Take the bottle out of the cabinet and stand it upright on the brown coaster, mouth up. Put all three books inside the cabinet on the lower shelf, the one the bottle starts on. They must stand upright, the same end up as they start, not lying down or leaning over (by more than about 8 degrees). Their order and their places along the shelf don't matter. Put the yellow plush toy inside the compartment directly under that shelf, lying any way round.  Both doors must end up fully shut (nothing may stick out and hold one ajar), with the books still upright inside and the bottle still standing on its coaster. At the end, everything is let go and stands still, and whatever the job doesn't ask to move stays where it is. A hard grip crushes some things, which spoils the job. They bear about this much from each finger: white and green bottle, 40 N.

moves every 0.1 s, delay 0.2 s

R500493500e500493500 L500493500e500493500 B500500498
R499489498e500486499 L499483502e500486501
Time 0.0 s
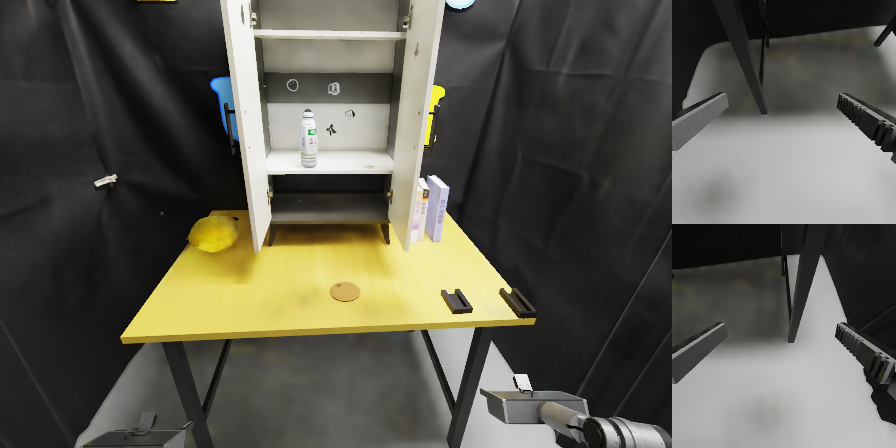C527 R599683379504568573600498497092e599640252 L398694367501567574600499500092e393642238 E500526

R499485498e500483499 L499479502e500482501
R499484499e500482500 L499480501e500482500
R499484499e500482500 L500480502e500482501
R499484499e500482500 L500480502e500482501
R499484499e499483500 L499480501e500483500
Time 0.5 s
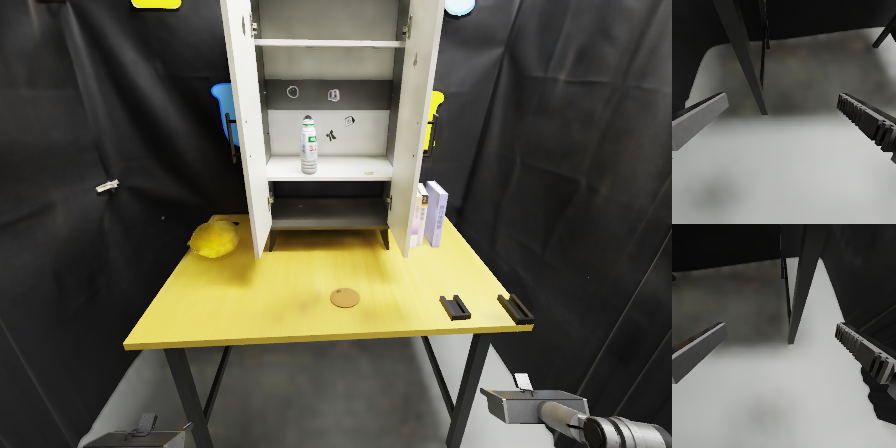C526 R603680381503568573600497498092e605638254 L402691366500567574600500501092e399640238 E500526

R499484499e499483500 L499480501e500483500
R499484499e500482500 L499480501e500482501
R499484499e500482500 L499480502e500482501
R499484499e500482500 L500480502e500482501
R499484499e500482500 L500480501e500482500
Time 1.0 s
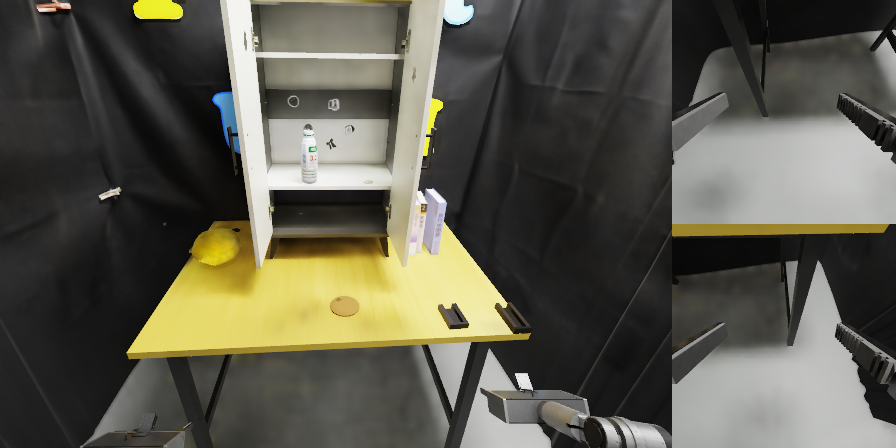C526 R602680381504568573600498497092e602637254 L401691368500567574600500500092e396639239 E500526

R499484499e500482500 L499480501e500482500
R499484499e500483500 L499480502e500483501
R499484499e499483500 L500480501e500483500
R499484499e499482500 L500480501e500482500
R499484499e500482499 L499480501e500482500
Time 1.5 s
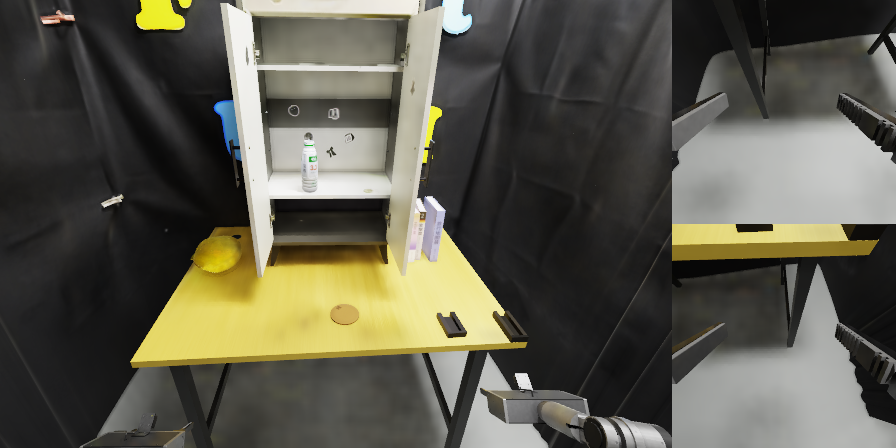C527 R602678386503568573600498498092e604635259 L401689372500567574600500501092e398638243 E500526

R499489499e500487500 L499485502e500487501
R499496499e500495499 L499493502e500494501
Re500498499 L500497501e501497500
Re500498499 L500497501e501497500
Re499498499 L499497501e500497500
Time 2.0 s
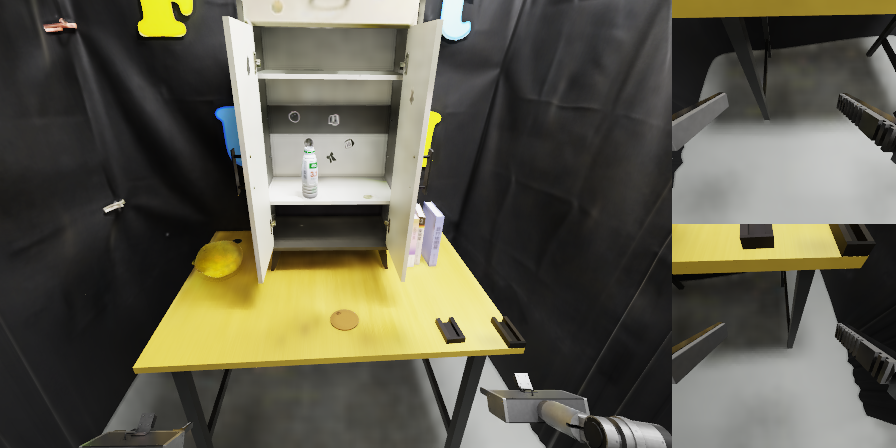C527 R603682378503568573600498498092e603640250 L402693364500567574600500500092e398642236 E500526

Re499498499 L499497501e500497500
L500497502
L500498501
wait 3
R503492497500504499500 L489494502499497500500
R506484494501508499500 L478488504497494500500
R509476488503513498500 L466480508496490500500
R514471483504518497500 L457474511495487499500
R518470481509518496500 L452471513494486499500
R520471479514516496500 L449469513493485499500
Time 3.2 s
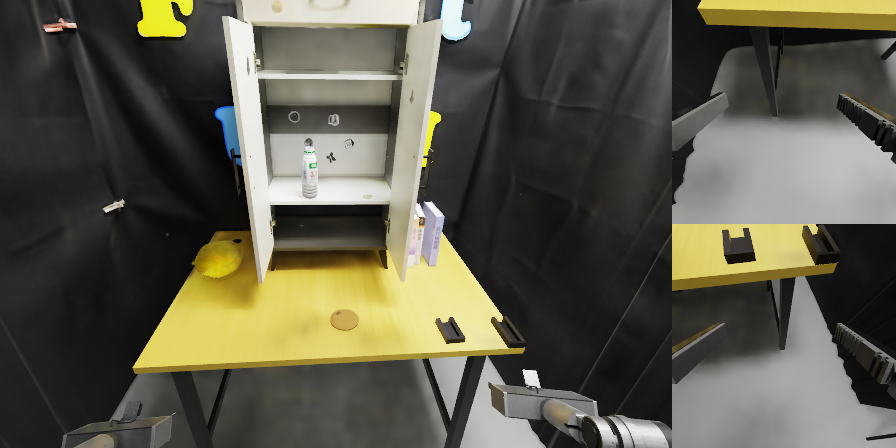C527 R608672373520565573597495478092e597641245 L388686366490572569599500515092e396641244 E500526

R525474476517512495500 L449467513493485498500
R529475476518508494500 L449467514494485498500
R534474476517502495500 L449467513495485498500
R537473476515496496500 L450466512494485497500
R536475480509494497495 L456470511495487497500
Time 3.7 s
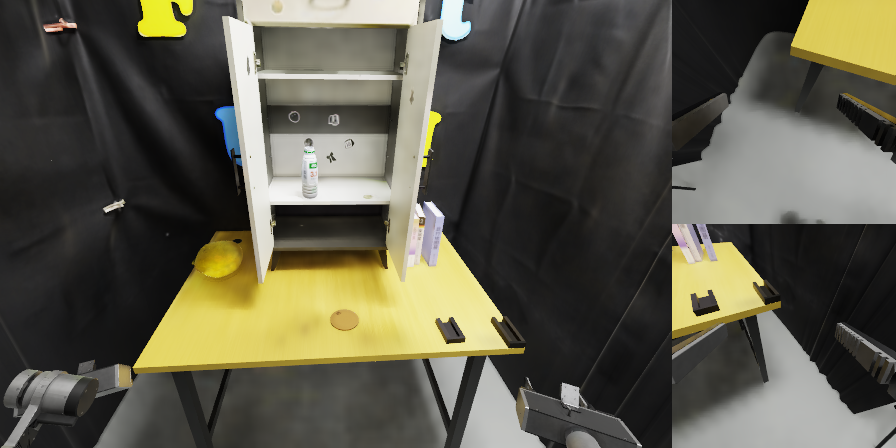C527 R622657361539537584591498458092e594641227 L360669373474580554591501542092e390633266 E500526

R532478484505493499495 L463474510497489498500
R524482489502494499466 L473481506498492498500
R517487492500495499467 L481486504498494498500
R508493496500497500478 L491493503499497499500
R502498499500499500491 L498497502
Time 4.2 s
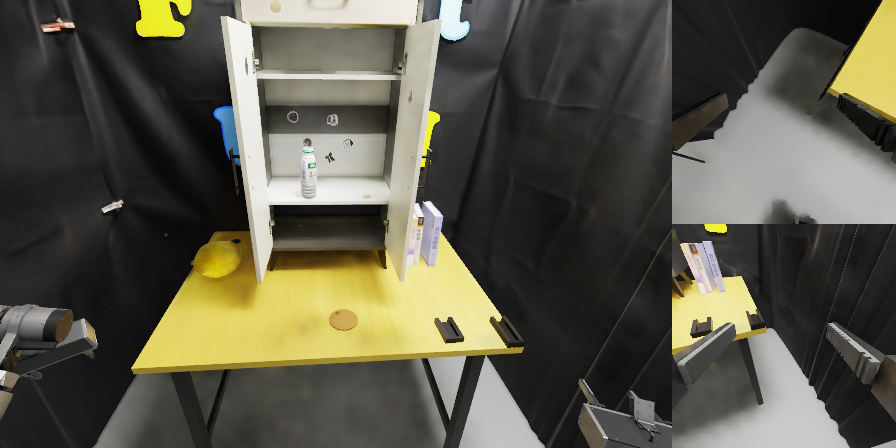C527 R637646353530527591595500469064e616636212 L342658377469585542581501559092e384623282 E500526

hold
hold
hold
hold
B505499500
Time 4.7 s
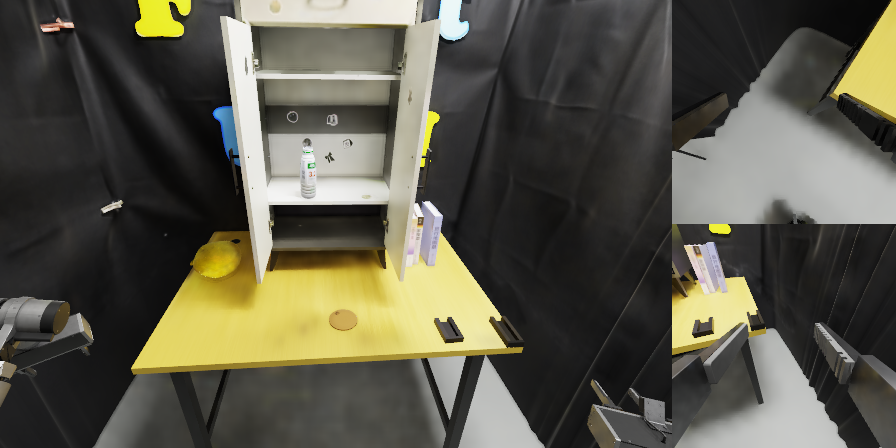C527 R638645353529527592595499469056e621634211 L341657377468585543581500559092e383621284 E500526

B510498500
B515497500
B518497500
B518496500
B518496500
B518496500
B518496499
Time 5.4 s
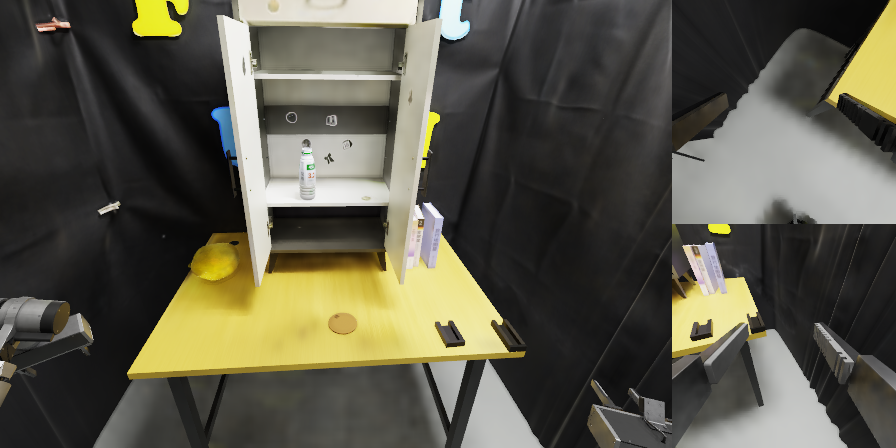C527 R637645358529527592595499470056e621633216 L340656380468585542580500560092e382620287 E500526

B518496499
B518496499
B518496500
B518496500
B519495500
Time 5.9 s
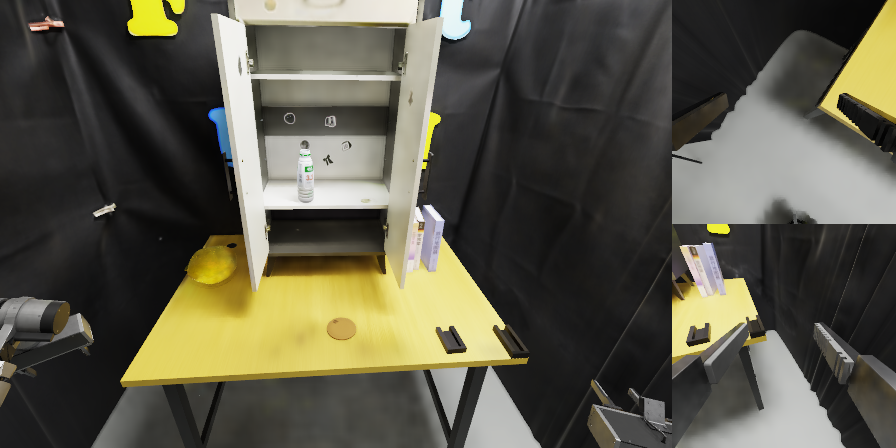C526 R639641362529527592595499470056e623630220 L342653385468585542580500560092e385617291 E500526

B519495500
B519495499
B518496499
B518496500
B518496500
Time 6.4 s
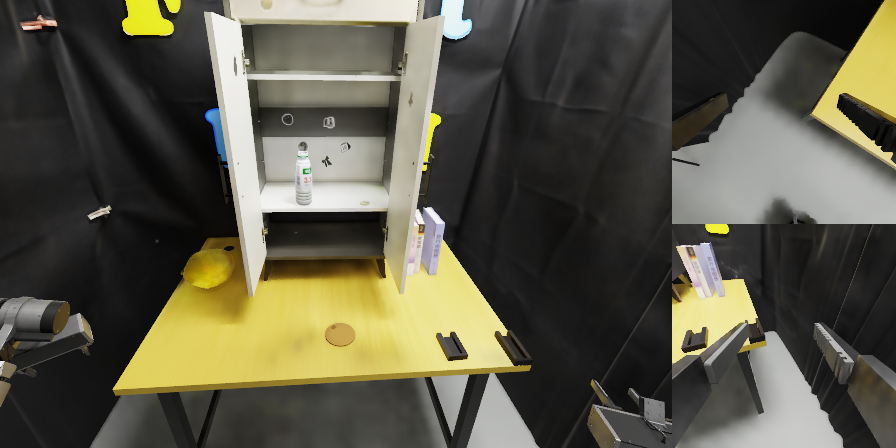C528 R636645356529527592595499470056e619634214 L339657380468585542581500559092e381621287 E500526

B518496500
B518496499
B518496499
B518496500
B518495500
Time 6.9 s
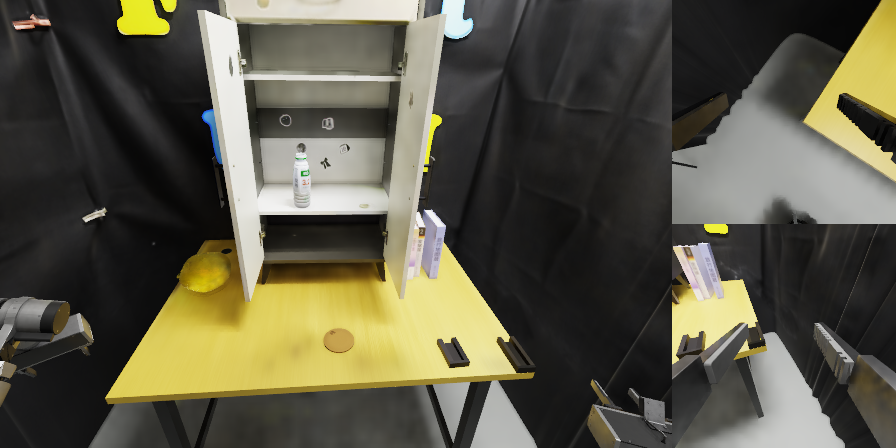C527 R637644357530527592595499469056e620632215 L340656381468585543581500559092e382620287 E500526

B518495500
B518495499
B519496499
B519496499
B519496500
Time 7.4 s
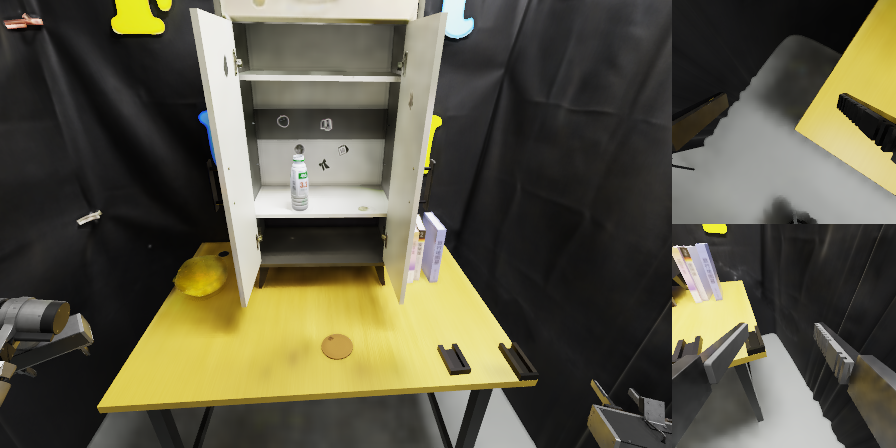C527 R636646359529527592595499470056e619634217 L339657382468585542580500560092e381621288 E500526

B518496500
B518496499
B518496499
B518496499
B518496499
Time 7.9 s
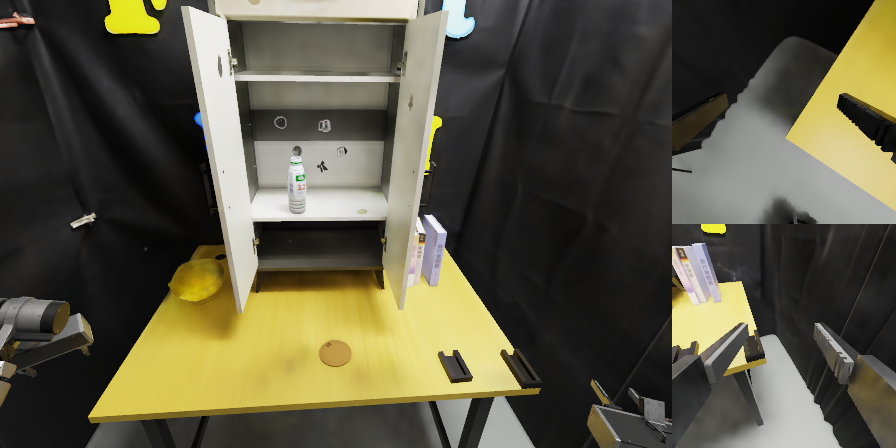C526 R637640359529527592595499470056e620629217 L340652384468585542581500559092e382616290 E500526

B518496500
B518495500
B518495499
B518495500
B518496500
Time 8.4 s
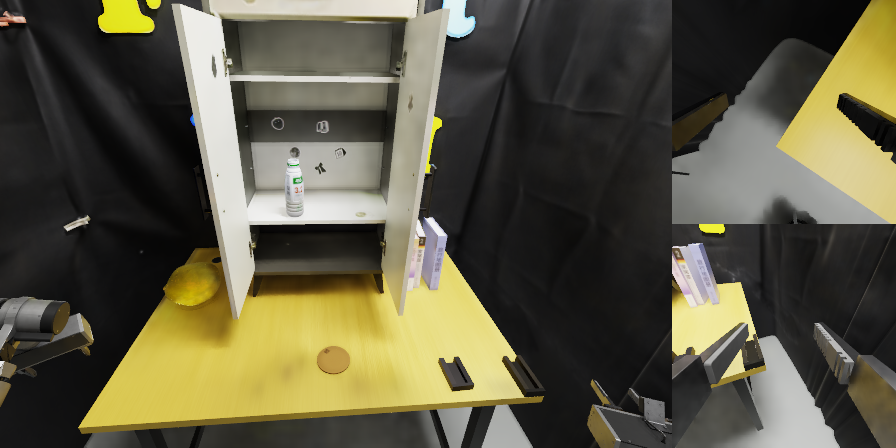C527 R641645356529527592595499470056e624633213 L344657379468585542580500560092e386620285 E500526

B518496499
B519496499
B519496499
B519496500
B518496500
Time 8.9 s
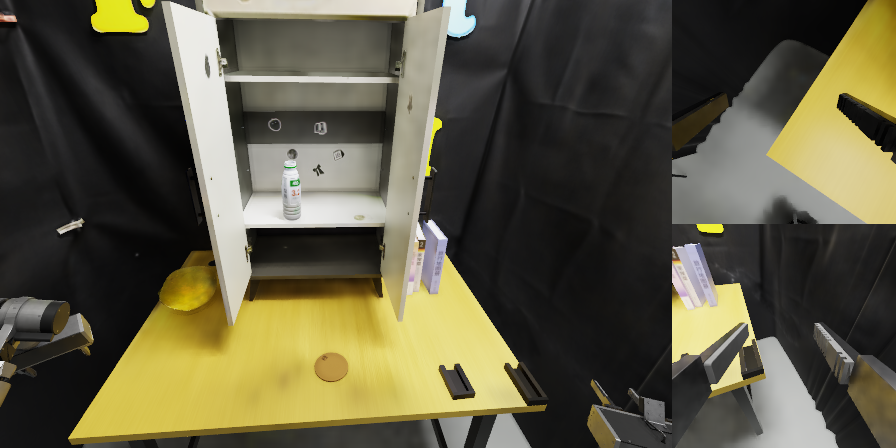C527 R641644360529527592595500470056e624633218 L344656383468585542580500559092e386620290 E500526

B518496499
B518496499
B518495500
B518495500
B518495499
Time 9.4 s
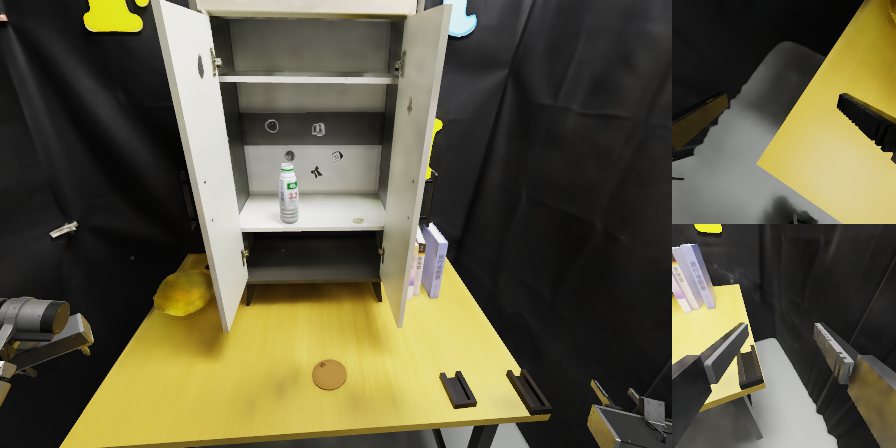C527 R637644358529527592595500470056e620632215 L340655381468585542580500559092e382619287 E500526

B518496499
B518496499
B518496500
B518496500
B519496500
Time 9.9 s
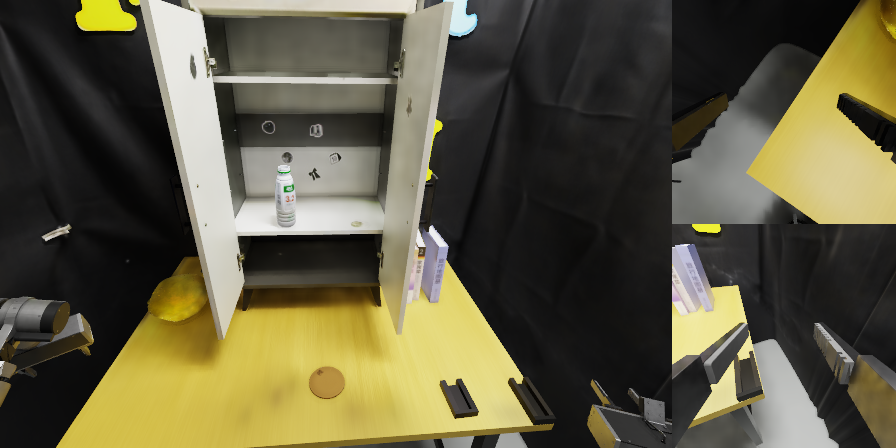C526 R638645357529527592595500469056e620633215 L341656381468585542581500559092e383620288 E500526

B519496499
B519496499
B518496500
B518496500
B518495499
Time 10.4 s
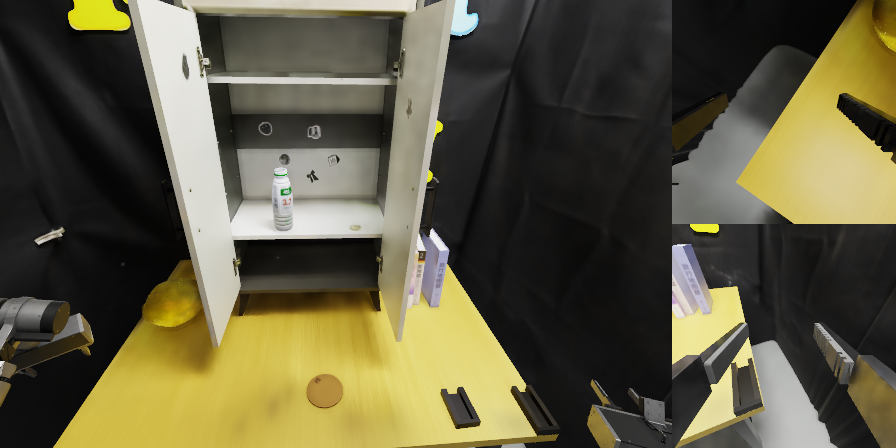C527 R638646355530527592595500469056e620635213 L341658380468585543581500559092e382622286 E500526

B518495499
B518495499
B518496499
B518496500
B518496500
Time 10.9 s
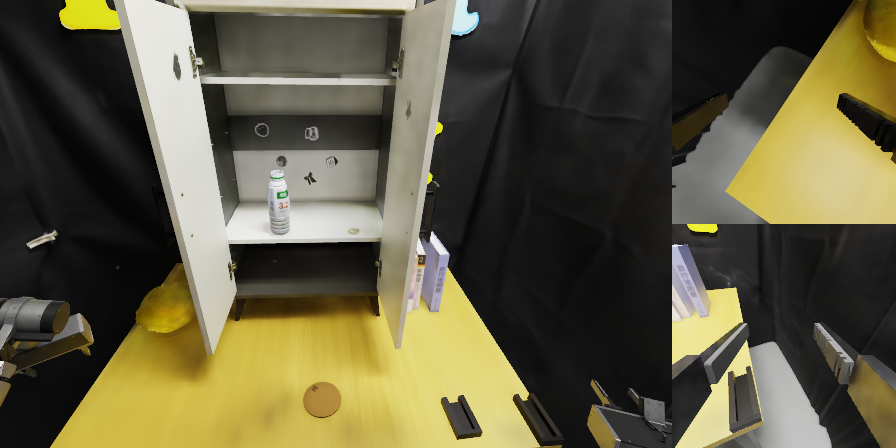C526 R639641359529527592595500470056e622629217 L342652382468585542580500560092e384616289 E500526

B518496499
B518496499
B518496499
B519496500
B519496500
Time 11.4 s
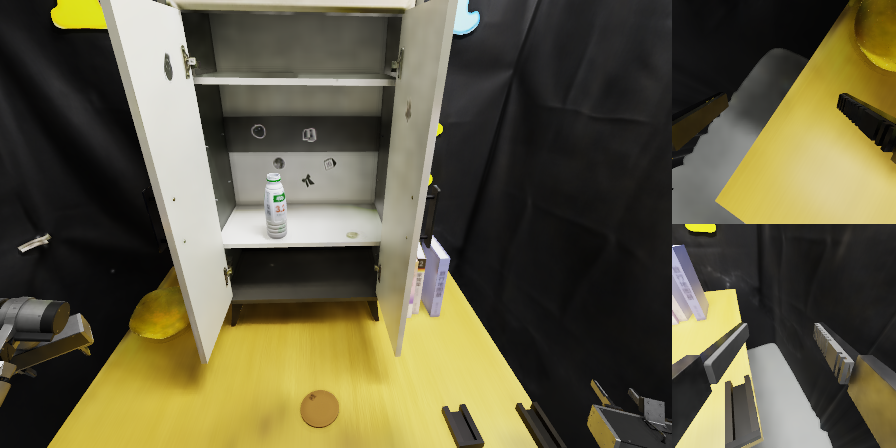C526 R641640356529527592595500470056e625628214 L344651379468585542580500560092e386615285 E500526

B519495499
B518495499
B518495500
B518496500
B518496499
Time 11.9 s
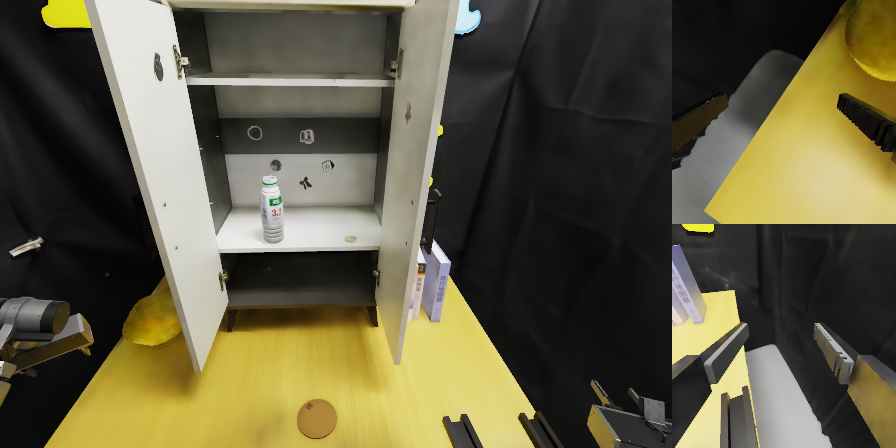C527 R639646354529527592595500469056e622634212 L342657379468585543581500559092e384621285 E500526

B518496499
B518496499
B518496499
B518496500
B518496500
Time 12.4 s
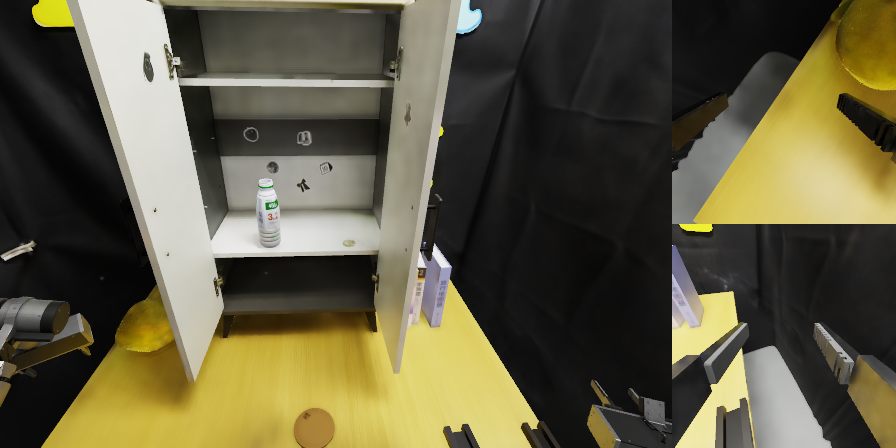C527 R636645356530527591595500469056e618633214 L340657382469585543581500559092e381620288 E500526

B519496499
B519496499
B519495500
B518495500
B518495499
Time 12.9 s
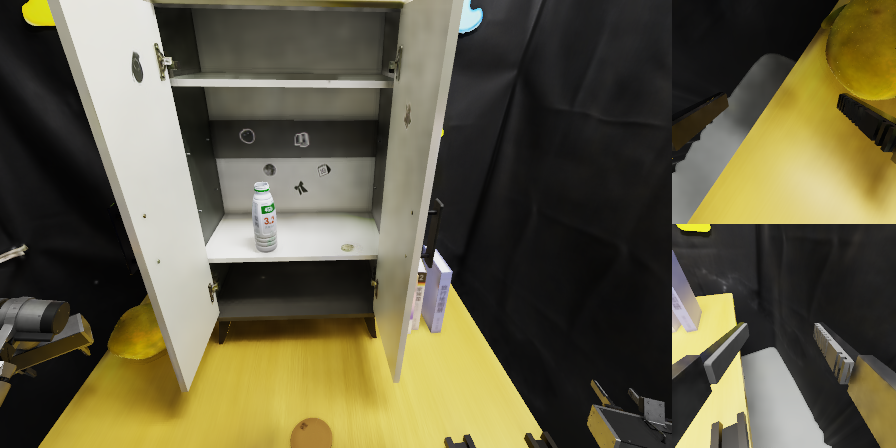C527 R637645358530527591595500469056e619633215 L340656383469585543581500559092e382620289 E500526

B518496499
B518496499
B518496499
B518496500
B518496500
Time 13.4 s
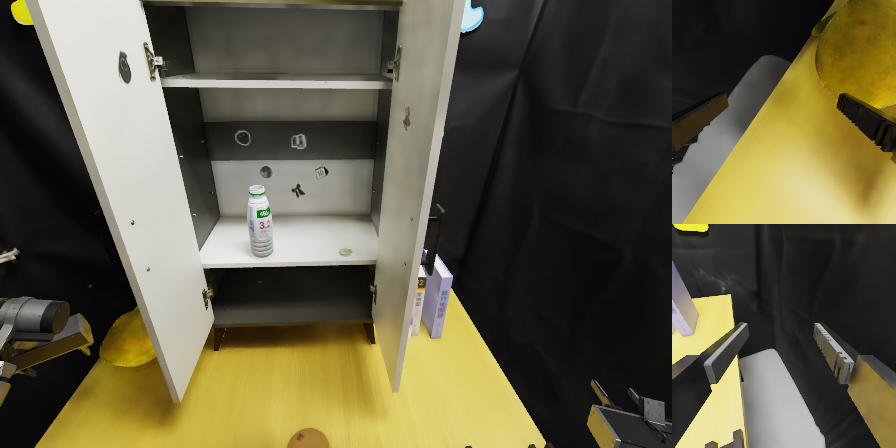C527 R641646353529527592595500470056e625634211 L344657376468585542580500560092e387621282 E500526

B518496499
B518496499
B518496499
B519496500
B519495500
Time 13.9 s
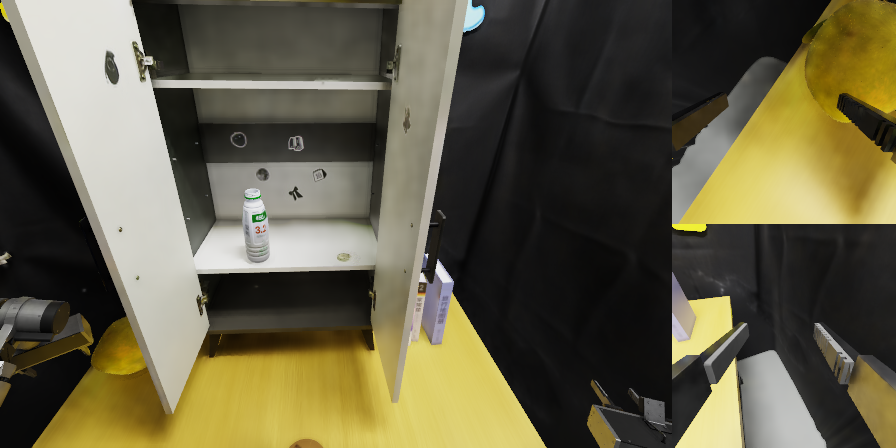C526 R637644357530527592595500469056e619632215 L340655382468585543581500559092e382619288 E500526

B519495500
B518495499
B518496499
B518496499
B518496500
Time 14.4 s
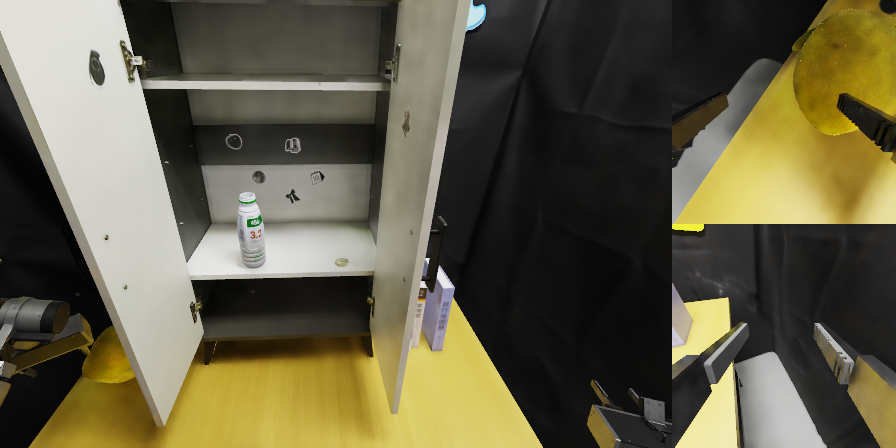C527 R639644357529527592595500470056e622632215 L342656380468585542580500560092e384620286 E500526

B518496500
B518496499
B518496499
B518496500
B518496500
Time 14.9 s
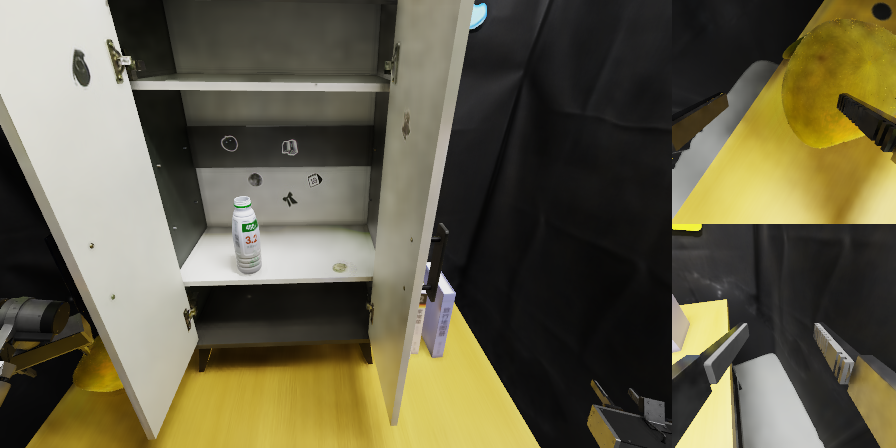C527 R640644359529527592595500470056e624632217 L343656382468585542580500560092e385620289 E500526

B518496499
B519495499
B519495499
B519495499
B518496500
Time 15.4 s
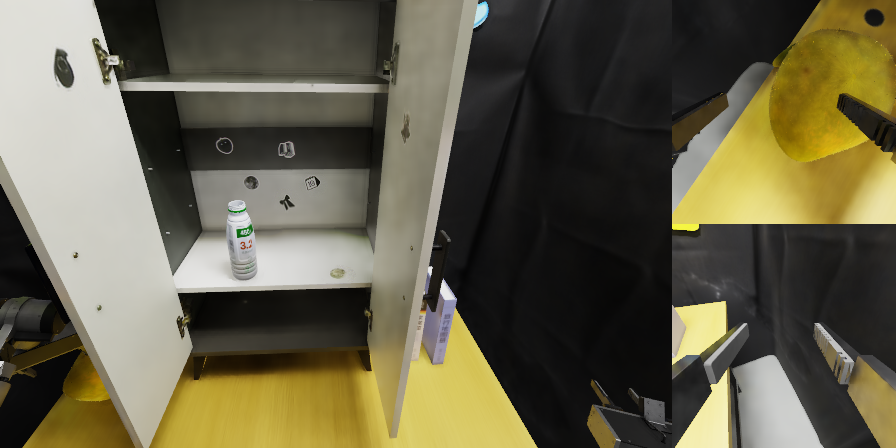C527 R638644358529527592595500470056e622632215 L341656380468585542580500560092e383619286 E500526

B518496500
B518496499
B518496499
B518496500
B518496500
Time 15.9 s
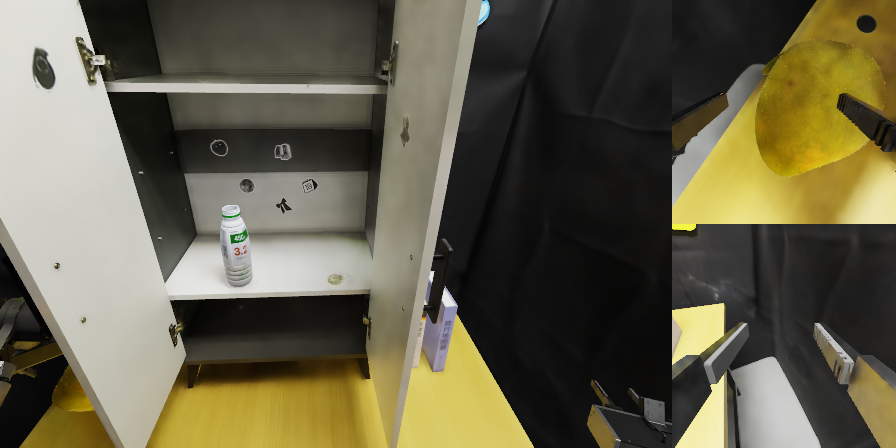C527 R639646357529527592595500470056e622634215 L342657381468585542580500559092e384621287 E500526

B513497500
B509497500
hold
hold
hold
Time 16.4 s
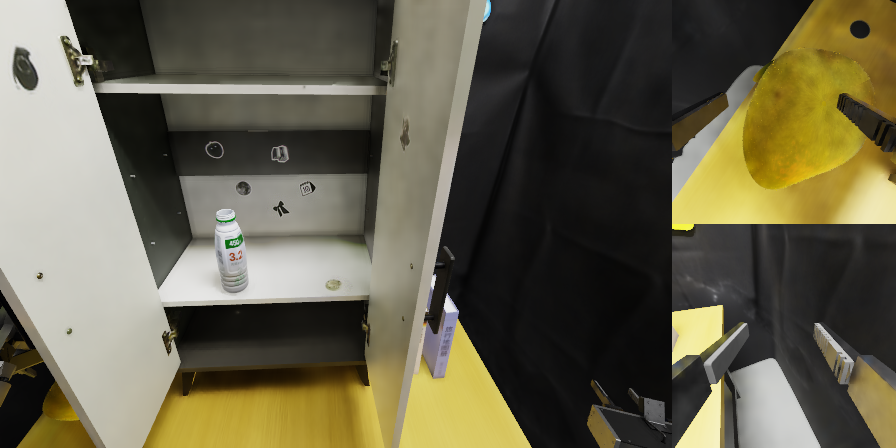C527 R637645354530527592595500469056e619633212 L340657379468585543581500559092e382621285 E500530

E500597
E500597
E500551
E500511
hold
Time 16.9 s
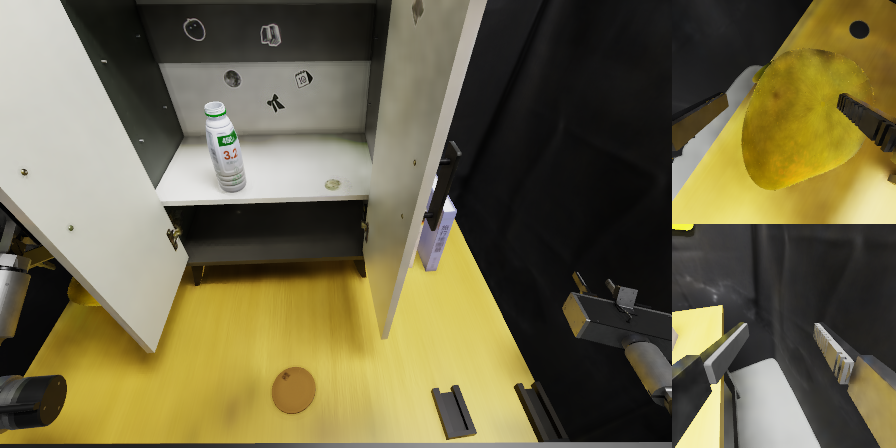C544 R637640352529527592595500470056e620629210 L340652375468585542580500560092e382616282 E500544

hold
L505501508500496500488
L510504516500491500488
L511506517500492501485
L510506515500493501489
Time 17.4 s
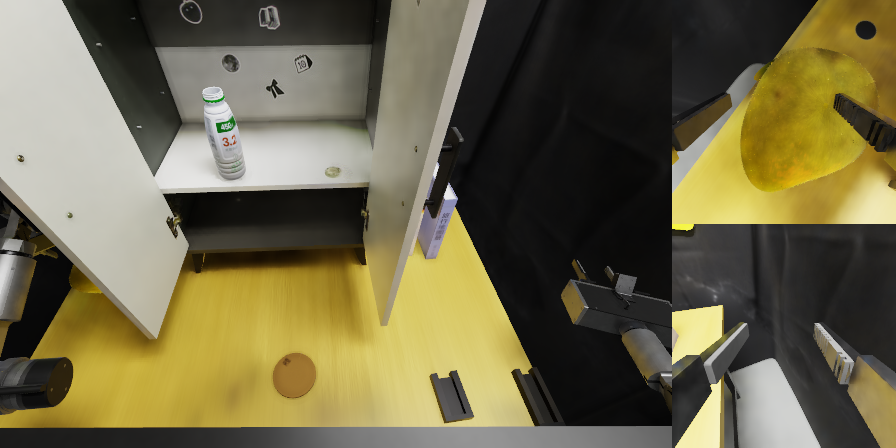C546 R634639356530527591595500469056e616627213 L338653383466585539576500565083e380614289 E500546

L505513509500496500494
L502519503
L501519500
L500517499
L501509496500504500500
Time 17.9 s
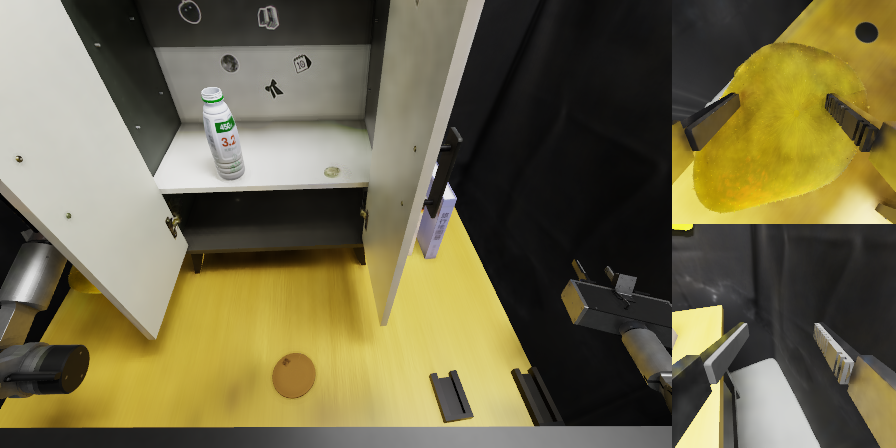C546 R634639356530527591595500469056e616627213 L341660388463585538572501569072e384613292 E500546

L503504493499509500500
L505503488499515500500
L507502484500520500500
L508503480499522500500
L508503478499523500500
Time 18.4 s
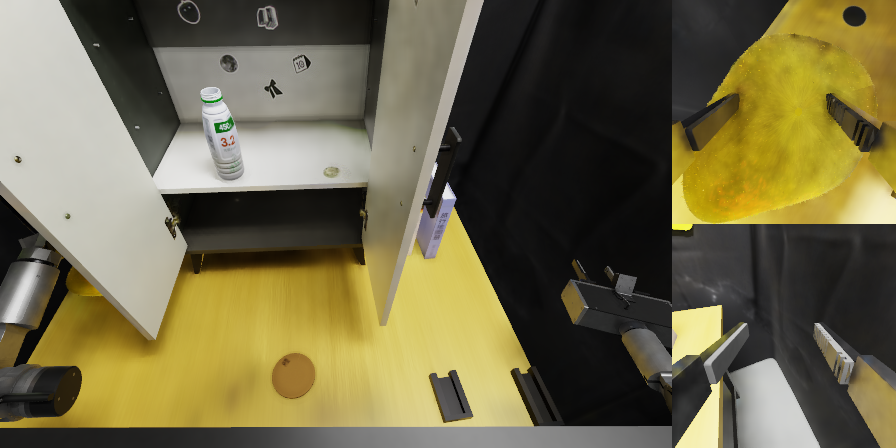C546 R634639356530527591595500469056e616627213 L343661385472584546586500552072e380617284 E500546

L508503479499524500500
L508503478498525500500
L508503477498525500500
L507504477499524501500
L508504477499524501500
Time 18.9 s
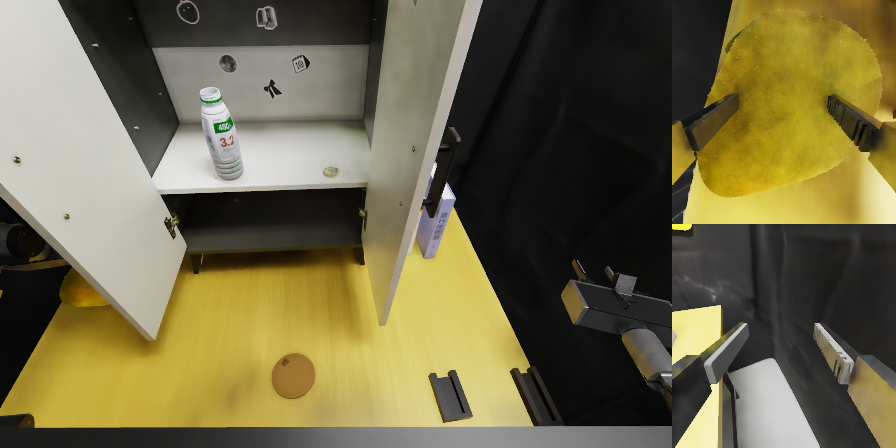C546 R634639356530527591595500469056e616627214 L348660375495584554600500509072e367620270 E500546

L508503477499524500500
L508503477499524499500
L509503477498523499500
L509503477498522499500
L509502478499522499500
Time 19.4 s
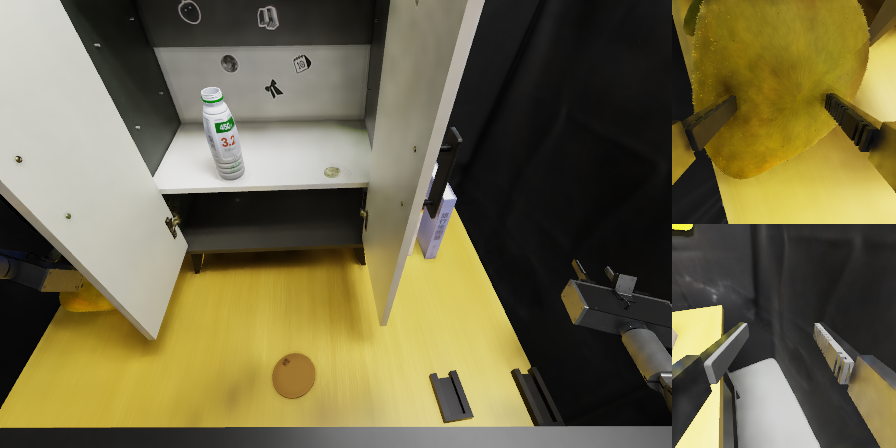C546 R633639356529527592595500470056e616627214 L351661364518584551592503462072e355616261 E500546

L509502477499523499500
L509502477498523499500
L509501478498523499500
L509500478499524499500
L508500478499524500500
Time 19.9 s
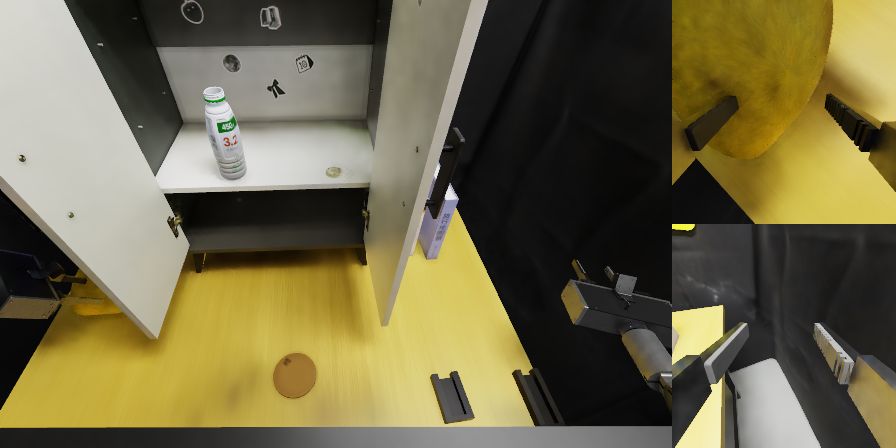C546 R634639356530527591595500469056e616627213 L356662352539585535566501425072e347610259 E500546

L506499480500523500500
L506499480500523500500
L506499480500523500500
L506498480500523500500
L506498480500523500500
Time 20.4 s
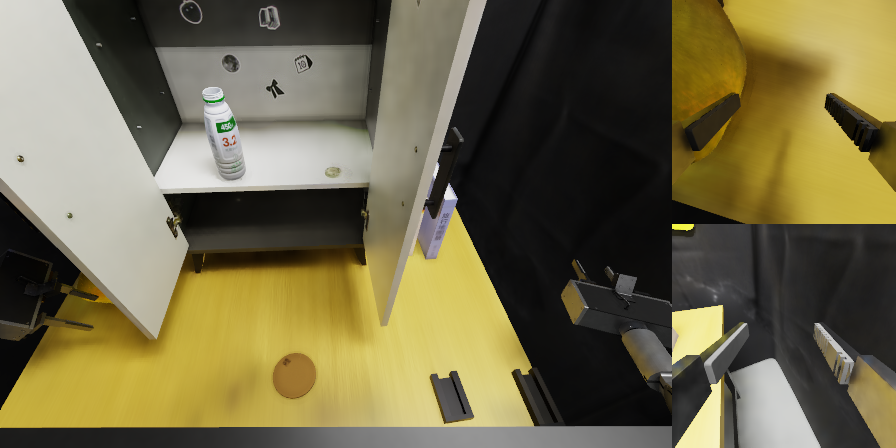C546 R634639356530527591595500469056e616627213 L361663341550585515530500405072e343604263 E500546

L505499481500524500500
L505499481500524500500
L505498481500523500500
L504499481499523500500
L503499484499520500500
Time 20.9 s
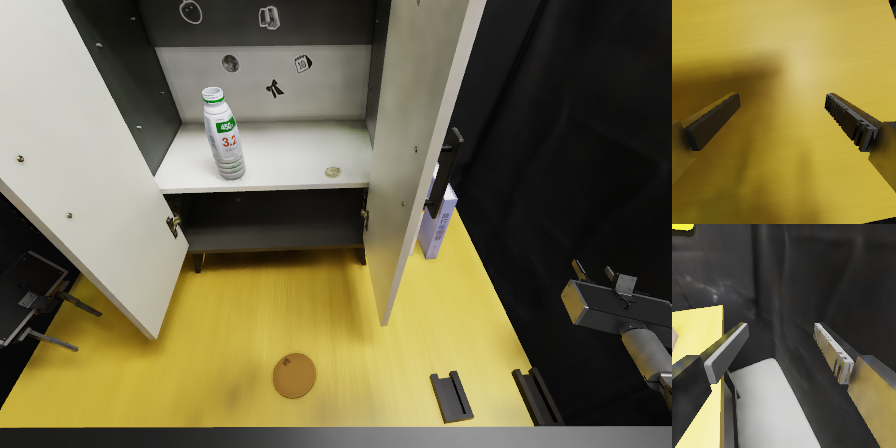C546 R634639356530527591595500469056e616627213 L364663329551585489479500402072e342598270 E500546

L503498487500517500500
L503499490500512500500
L502500493500508500500
L500500496500505500500
hold
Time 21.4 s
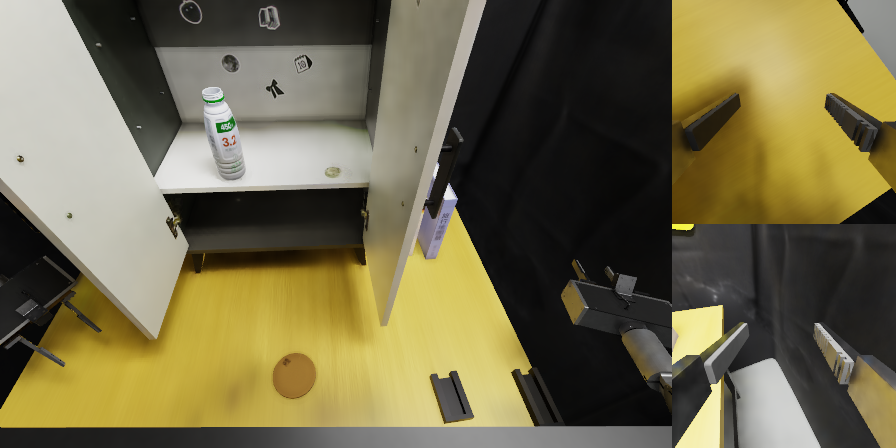C546 R634639356530527591595500469056e616627213 L366663321546585474453499412072e342596274 E500546

hold
hold
hold
hold
hold
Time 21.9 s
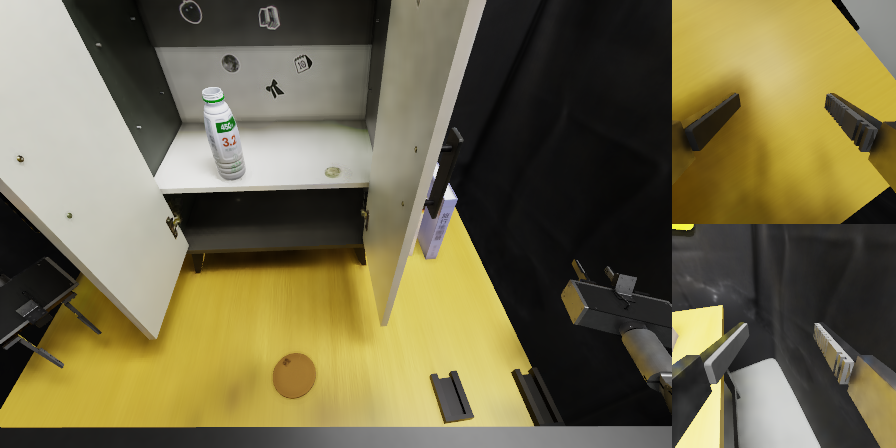C546 R634639356530527591595500469056e616627213 L366663321546585473451499413072e342596274 E500546

hold
hold
hold
hold
hold
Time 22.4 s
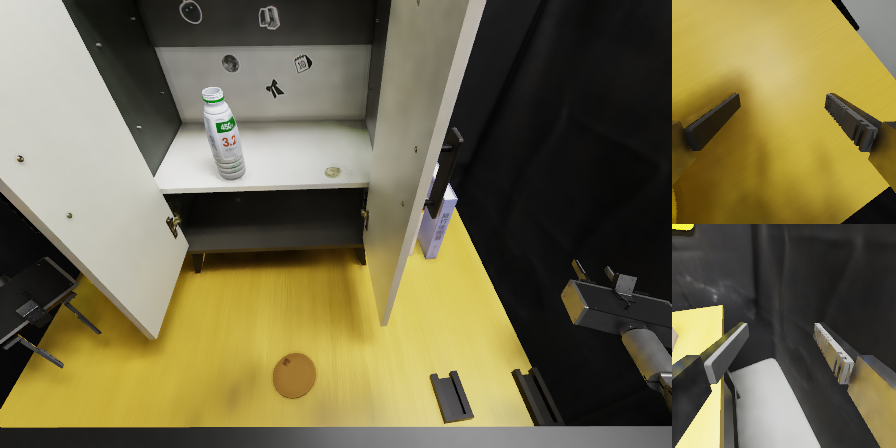C546 R634639356530527591595500469056e616627213 L365663321546585473451499413072e342596275 E500546

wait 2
L500490507500497500500
L500480514500495500500
L498475521501490500500
L497473525501486500500
L496477527501482501500
L496481528501479501500
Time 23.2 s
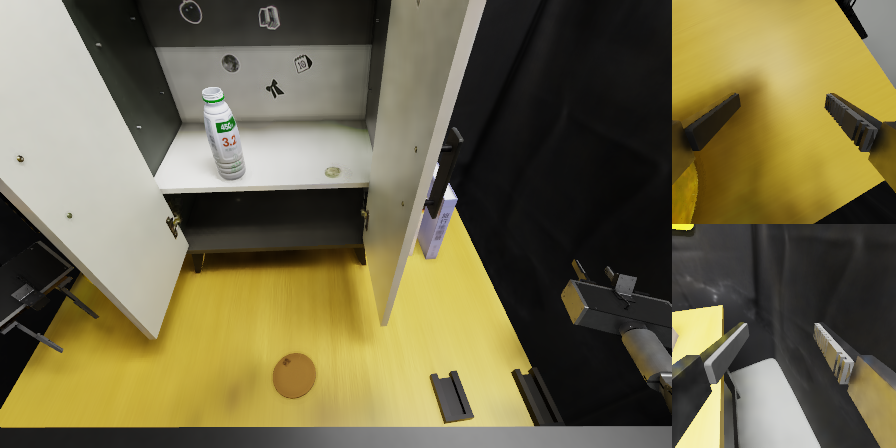C546 R634639356530527591595500469056e616627213 L365653329549585480464499407072e342593277 E500546

L496487526500478500500
L495490526500477500500
L494493525500476500515
L495496523500476500515
L495497522501477500512
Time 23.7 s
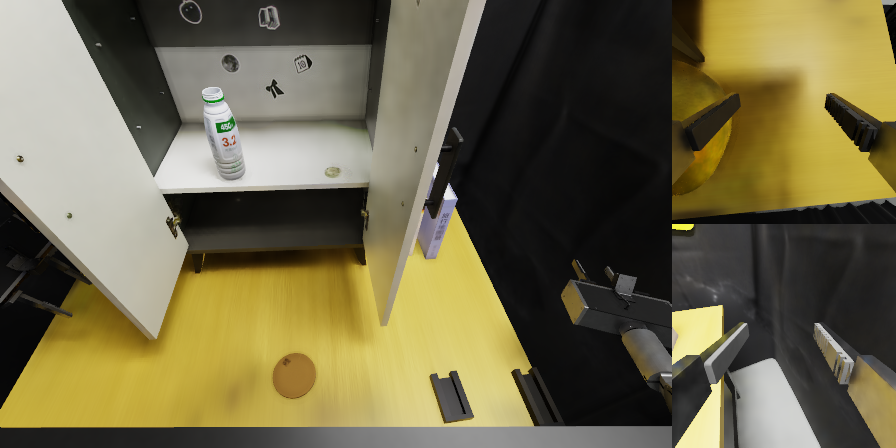C546 R634639356530527591595500469056e616627213 L363646344552585503508498400080e342593277 E500546

L494498522501477500506
L494500521500476500500
L494501521500476500500
L493501520500477500500
L493501520500477500500
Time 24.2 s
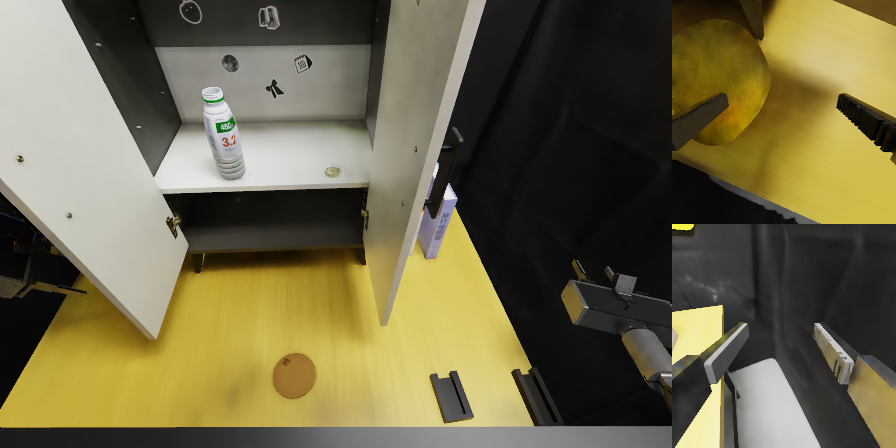C546 R634639356530527591595500469056e616627213 L359645356544586526552499415092e344598272 E500546

L494502520501476499500
L494502520501477499500
L494503519501477500500
L493502520501476500500
L493503519501477500500
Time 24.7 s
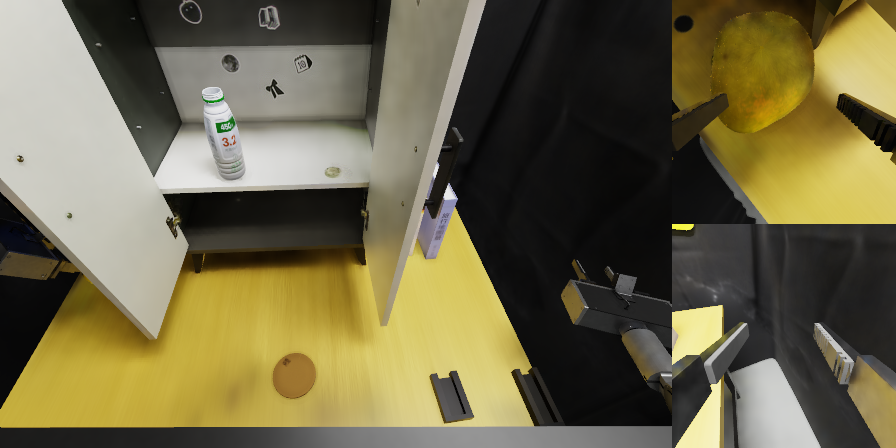C546 R634639356530527591595500469056e616627213 L355646368528585544585500447092e349606271 E500546

L494502519501477500500
L494502519501477499500
L493502519502477500500
L493502518502477500500
L494502518502477500500
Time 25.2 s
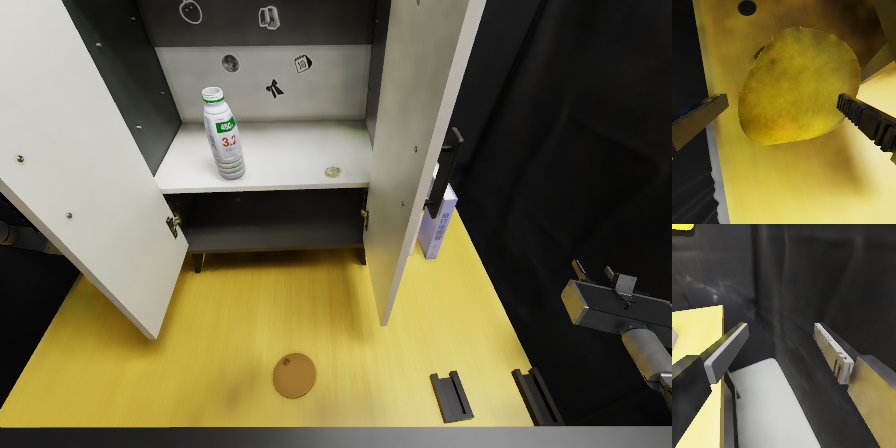C546 R634639356530527591595500469056e616627213 L351648378505584554600500491092e358612274 E500546

L495502516501480501500
L496501514501483501500
L497500510501488500500
L498500507501492500500
L499500504501495500500
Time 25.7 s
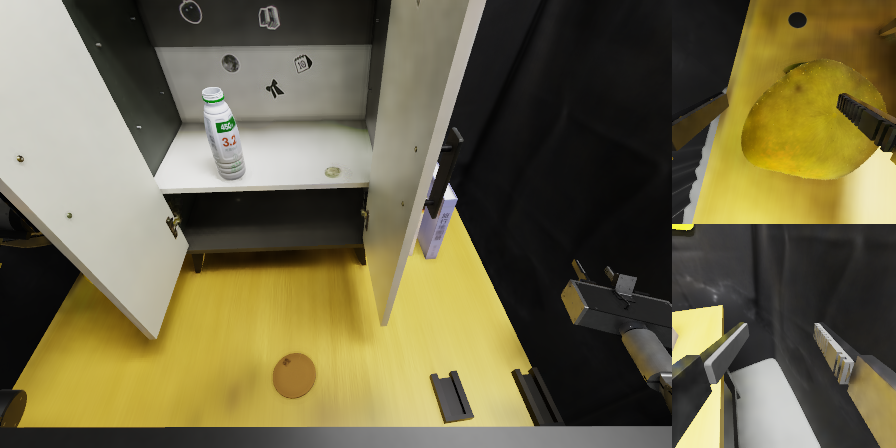C546 R634639356530527591595500469056e616627213 L348649386485583554597501525092e367615280 E500546

hold
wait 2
B505500500
B510500500
B515500500
B518499500
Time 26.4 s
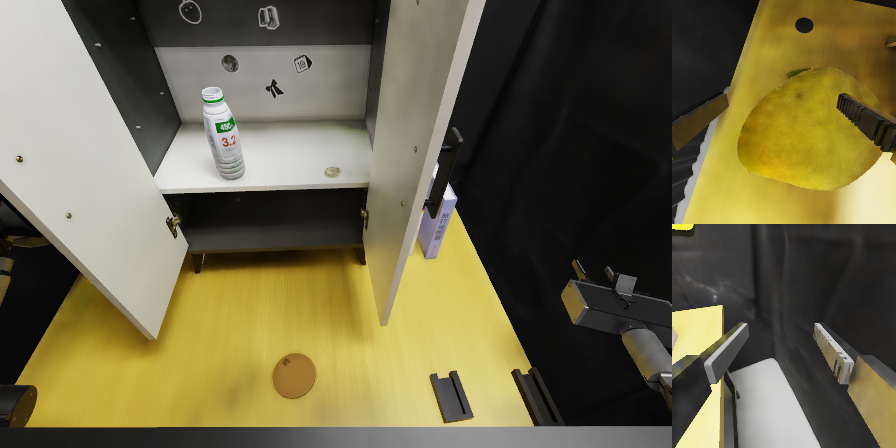C546 R634639356530527591595500469056e616627214 L348649387483582554596500530092e369615282 E500546

B519499500
B519499500
B519499500
B518499500
B518499500
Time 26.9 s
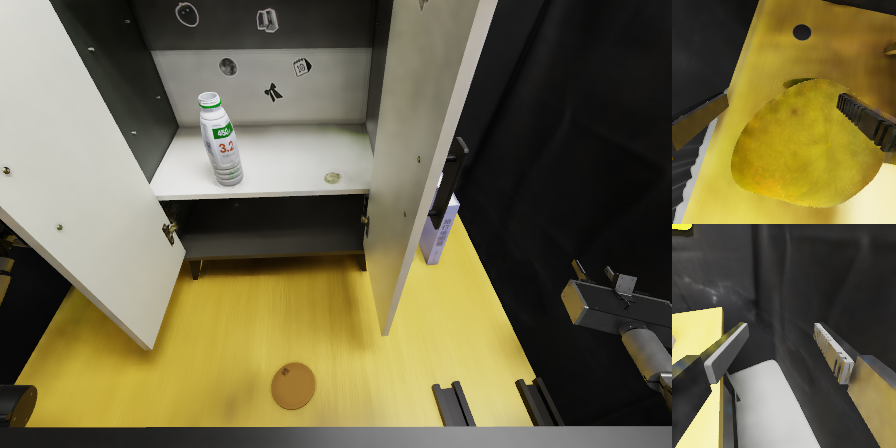C546 R636640358529527592595500470056e619628215 L350650387483582554595500530092e373616282 E500546

B518499500
B519499500
B514499500
B509499500
hold
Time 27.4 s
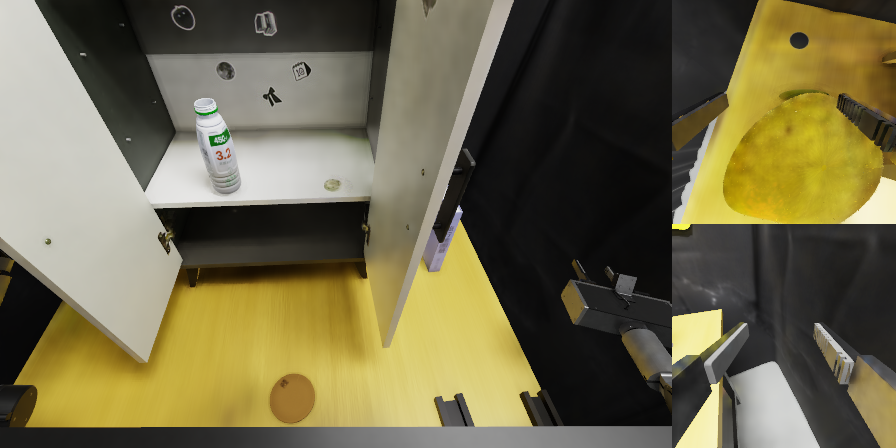C546 R640642351529527592595500470056e623630208 L354651380482582554595500530092e377617274 E500546

hold
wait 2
L507507505498501500500
L514515510496502499500
L518521516495502498500
L520525519495502498500
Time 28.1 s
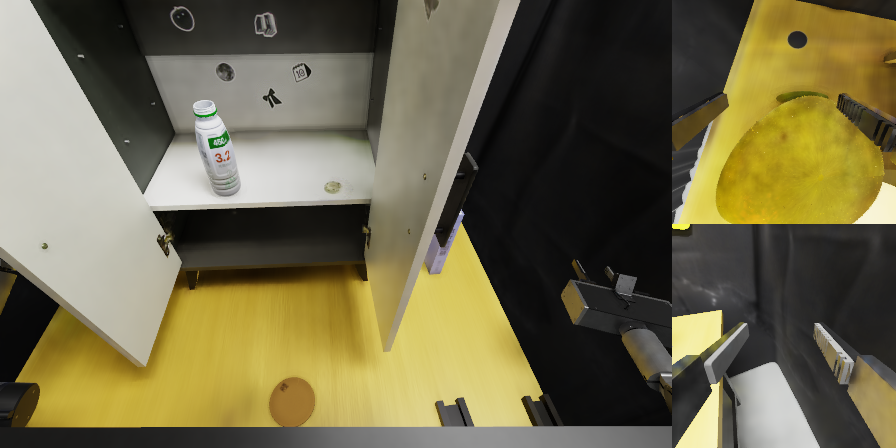C546 R640642350529527592595500470056e623630208 L357655381483584552596501529092e378616276 E500546

L514525518497502499500
L508525516498501500500
L502524513
L498522512
L499517507
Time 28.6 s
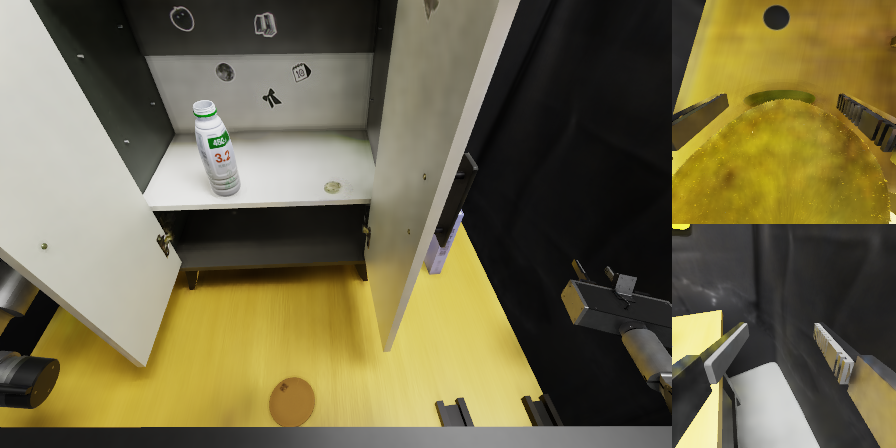C546 R640642350529527592595500470056e623630208 L363670390486587547596501527092e383613283 E500546

L501513503
L503507493500502500500
L505501485500504500500
L507501480500506500500
L508501477500508500500
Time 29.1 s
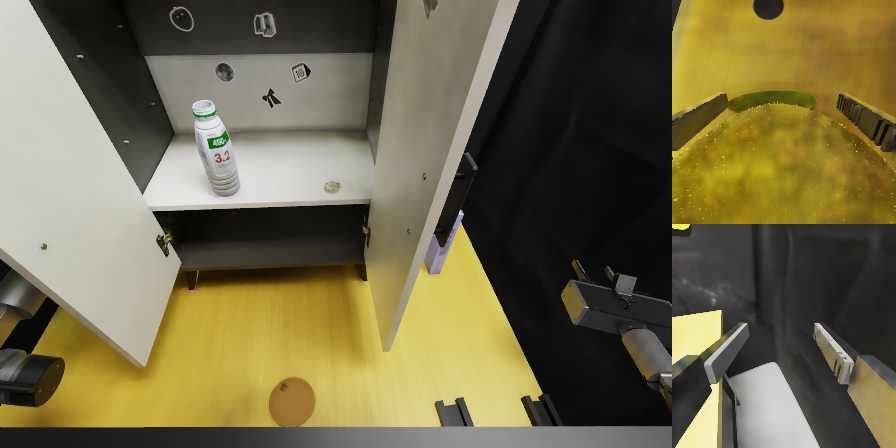C546 R640642350529527592595500470056e623630208 L364675389488587548597501524092e383615281 E500546

L509501474499510500500
L509501472499511500500
L509502471500510500500
L509502471500510500500
L508502471499510500500
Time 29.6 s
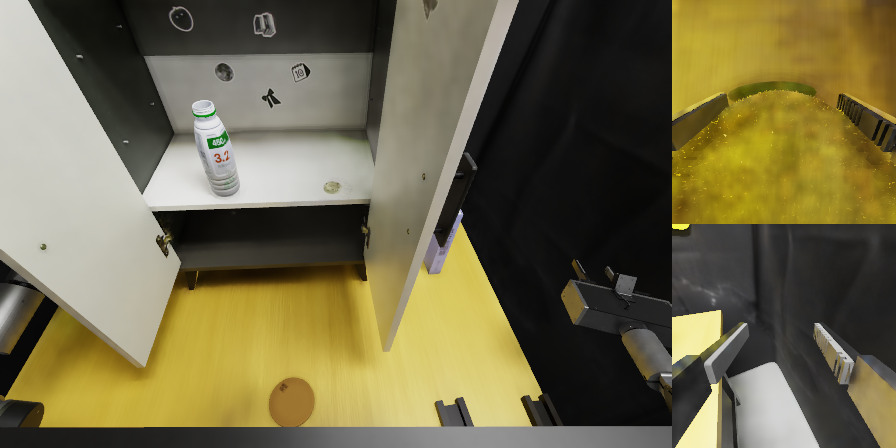C546 R640642350529527592595500470056e623630208 L370675376497587550600501505092e378621269 E500546

L507501471499510500500
L507501471500510500500
L507501471500510499500
L507501471499512500500
L507501471499513500500
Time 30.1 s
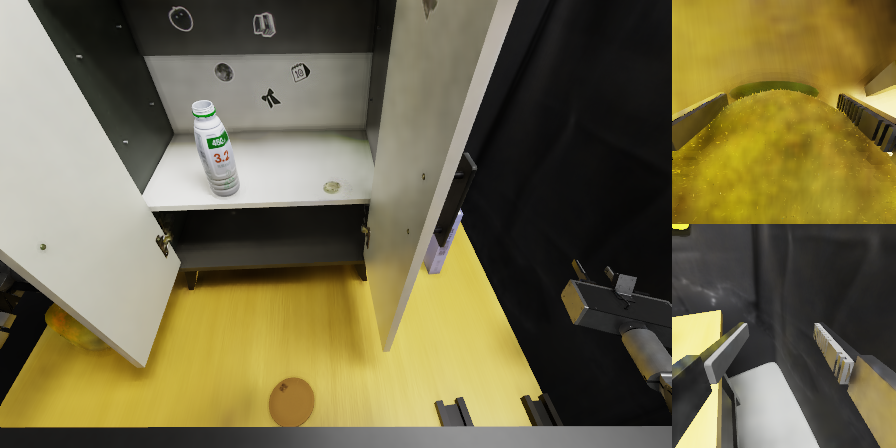C546 R640642350529527592595500470056e623630208 L374675361507587549599500485092e371625255 E500546

L510501472500516500500
L512501473500519500500
L511501472499521500500
L510500472499522500500
L507500471500521500500
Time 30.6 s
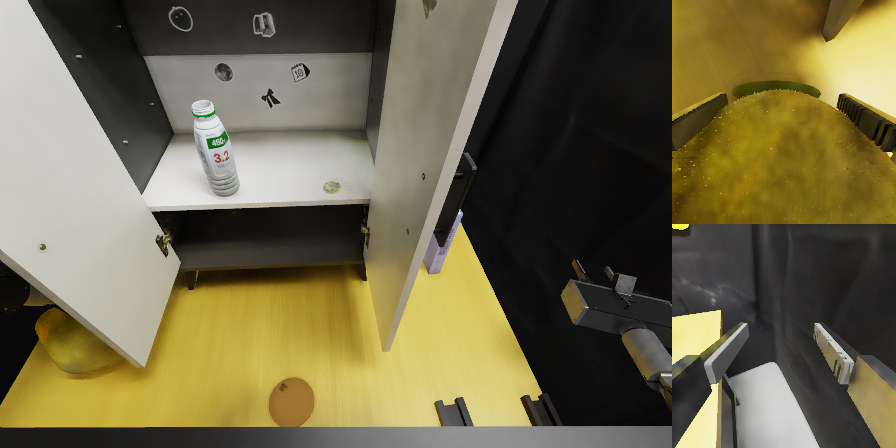C546 R640642350529527592595500470056e623630208 L380675346523587544588500453092e362622243 E500546

L505500470500521499500
L502500470499522499500
L500500471499522500500
L498500471500521500500
L495500470500521500500
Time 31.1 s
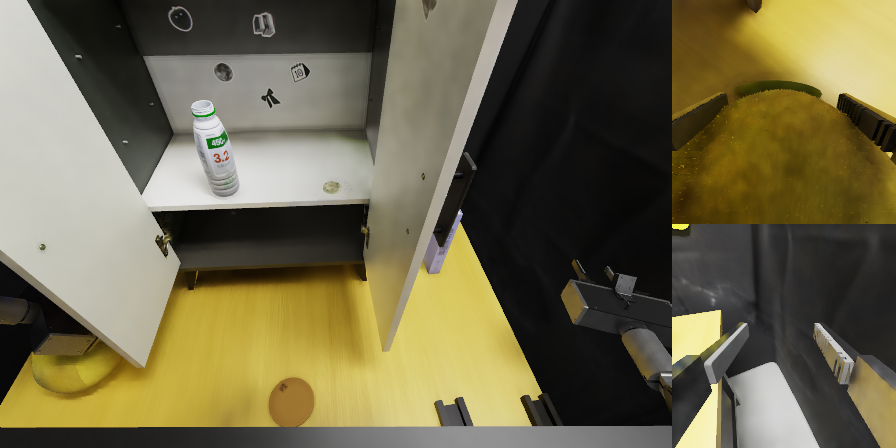C546 R640642350529527592595500470056e623630208 L382675330540587530560500420092e353614237 E500546

L494500474499519500500
L493499478499516500500
L495499484500512500500
L496499489500508500500
L498489495500504500500
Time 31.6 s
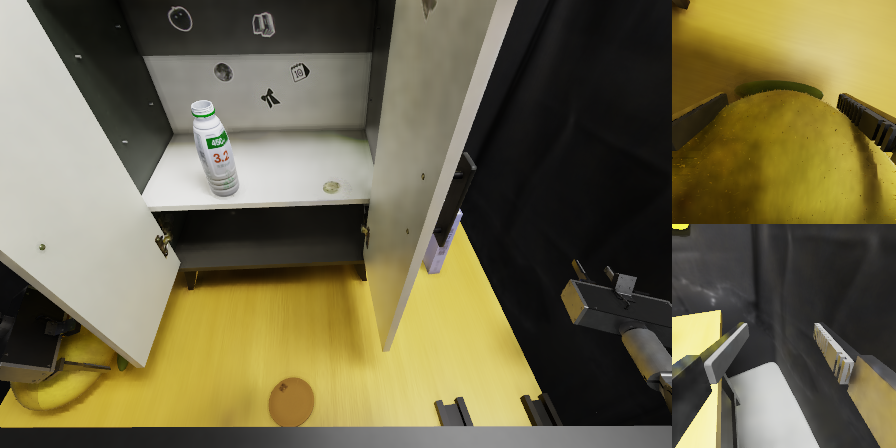C546 R640642350529527592595500470056e623630208 L380675317547587515531500405092e347608236 E500546

L499479499
L490472497
L482467495
L479464494
L478462493
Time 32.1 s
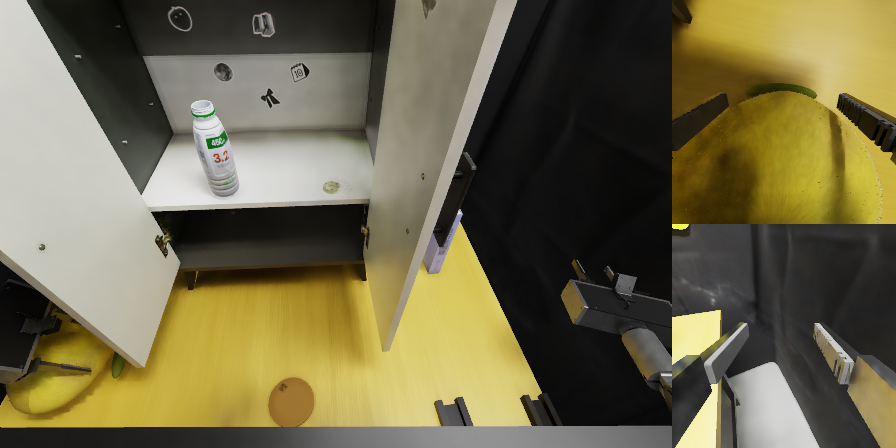C546 R640642350529527592595500470056e623630208 L375664315548587513528499404092e344603235 E500546

L483471495
L488480497
L494489498
L499497499
hold
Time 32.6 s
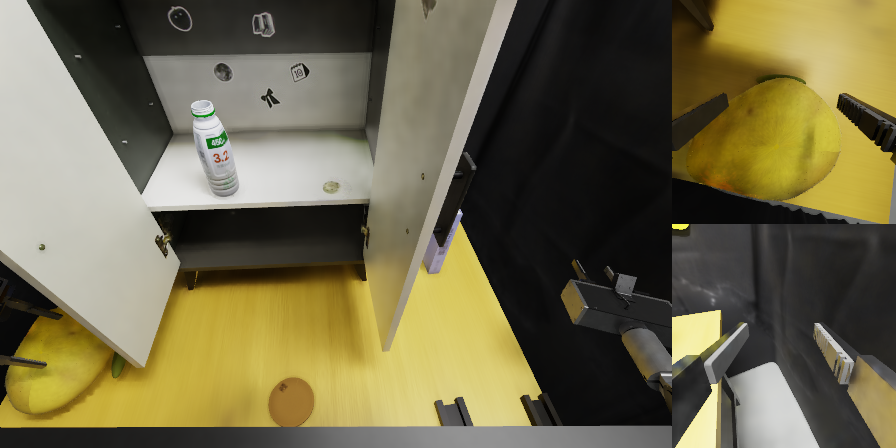C546 R640642350529527592595500470056e623630208 L367650312547587514528500404092e340598235 E500546

hold
L499499497499496498500
L498499494498492496500
L498498489498486494500
L497498486497481493500
L497499483496480491500
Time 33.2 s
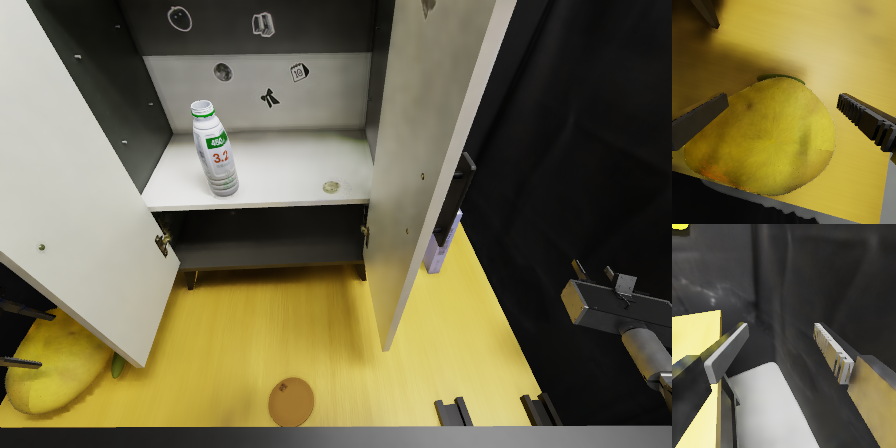C546 R640642350529527592595500470056e623630208 L366649310550585518540496409092e342601230 E500546

L497498483497479490500
L496498483497478490500
L496499482497478490500
L497499482497479489500
L497499483497479489500
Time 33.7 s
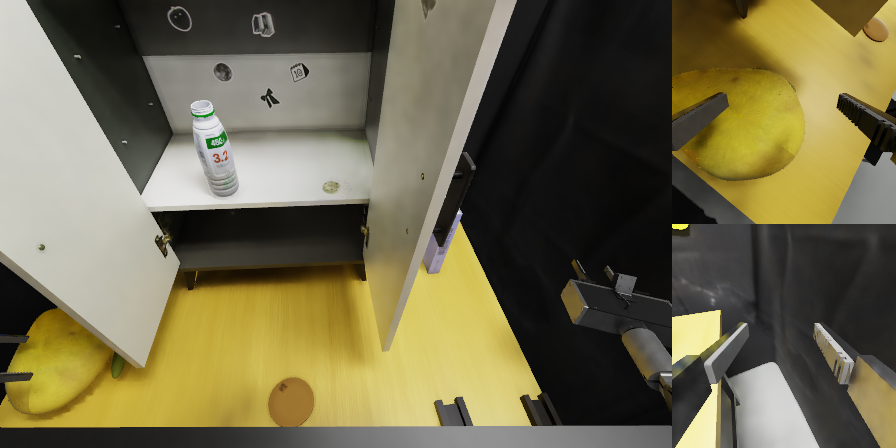C546 R640642350529527592595500470056e623630208 L364648301554577535572481433092e352611217 E500546

L496500484498479489500
L496500484498479488500
L497501484498479488500
L497502484499480488500
L497503485499480487500
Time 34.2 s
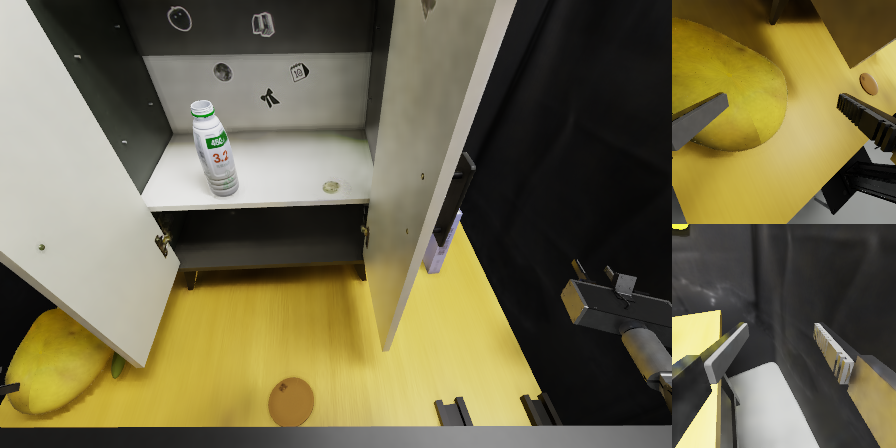C546 R640642350529527592595500470056e623630208 L362648292552567553586460467092e366619204 E500546

L498504486499480487500
L498505487499480486500
L498506487500480486500
L498508488501481486500
L498509488501481485500
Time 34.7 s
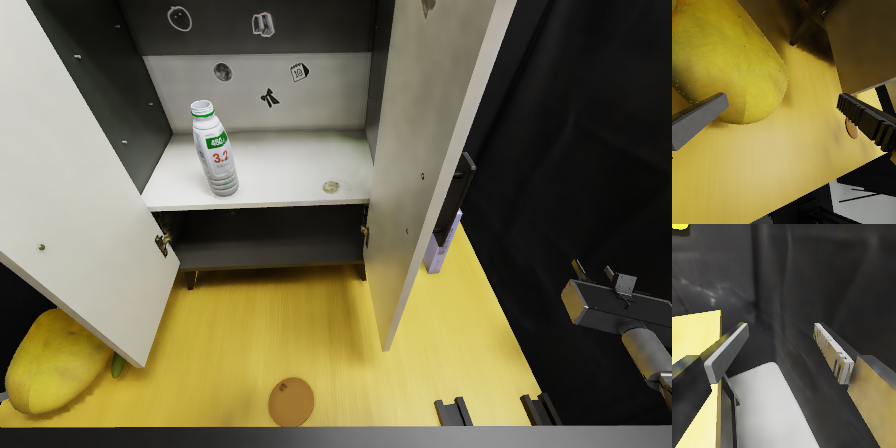C546 R640642350529527592595500470056e623630208 L360650285543555571579439500092e384624196 E500546

L498509488501481485500
L498510489501481485500
L499510489502481484500
L499510489503482484500
L499511489504482484500
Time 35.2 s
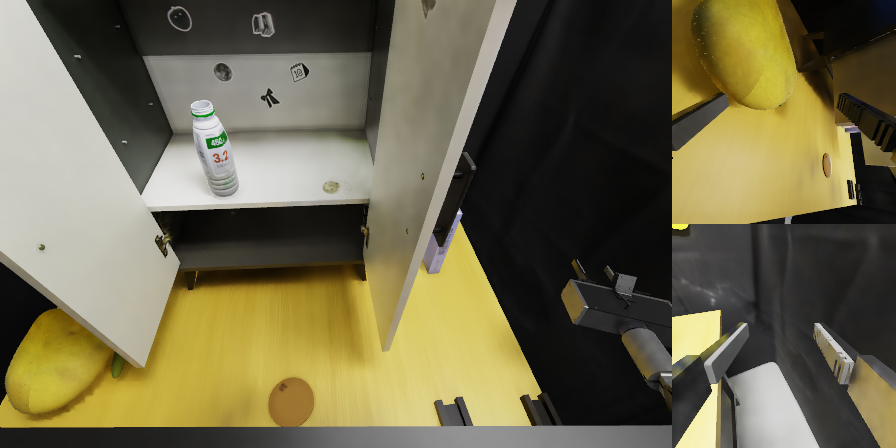C546 R640642350529527592595500470056e623630208 L359655279529543586554419523092e403627193 E500546

L499511490504482484500
L499511490505483484500
L499511489506483484500
L499509491505485486500
L499508492505488488500
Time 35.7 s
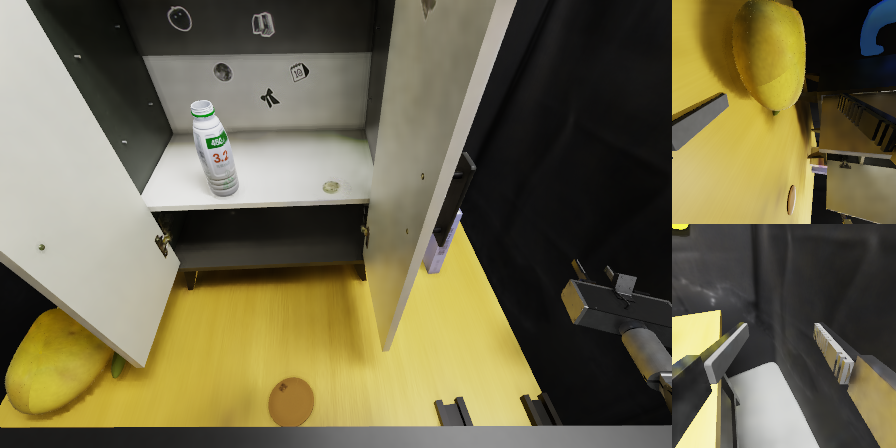C546 R640642350529527592595500470056e623630208 L359661273509529595517405527092e419628194 E500546

L499506494504491492500
L500504496502494494500
L500501498501497497500
hold
hold
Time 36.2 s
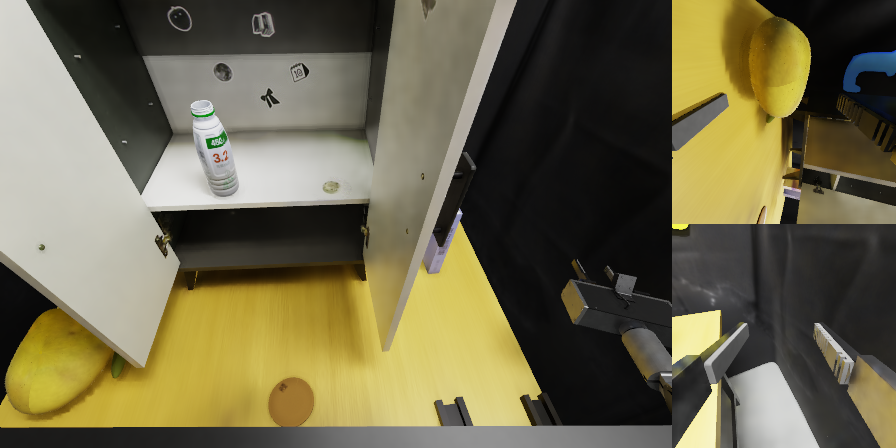C546 R640642350529527592595500470056e623630208 L358664270498523597499403523092e426628197 E500546

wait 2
L499504509
L497509519500499500500
L496513528
L496516533501498500500
L497514532
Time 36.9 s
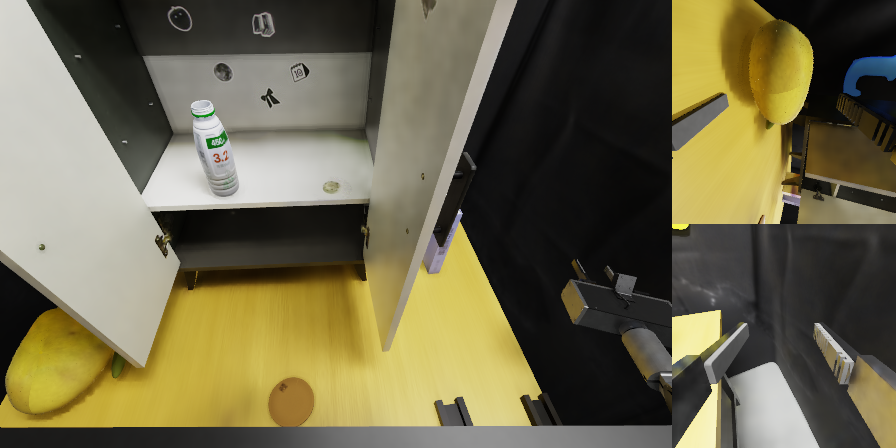C546 R640642350529527592595500470056e623630208 L357668277497523597499403523092e426630201 E500546

L498510530
L498507525
L498505522500499500500
L498503519
L499502518
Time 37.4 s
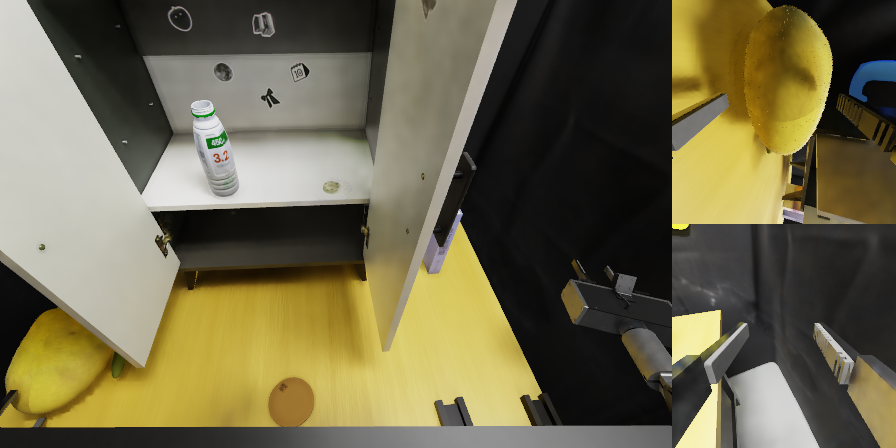C546 R640642350529527592595500470056e623630208 L355674292494522597499403522092e425633209 E500546

L499502516
L499501515
L499500508500500500460
L500499502500500500460
L500499500500500500460
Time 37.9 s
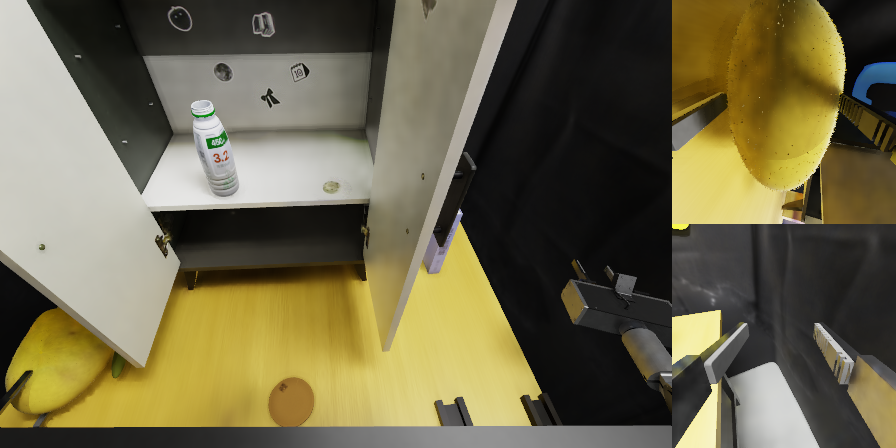C546 R640642350529527592595500470056e623630208 L355675300494522597498403522082e425634214 E500546

L500500500500500500460
L500500500500500500460
L500500500500500500460
hold
hold
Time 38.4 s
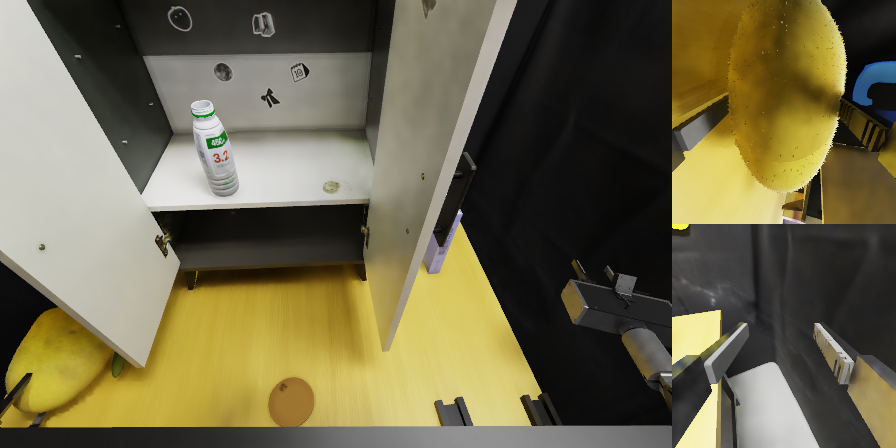C546 R640642350529527592595500470056e623630208 L355675300494523597498403523081e425634213 E500546

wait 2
L503492493500502500490
L506484486500503500490
L513475475500507500460
L520469467499511500460
L522466463499512501460
L522464462500513501490
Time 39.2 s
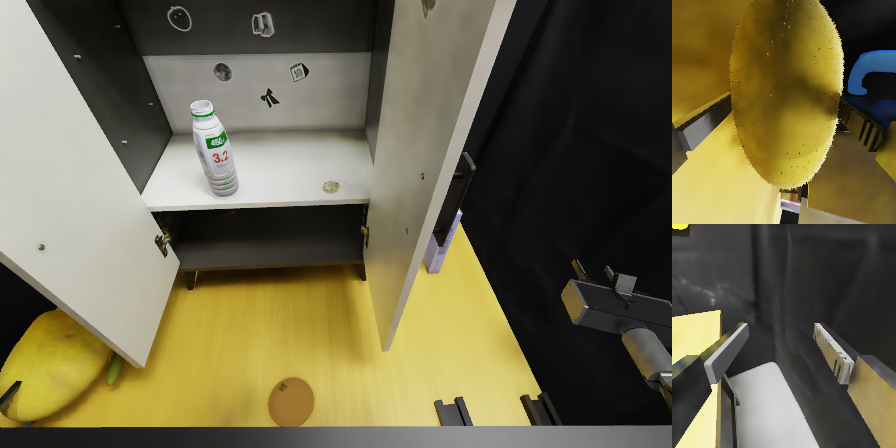C546 R640642350529527592595500470056e623630208 L361665290505523597500403523079e424632205 E500546

L522462462499514500490
L522461463499515500490
L522459465499517500490
L522457467499518500490
L523455472500521501490
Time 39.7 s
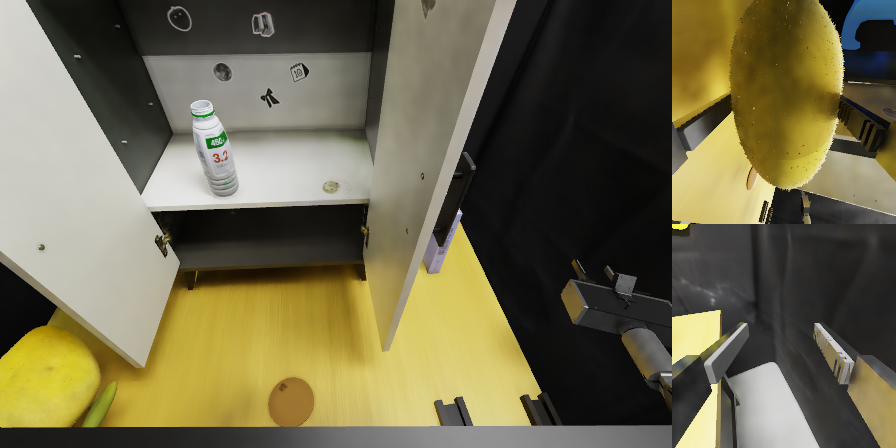C546 R640642350529527592595500470056e623630208 L373643270531523592507403522079e415624187 E500546

L524454476500523501490
L525453483500524501490
L526453489500524500490
L529455498499525500490
L532458506500525501490
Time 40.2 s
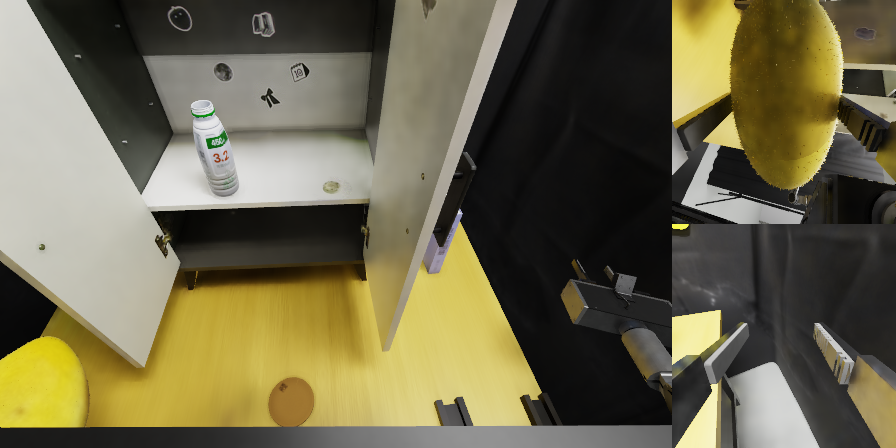C546 R640642350529527592595500470056e623630208 L386618259567523571516403517078e394614177 E500546

L537462514501524500490
L539465519500523499490
L543472522500522500490
L545478525501520500490
L548486525501517500490
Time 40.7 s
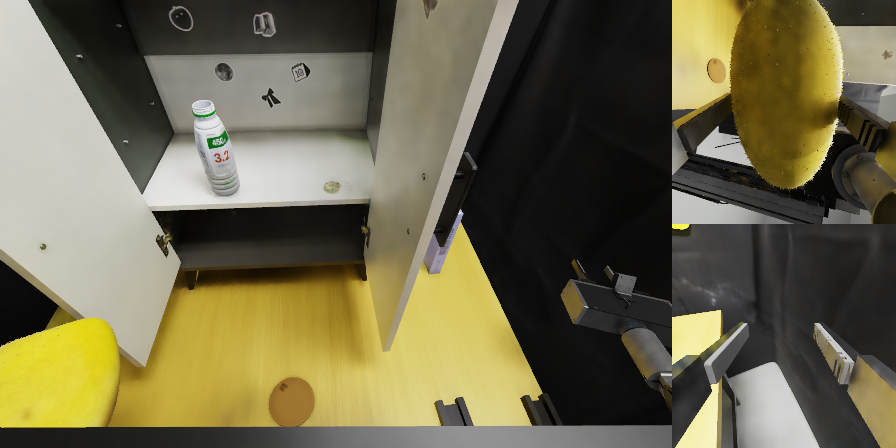C546 R640642350529527592595500470056e623630208 L405600266589524538521403510078e370608184 E500546

L550493525501514500490
L550502523501510500490
L551509521500508500490
L549516522500504500490
L547521522
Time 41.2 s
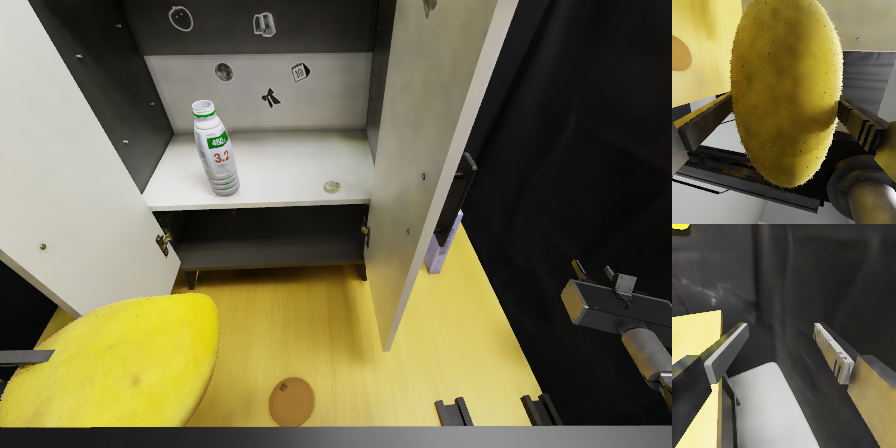C546 R640642350529527592595500470056e623630208 L435597281597523512522403503077e351606207 E500546

L542526525501497499490
L539529528501494499490
L533532532501490500490
L528533536501487500490
L520532538501484499490
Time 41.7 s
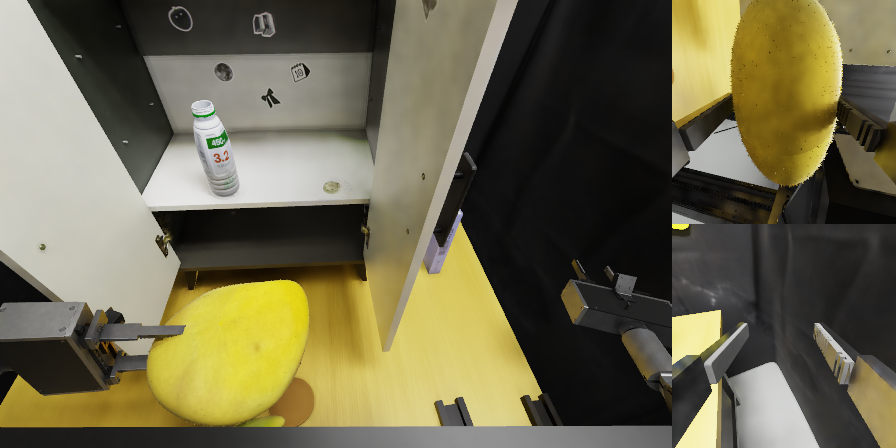C546 R640642350529527592595500470056e623630208 L457613295595522520522403505077e350610218 E500546

L514531539501482499490
L508527533500480499490
L502522528501479499490e556531462
L496519521502478499490
L492517516501477499490
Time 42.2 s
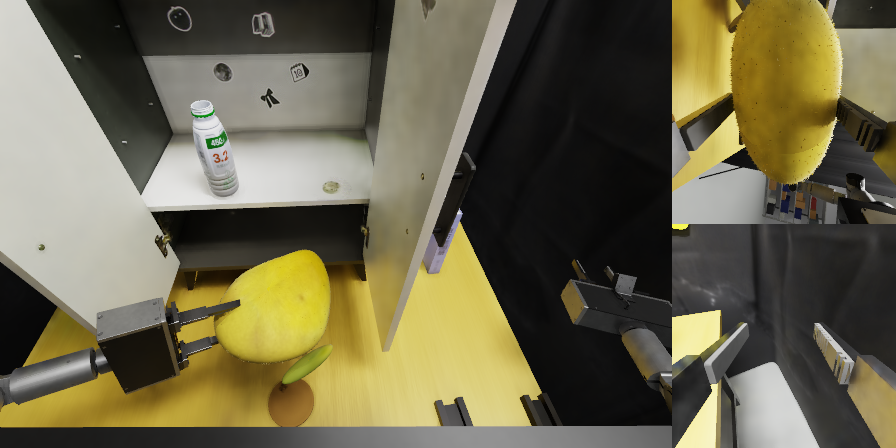C546 R640642350529527592595500470056e623630208 L464629314583521551518402511076e369622210 E500546

L488514510500476498490
L485511506501475498490
L482509502501475499490
L480508500501475499490
L481506501501478499490
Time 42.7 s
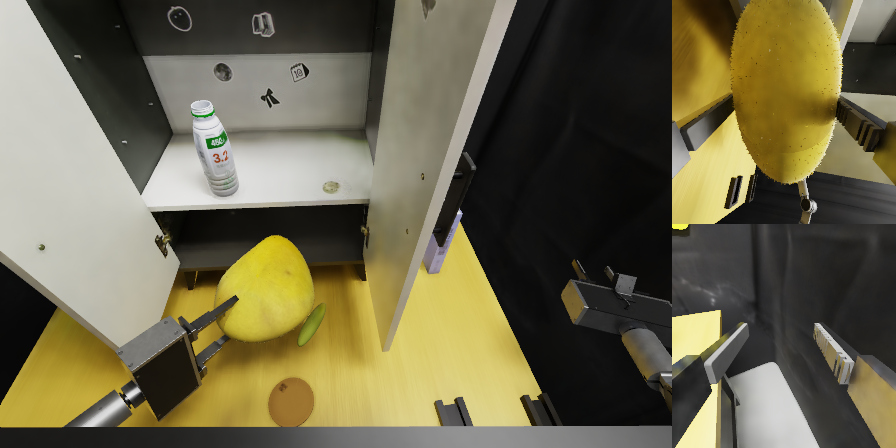C546 R640642350529527592595500470056e623630208 L458636319553517583510401514076e407624185 E500546

L483505503501481499490
L487503504501486499490
L491503504500491499490
L495501502500495500490
hold
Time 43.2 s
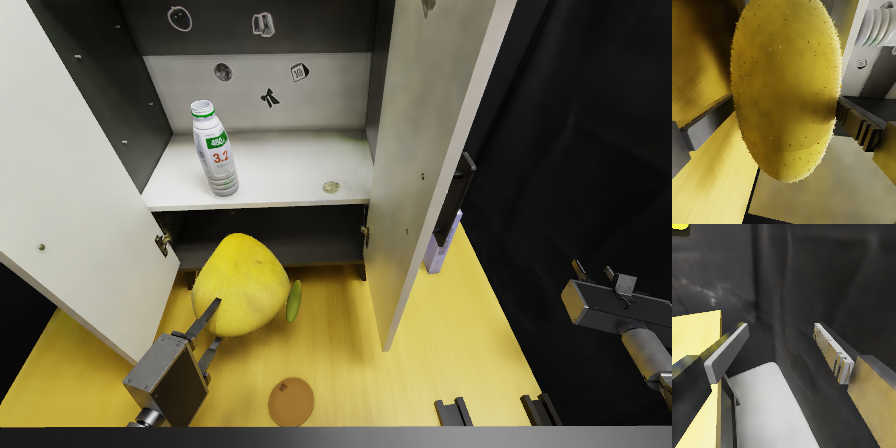C546 R640642350529527592595500470056e623630208 L450639320525515596504401514076e431615176 E500546

hold
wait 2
L501500512
L502500523
L503499535
L504499543501499499490
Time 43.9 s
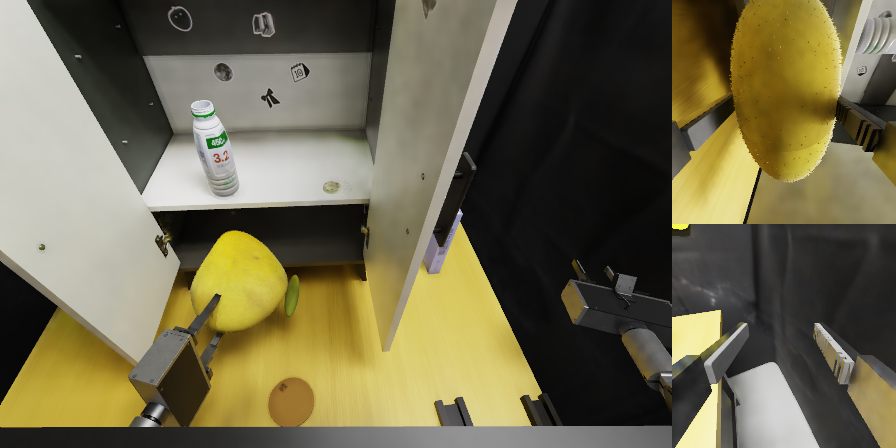C546 R640642350529527592595500470056e623630208 L451639325524515596504401514075e437616181 E500546

L504497545
L504497545501499500490
L504498546502498500490
L504498546e507512543
L504497545e504511543
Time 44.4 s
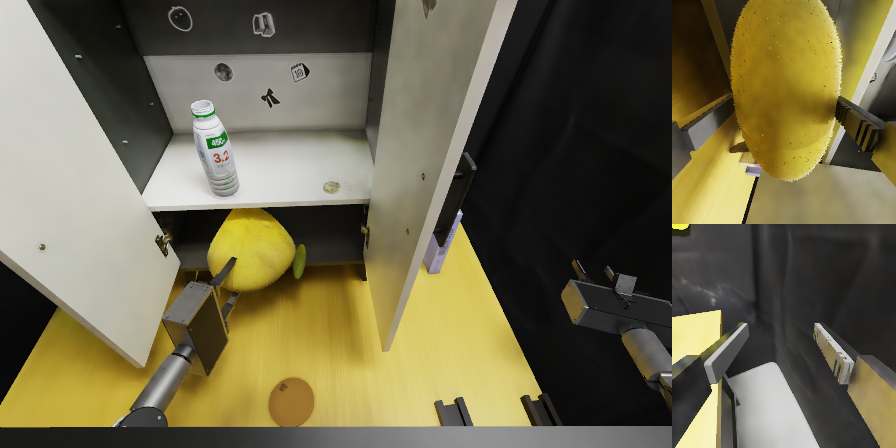C546 R640642350529527592595500470056e623630208 L453639349522513597504401513075e447624203 E500546

L504497545501499500490
L504497546
L504497545501499500490
L504497541502499500490
L503497537e495502534
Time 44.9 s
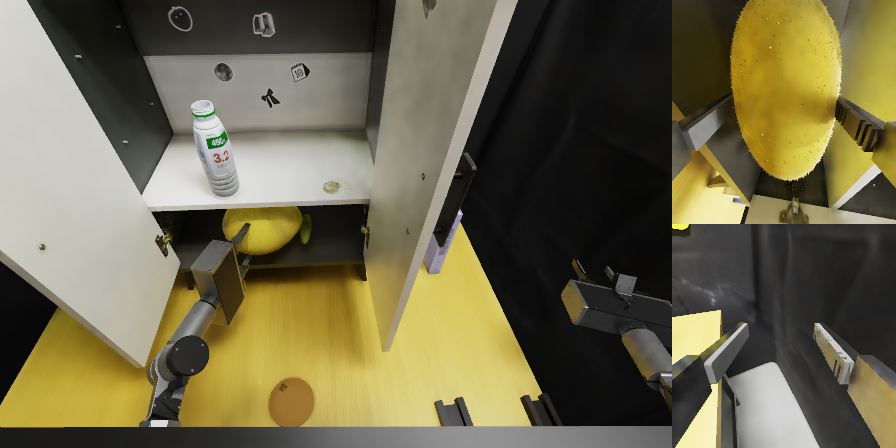C546 R640642350529527592595500470056e623630208 L455640373520513597503401513075e450628226 E500546

L503503527
L502508518
L501510511
L501511506
L500506502500499499519
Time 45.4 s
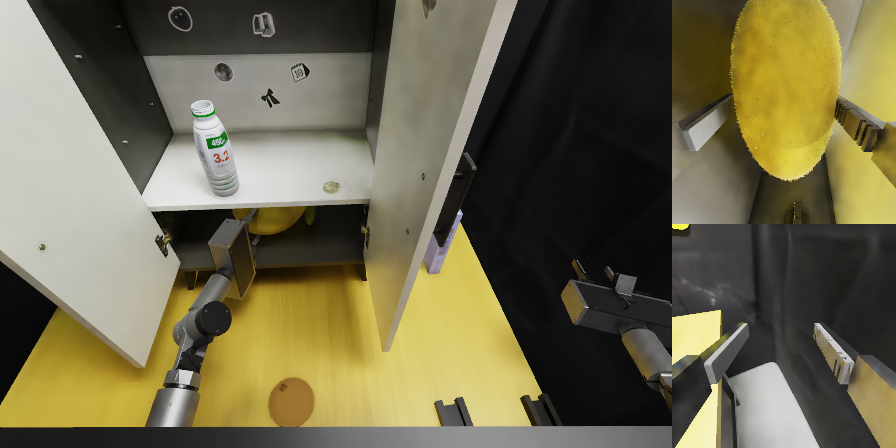C546 R640642350529527592595500470056e623630208 L456644386520512597503401511074e448629239 E500546

L500500500500499499519
L500500500500500500514
hold
hold
hold
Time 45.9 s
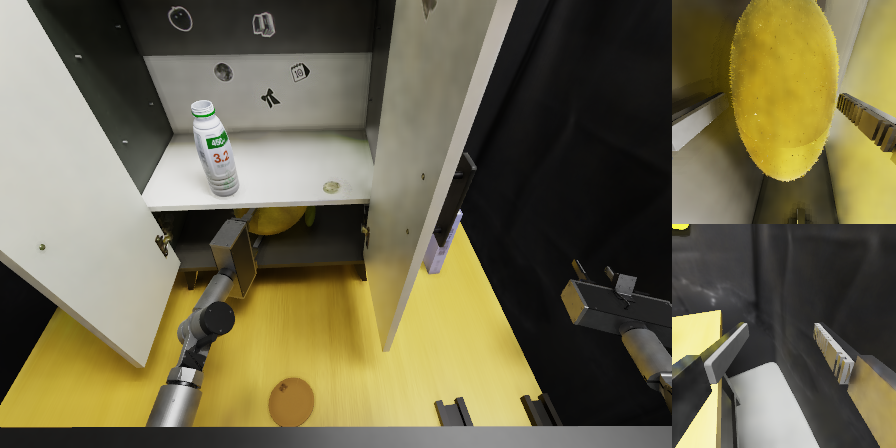C546 R640642350529527592595500470056e623630208 L456644387519510598502401510092e447630238 E500546

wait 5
L498498488
L496497477
L494499465
L492499457
L493498462500501502500
L495496469500502503500
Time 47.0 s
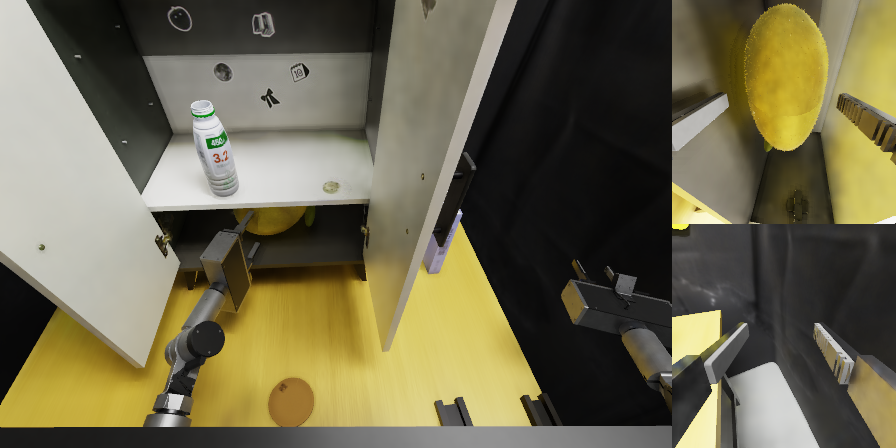C546 R640642350529527592595500470056e623630208 L453643373518510598501401510092e445631228 E500546

L498491475502504508500
L501487479503507513500
L506481478503510517500
L510477477504512519500
L514477480503512520500e474507495
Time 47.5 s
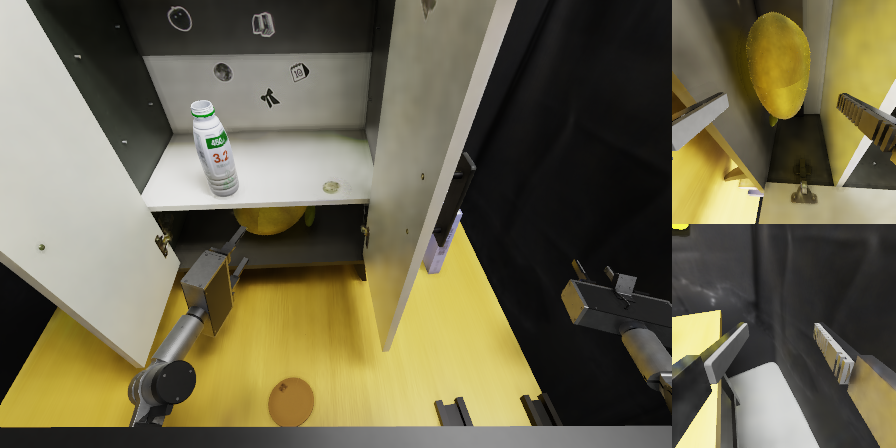C546 R640642350529527592595500470056e623630208 L453636359527511596521402505092e438633215 E500546

L517477484502512522500
L516475490502510523500
L516473494502509523500
L514472500501508523500
L511470505501506523500
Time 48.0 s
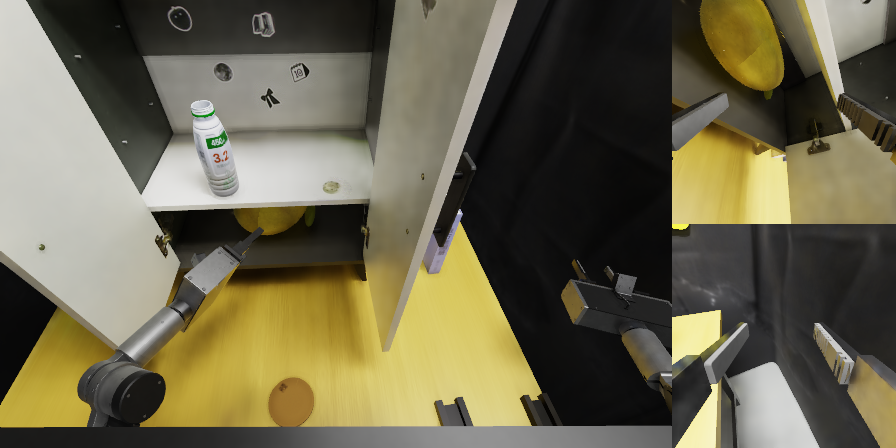C546 R640642350529527592595500470056e623630208 L462624351541522588559419493092e432635220 E500546

L504467509501504524500
L497465511502503524500
L489460511503502524500
L483457510503500524500
L475454503503497524500
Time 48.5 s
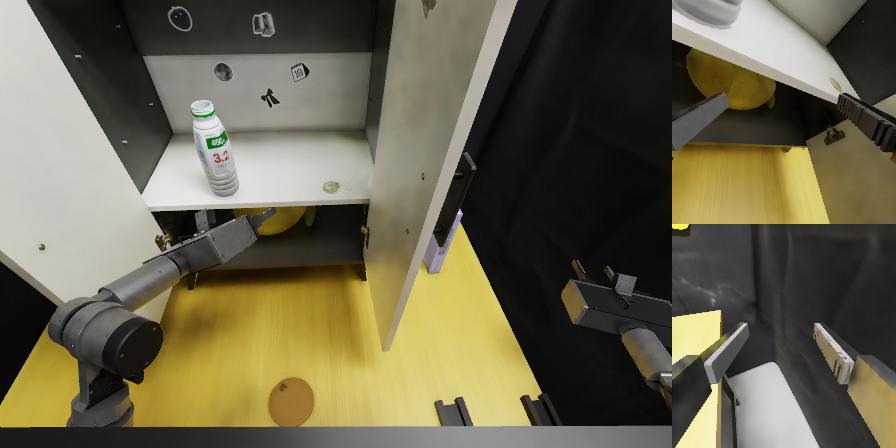C546 R640642350529527592595500470056e623630208 L462607356534539586588454486092e436632248 E500546

L469451498504496523500
L470455494505495519500
L473460490504494517500
L479471491503495512500
L486479493503497508500
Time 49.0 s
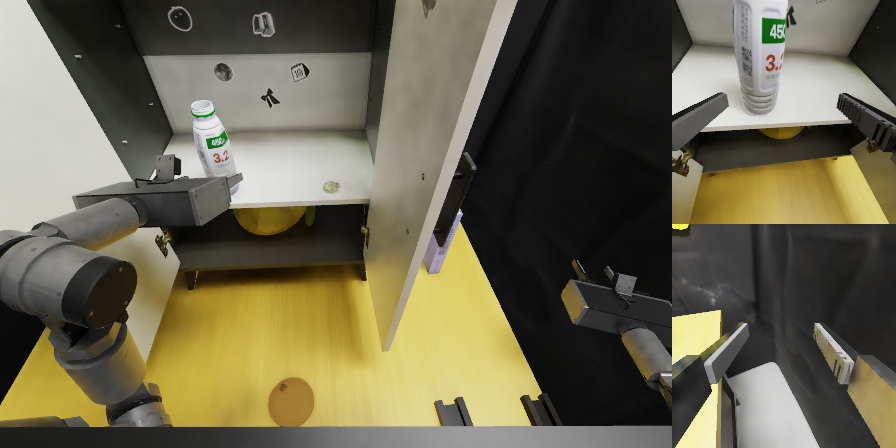C546 R640642350529527592595500470056e623630208 L447584354510543590599494492092e437621275 E500546

L493490496501499504500
L498497500
hold
hold
hold
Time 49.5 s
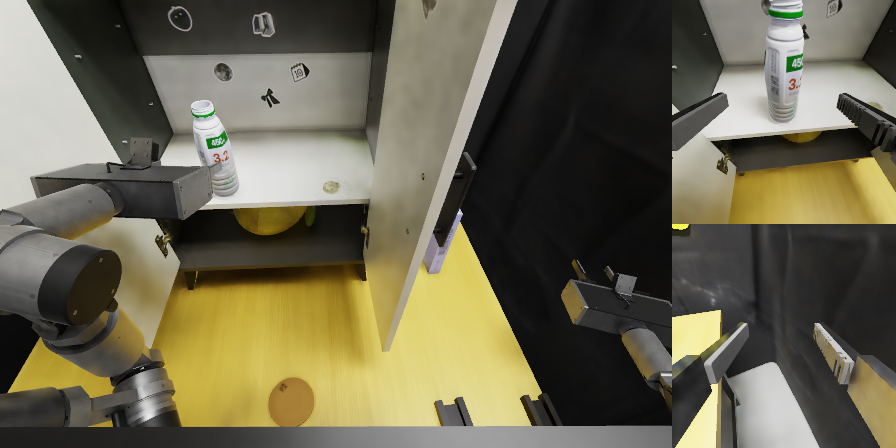C546 R640642350529527592595500470056e623630208 L444578352505541591600500495092e437615282 E500546

L501503509
L502508519
L502512528
L502515533
L502513531
L502511529
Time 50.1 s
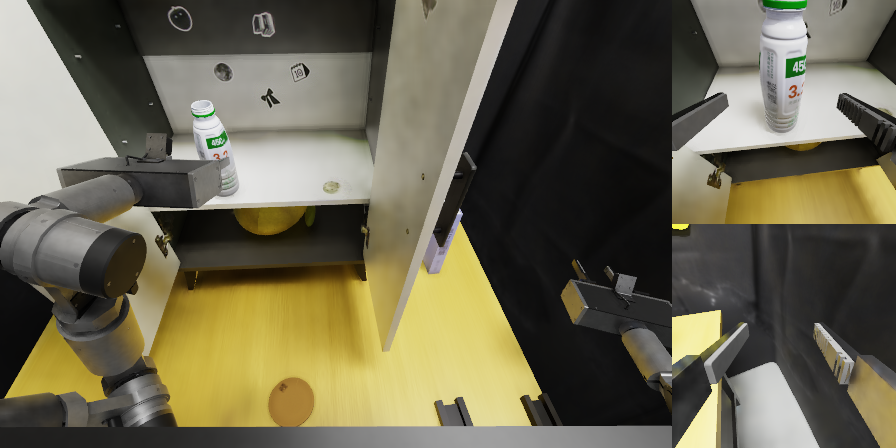C546 R640642350529527592595500470056e623630208 L445583363505541591600500494092e434618281 E500546

L502508526
L501506523
L501505520
L501504517
L501502509501500501493
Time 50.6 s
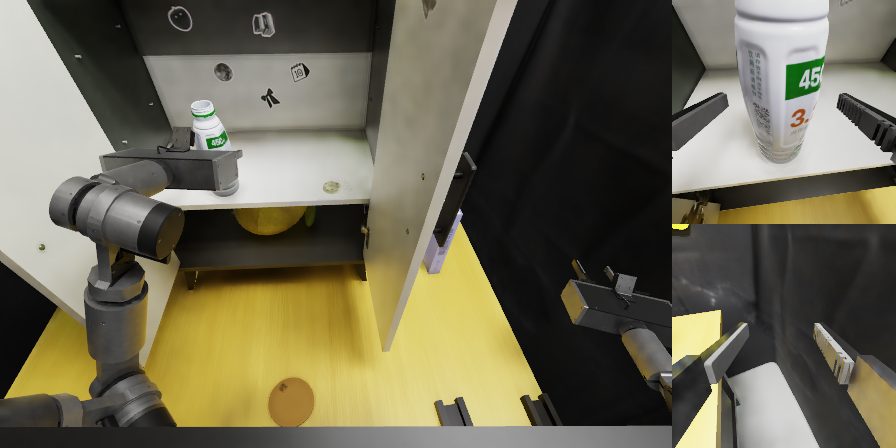C546 R640642350529527592595500470056e623630208 L446588377505542591600500494092e431619280 E500546

L500500502501500501493
L499500500500500500486
L500500500500500500486
L500499500500500500486
L500500500500500500486
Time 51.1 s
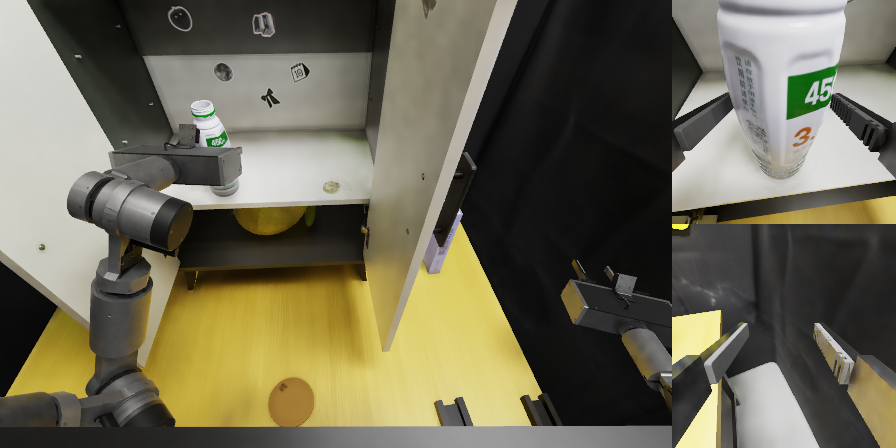C546 R640642350529527592595500470056e623630208 L446589379505541591600501494078e430619281 E500546

L500500501500500500486
L500499500500500500486
L500499500500500500486
L500500500500500500486
L500500500500500500493
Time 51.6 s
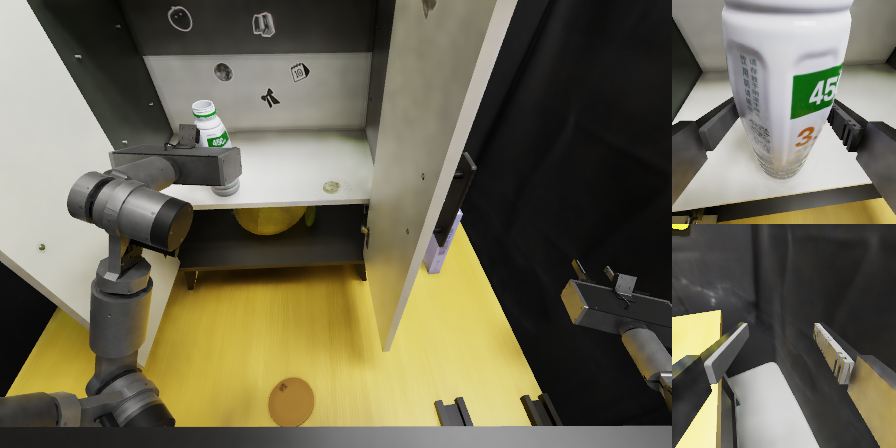C546 R640642350529527592595500470056e623630208 L446589379505541591600501494060e430619281 E500546

L500500500500500500493
L500499500500500500493
hold
hold
hold
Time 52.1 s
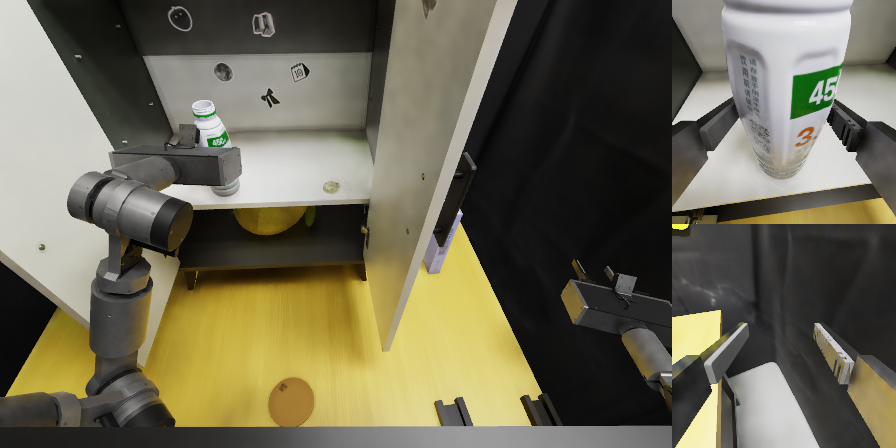C546 R640642350529527592595500470056e623630208 L446589379505541591600501494060e430619281 E500546

L500492498
L501484496
L504484485500502500490
L507487474500503500490
L514494468500505500490
L521500465500507500490
L527512468500510500490
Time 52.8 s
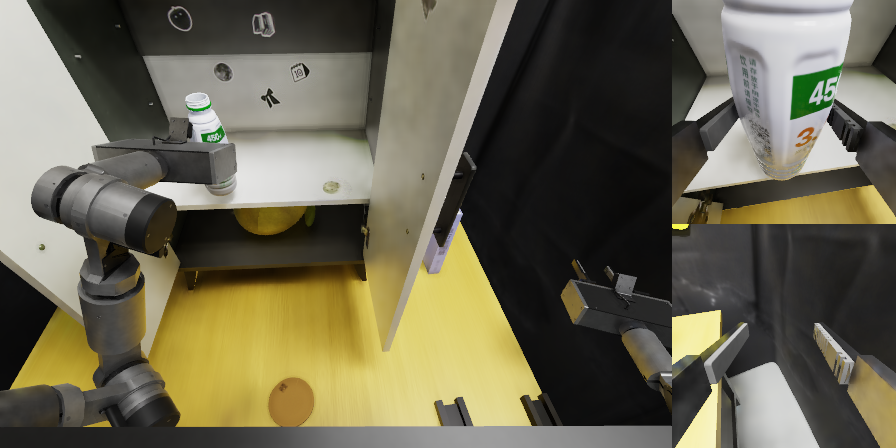C546 R640642350529527592595500470056e623630208 L449582370509541591599501490060e432618281 E500546

L532521471500512499490
L534534473499514499490
L536543474499515500490
L534549475500515501490
L530552475500516500490e472528444
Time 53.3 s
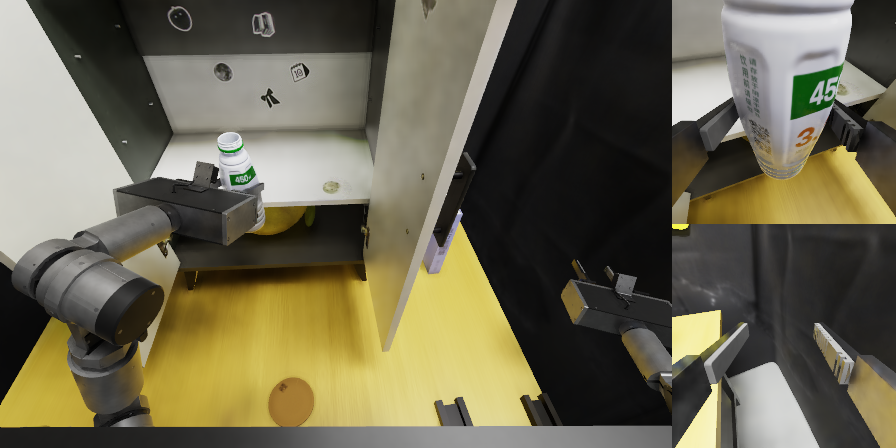C546 R640642350529527592595500470056e623630208 L467596354530541586594500467060e429628266 E500546

L526553471499516500490e467522444
L524552468499517500490
L518550462499518500490
L514547457499518500490
L509543452500518501490
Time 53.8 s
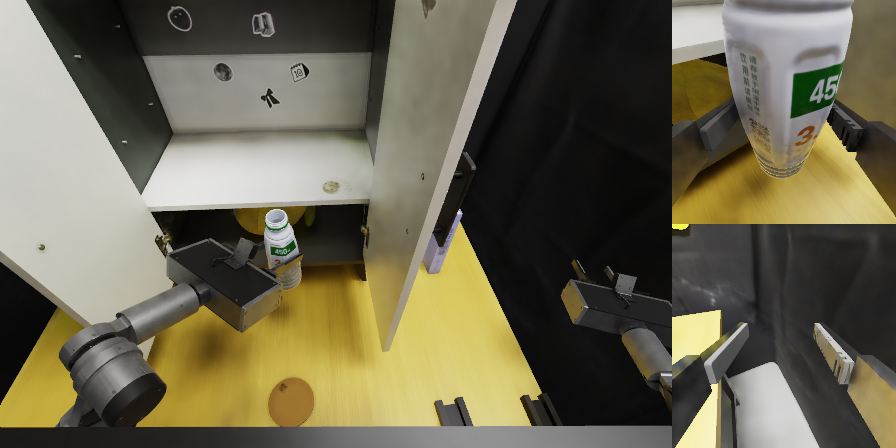C546 R640642350529527592595500470056e623630208 L482623337557541572578500438060e408638239 E500546

L504539448500517500490
L498536446499515500490
L494534444499514501490
L493532454499511500490
L493531464499507500490
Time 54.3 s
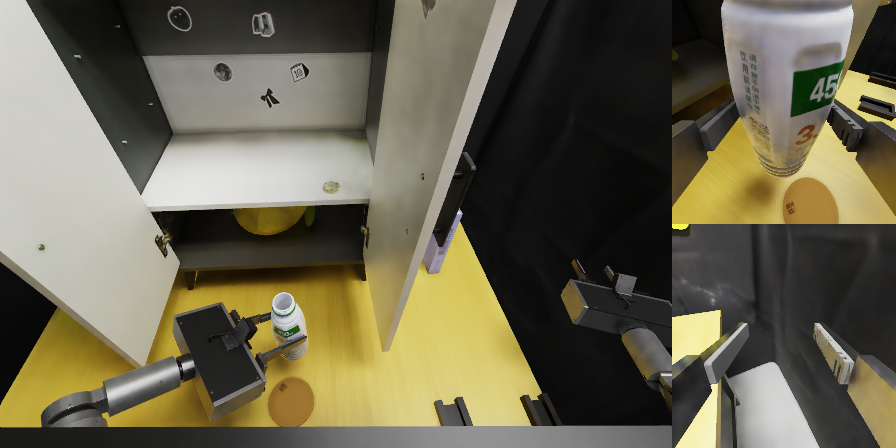C546 R640642350529527592595500470056e623630208 L483643309576541551556500417060e380633221 E500546

L495526476500504501490
L497520486500503500490
L498510494
L499502499
hold
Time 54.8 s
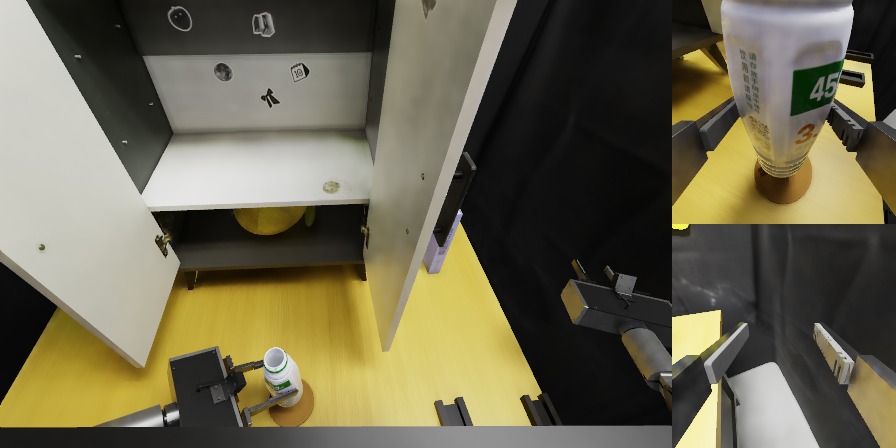C546 R640642350529527592595500470056e623630208 L481655297580541544548499413060e366625215 E500546

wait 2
L502508502
L503516503
L503518503
L503519503
L502515502
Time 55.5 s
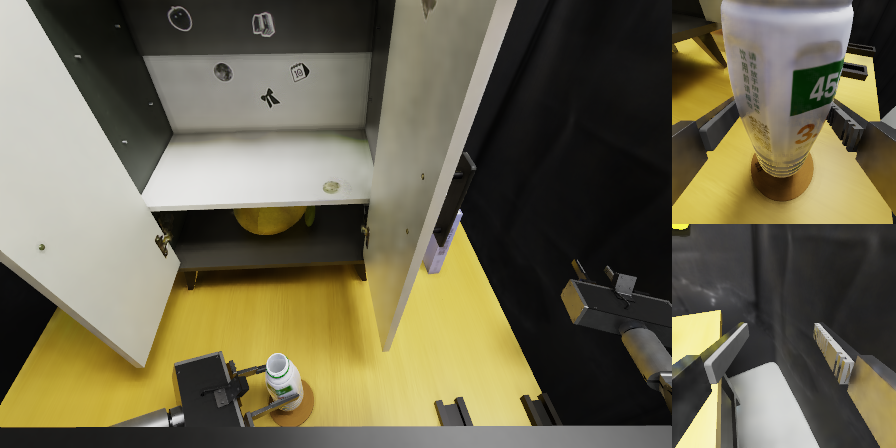C546 R640642350529527592595500470056e623630208 L482661298580541544548500412060e366625216 E500546

L501511501
L500505500
hold
hold
hold
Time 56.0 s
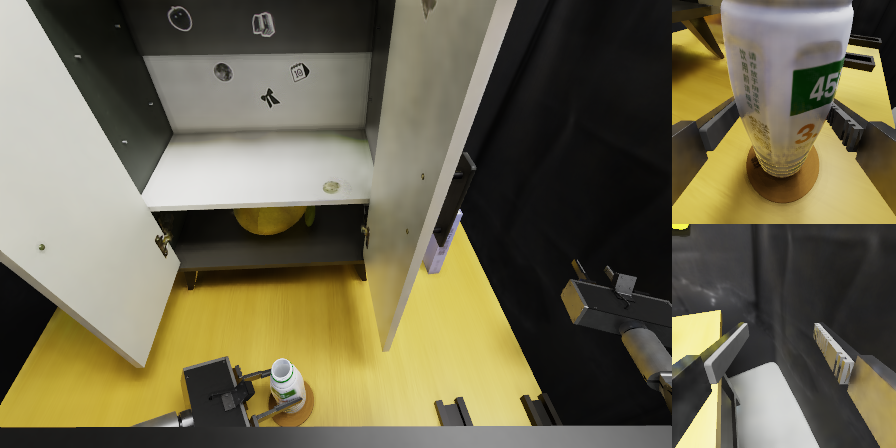C546 R640642350529527592595500470056e623630208 L482667298580542544548500412060e367626216 E500546

hold
L500500500500500501533
L500500500500500501533
L500500500500500500523
L500500500500500500510
hold
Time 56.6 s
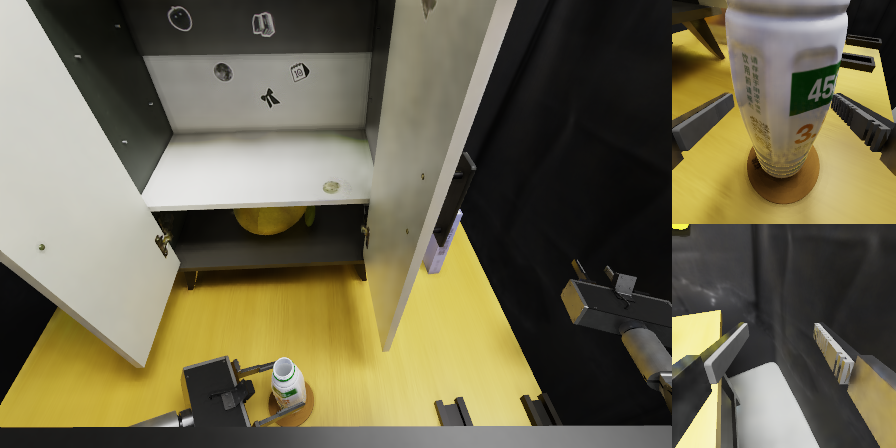C546 R640642350529527592595500470056e623630208 L482666298580541544548500412092e366626216 E500546

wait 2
L490495494
L479492489
L469489484
L462485481
L454481482500499499500
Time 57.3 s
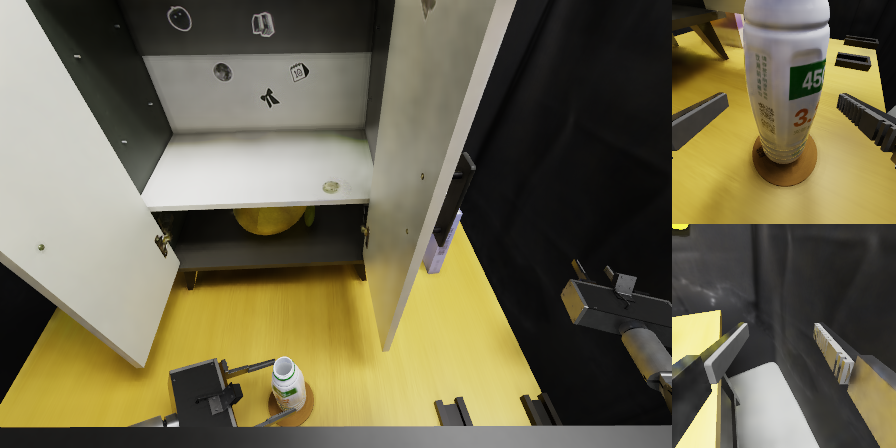C546 R640642350529527592595500470056e623630208 L474662295580541544549500413092e359618213 E500546

L447477484501498498500
L451479486
L458482488500499499500
L469487491
L479491492
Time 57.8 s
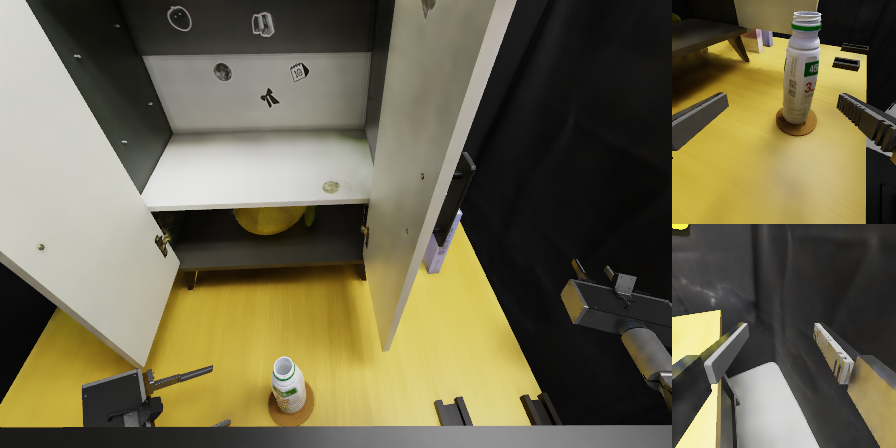C546 R640642350529527592595500470056e623630208 L448651288579538548551501414092e340593208 E500546

L490496496
L498500498
hold
hold
hold
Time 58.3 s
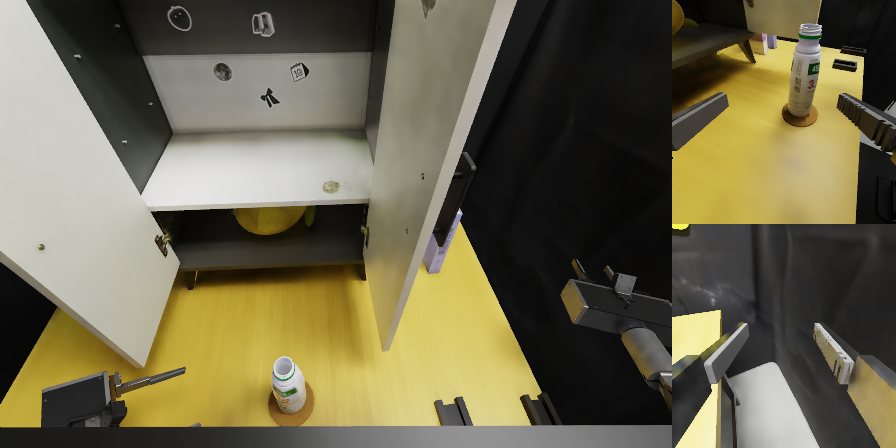C546 R640642350529527592595500470056e623630208 L443648287579538548551501414092e336582206 E500546

B497500505
B494501511
B491501515
B489502519
B488502520
B488503520
B488503520
B488503520
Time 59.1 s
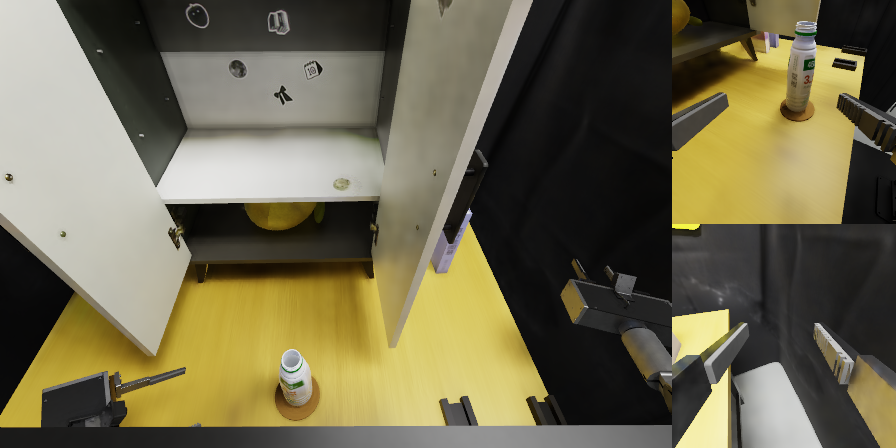C546 R639642350529527592596500470056e623630208 L442648286579538548552501414092e336582206 E500546

B488503520
B488503520
B488503520
B489502520
B489502521
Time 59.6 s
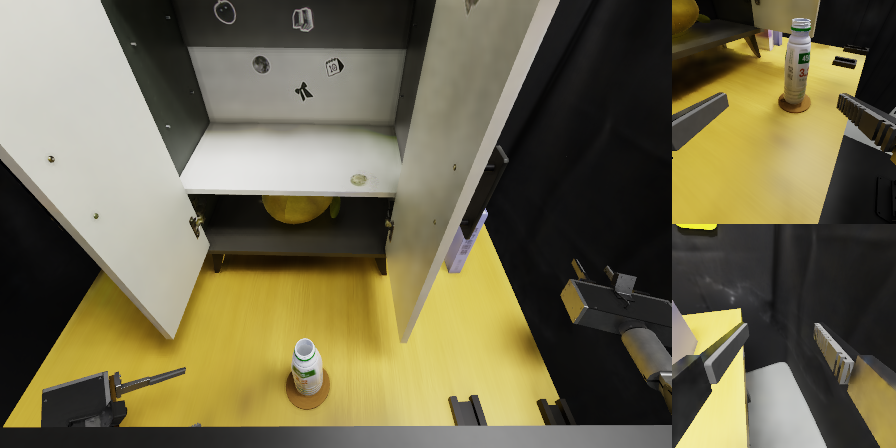C546 R637641355528527592596500471056e621629212 L440647290579538548552501415092e334581209 E500546

B489502521
B488503520
B488503520
B488503520
B488503520
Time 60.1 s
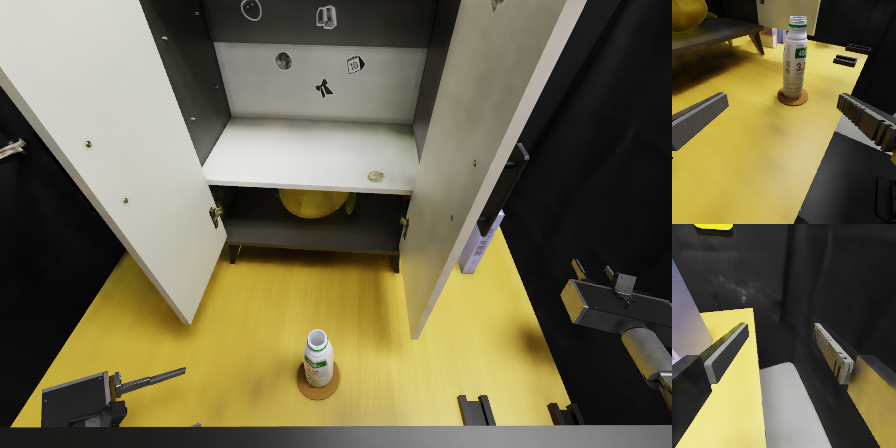C546 R636639354529527592596500470056e620627212 L439646290579538548552501414092e333579210 E500546

B488503520
B488503520
B488503520
B488503521
B488503521
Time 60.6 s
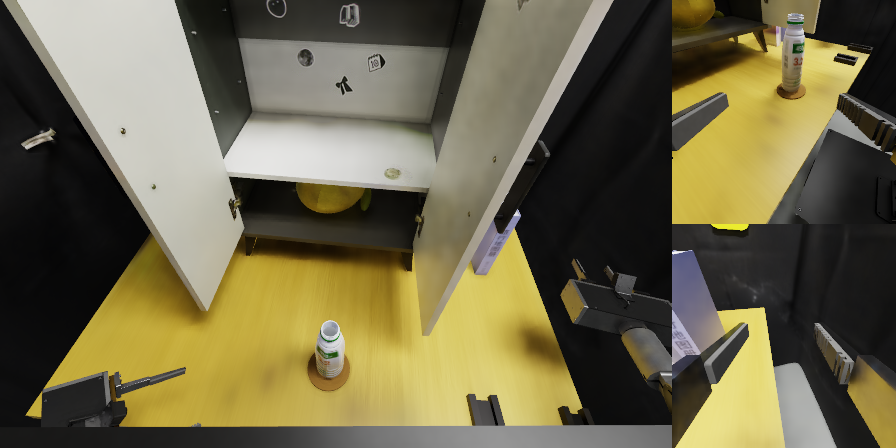C546 R636640354528527592596500471056e621628211 L439647288579538549552501415092e333580207 E500546

B489503521
B489503521
B489503520
B488503520
B488503520
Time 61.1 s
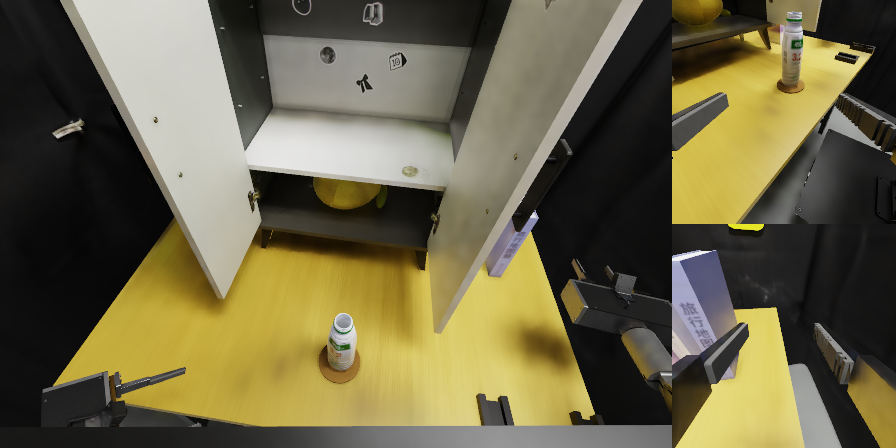C545 R635637354528527592596500471056e619625212 L438643289579538548552500415092e332577208 E500546

B488503520
B488502520
B488502520
B488502520
B488502520
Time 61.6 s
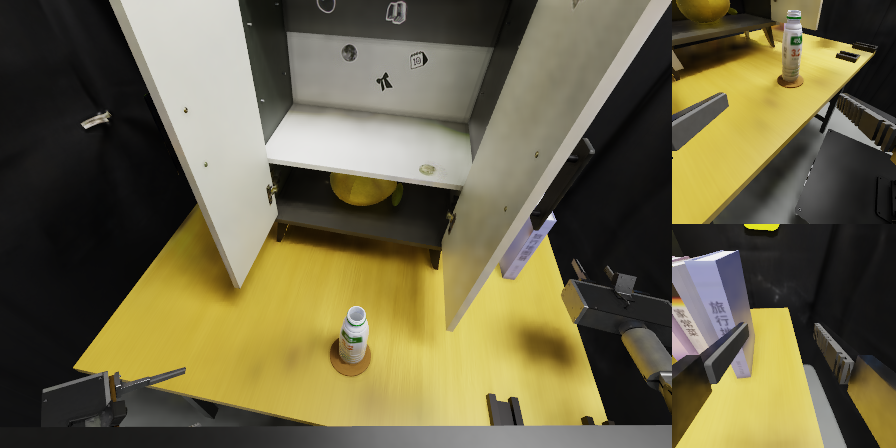C546 R638640352530527592595500469056e620628210 L440647290579538547551500414092e333581211 E500546

B488501520
B488501520
B488501521
B488501521
B488501520
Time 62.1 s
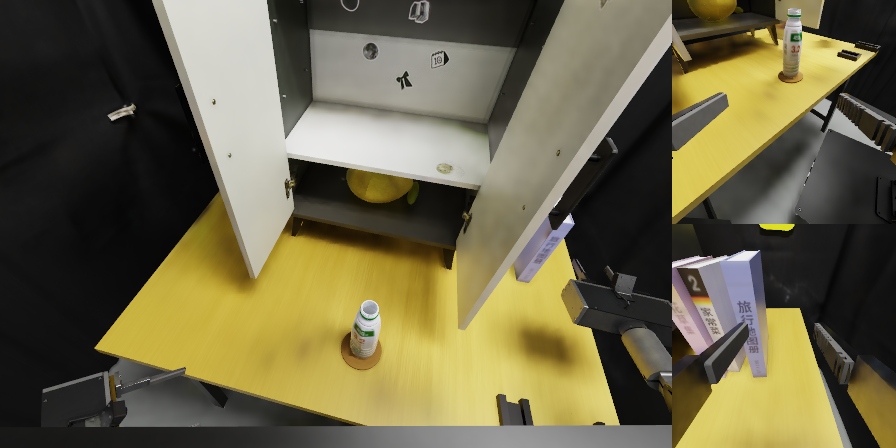C546 R637638353528527592596500471056e621626210 L440645288579538548552500415092e334578207 E500546

B488501520
B488501520
B488501520
B491500515
B494500509
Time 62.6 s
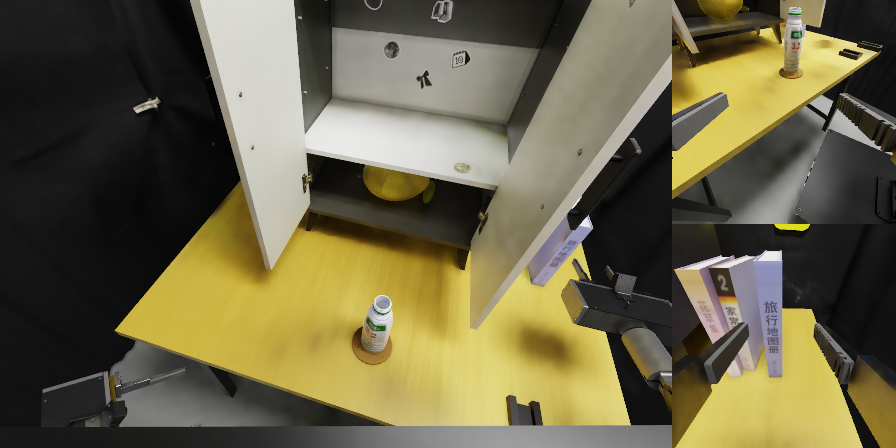C546 R636639352528527592596500471056e621627209 L439646287579538548552500415092e333579208 E500546

hold
hold
hold
hold
E357486
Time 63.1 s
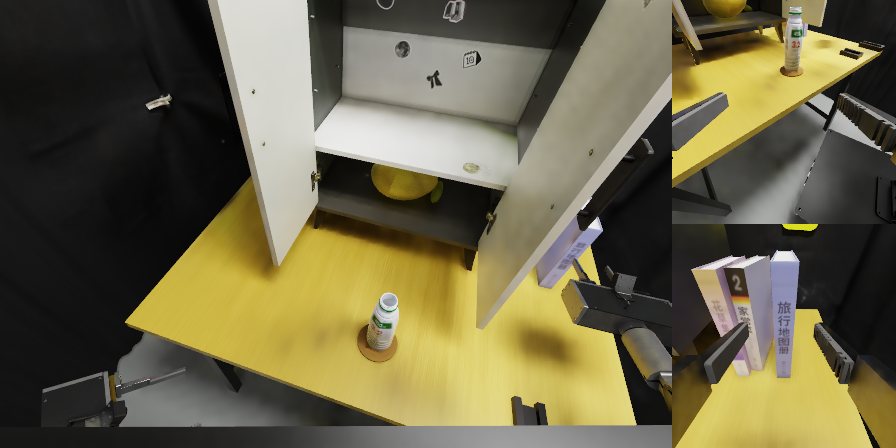C546 R637640354529527592595500470056e620628212 L439646291579538548551500414092e332580211 E494545

E357486
E403495
E474499
hold
hold
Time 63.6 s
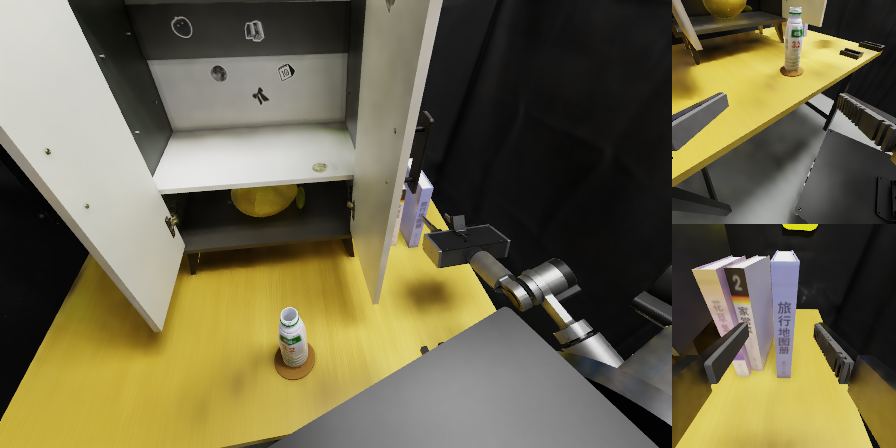C543 R564638407482527595598500519056e617626274 L421644257547538579586500449092e364578137 E472543

R499507508
R498513515
R497520523
R495525529501501500500
R495520528
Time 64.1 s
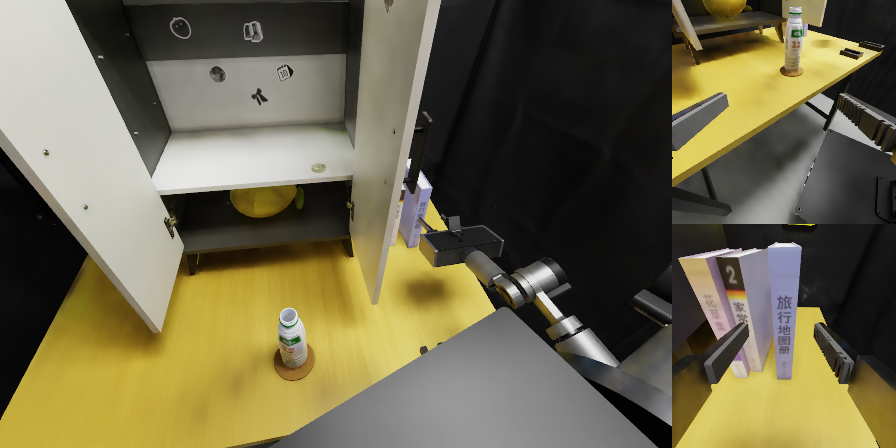C543 R563643411482528594598500519055e615627277 L421644257547538580586500449092e364578136 E472543

R495514525
R496507523
R496502520
R497501518
R497501518
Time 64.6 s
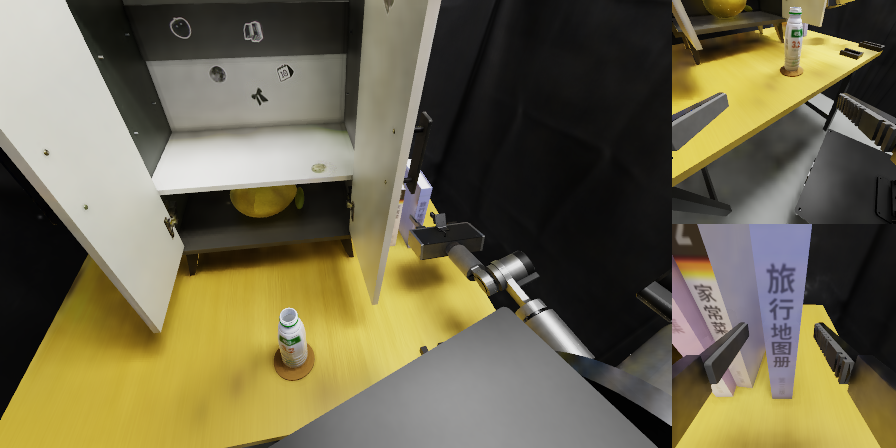C543 R561652425483527595598500518055e609630288 L421644257547538580586500449092e364578136 E472543

R496501519
R496501519
R497500517
R497500515
R498500509500500500460
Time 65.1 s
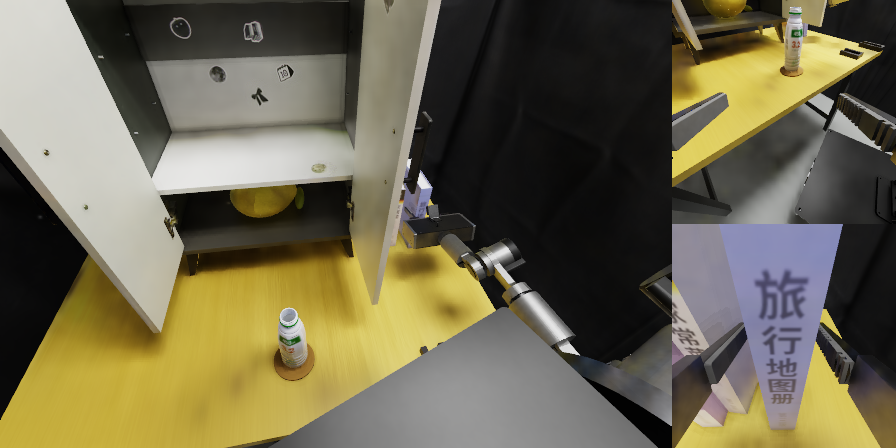C543 R559653436483527595598500518055e606629297 L421644257547538580586500449092e364578136 E471543

R499499502500500500460
R500499500500500500460
R501500500500500500468
R501500500500500500468
R500499500500500500468
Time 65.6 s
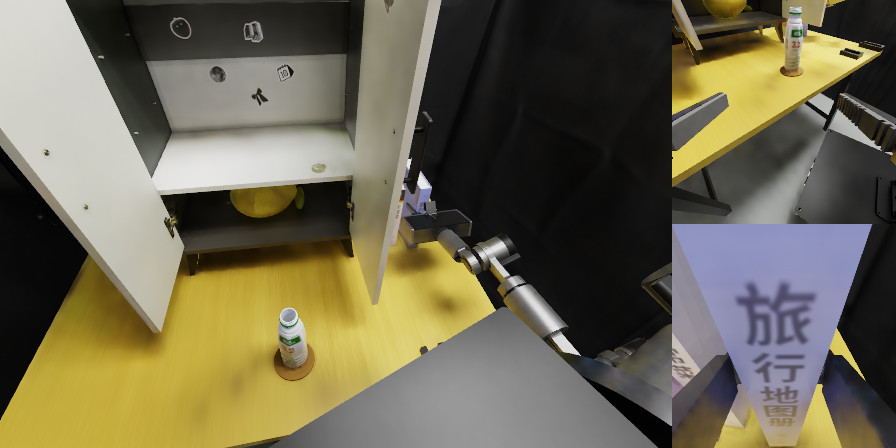C543 R559653438483527595598500518032e605629300 L421644257547538580586500449092e364578136 E471543

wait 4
R500491498
R500482497
R503482487498501500490
R506483478497502499490
R506485463495503499490
R505483451494505500490
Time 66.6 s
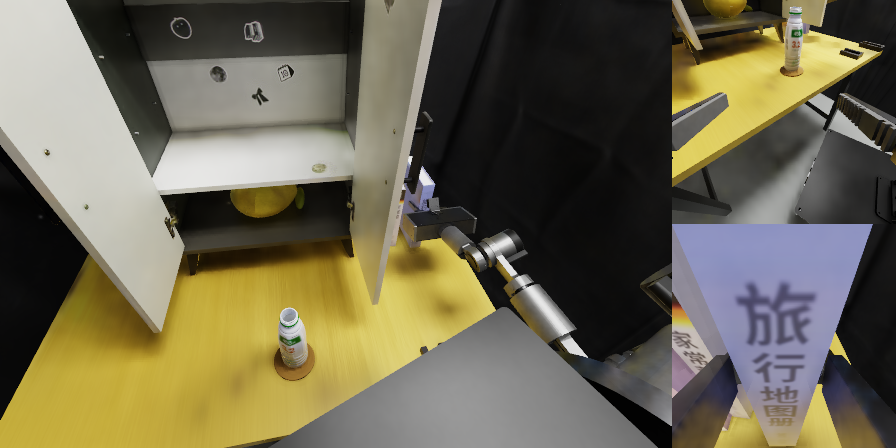C543 R560647432484531594599500517032e606629295 L421644257547538580586500449092e364578136 E471543

R500485443493506499490
R496486440492507499490
R491489439494507500490
R489491439497506501490
R487494439498505501490
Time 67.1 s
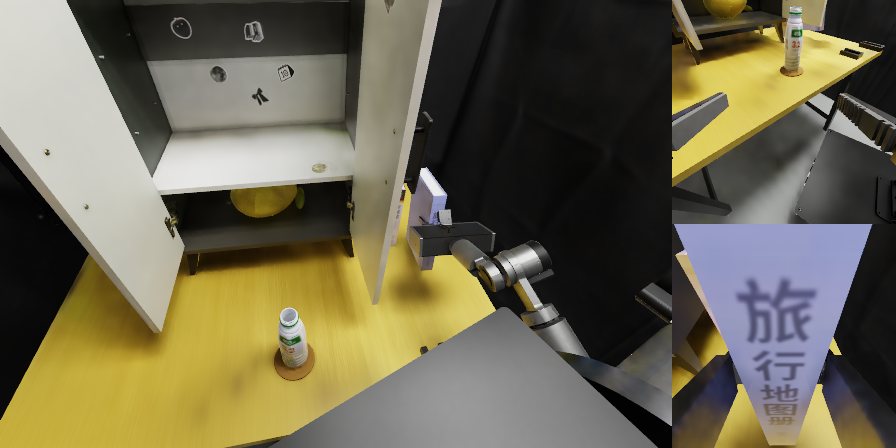C543 R560639402496542591600499505032e601631275 L421644257547538580586500449092e364578136 E471543

R486496439500505500490
R485498439501504500490
R485498439502502500490
R485497439503500500490
R486497438503498500490
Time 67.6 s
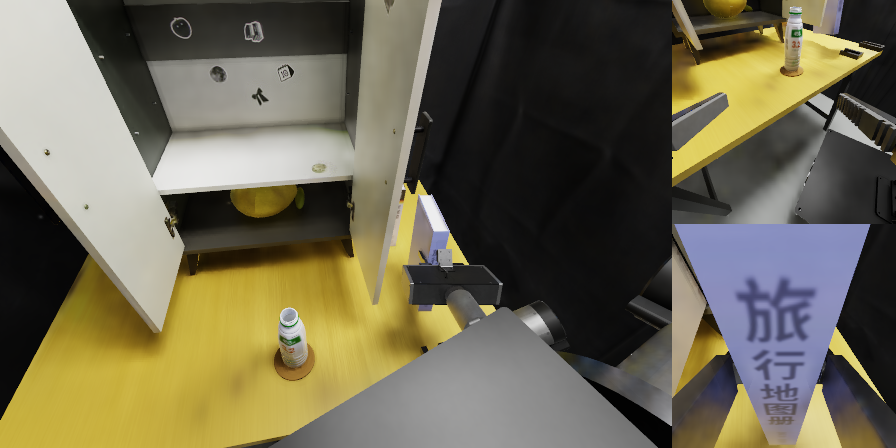C543 R552637368502541591600499498032e592623243 L421644257547538580586500449092e364578136 E471543

R486495438503495500490
R486494438503493499490
R486492441503491499490
R485490444503489499490
R483488455504487499490
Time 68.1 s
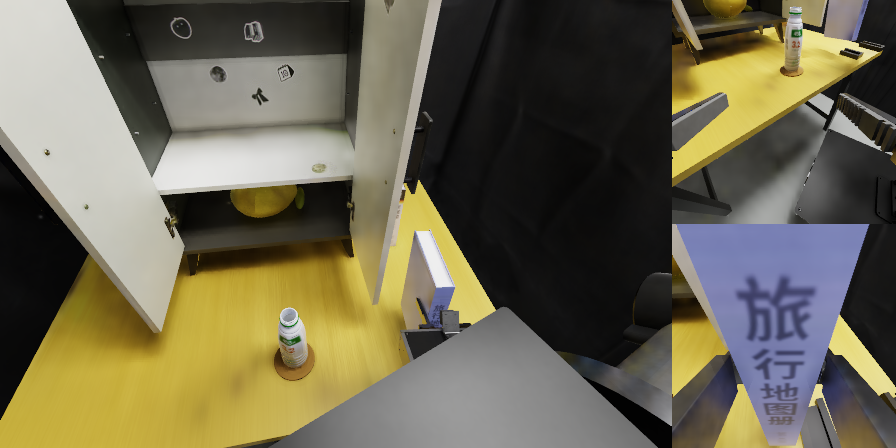C543 R544634335493536593600501507032e600600217 L421644257547538580586500449092e364578136 E471543

R481487466504486499490
R478487479505487501490
R474487489505487502490
R469485503506487502490
R465484513507487503490
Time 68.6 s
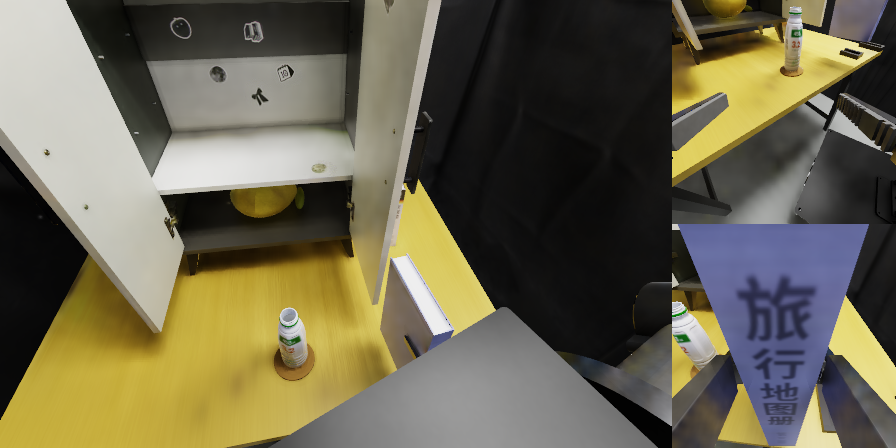C543 R532627319470528591595500531032e616594219 L421644257547538580586500449092e364578136 E471543

R461481526509489504490
R458478536511490505490
R458476542511493507490
R459476544510495507490e455540520
R460473543508496506490e460544538
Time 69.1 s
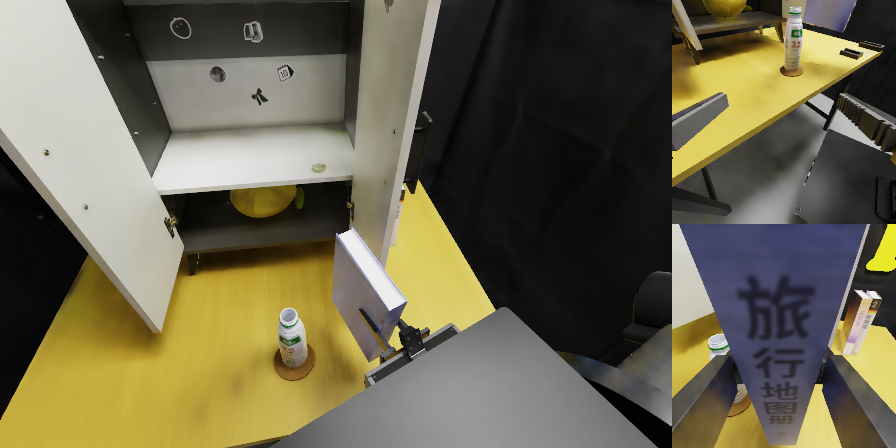C543 R510618334450510586587499550032e609609229 L421644257547538580586500449092e364578136 E471543

R460472542507497506490
R457469539505496505490
R456466535504496504490
R456462530502495502490
R456460528499495500490
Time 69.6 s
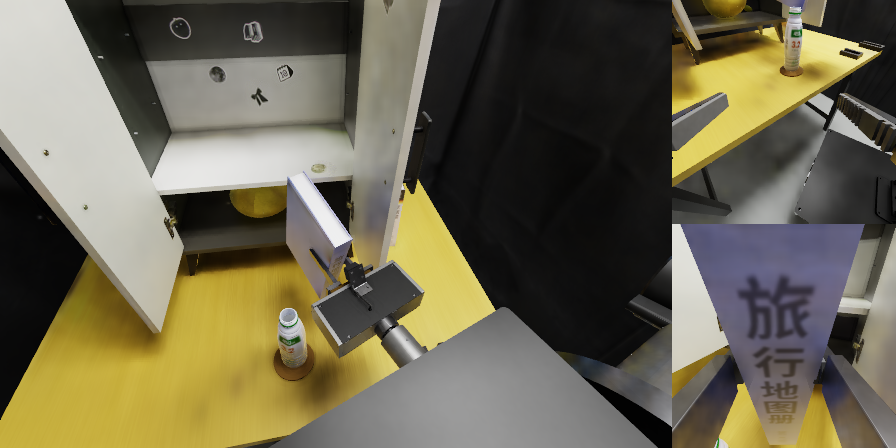C543 R488604356444496583583499556032e587629257 L421644257547538580586500449092e364578136 E471543

R459454525496497498490
R463450523493499496490
R472448522490503495490
R480447522488507493490
R485455520489510495490
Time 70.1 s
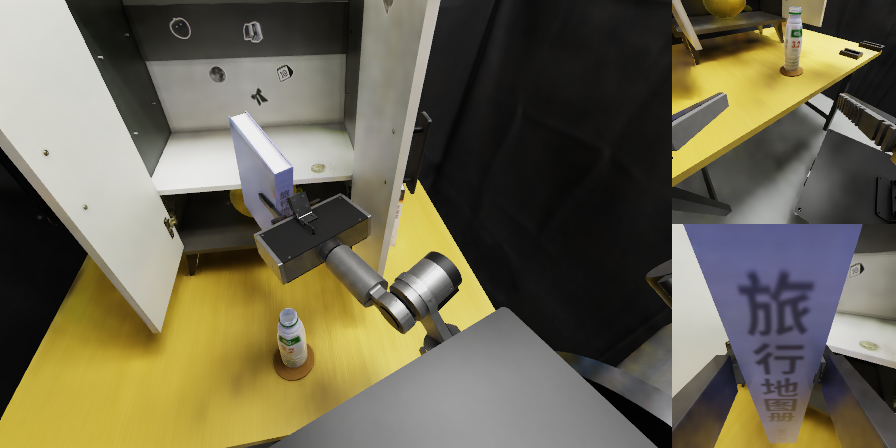C543 R468582370443510582582498557032e555629287 L421644257547538580586500449092e364578136 E471543

R489464518491512497490
R493477514494510497490
R495483509497507498490
R498491505498504500490
R499495501e499497508
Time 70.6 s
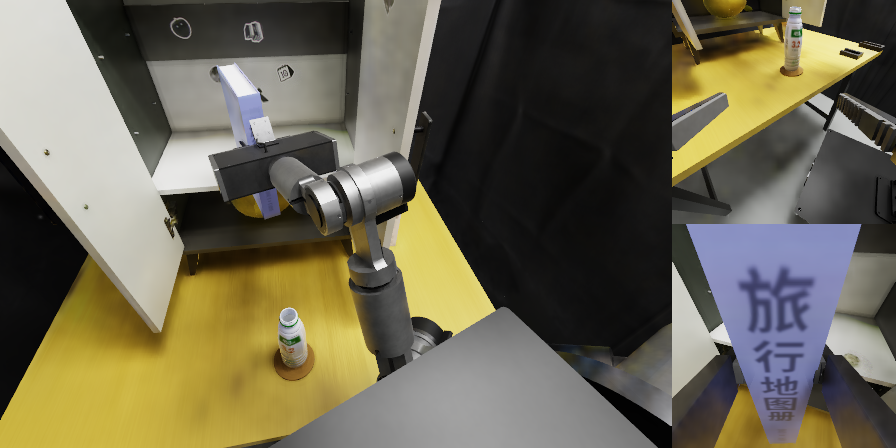C543 R463567379461528588591499541032e523609295 L421644257547538580586500449092e364578136 E471543

Re502500508
hold
hold
hold
hold
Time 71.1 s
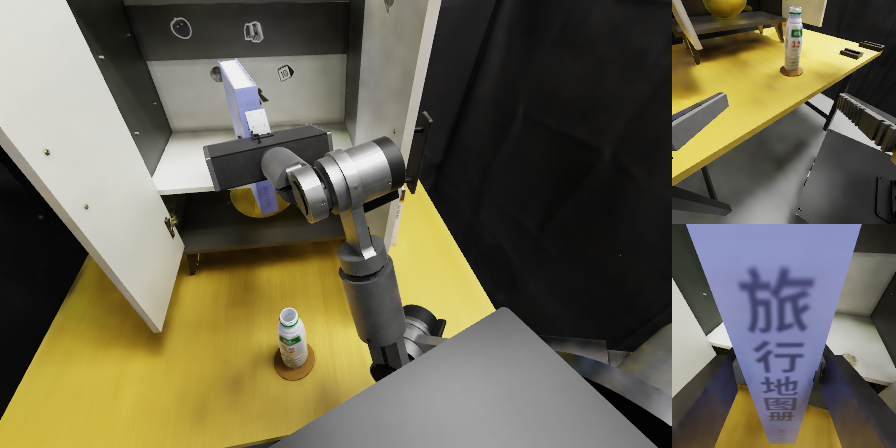C543 R463566380462528588592500540032e521606299 L421644257547538580586500449092e364578136 E471543

hold
R496500510
R492501521
R489501533500501500490
R486500542500502500490
R484500545501502500490
R484500545501502500490
R485500545500502500490
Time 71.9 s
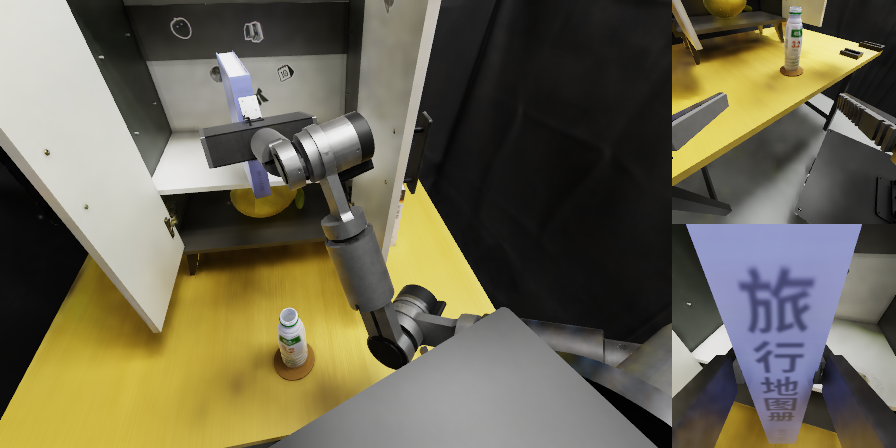C543 R456567398463528589592500538032e521601307 L421644257547538580586500449092e364578136 E471543

R485499545500502500490
R487500538501502500490
R490500531
R494506522500501500490
R496510514e497496498
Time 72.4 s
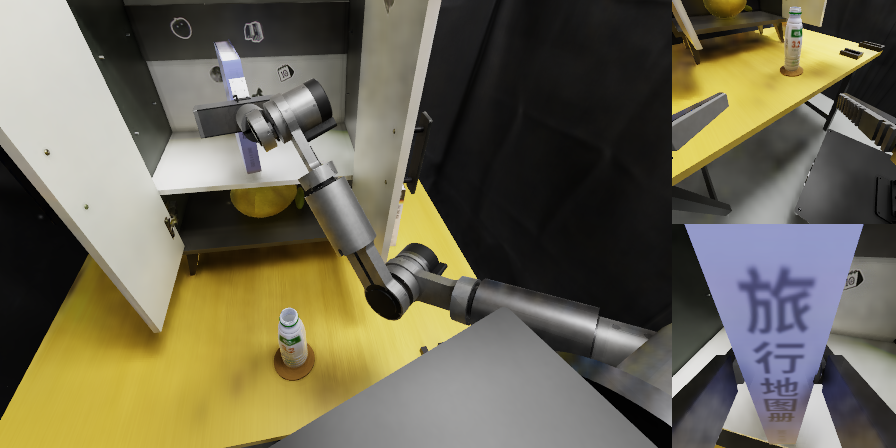C543 R448568419466528590593500536032e520593318 L421644257547538580586500449092e364578136 E471543

R498512507e497501493
R499513502
R500507501500500500524
R500502500500501500524
R500500500500501499519
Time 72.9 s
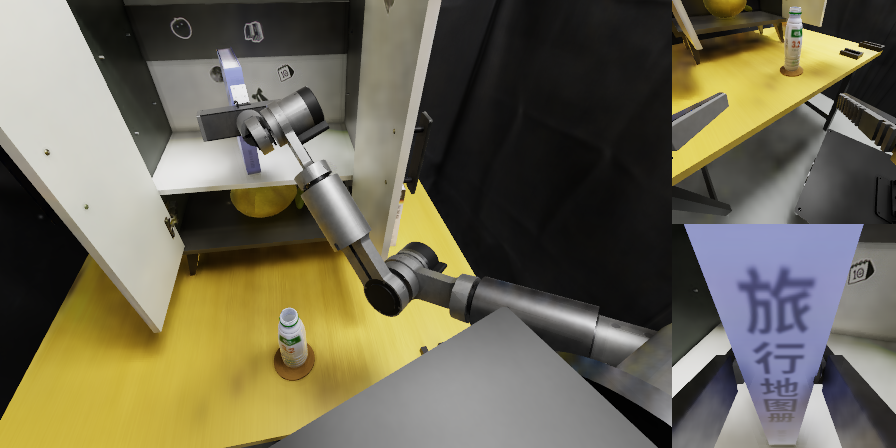C543 R447573423466527590594500535036e520592318 L421644257547538580586500449092e364578136 E471543

R501501500500500499506
hold
hold
hold
hold
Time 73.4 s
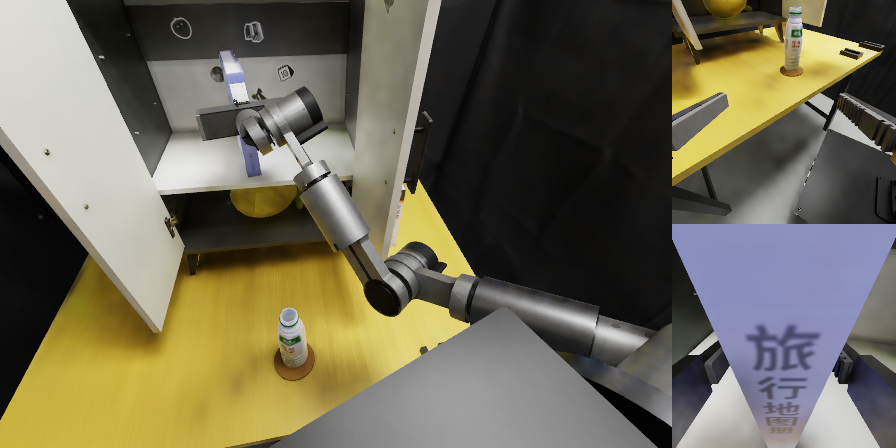C543 R447572423467526591594500534055e520593316 L421644257547538580586500449092e364578136 E471543

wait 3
R504499489
R508498478
R511499467
R515499459
R519505455502499501500
R523511453504499502500
R527522452505499502500
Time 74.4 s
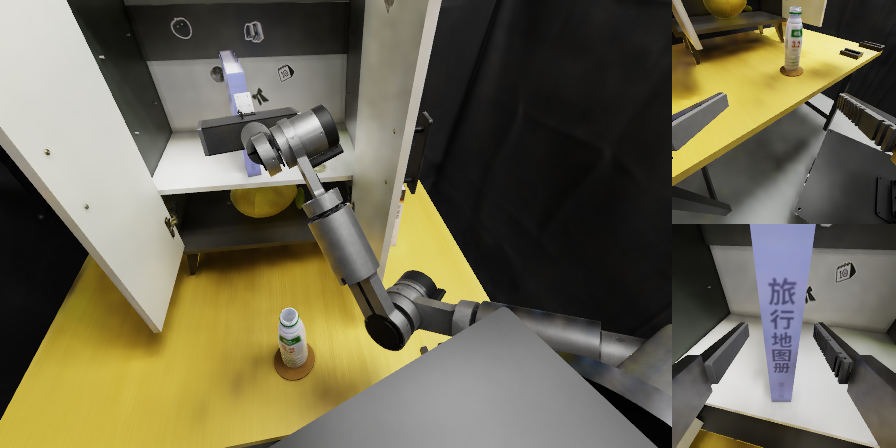C543 R455571405466524591594500535055e523604305 L421644257547538580586500449092e364578136 E471543

R530528452507500503500
R531533454508500503500
R531535456508500503500
R532535456507501502500
R533535456506501501500
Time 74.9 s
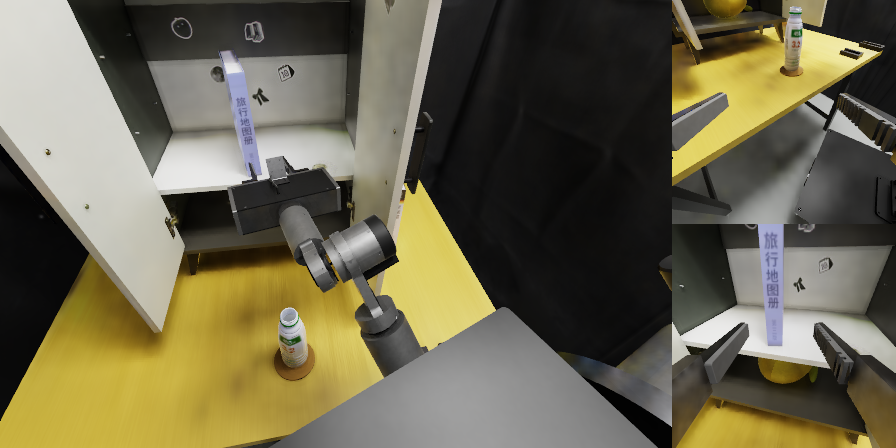C543 R470585379465509593594501535055e543624280 L421644257547538580586500449092e364578136 E471543

R535533457505501501500
R536533457504501501500
R538530458
R541528459501501499500
R545526464499501498507
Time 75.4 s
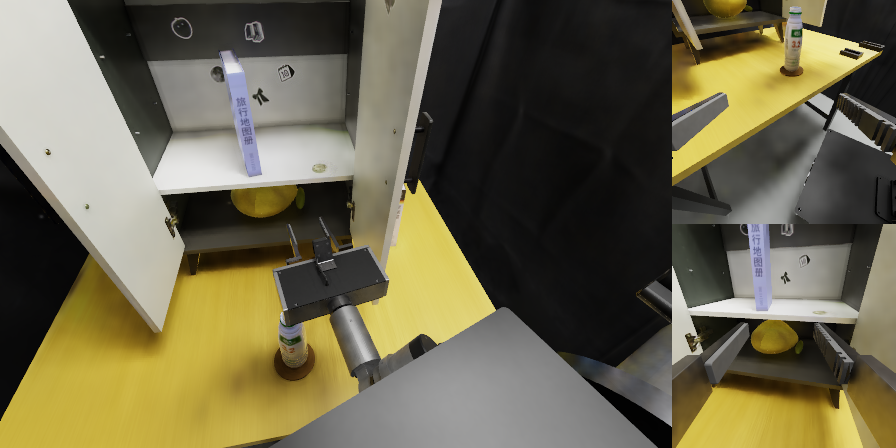C543 R490602356467500594594501533055e575631259 L421644257547538580586500449092e364578136 E471543

R549524468498501498507
R553524477497500499532
R556523486497500498530
R556522500497500497519
R555521510497500497506
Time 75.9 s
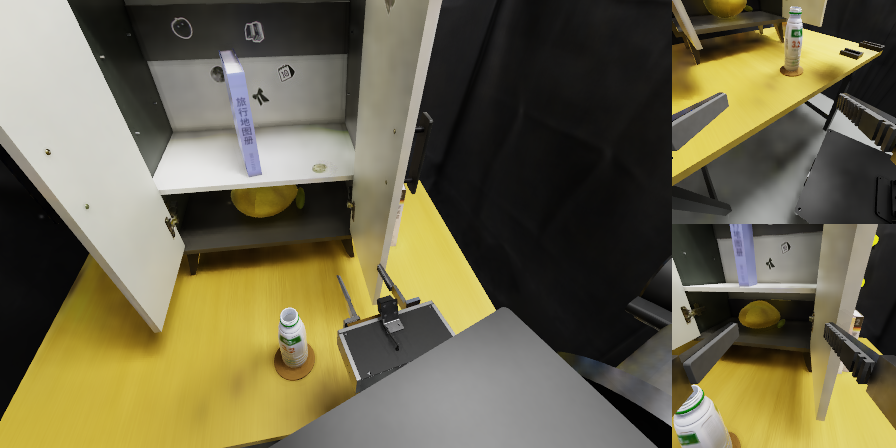C543 R517615341468504595595501532086e608624251 L421644257547538580586500449092e364578136 E471543

R548520522497501498500
R542519531497501499500
R534518542498502499500
R527517551498503498500
R518516557498503499500
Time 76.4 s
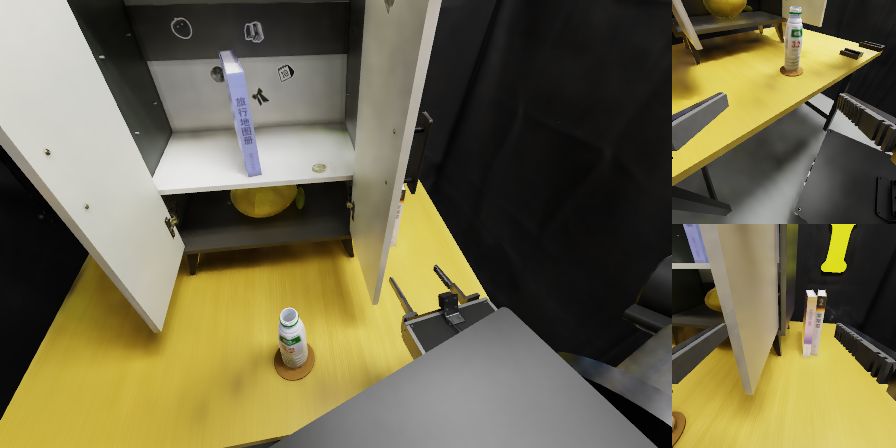C543 R542626355470510595595500530091e631616262 L421644257547538580586500449092e364578136 E471543

R510514560499504500500
R503513561499505500500
R498512561498505500500
R494510553499505500500
R492507545499506500500
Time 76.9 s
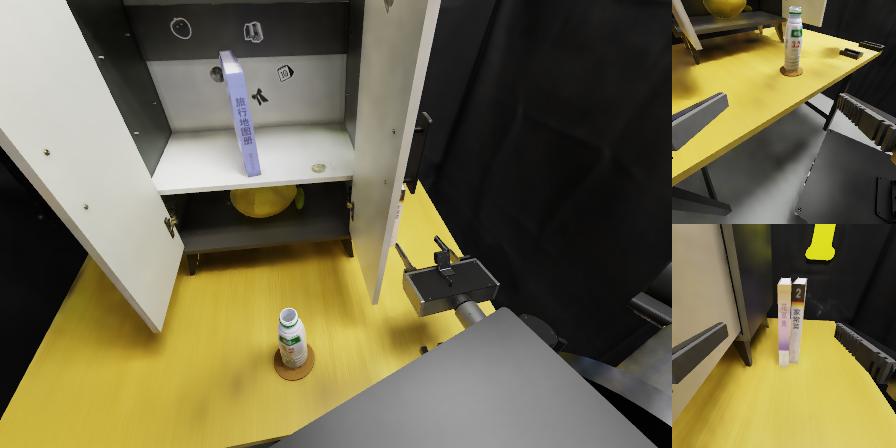C543 R547635387478514597597499522091e627621279 L421644257547538580586500449092e364578136 E471543

R492505532499504501500
R493503522500503501500
R496501511
R499499503
hold
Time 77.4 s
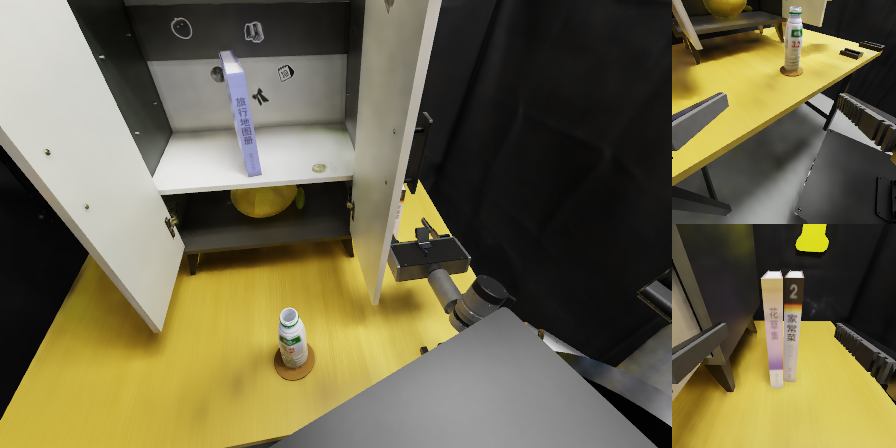C543 R544638403485515598599500515091e616627289 L421644257547538580586500449092e364578136 E471543

hold
R499507508
R498513517
R497519526
R496524533
R496521534500501500500
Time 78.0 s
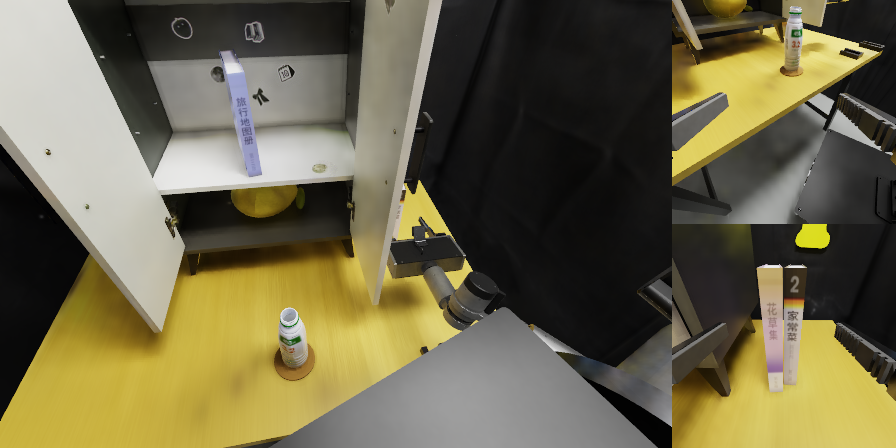C543 R543644410485515598599500515091e613628293 L421644257547538580586500449092e364578136 E471543

R496516533
R495511530
R495507528
R495504527
R496502526
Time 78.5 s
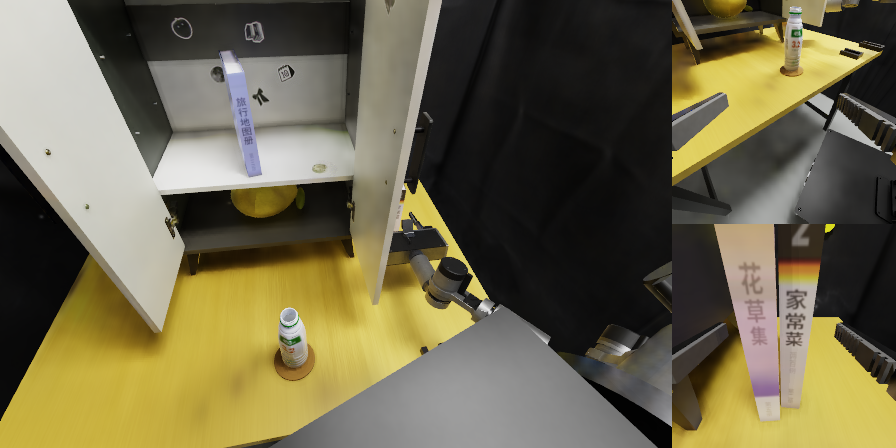C543 R541653427486516598599500514091e604629302 L421644257547538580586500449092e364578136 E471543

R496501522
R497500519
R498500511500500500460
R499499503500500500460
R500499500500500500460
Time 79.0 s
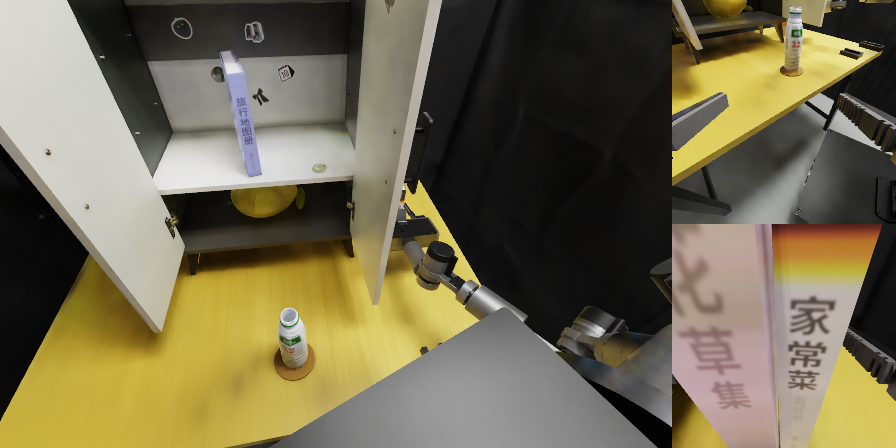C543 R540654438487516598599500514080e598629309 L421644257547538580586500449092e364578136 E471543

R500499500500500500460
R500500500500500500460
R500500500500500500460
R500499500500500500460
hold
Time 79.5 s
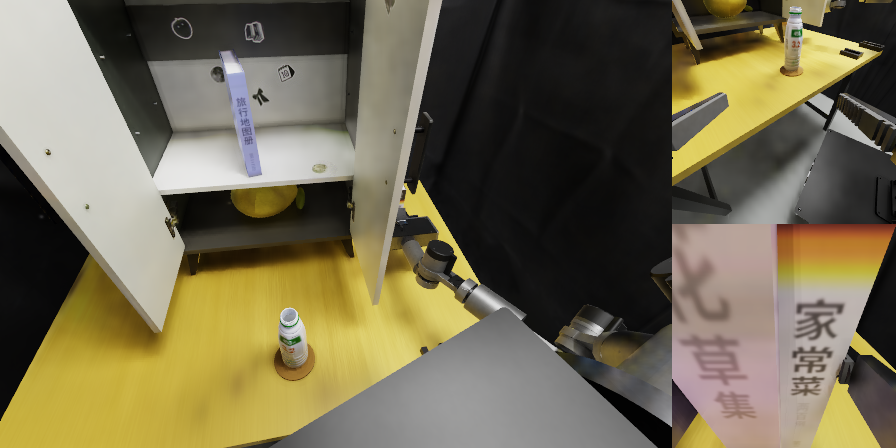C543 R540654438486516598599500514056e598628309 L421644257547538580586500449092e364578136 E471543

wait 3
R500492497
R501484495
R503487484
R507490474
R508494464
R510494459
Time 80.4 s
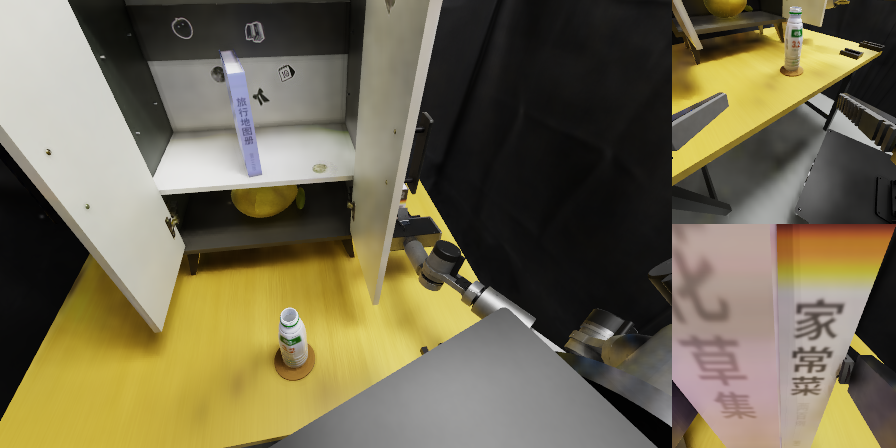C543 R540650430486517598599500514056e603629305 L421644257547538580586500449092e364578136 E471543

R508496467
R506496476
R503497488
R501498498
R500498500
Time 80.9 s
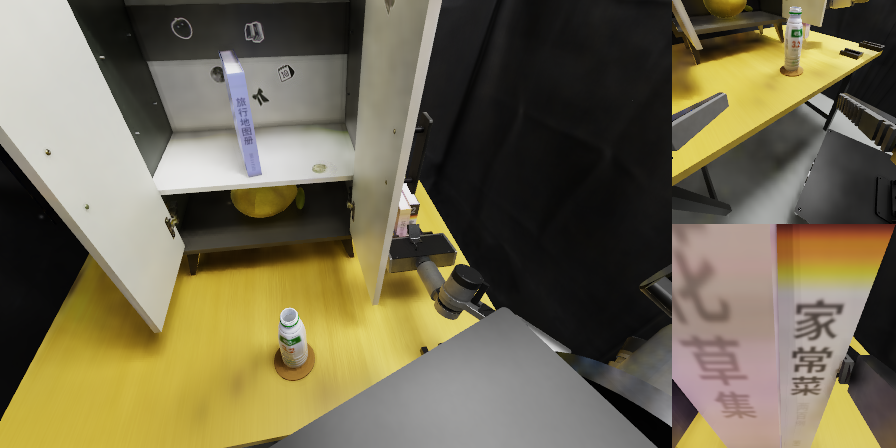C543 R544649415486517598599500514056e610629295 L421644257547538580586500449092e364578136 E471543

hold
R500498501
R500498501
R500498500
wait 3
R502497489
R503493478
R506490463499499500490
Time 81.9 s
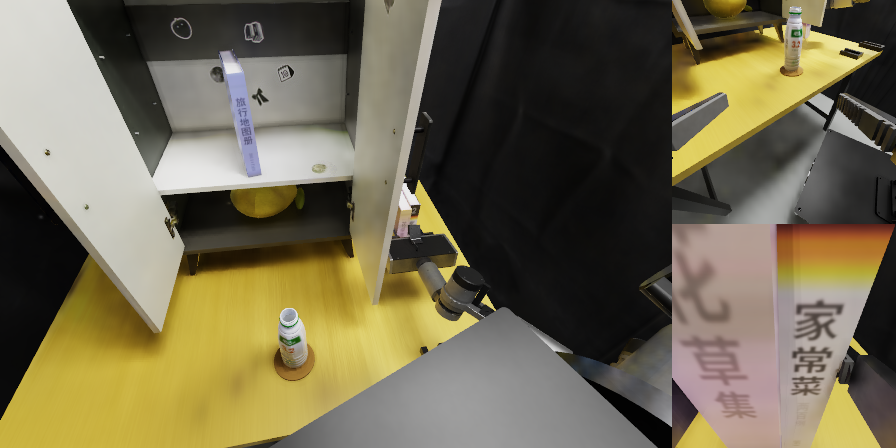C543 R544648413486516598599500514056e612628292 L421644257547538580586500449092e364578136 E471543

R508487451
R507487446499498500490
R507486444499498499490
R506486444498498499490
R504486444
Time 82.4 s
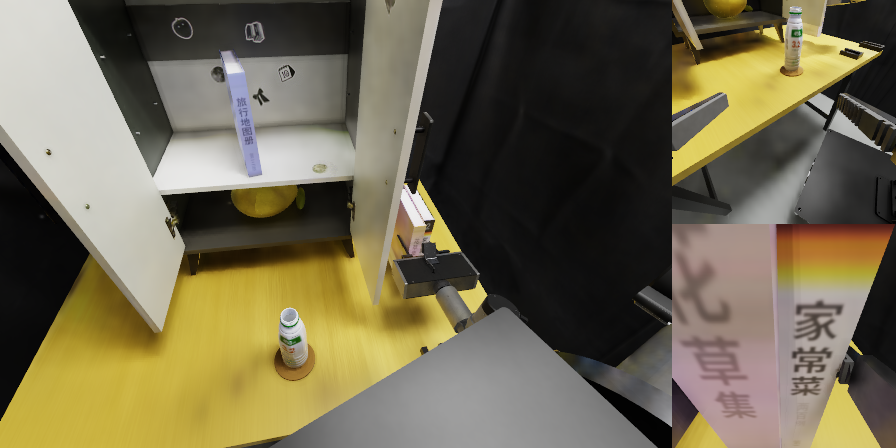C543 R548640388484517597599500516056e621624277 L421644257547538580586500449092e364578136 E471543

R503485443499498500490
R501485443499497500490
R499485444499496499490
R497484444499496499490
R493484444500495500490
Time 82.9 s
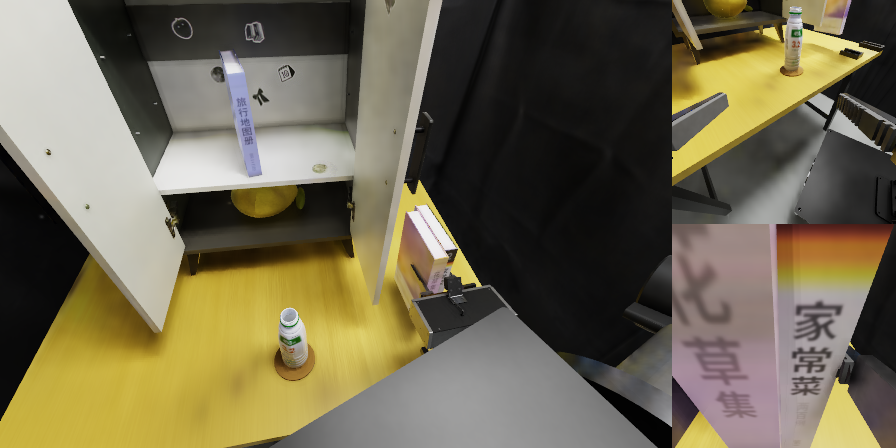C543 R548632357478519596598499522056e631614257 L421644257547538580586500449092e364578136 E471543

R491483445500494500490
R486482448500493500490e508475474
R482482451501492500490e506478478
R477482461502492501490
R474482471503491501490
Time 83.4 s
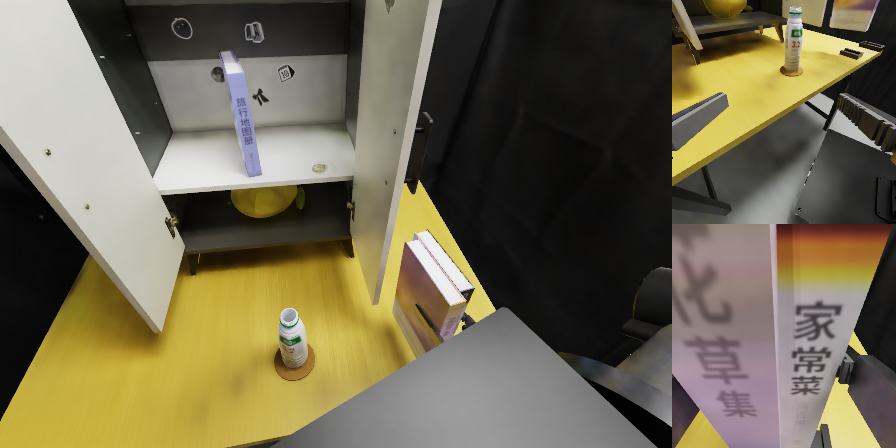C543 R542622328467518592594499534056e636603244 L421644257547538580586500449092e364578136 E471543

R470481485504491502490
R466481496505492502490
R460479509506493503490
R456477519507493505490
R457476528508495506490
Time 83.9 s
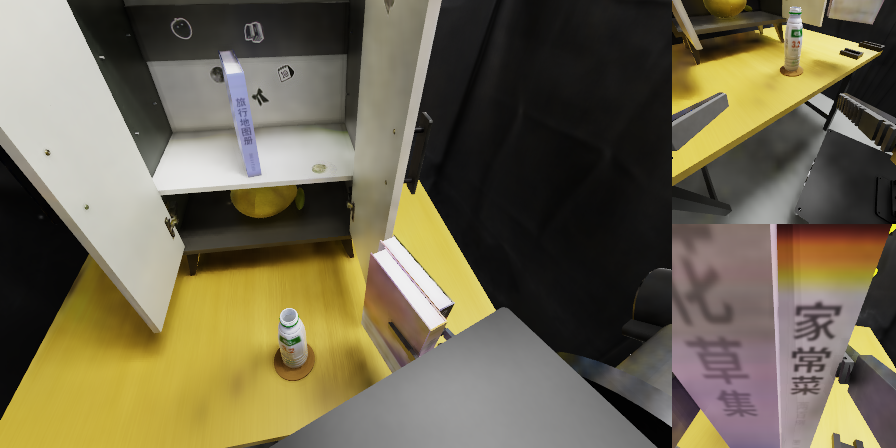C543 R524612322452510587587499549056e630607242 L421644257547538580586500449092e364578136 E471543

R458476533508497505490
R460475536507499506490
R462475538507500506490
R463474540507501505490
R464473540506501505490
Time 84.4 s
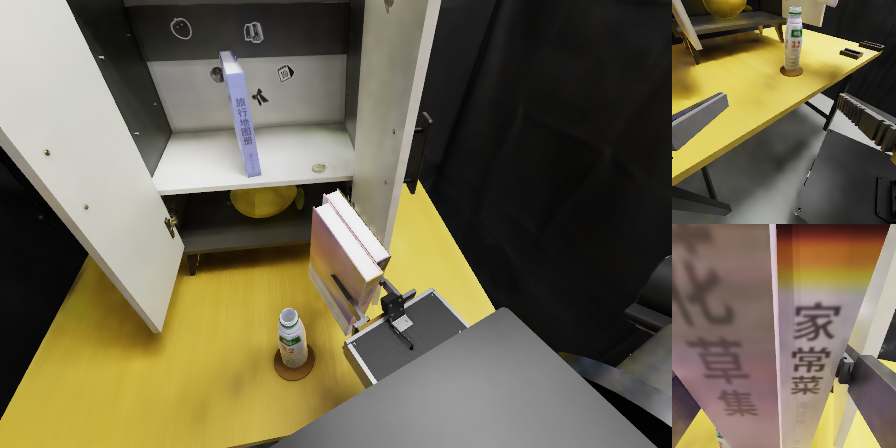C543 R501600340447492585585499553056e606624250 L421644257547538580586500449092e364578136 E471543

R466472540504502504490
R468471541502503502490
R472467541499505500490
R477464542496506499490e433498538
R487462539491508498490
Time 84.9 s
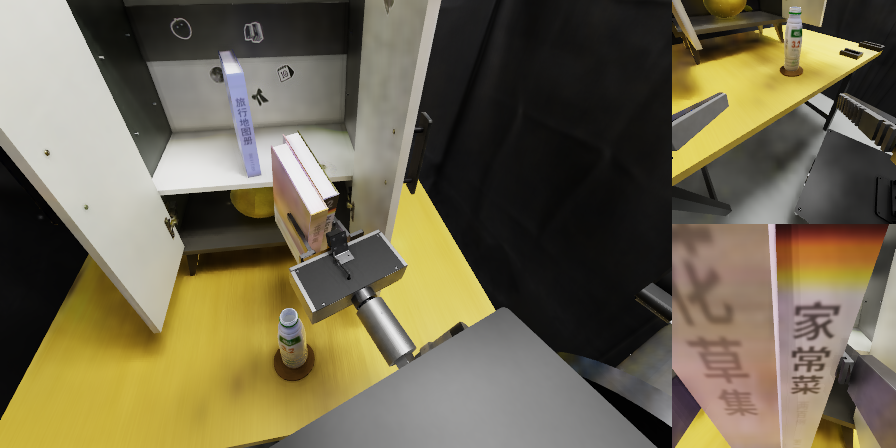C543 R484586364453487587588498547056e574632269 L421644257547538580586500449092e364578136 E471543

R495462537487509496490
R499467529487509496490
R502472523487508497490
R502480515490506498490
R501486509493504499490
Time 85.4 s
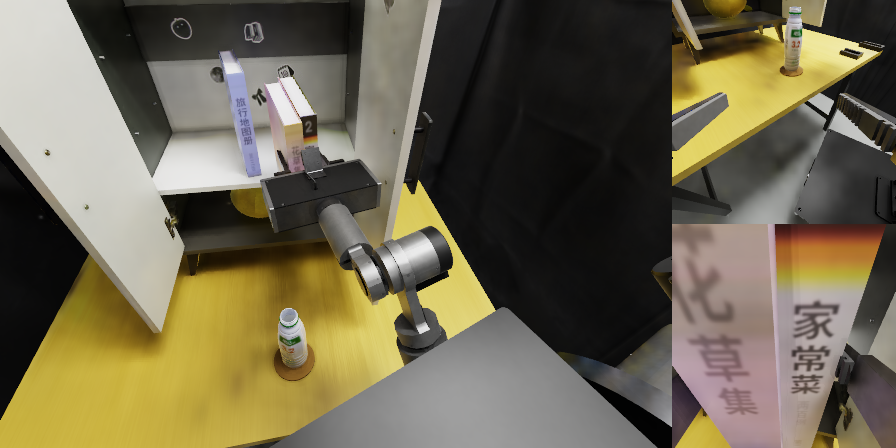C543 R482570383469511595595499531056e540624283 L421644257547538580586500449092e364578136 E471543

R500493504497502499490
R498495500e499498507
R498498499e501500506
R499498500
R499498500
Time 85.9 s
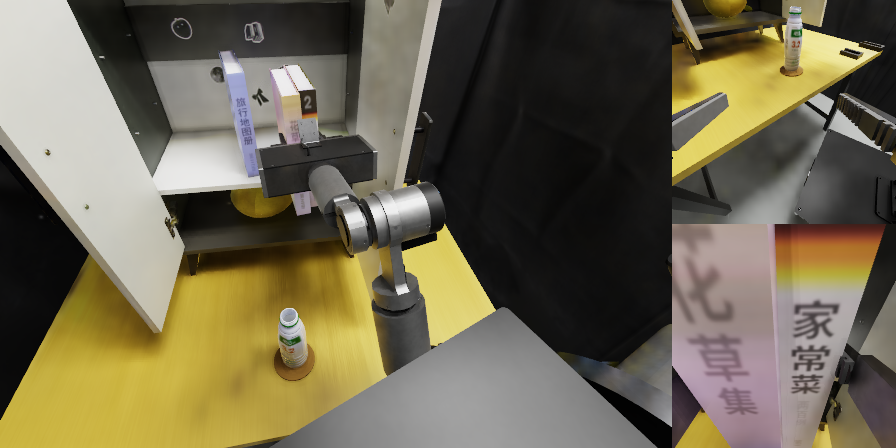C543 R483567385474517595596500527056e528615287 L421644257547538580586500449092e364578136 E471543

R498498499
hold
hold
hold
hold
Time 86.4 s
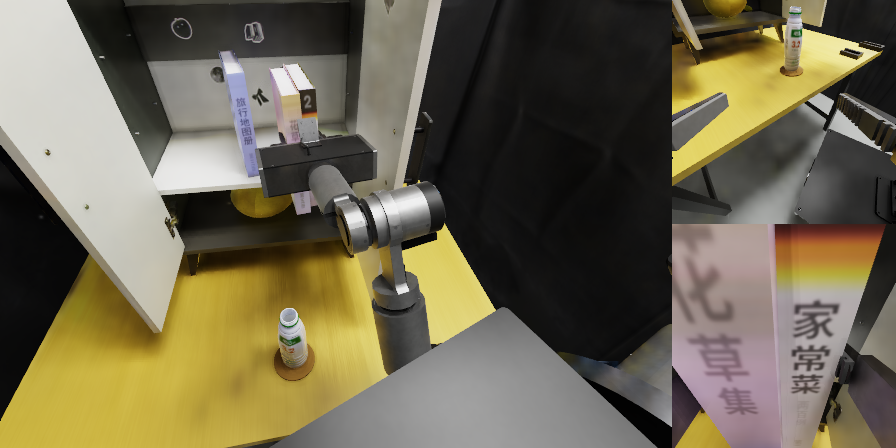C543 R483567385474517595596499527056e528615290 L421644257547538580586500449092e364578136 E471543

R498500511
R495501522
R493501534500502500490
R491501543
R491500546500502500490e499489534
R491500547
R491500546500502500490
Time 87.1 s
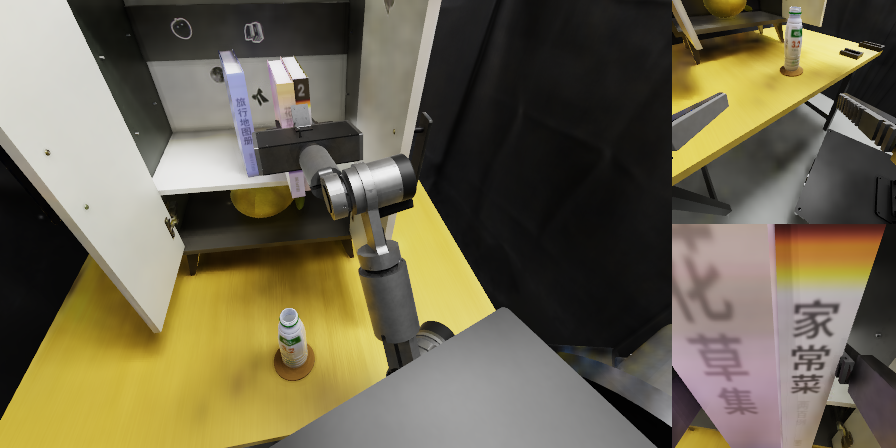C543 R478568404476517595597500525056e527611300 L421644257547538580586500449092e364578136 E471543

R490500546
R492500539500502500490
R494500532
R496506522
R498511513
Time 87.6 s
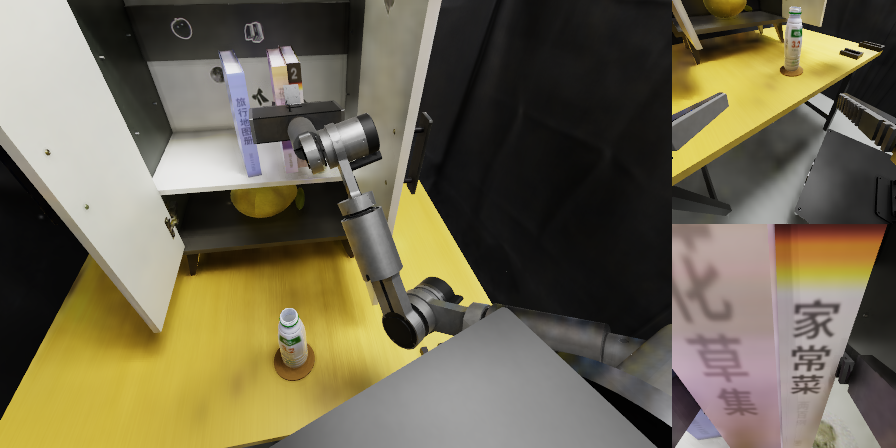C543 R473569426478518596598500522056e527605314 L421644257547538580586500449092e364578136 E471543

R500513507
R500512503
R500506501500501500528
R500502501500501500528
R500502500500500500523
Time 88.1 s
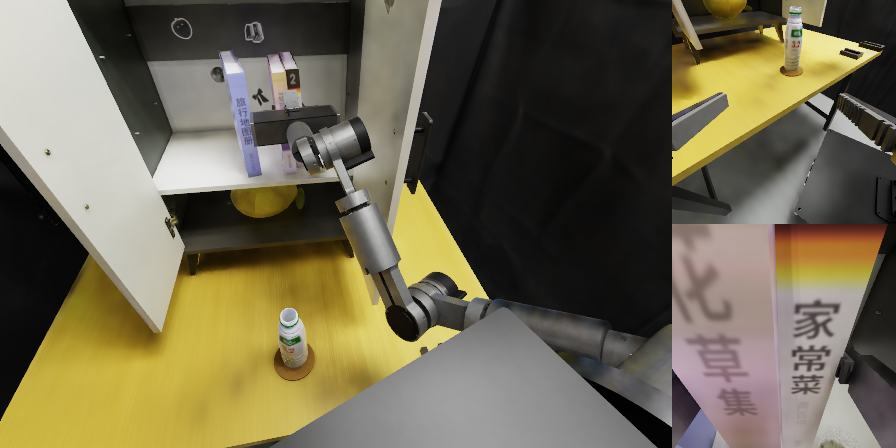C543 R473574430478517596598500522058e529605316 L421644257547538580586500449092e364578136 E471543

R501502500499500500510
R501502500
hold
hold
hold
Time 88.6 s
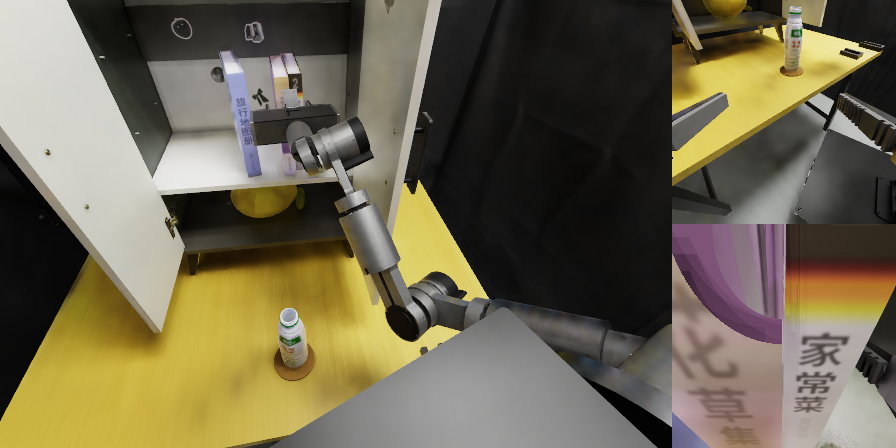C543 R473573430479516596598500521083e529606315 L421644257547538580586500449092e364578136 E471543

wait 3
R503499489
R505498479
R506499468
R509499460
R510504452501500500500
R510509448503500500500
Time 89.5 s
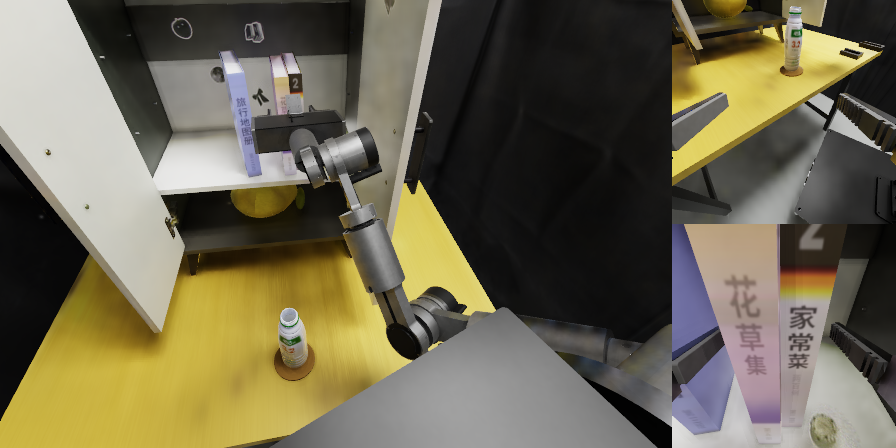C543 R476572417479516596598500521083e530611306 L421644257547538580586500449092e364578136 E471543

R510517446504499501500
R511523446505498502500
R512528447506498501500 L492494505504499498500
R512531448507498501500 L483488509507499496500e495498505
R514533450507497501500 L474482516510498494500
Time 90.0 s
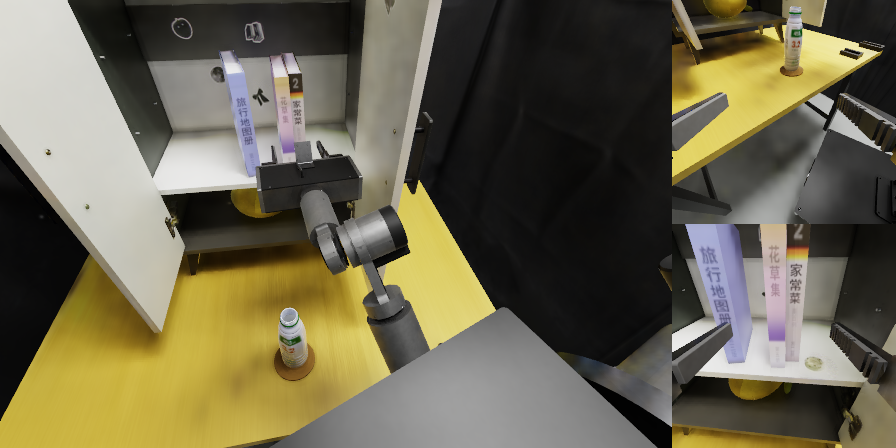C543 R482581388477507597597501523083e543624282 L419643258547535581586500450092e364579137 E471543

R517533450506496500500 L468478523514496493500
R520531450504496500500 L466478529516493492493
R522529451503496500500 L468478532517492492493
R526526452501495499500 L471479536516490493486
R530524453500494498500 L474481539515489494486
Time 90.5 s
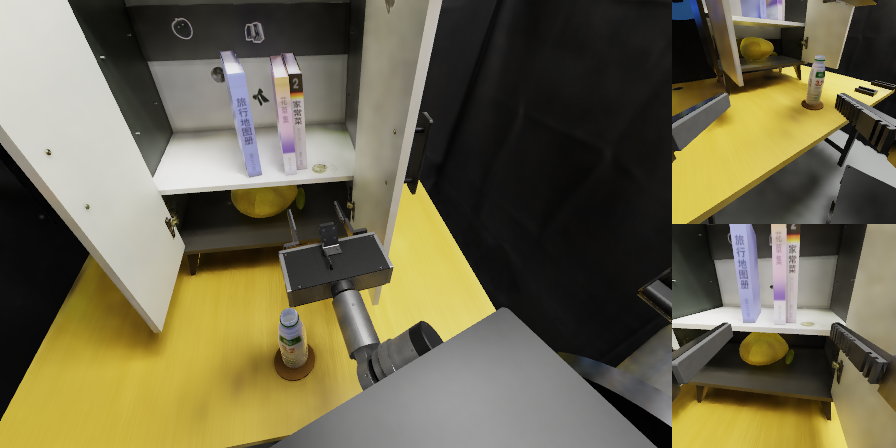C543 R492598361470496595595501530083e573631260 L403633270542507591591500458087e364587142 E471543

R534522460499493498460 L480481542510489497486
R537520467498493498460 L486481545506489499486
R540518478497493498460 L490482546500490500486
R542517488497492498460 L493481546496491500486
R547516501497491498460 L496482545494494501486
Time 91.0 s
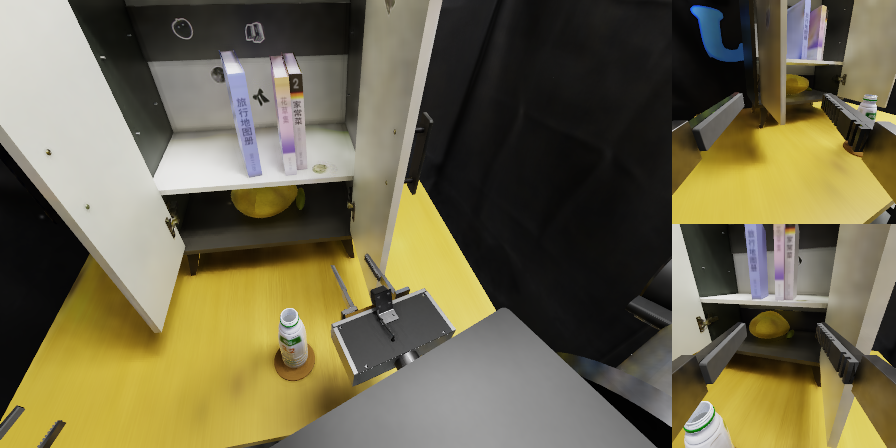C543 R511608341459499591591500541046e610623254 L394625294523493597597500477061e374608151 E471543

R550515510497490497466 L497483546492496502486
R545510519497491496480 L498483546491499502486
R538506524497492496493e553447538 L498483546491502501486
R526502527496493496500e536456535 L498484547492505502486
R516500529496494496500 L498484547493507502486
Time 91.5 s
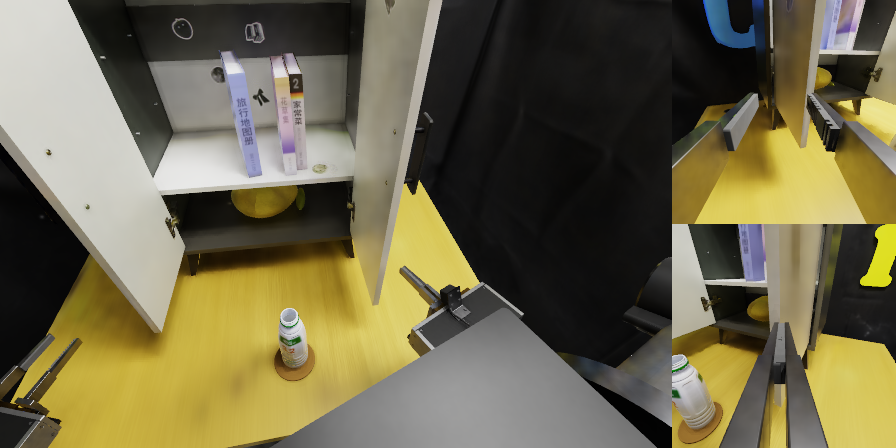C543 R534615348444506583583500556000e644603271 L391616318517509598598500483036e376618171 E471543

R504495535496495497500 L498485547494508502486
R494491539496496496500 L498486548495509502486
R487489537496497497500 L500487545497509502487e455444553
R483488536497498498500 L501487542499509502490e463437550
R485489528498499499500 L500490532500506501493
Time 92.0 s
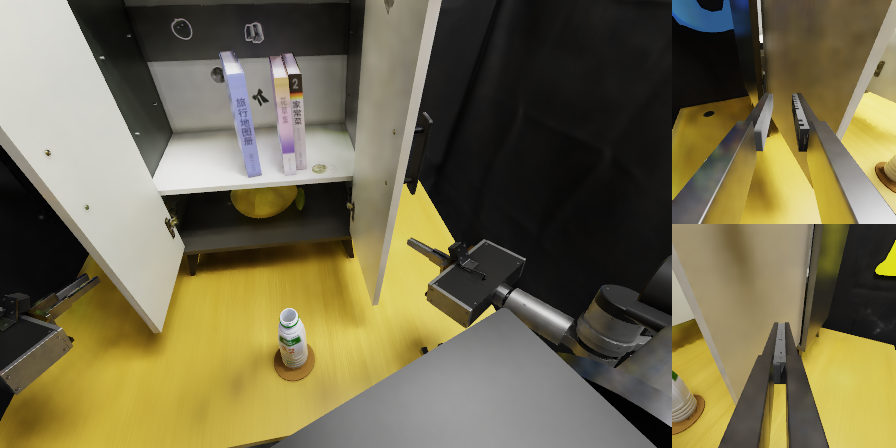C543 R535613366438517576577499563000e653591291 L392612344532520592595499467011e355604200 E471543

R488492519498499499500 L499490523500504500495
R494496509 L500495512e490467518
R499498503 L498494504
Re499503496 L501500500
Re499503496
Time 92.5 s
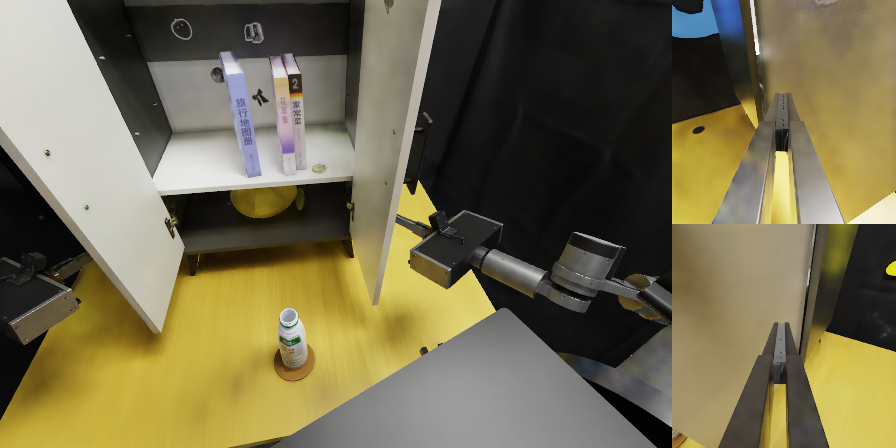C543 R530609375437520575577499564000e649593303 L391609354538521590592501461000e345583215 E471543

hold
hold
hold
R493499498 L507499501
R486499497 L514499502
R482499497 L518502502e522538501
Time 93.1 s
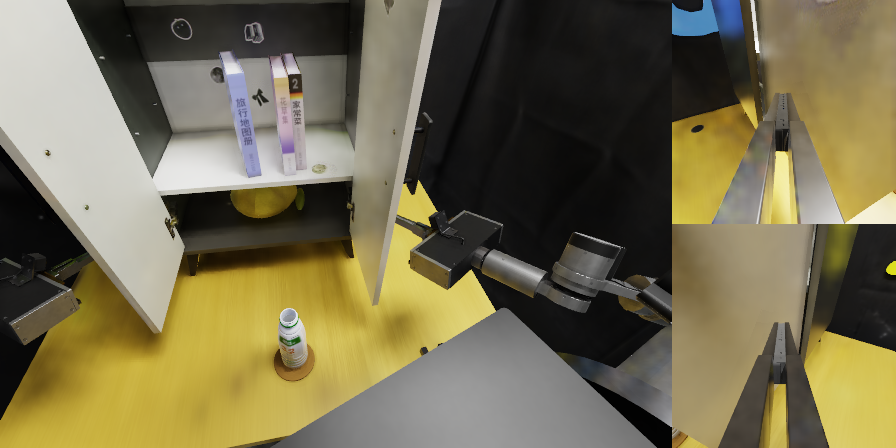C543 R529610375437520575577499564000e647596303 L393609354538522590592500461000e347587215 E471543

R480499497 L520502502e523535503
R476498496 L524502503500499499500
R473498496500501501500 L526501504500498499500
R469498498500502501500e454541500 L529500507
R466498500500502501500e448540500 L532500510500498500500
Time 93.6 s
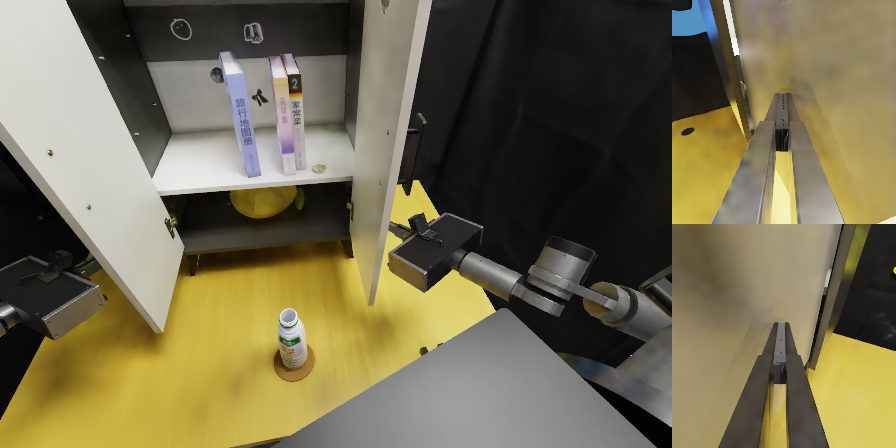C543 R518610374439521576578499563000e634610306 L403609356536522591593500463000e360605218 E471543

R465498503499502501500 L531500514
R465498506500502501500 L532500516500498500500
R465497510500503501500 L529499519500497500500
R467497513 L527499522500497500500
R468497515500503500500 L525498525500496500500
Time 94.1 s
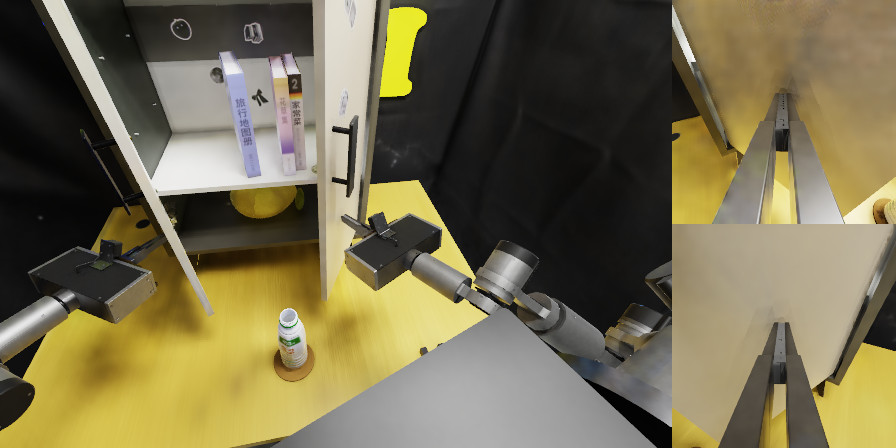C543 R501610377443521579581499559000e609625308 L420609364532522592594501467000e380617227 E471543

R471498519500505500500e452509503 L523498527500495499500
R473497521500505501500 L519498528500495499500
R476497522500505501500 L516498529500495500500
R480497522500505500500 L512498527500496500500
R484498521500504500500 L509497525500496500500
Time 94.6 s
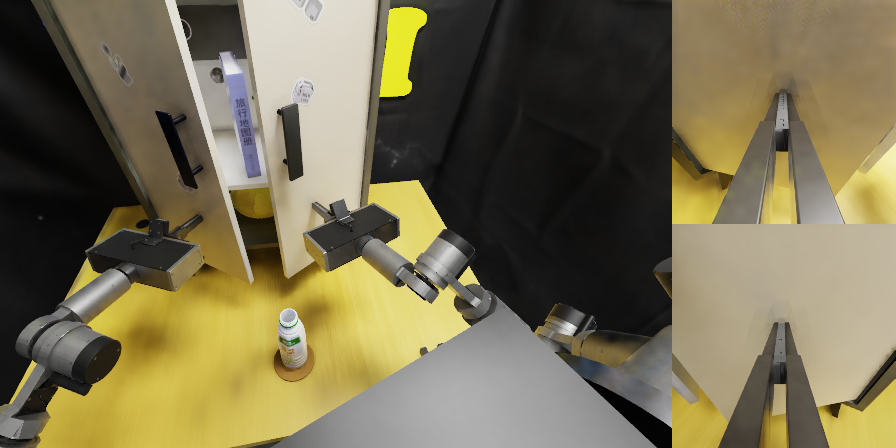C543 R486609388450521584586500552000e586629312 L431610379524522595597500475000e400618239 E471543

R488498519500503500500 L506497523500496500500
R490498518500503500500 L505498521501497500500
R492499517500503500500 L503498519501497500500
R493499516500503500500 L502497517
R504497499500502500519 L496495498500499500519
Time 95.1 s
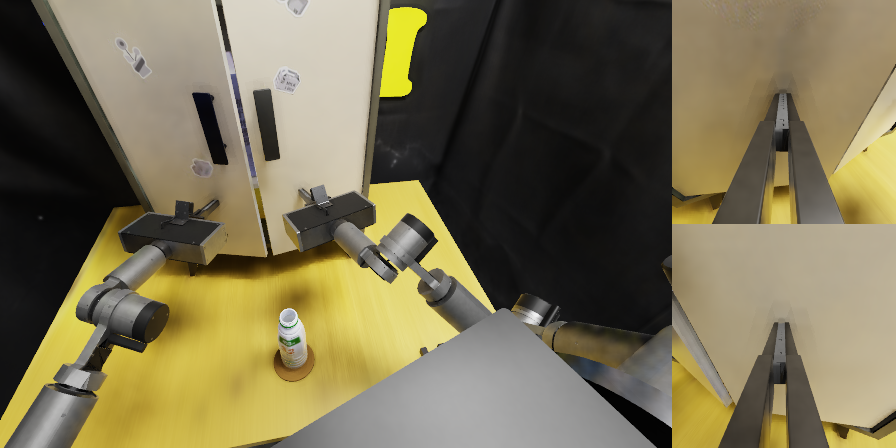C543 R479608398455521587589499546000e576628315 L434610391518522596598500481000e412615246 E471543

R515495483500500500519 L491494480500499500519
R523494473500500500540 L486495468500499500540
R528493467500500500531 L482493460500500500531
R529494466499500500540 L481494459499500500540
R529494467499500500535e517508476 L482495461499500500535
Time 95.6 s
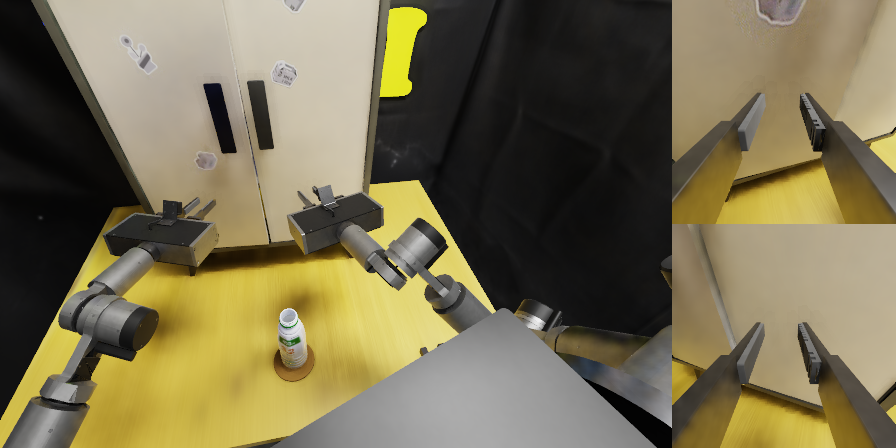C543 R487604389456519588589500545042e578630311 L428605380517521596599500483043e410618242 E471543

R522495475500500500536e513506479 L486496470500500500536
R516497482500500500523 L490498478500500500523
R508499491499500500510 L496499489500500500510
R502501498 L499500498
hold
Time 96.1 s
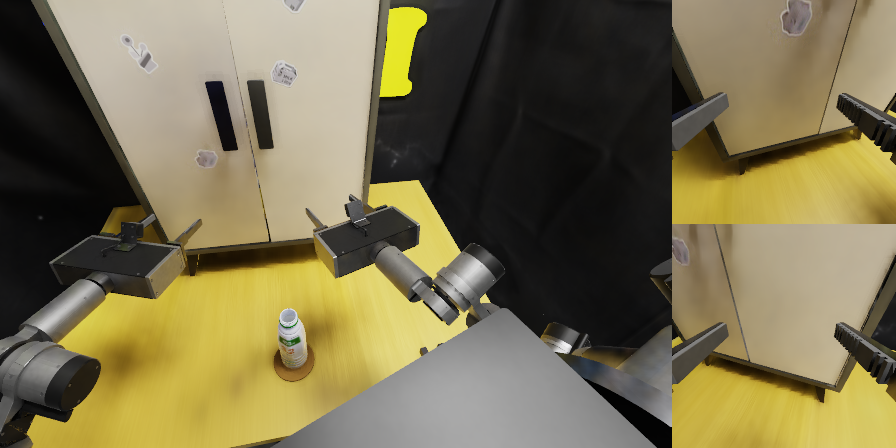C543 R498602377456520588589500545091e585632303 L422602366517521596599500483092e403624232 E471543

hold
hold
hold
hold
hold
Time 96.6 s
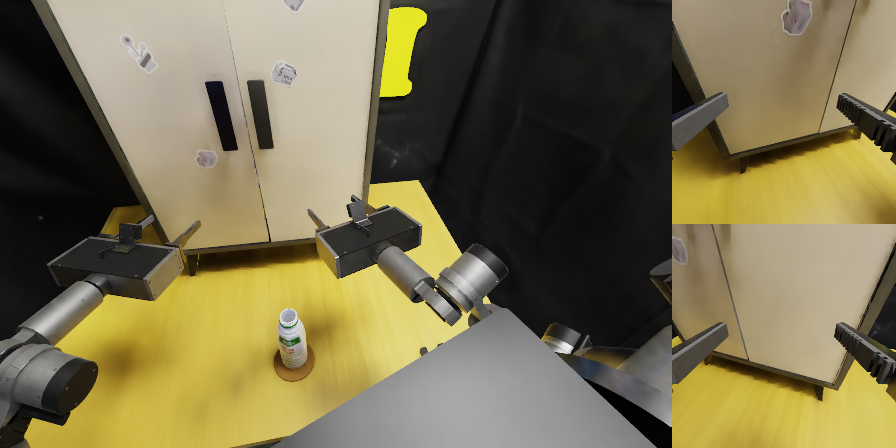C543 R498602377456520588589500545091e585632303 L422603366517521596599500483092e402624231 E471543

hold
hold
hold
hold
hold
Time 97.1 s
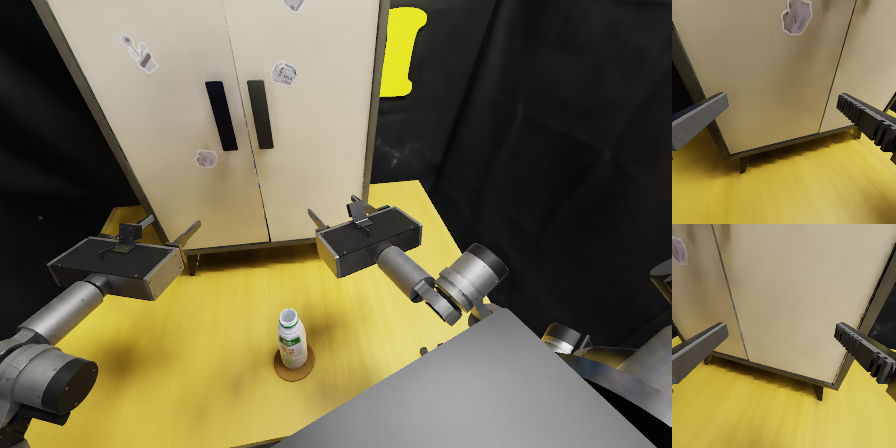C543 R498602377456520588589500545091e585632303 L422603366517521596599500483092e402624231 E471543

hold
hold
hold
hold
hold
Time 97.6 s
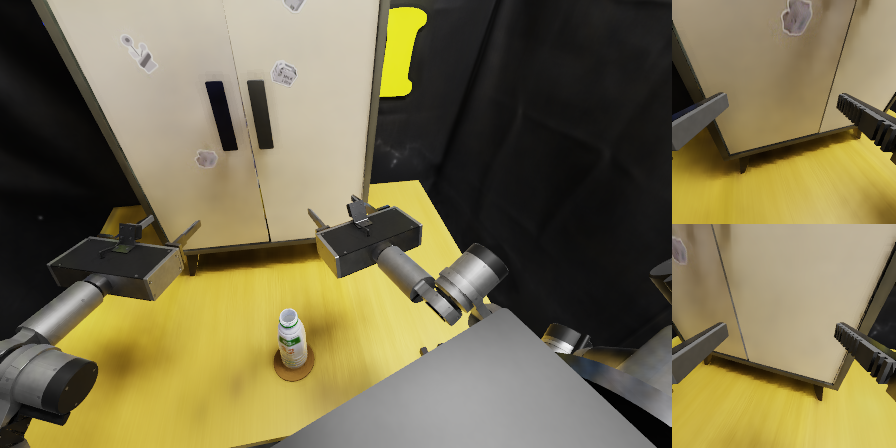C543 R498602377456520588589500545091e585632303 L422603366517521596599500483092e402624231 E471543

done
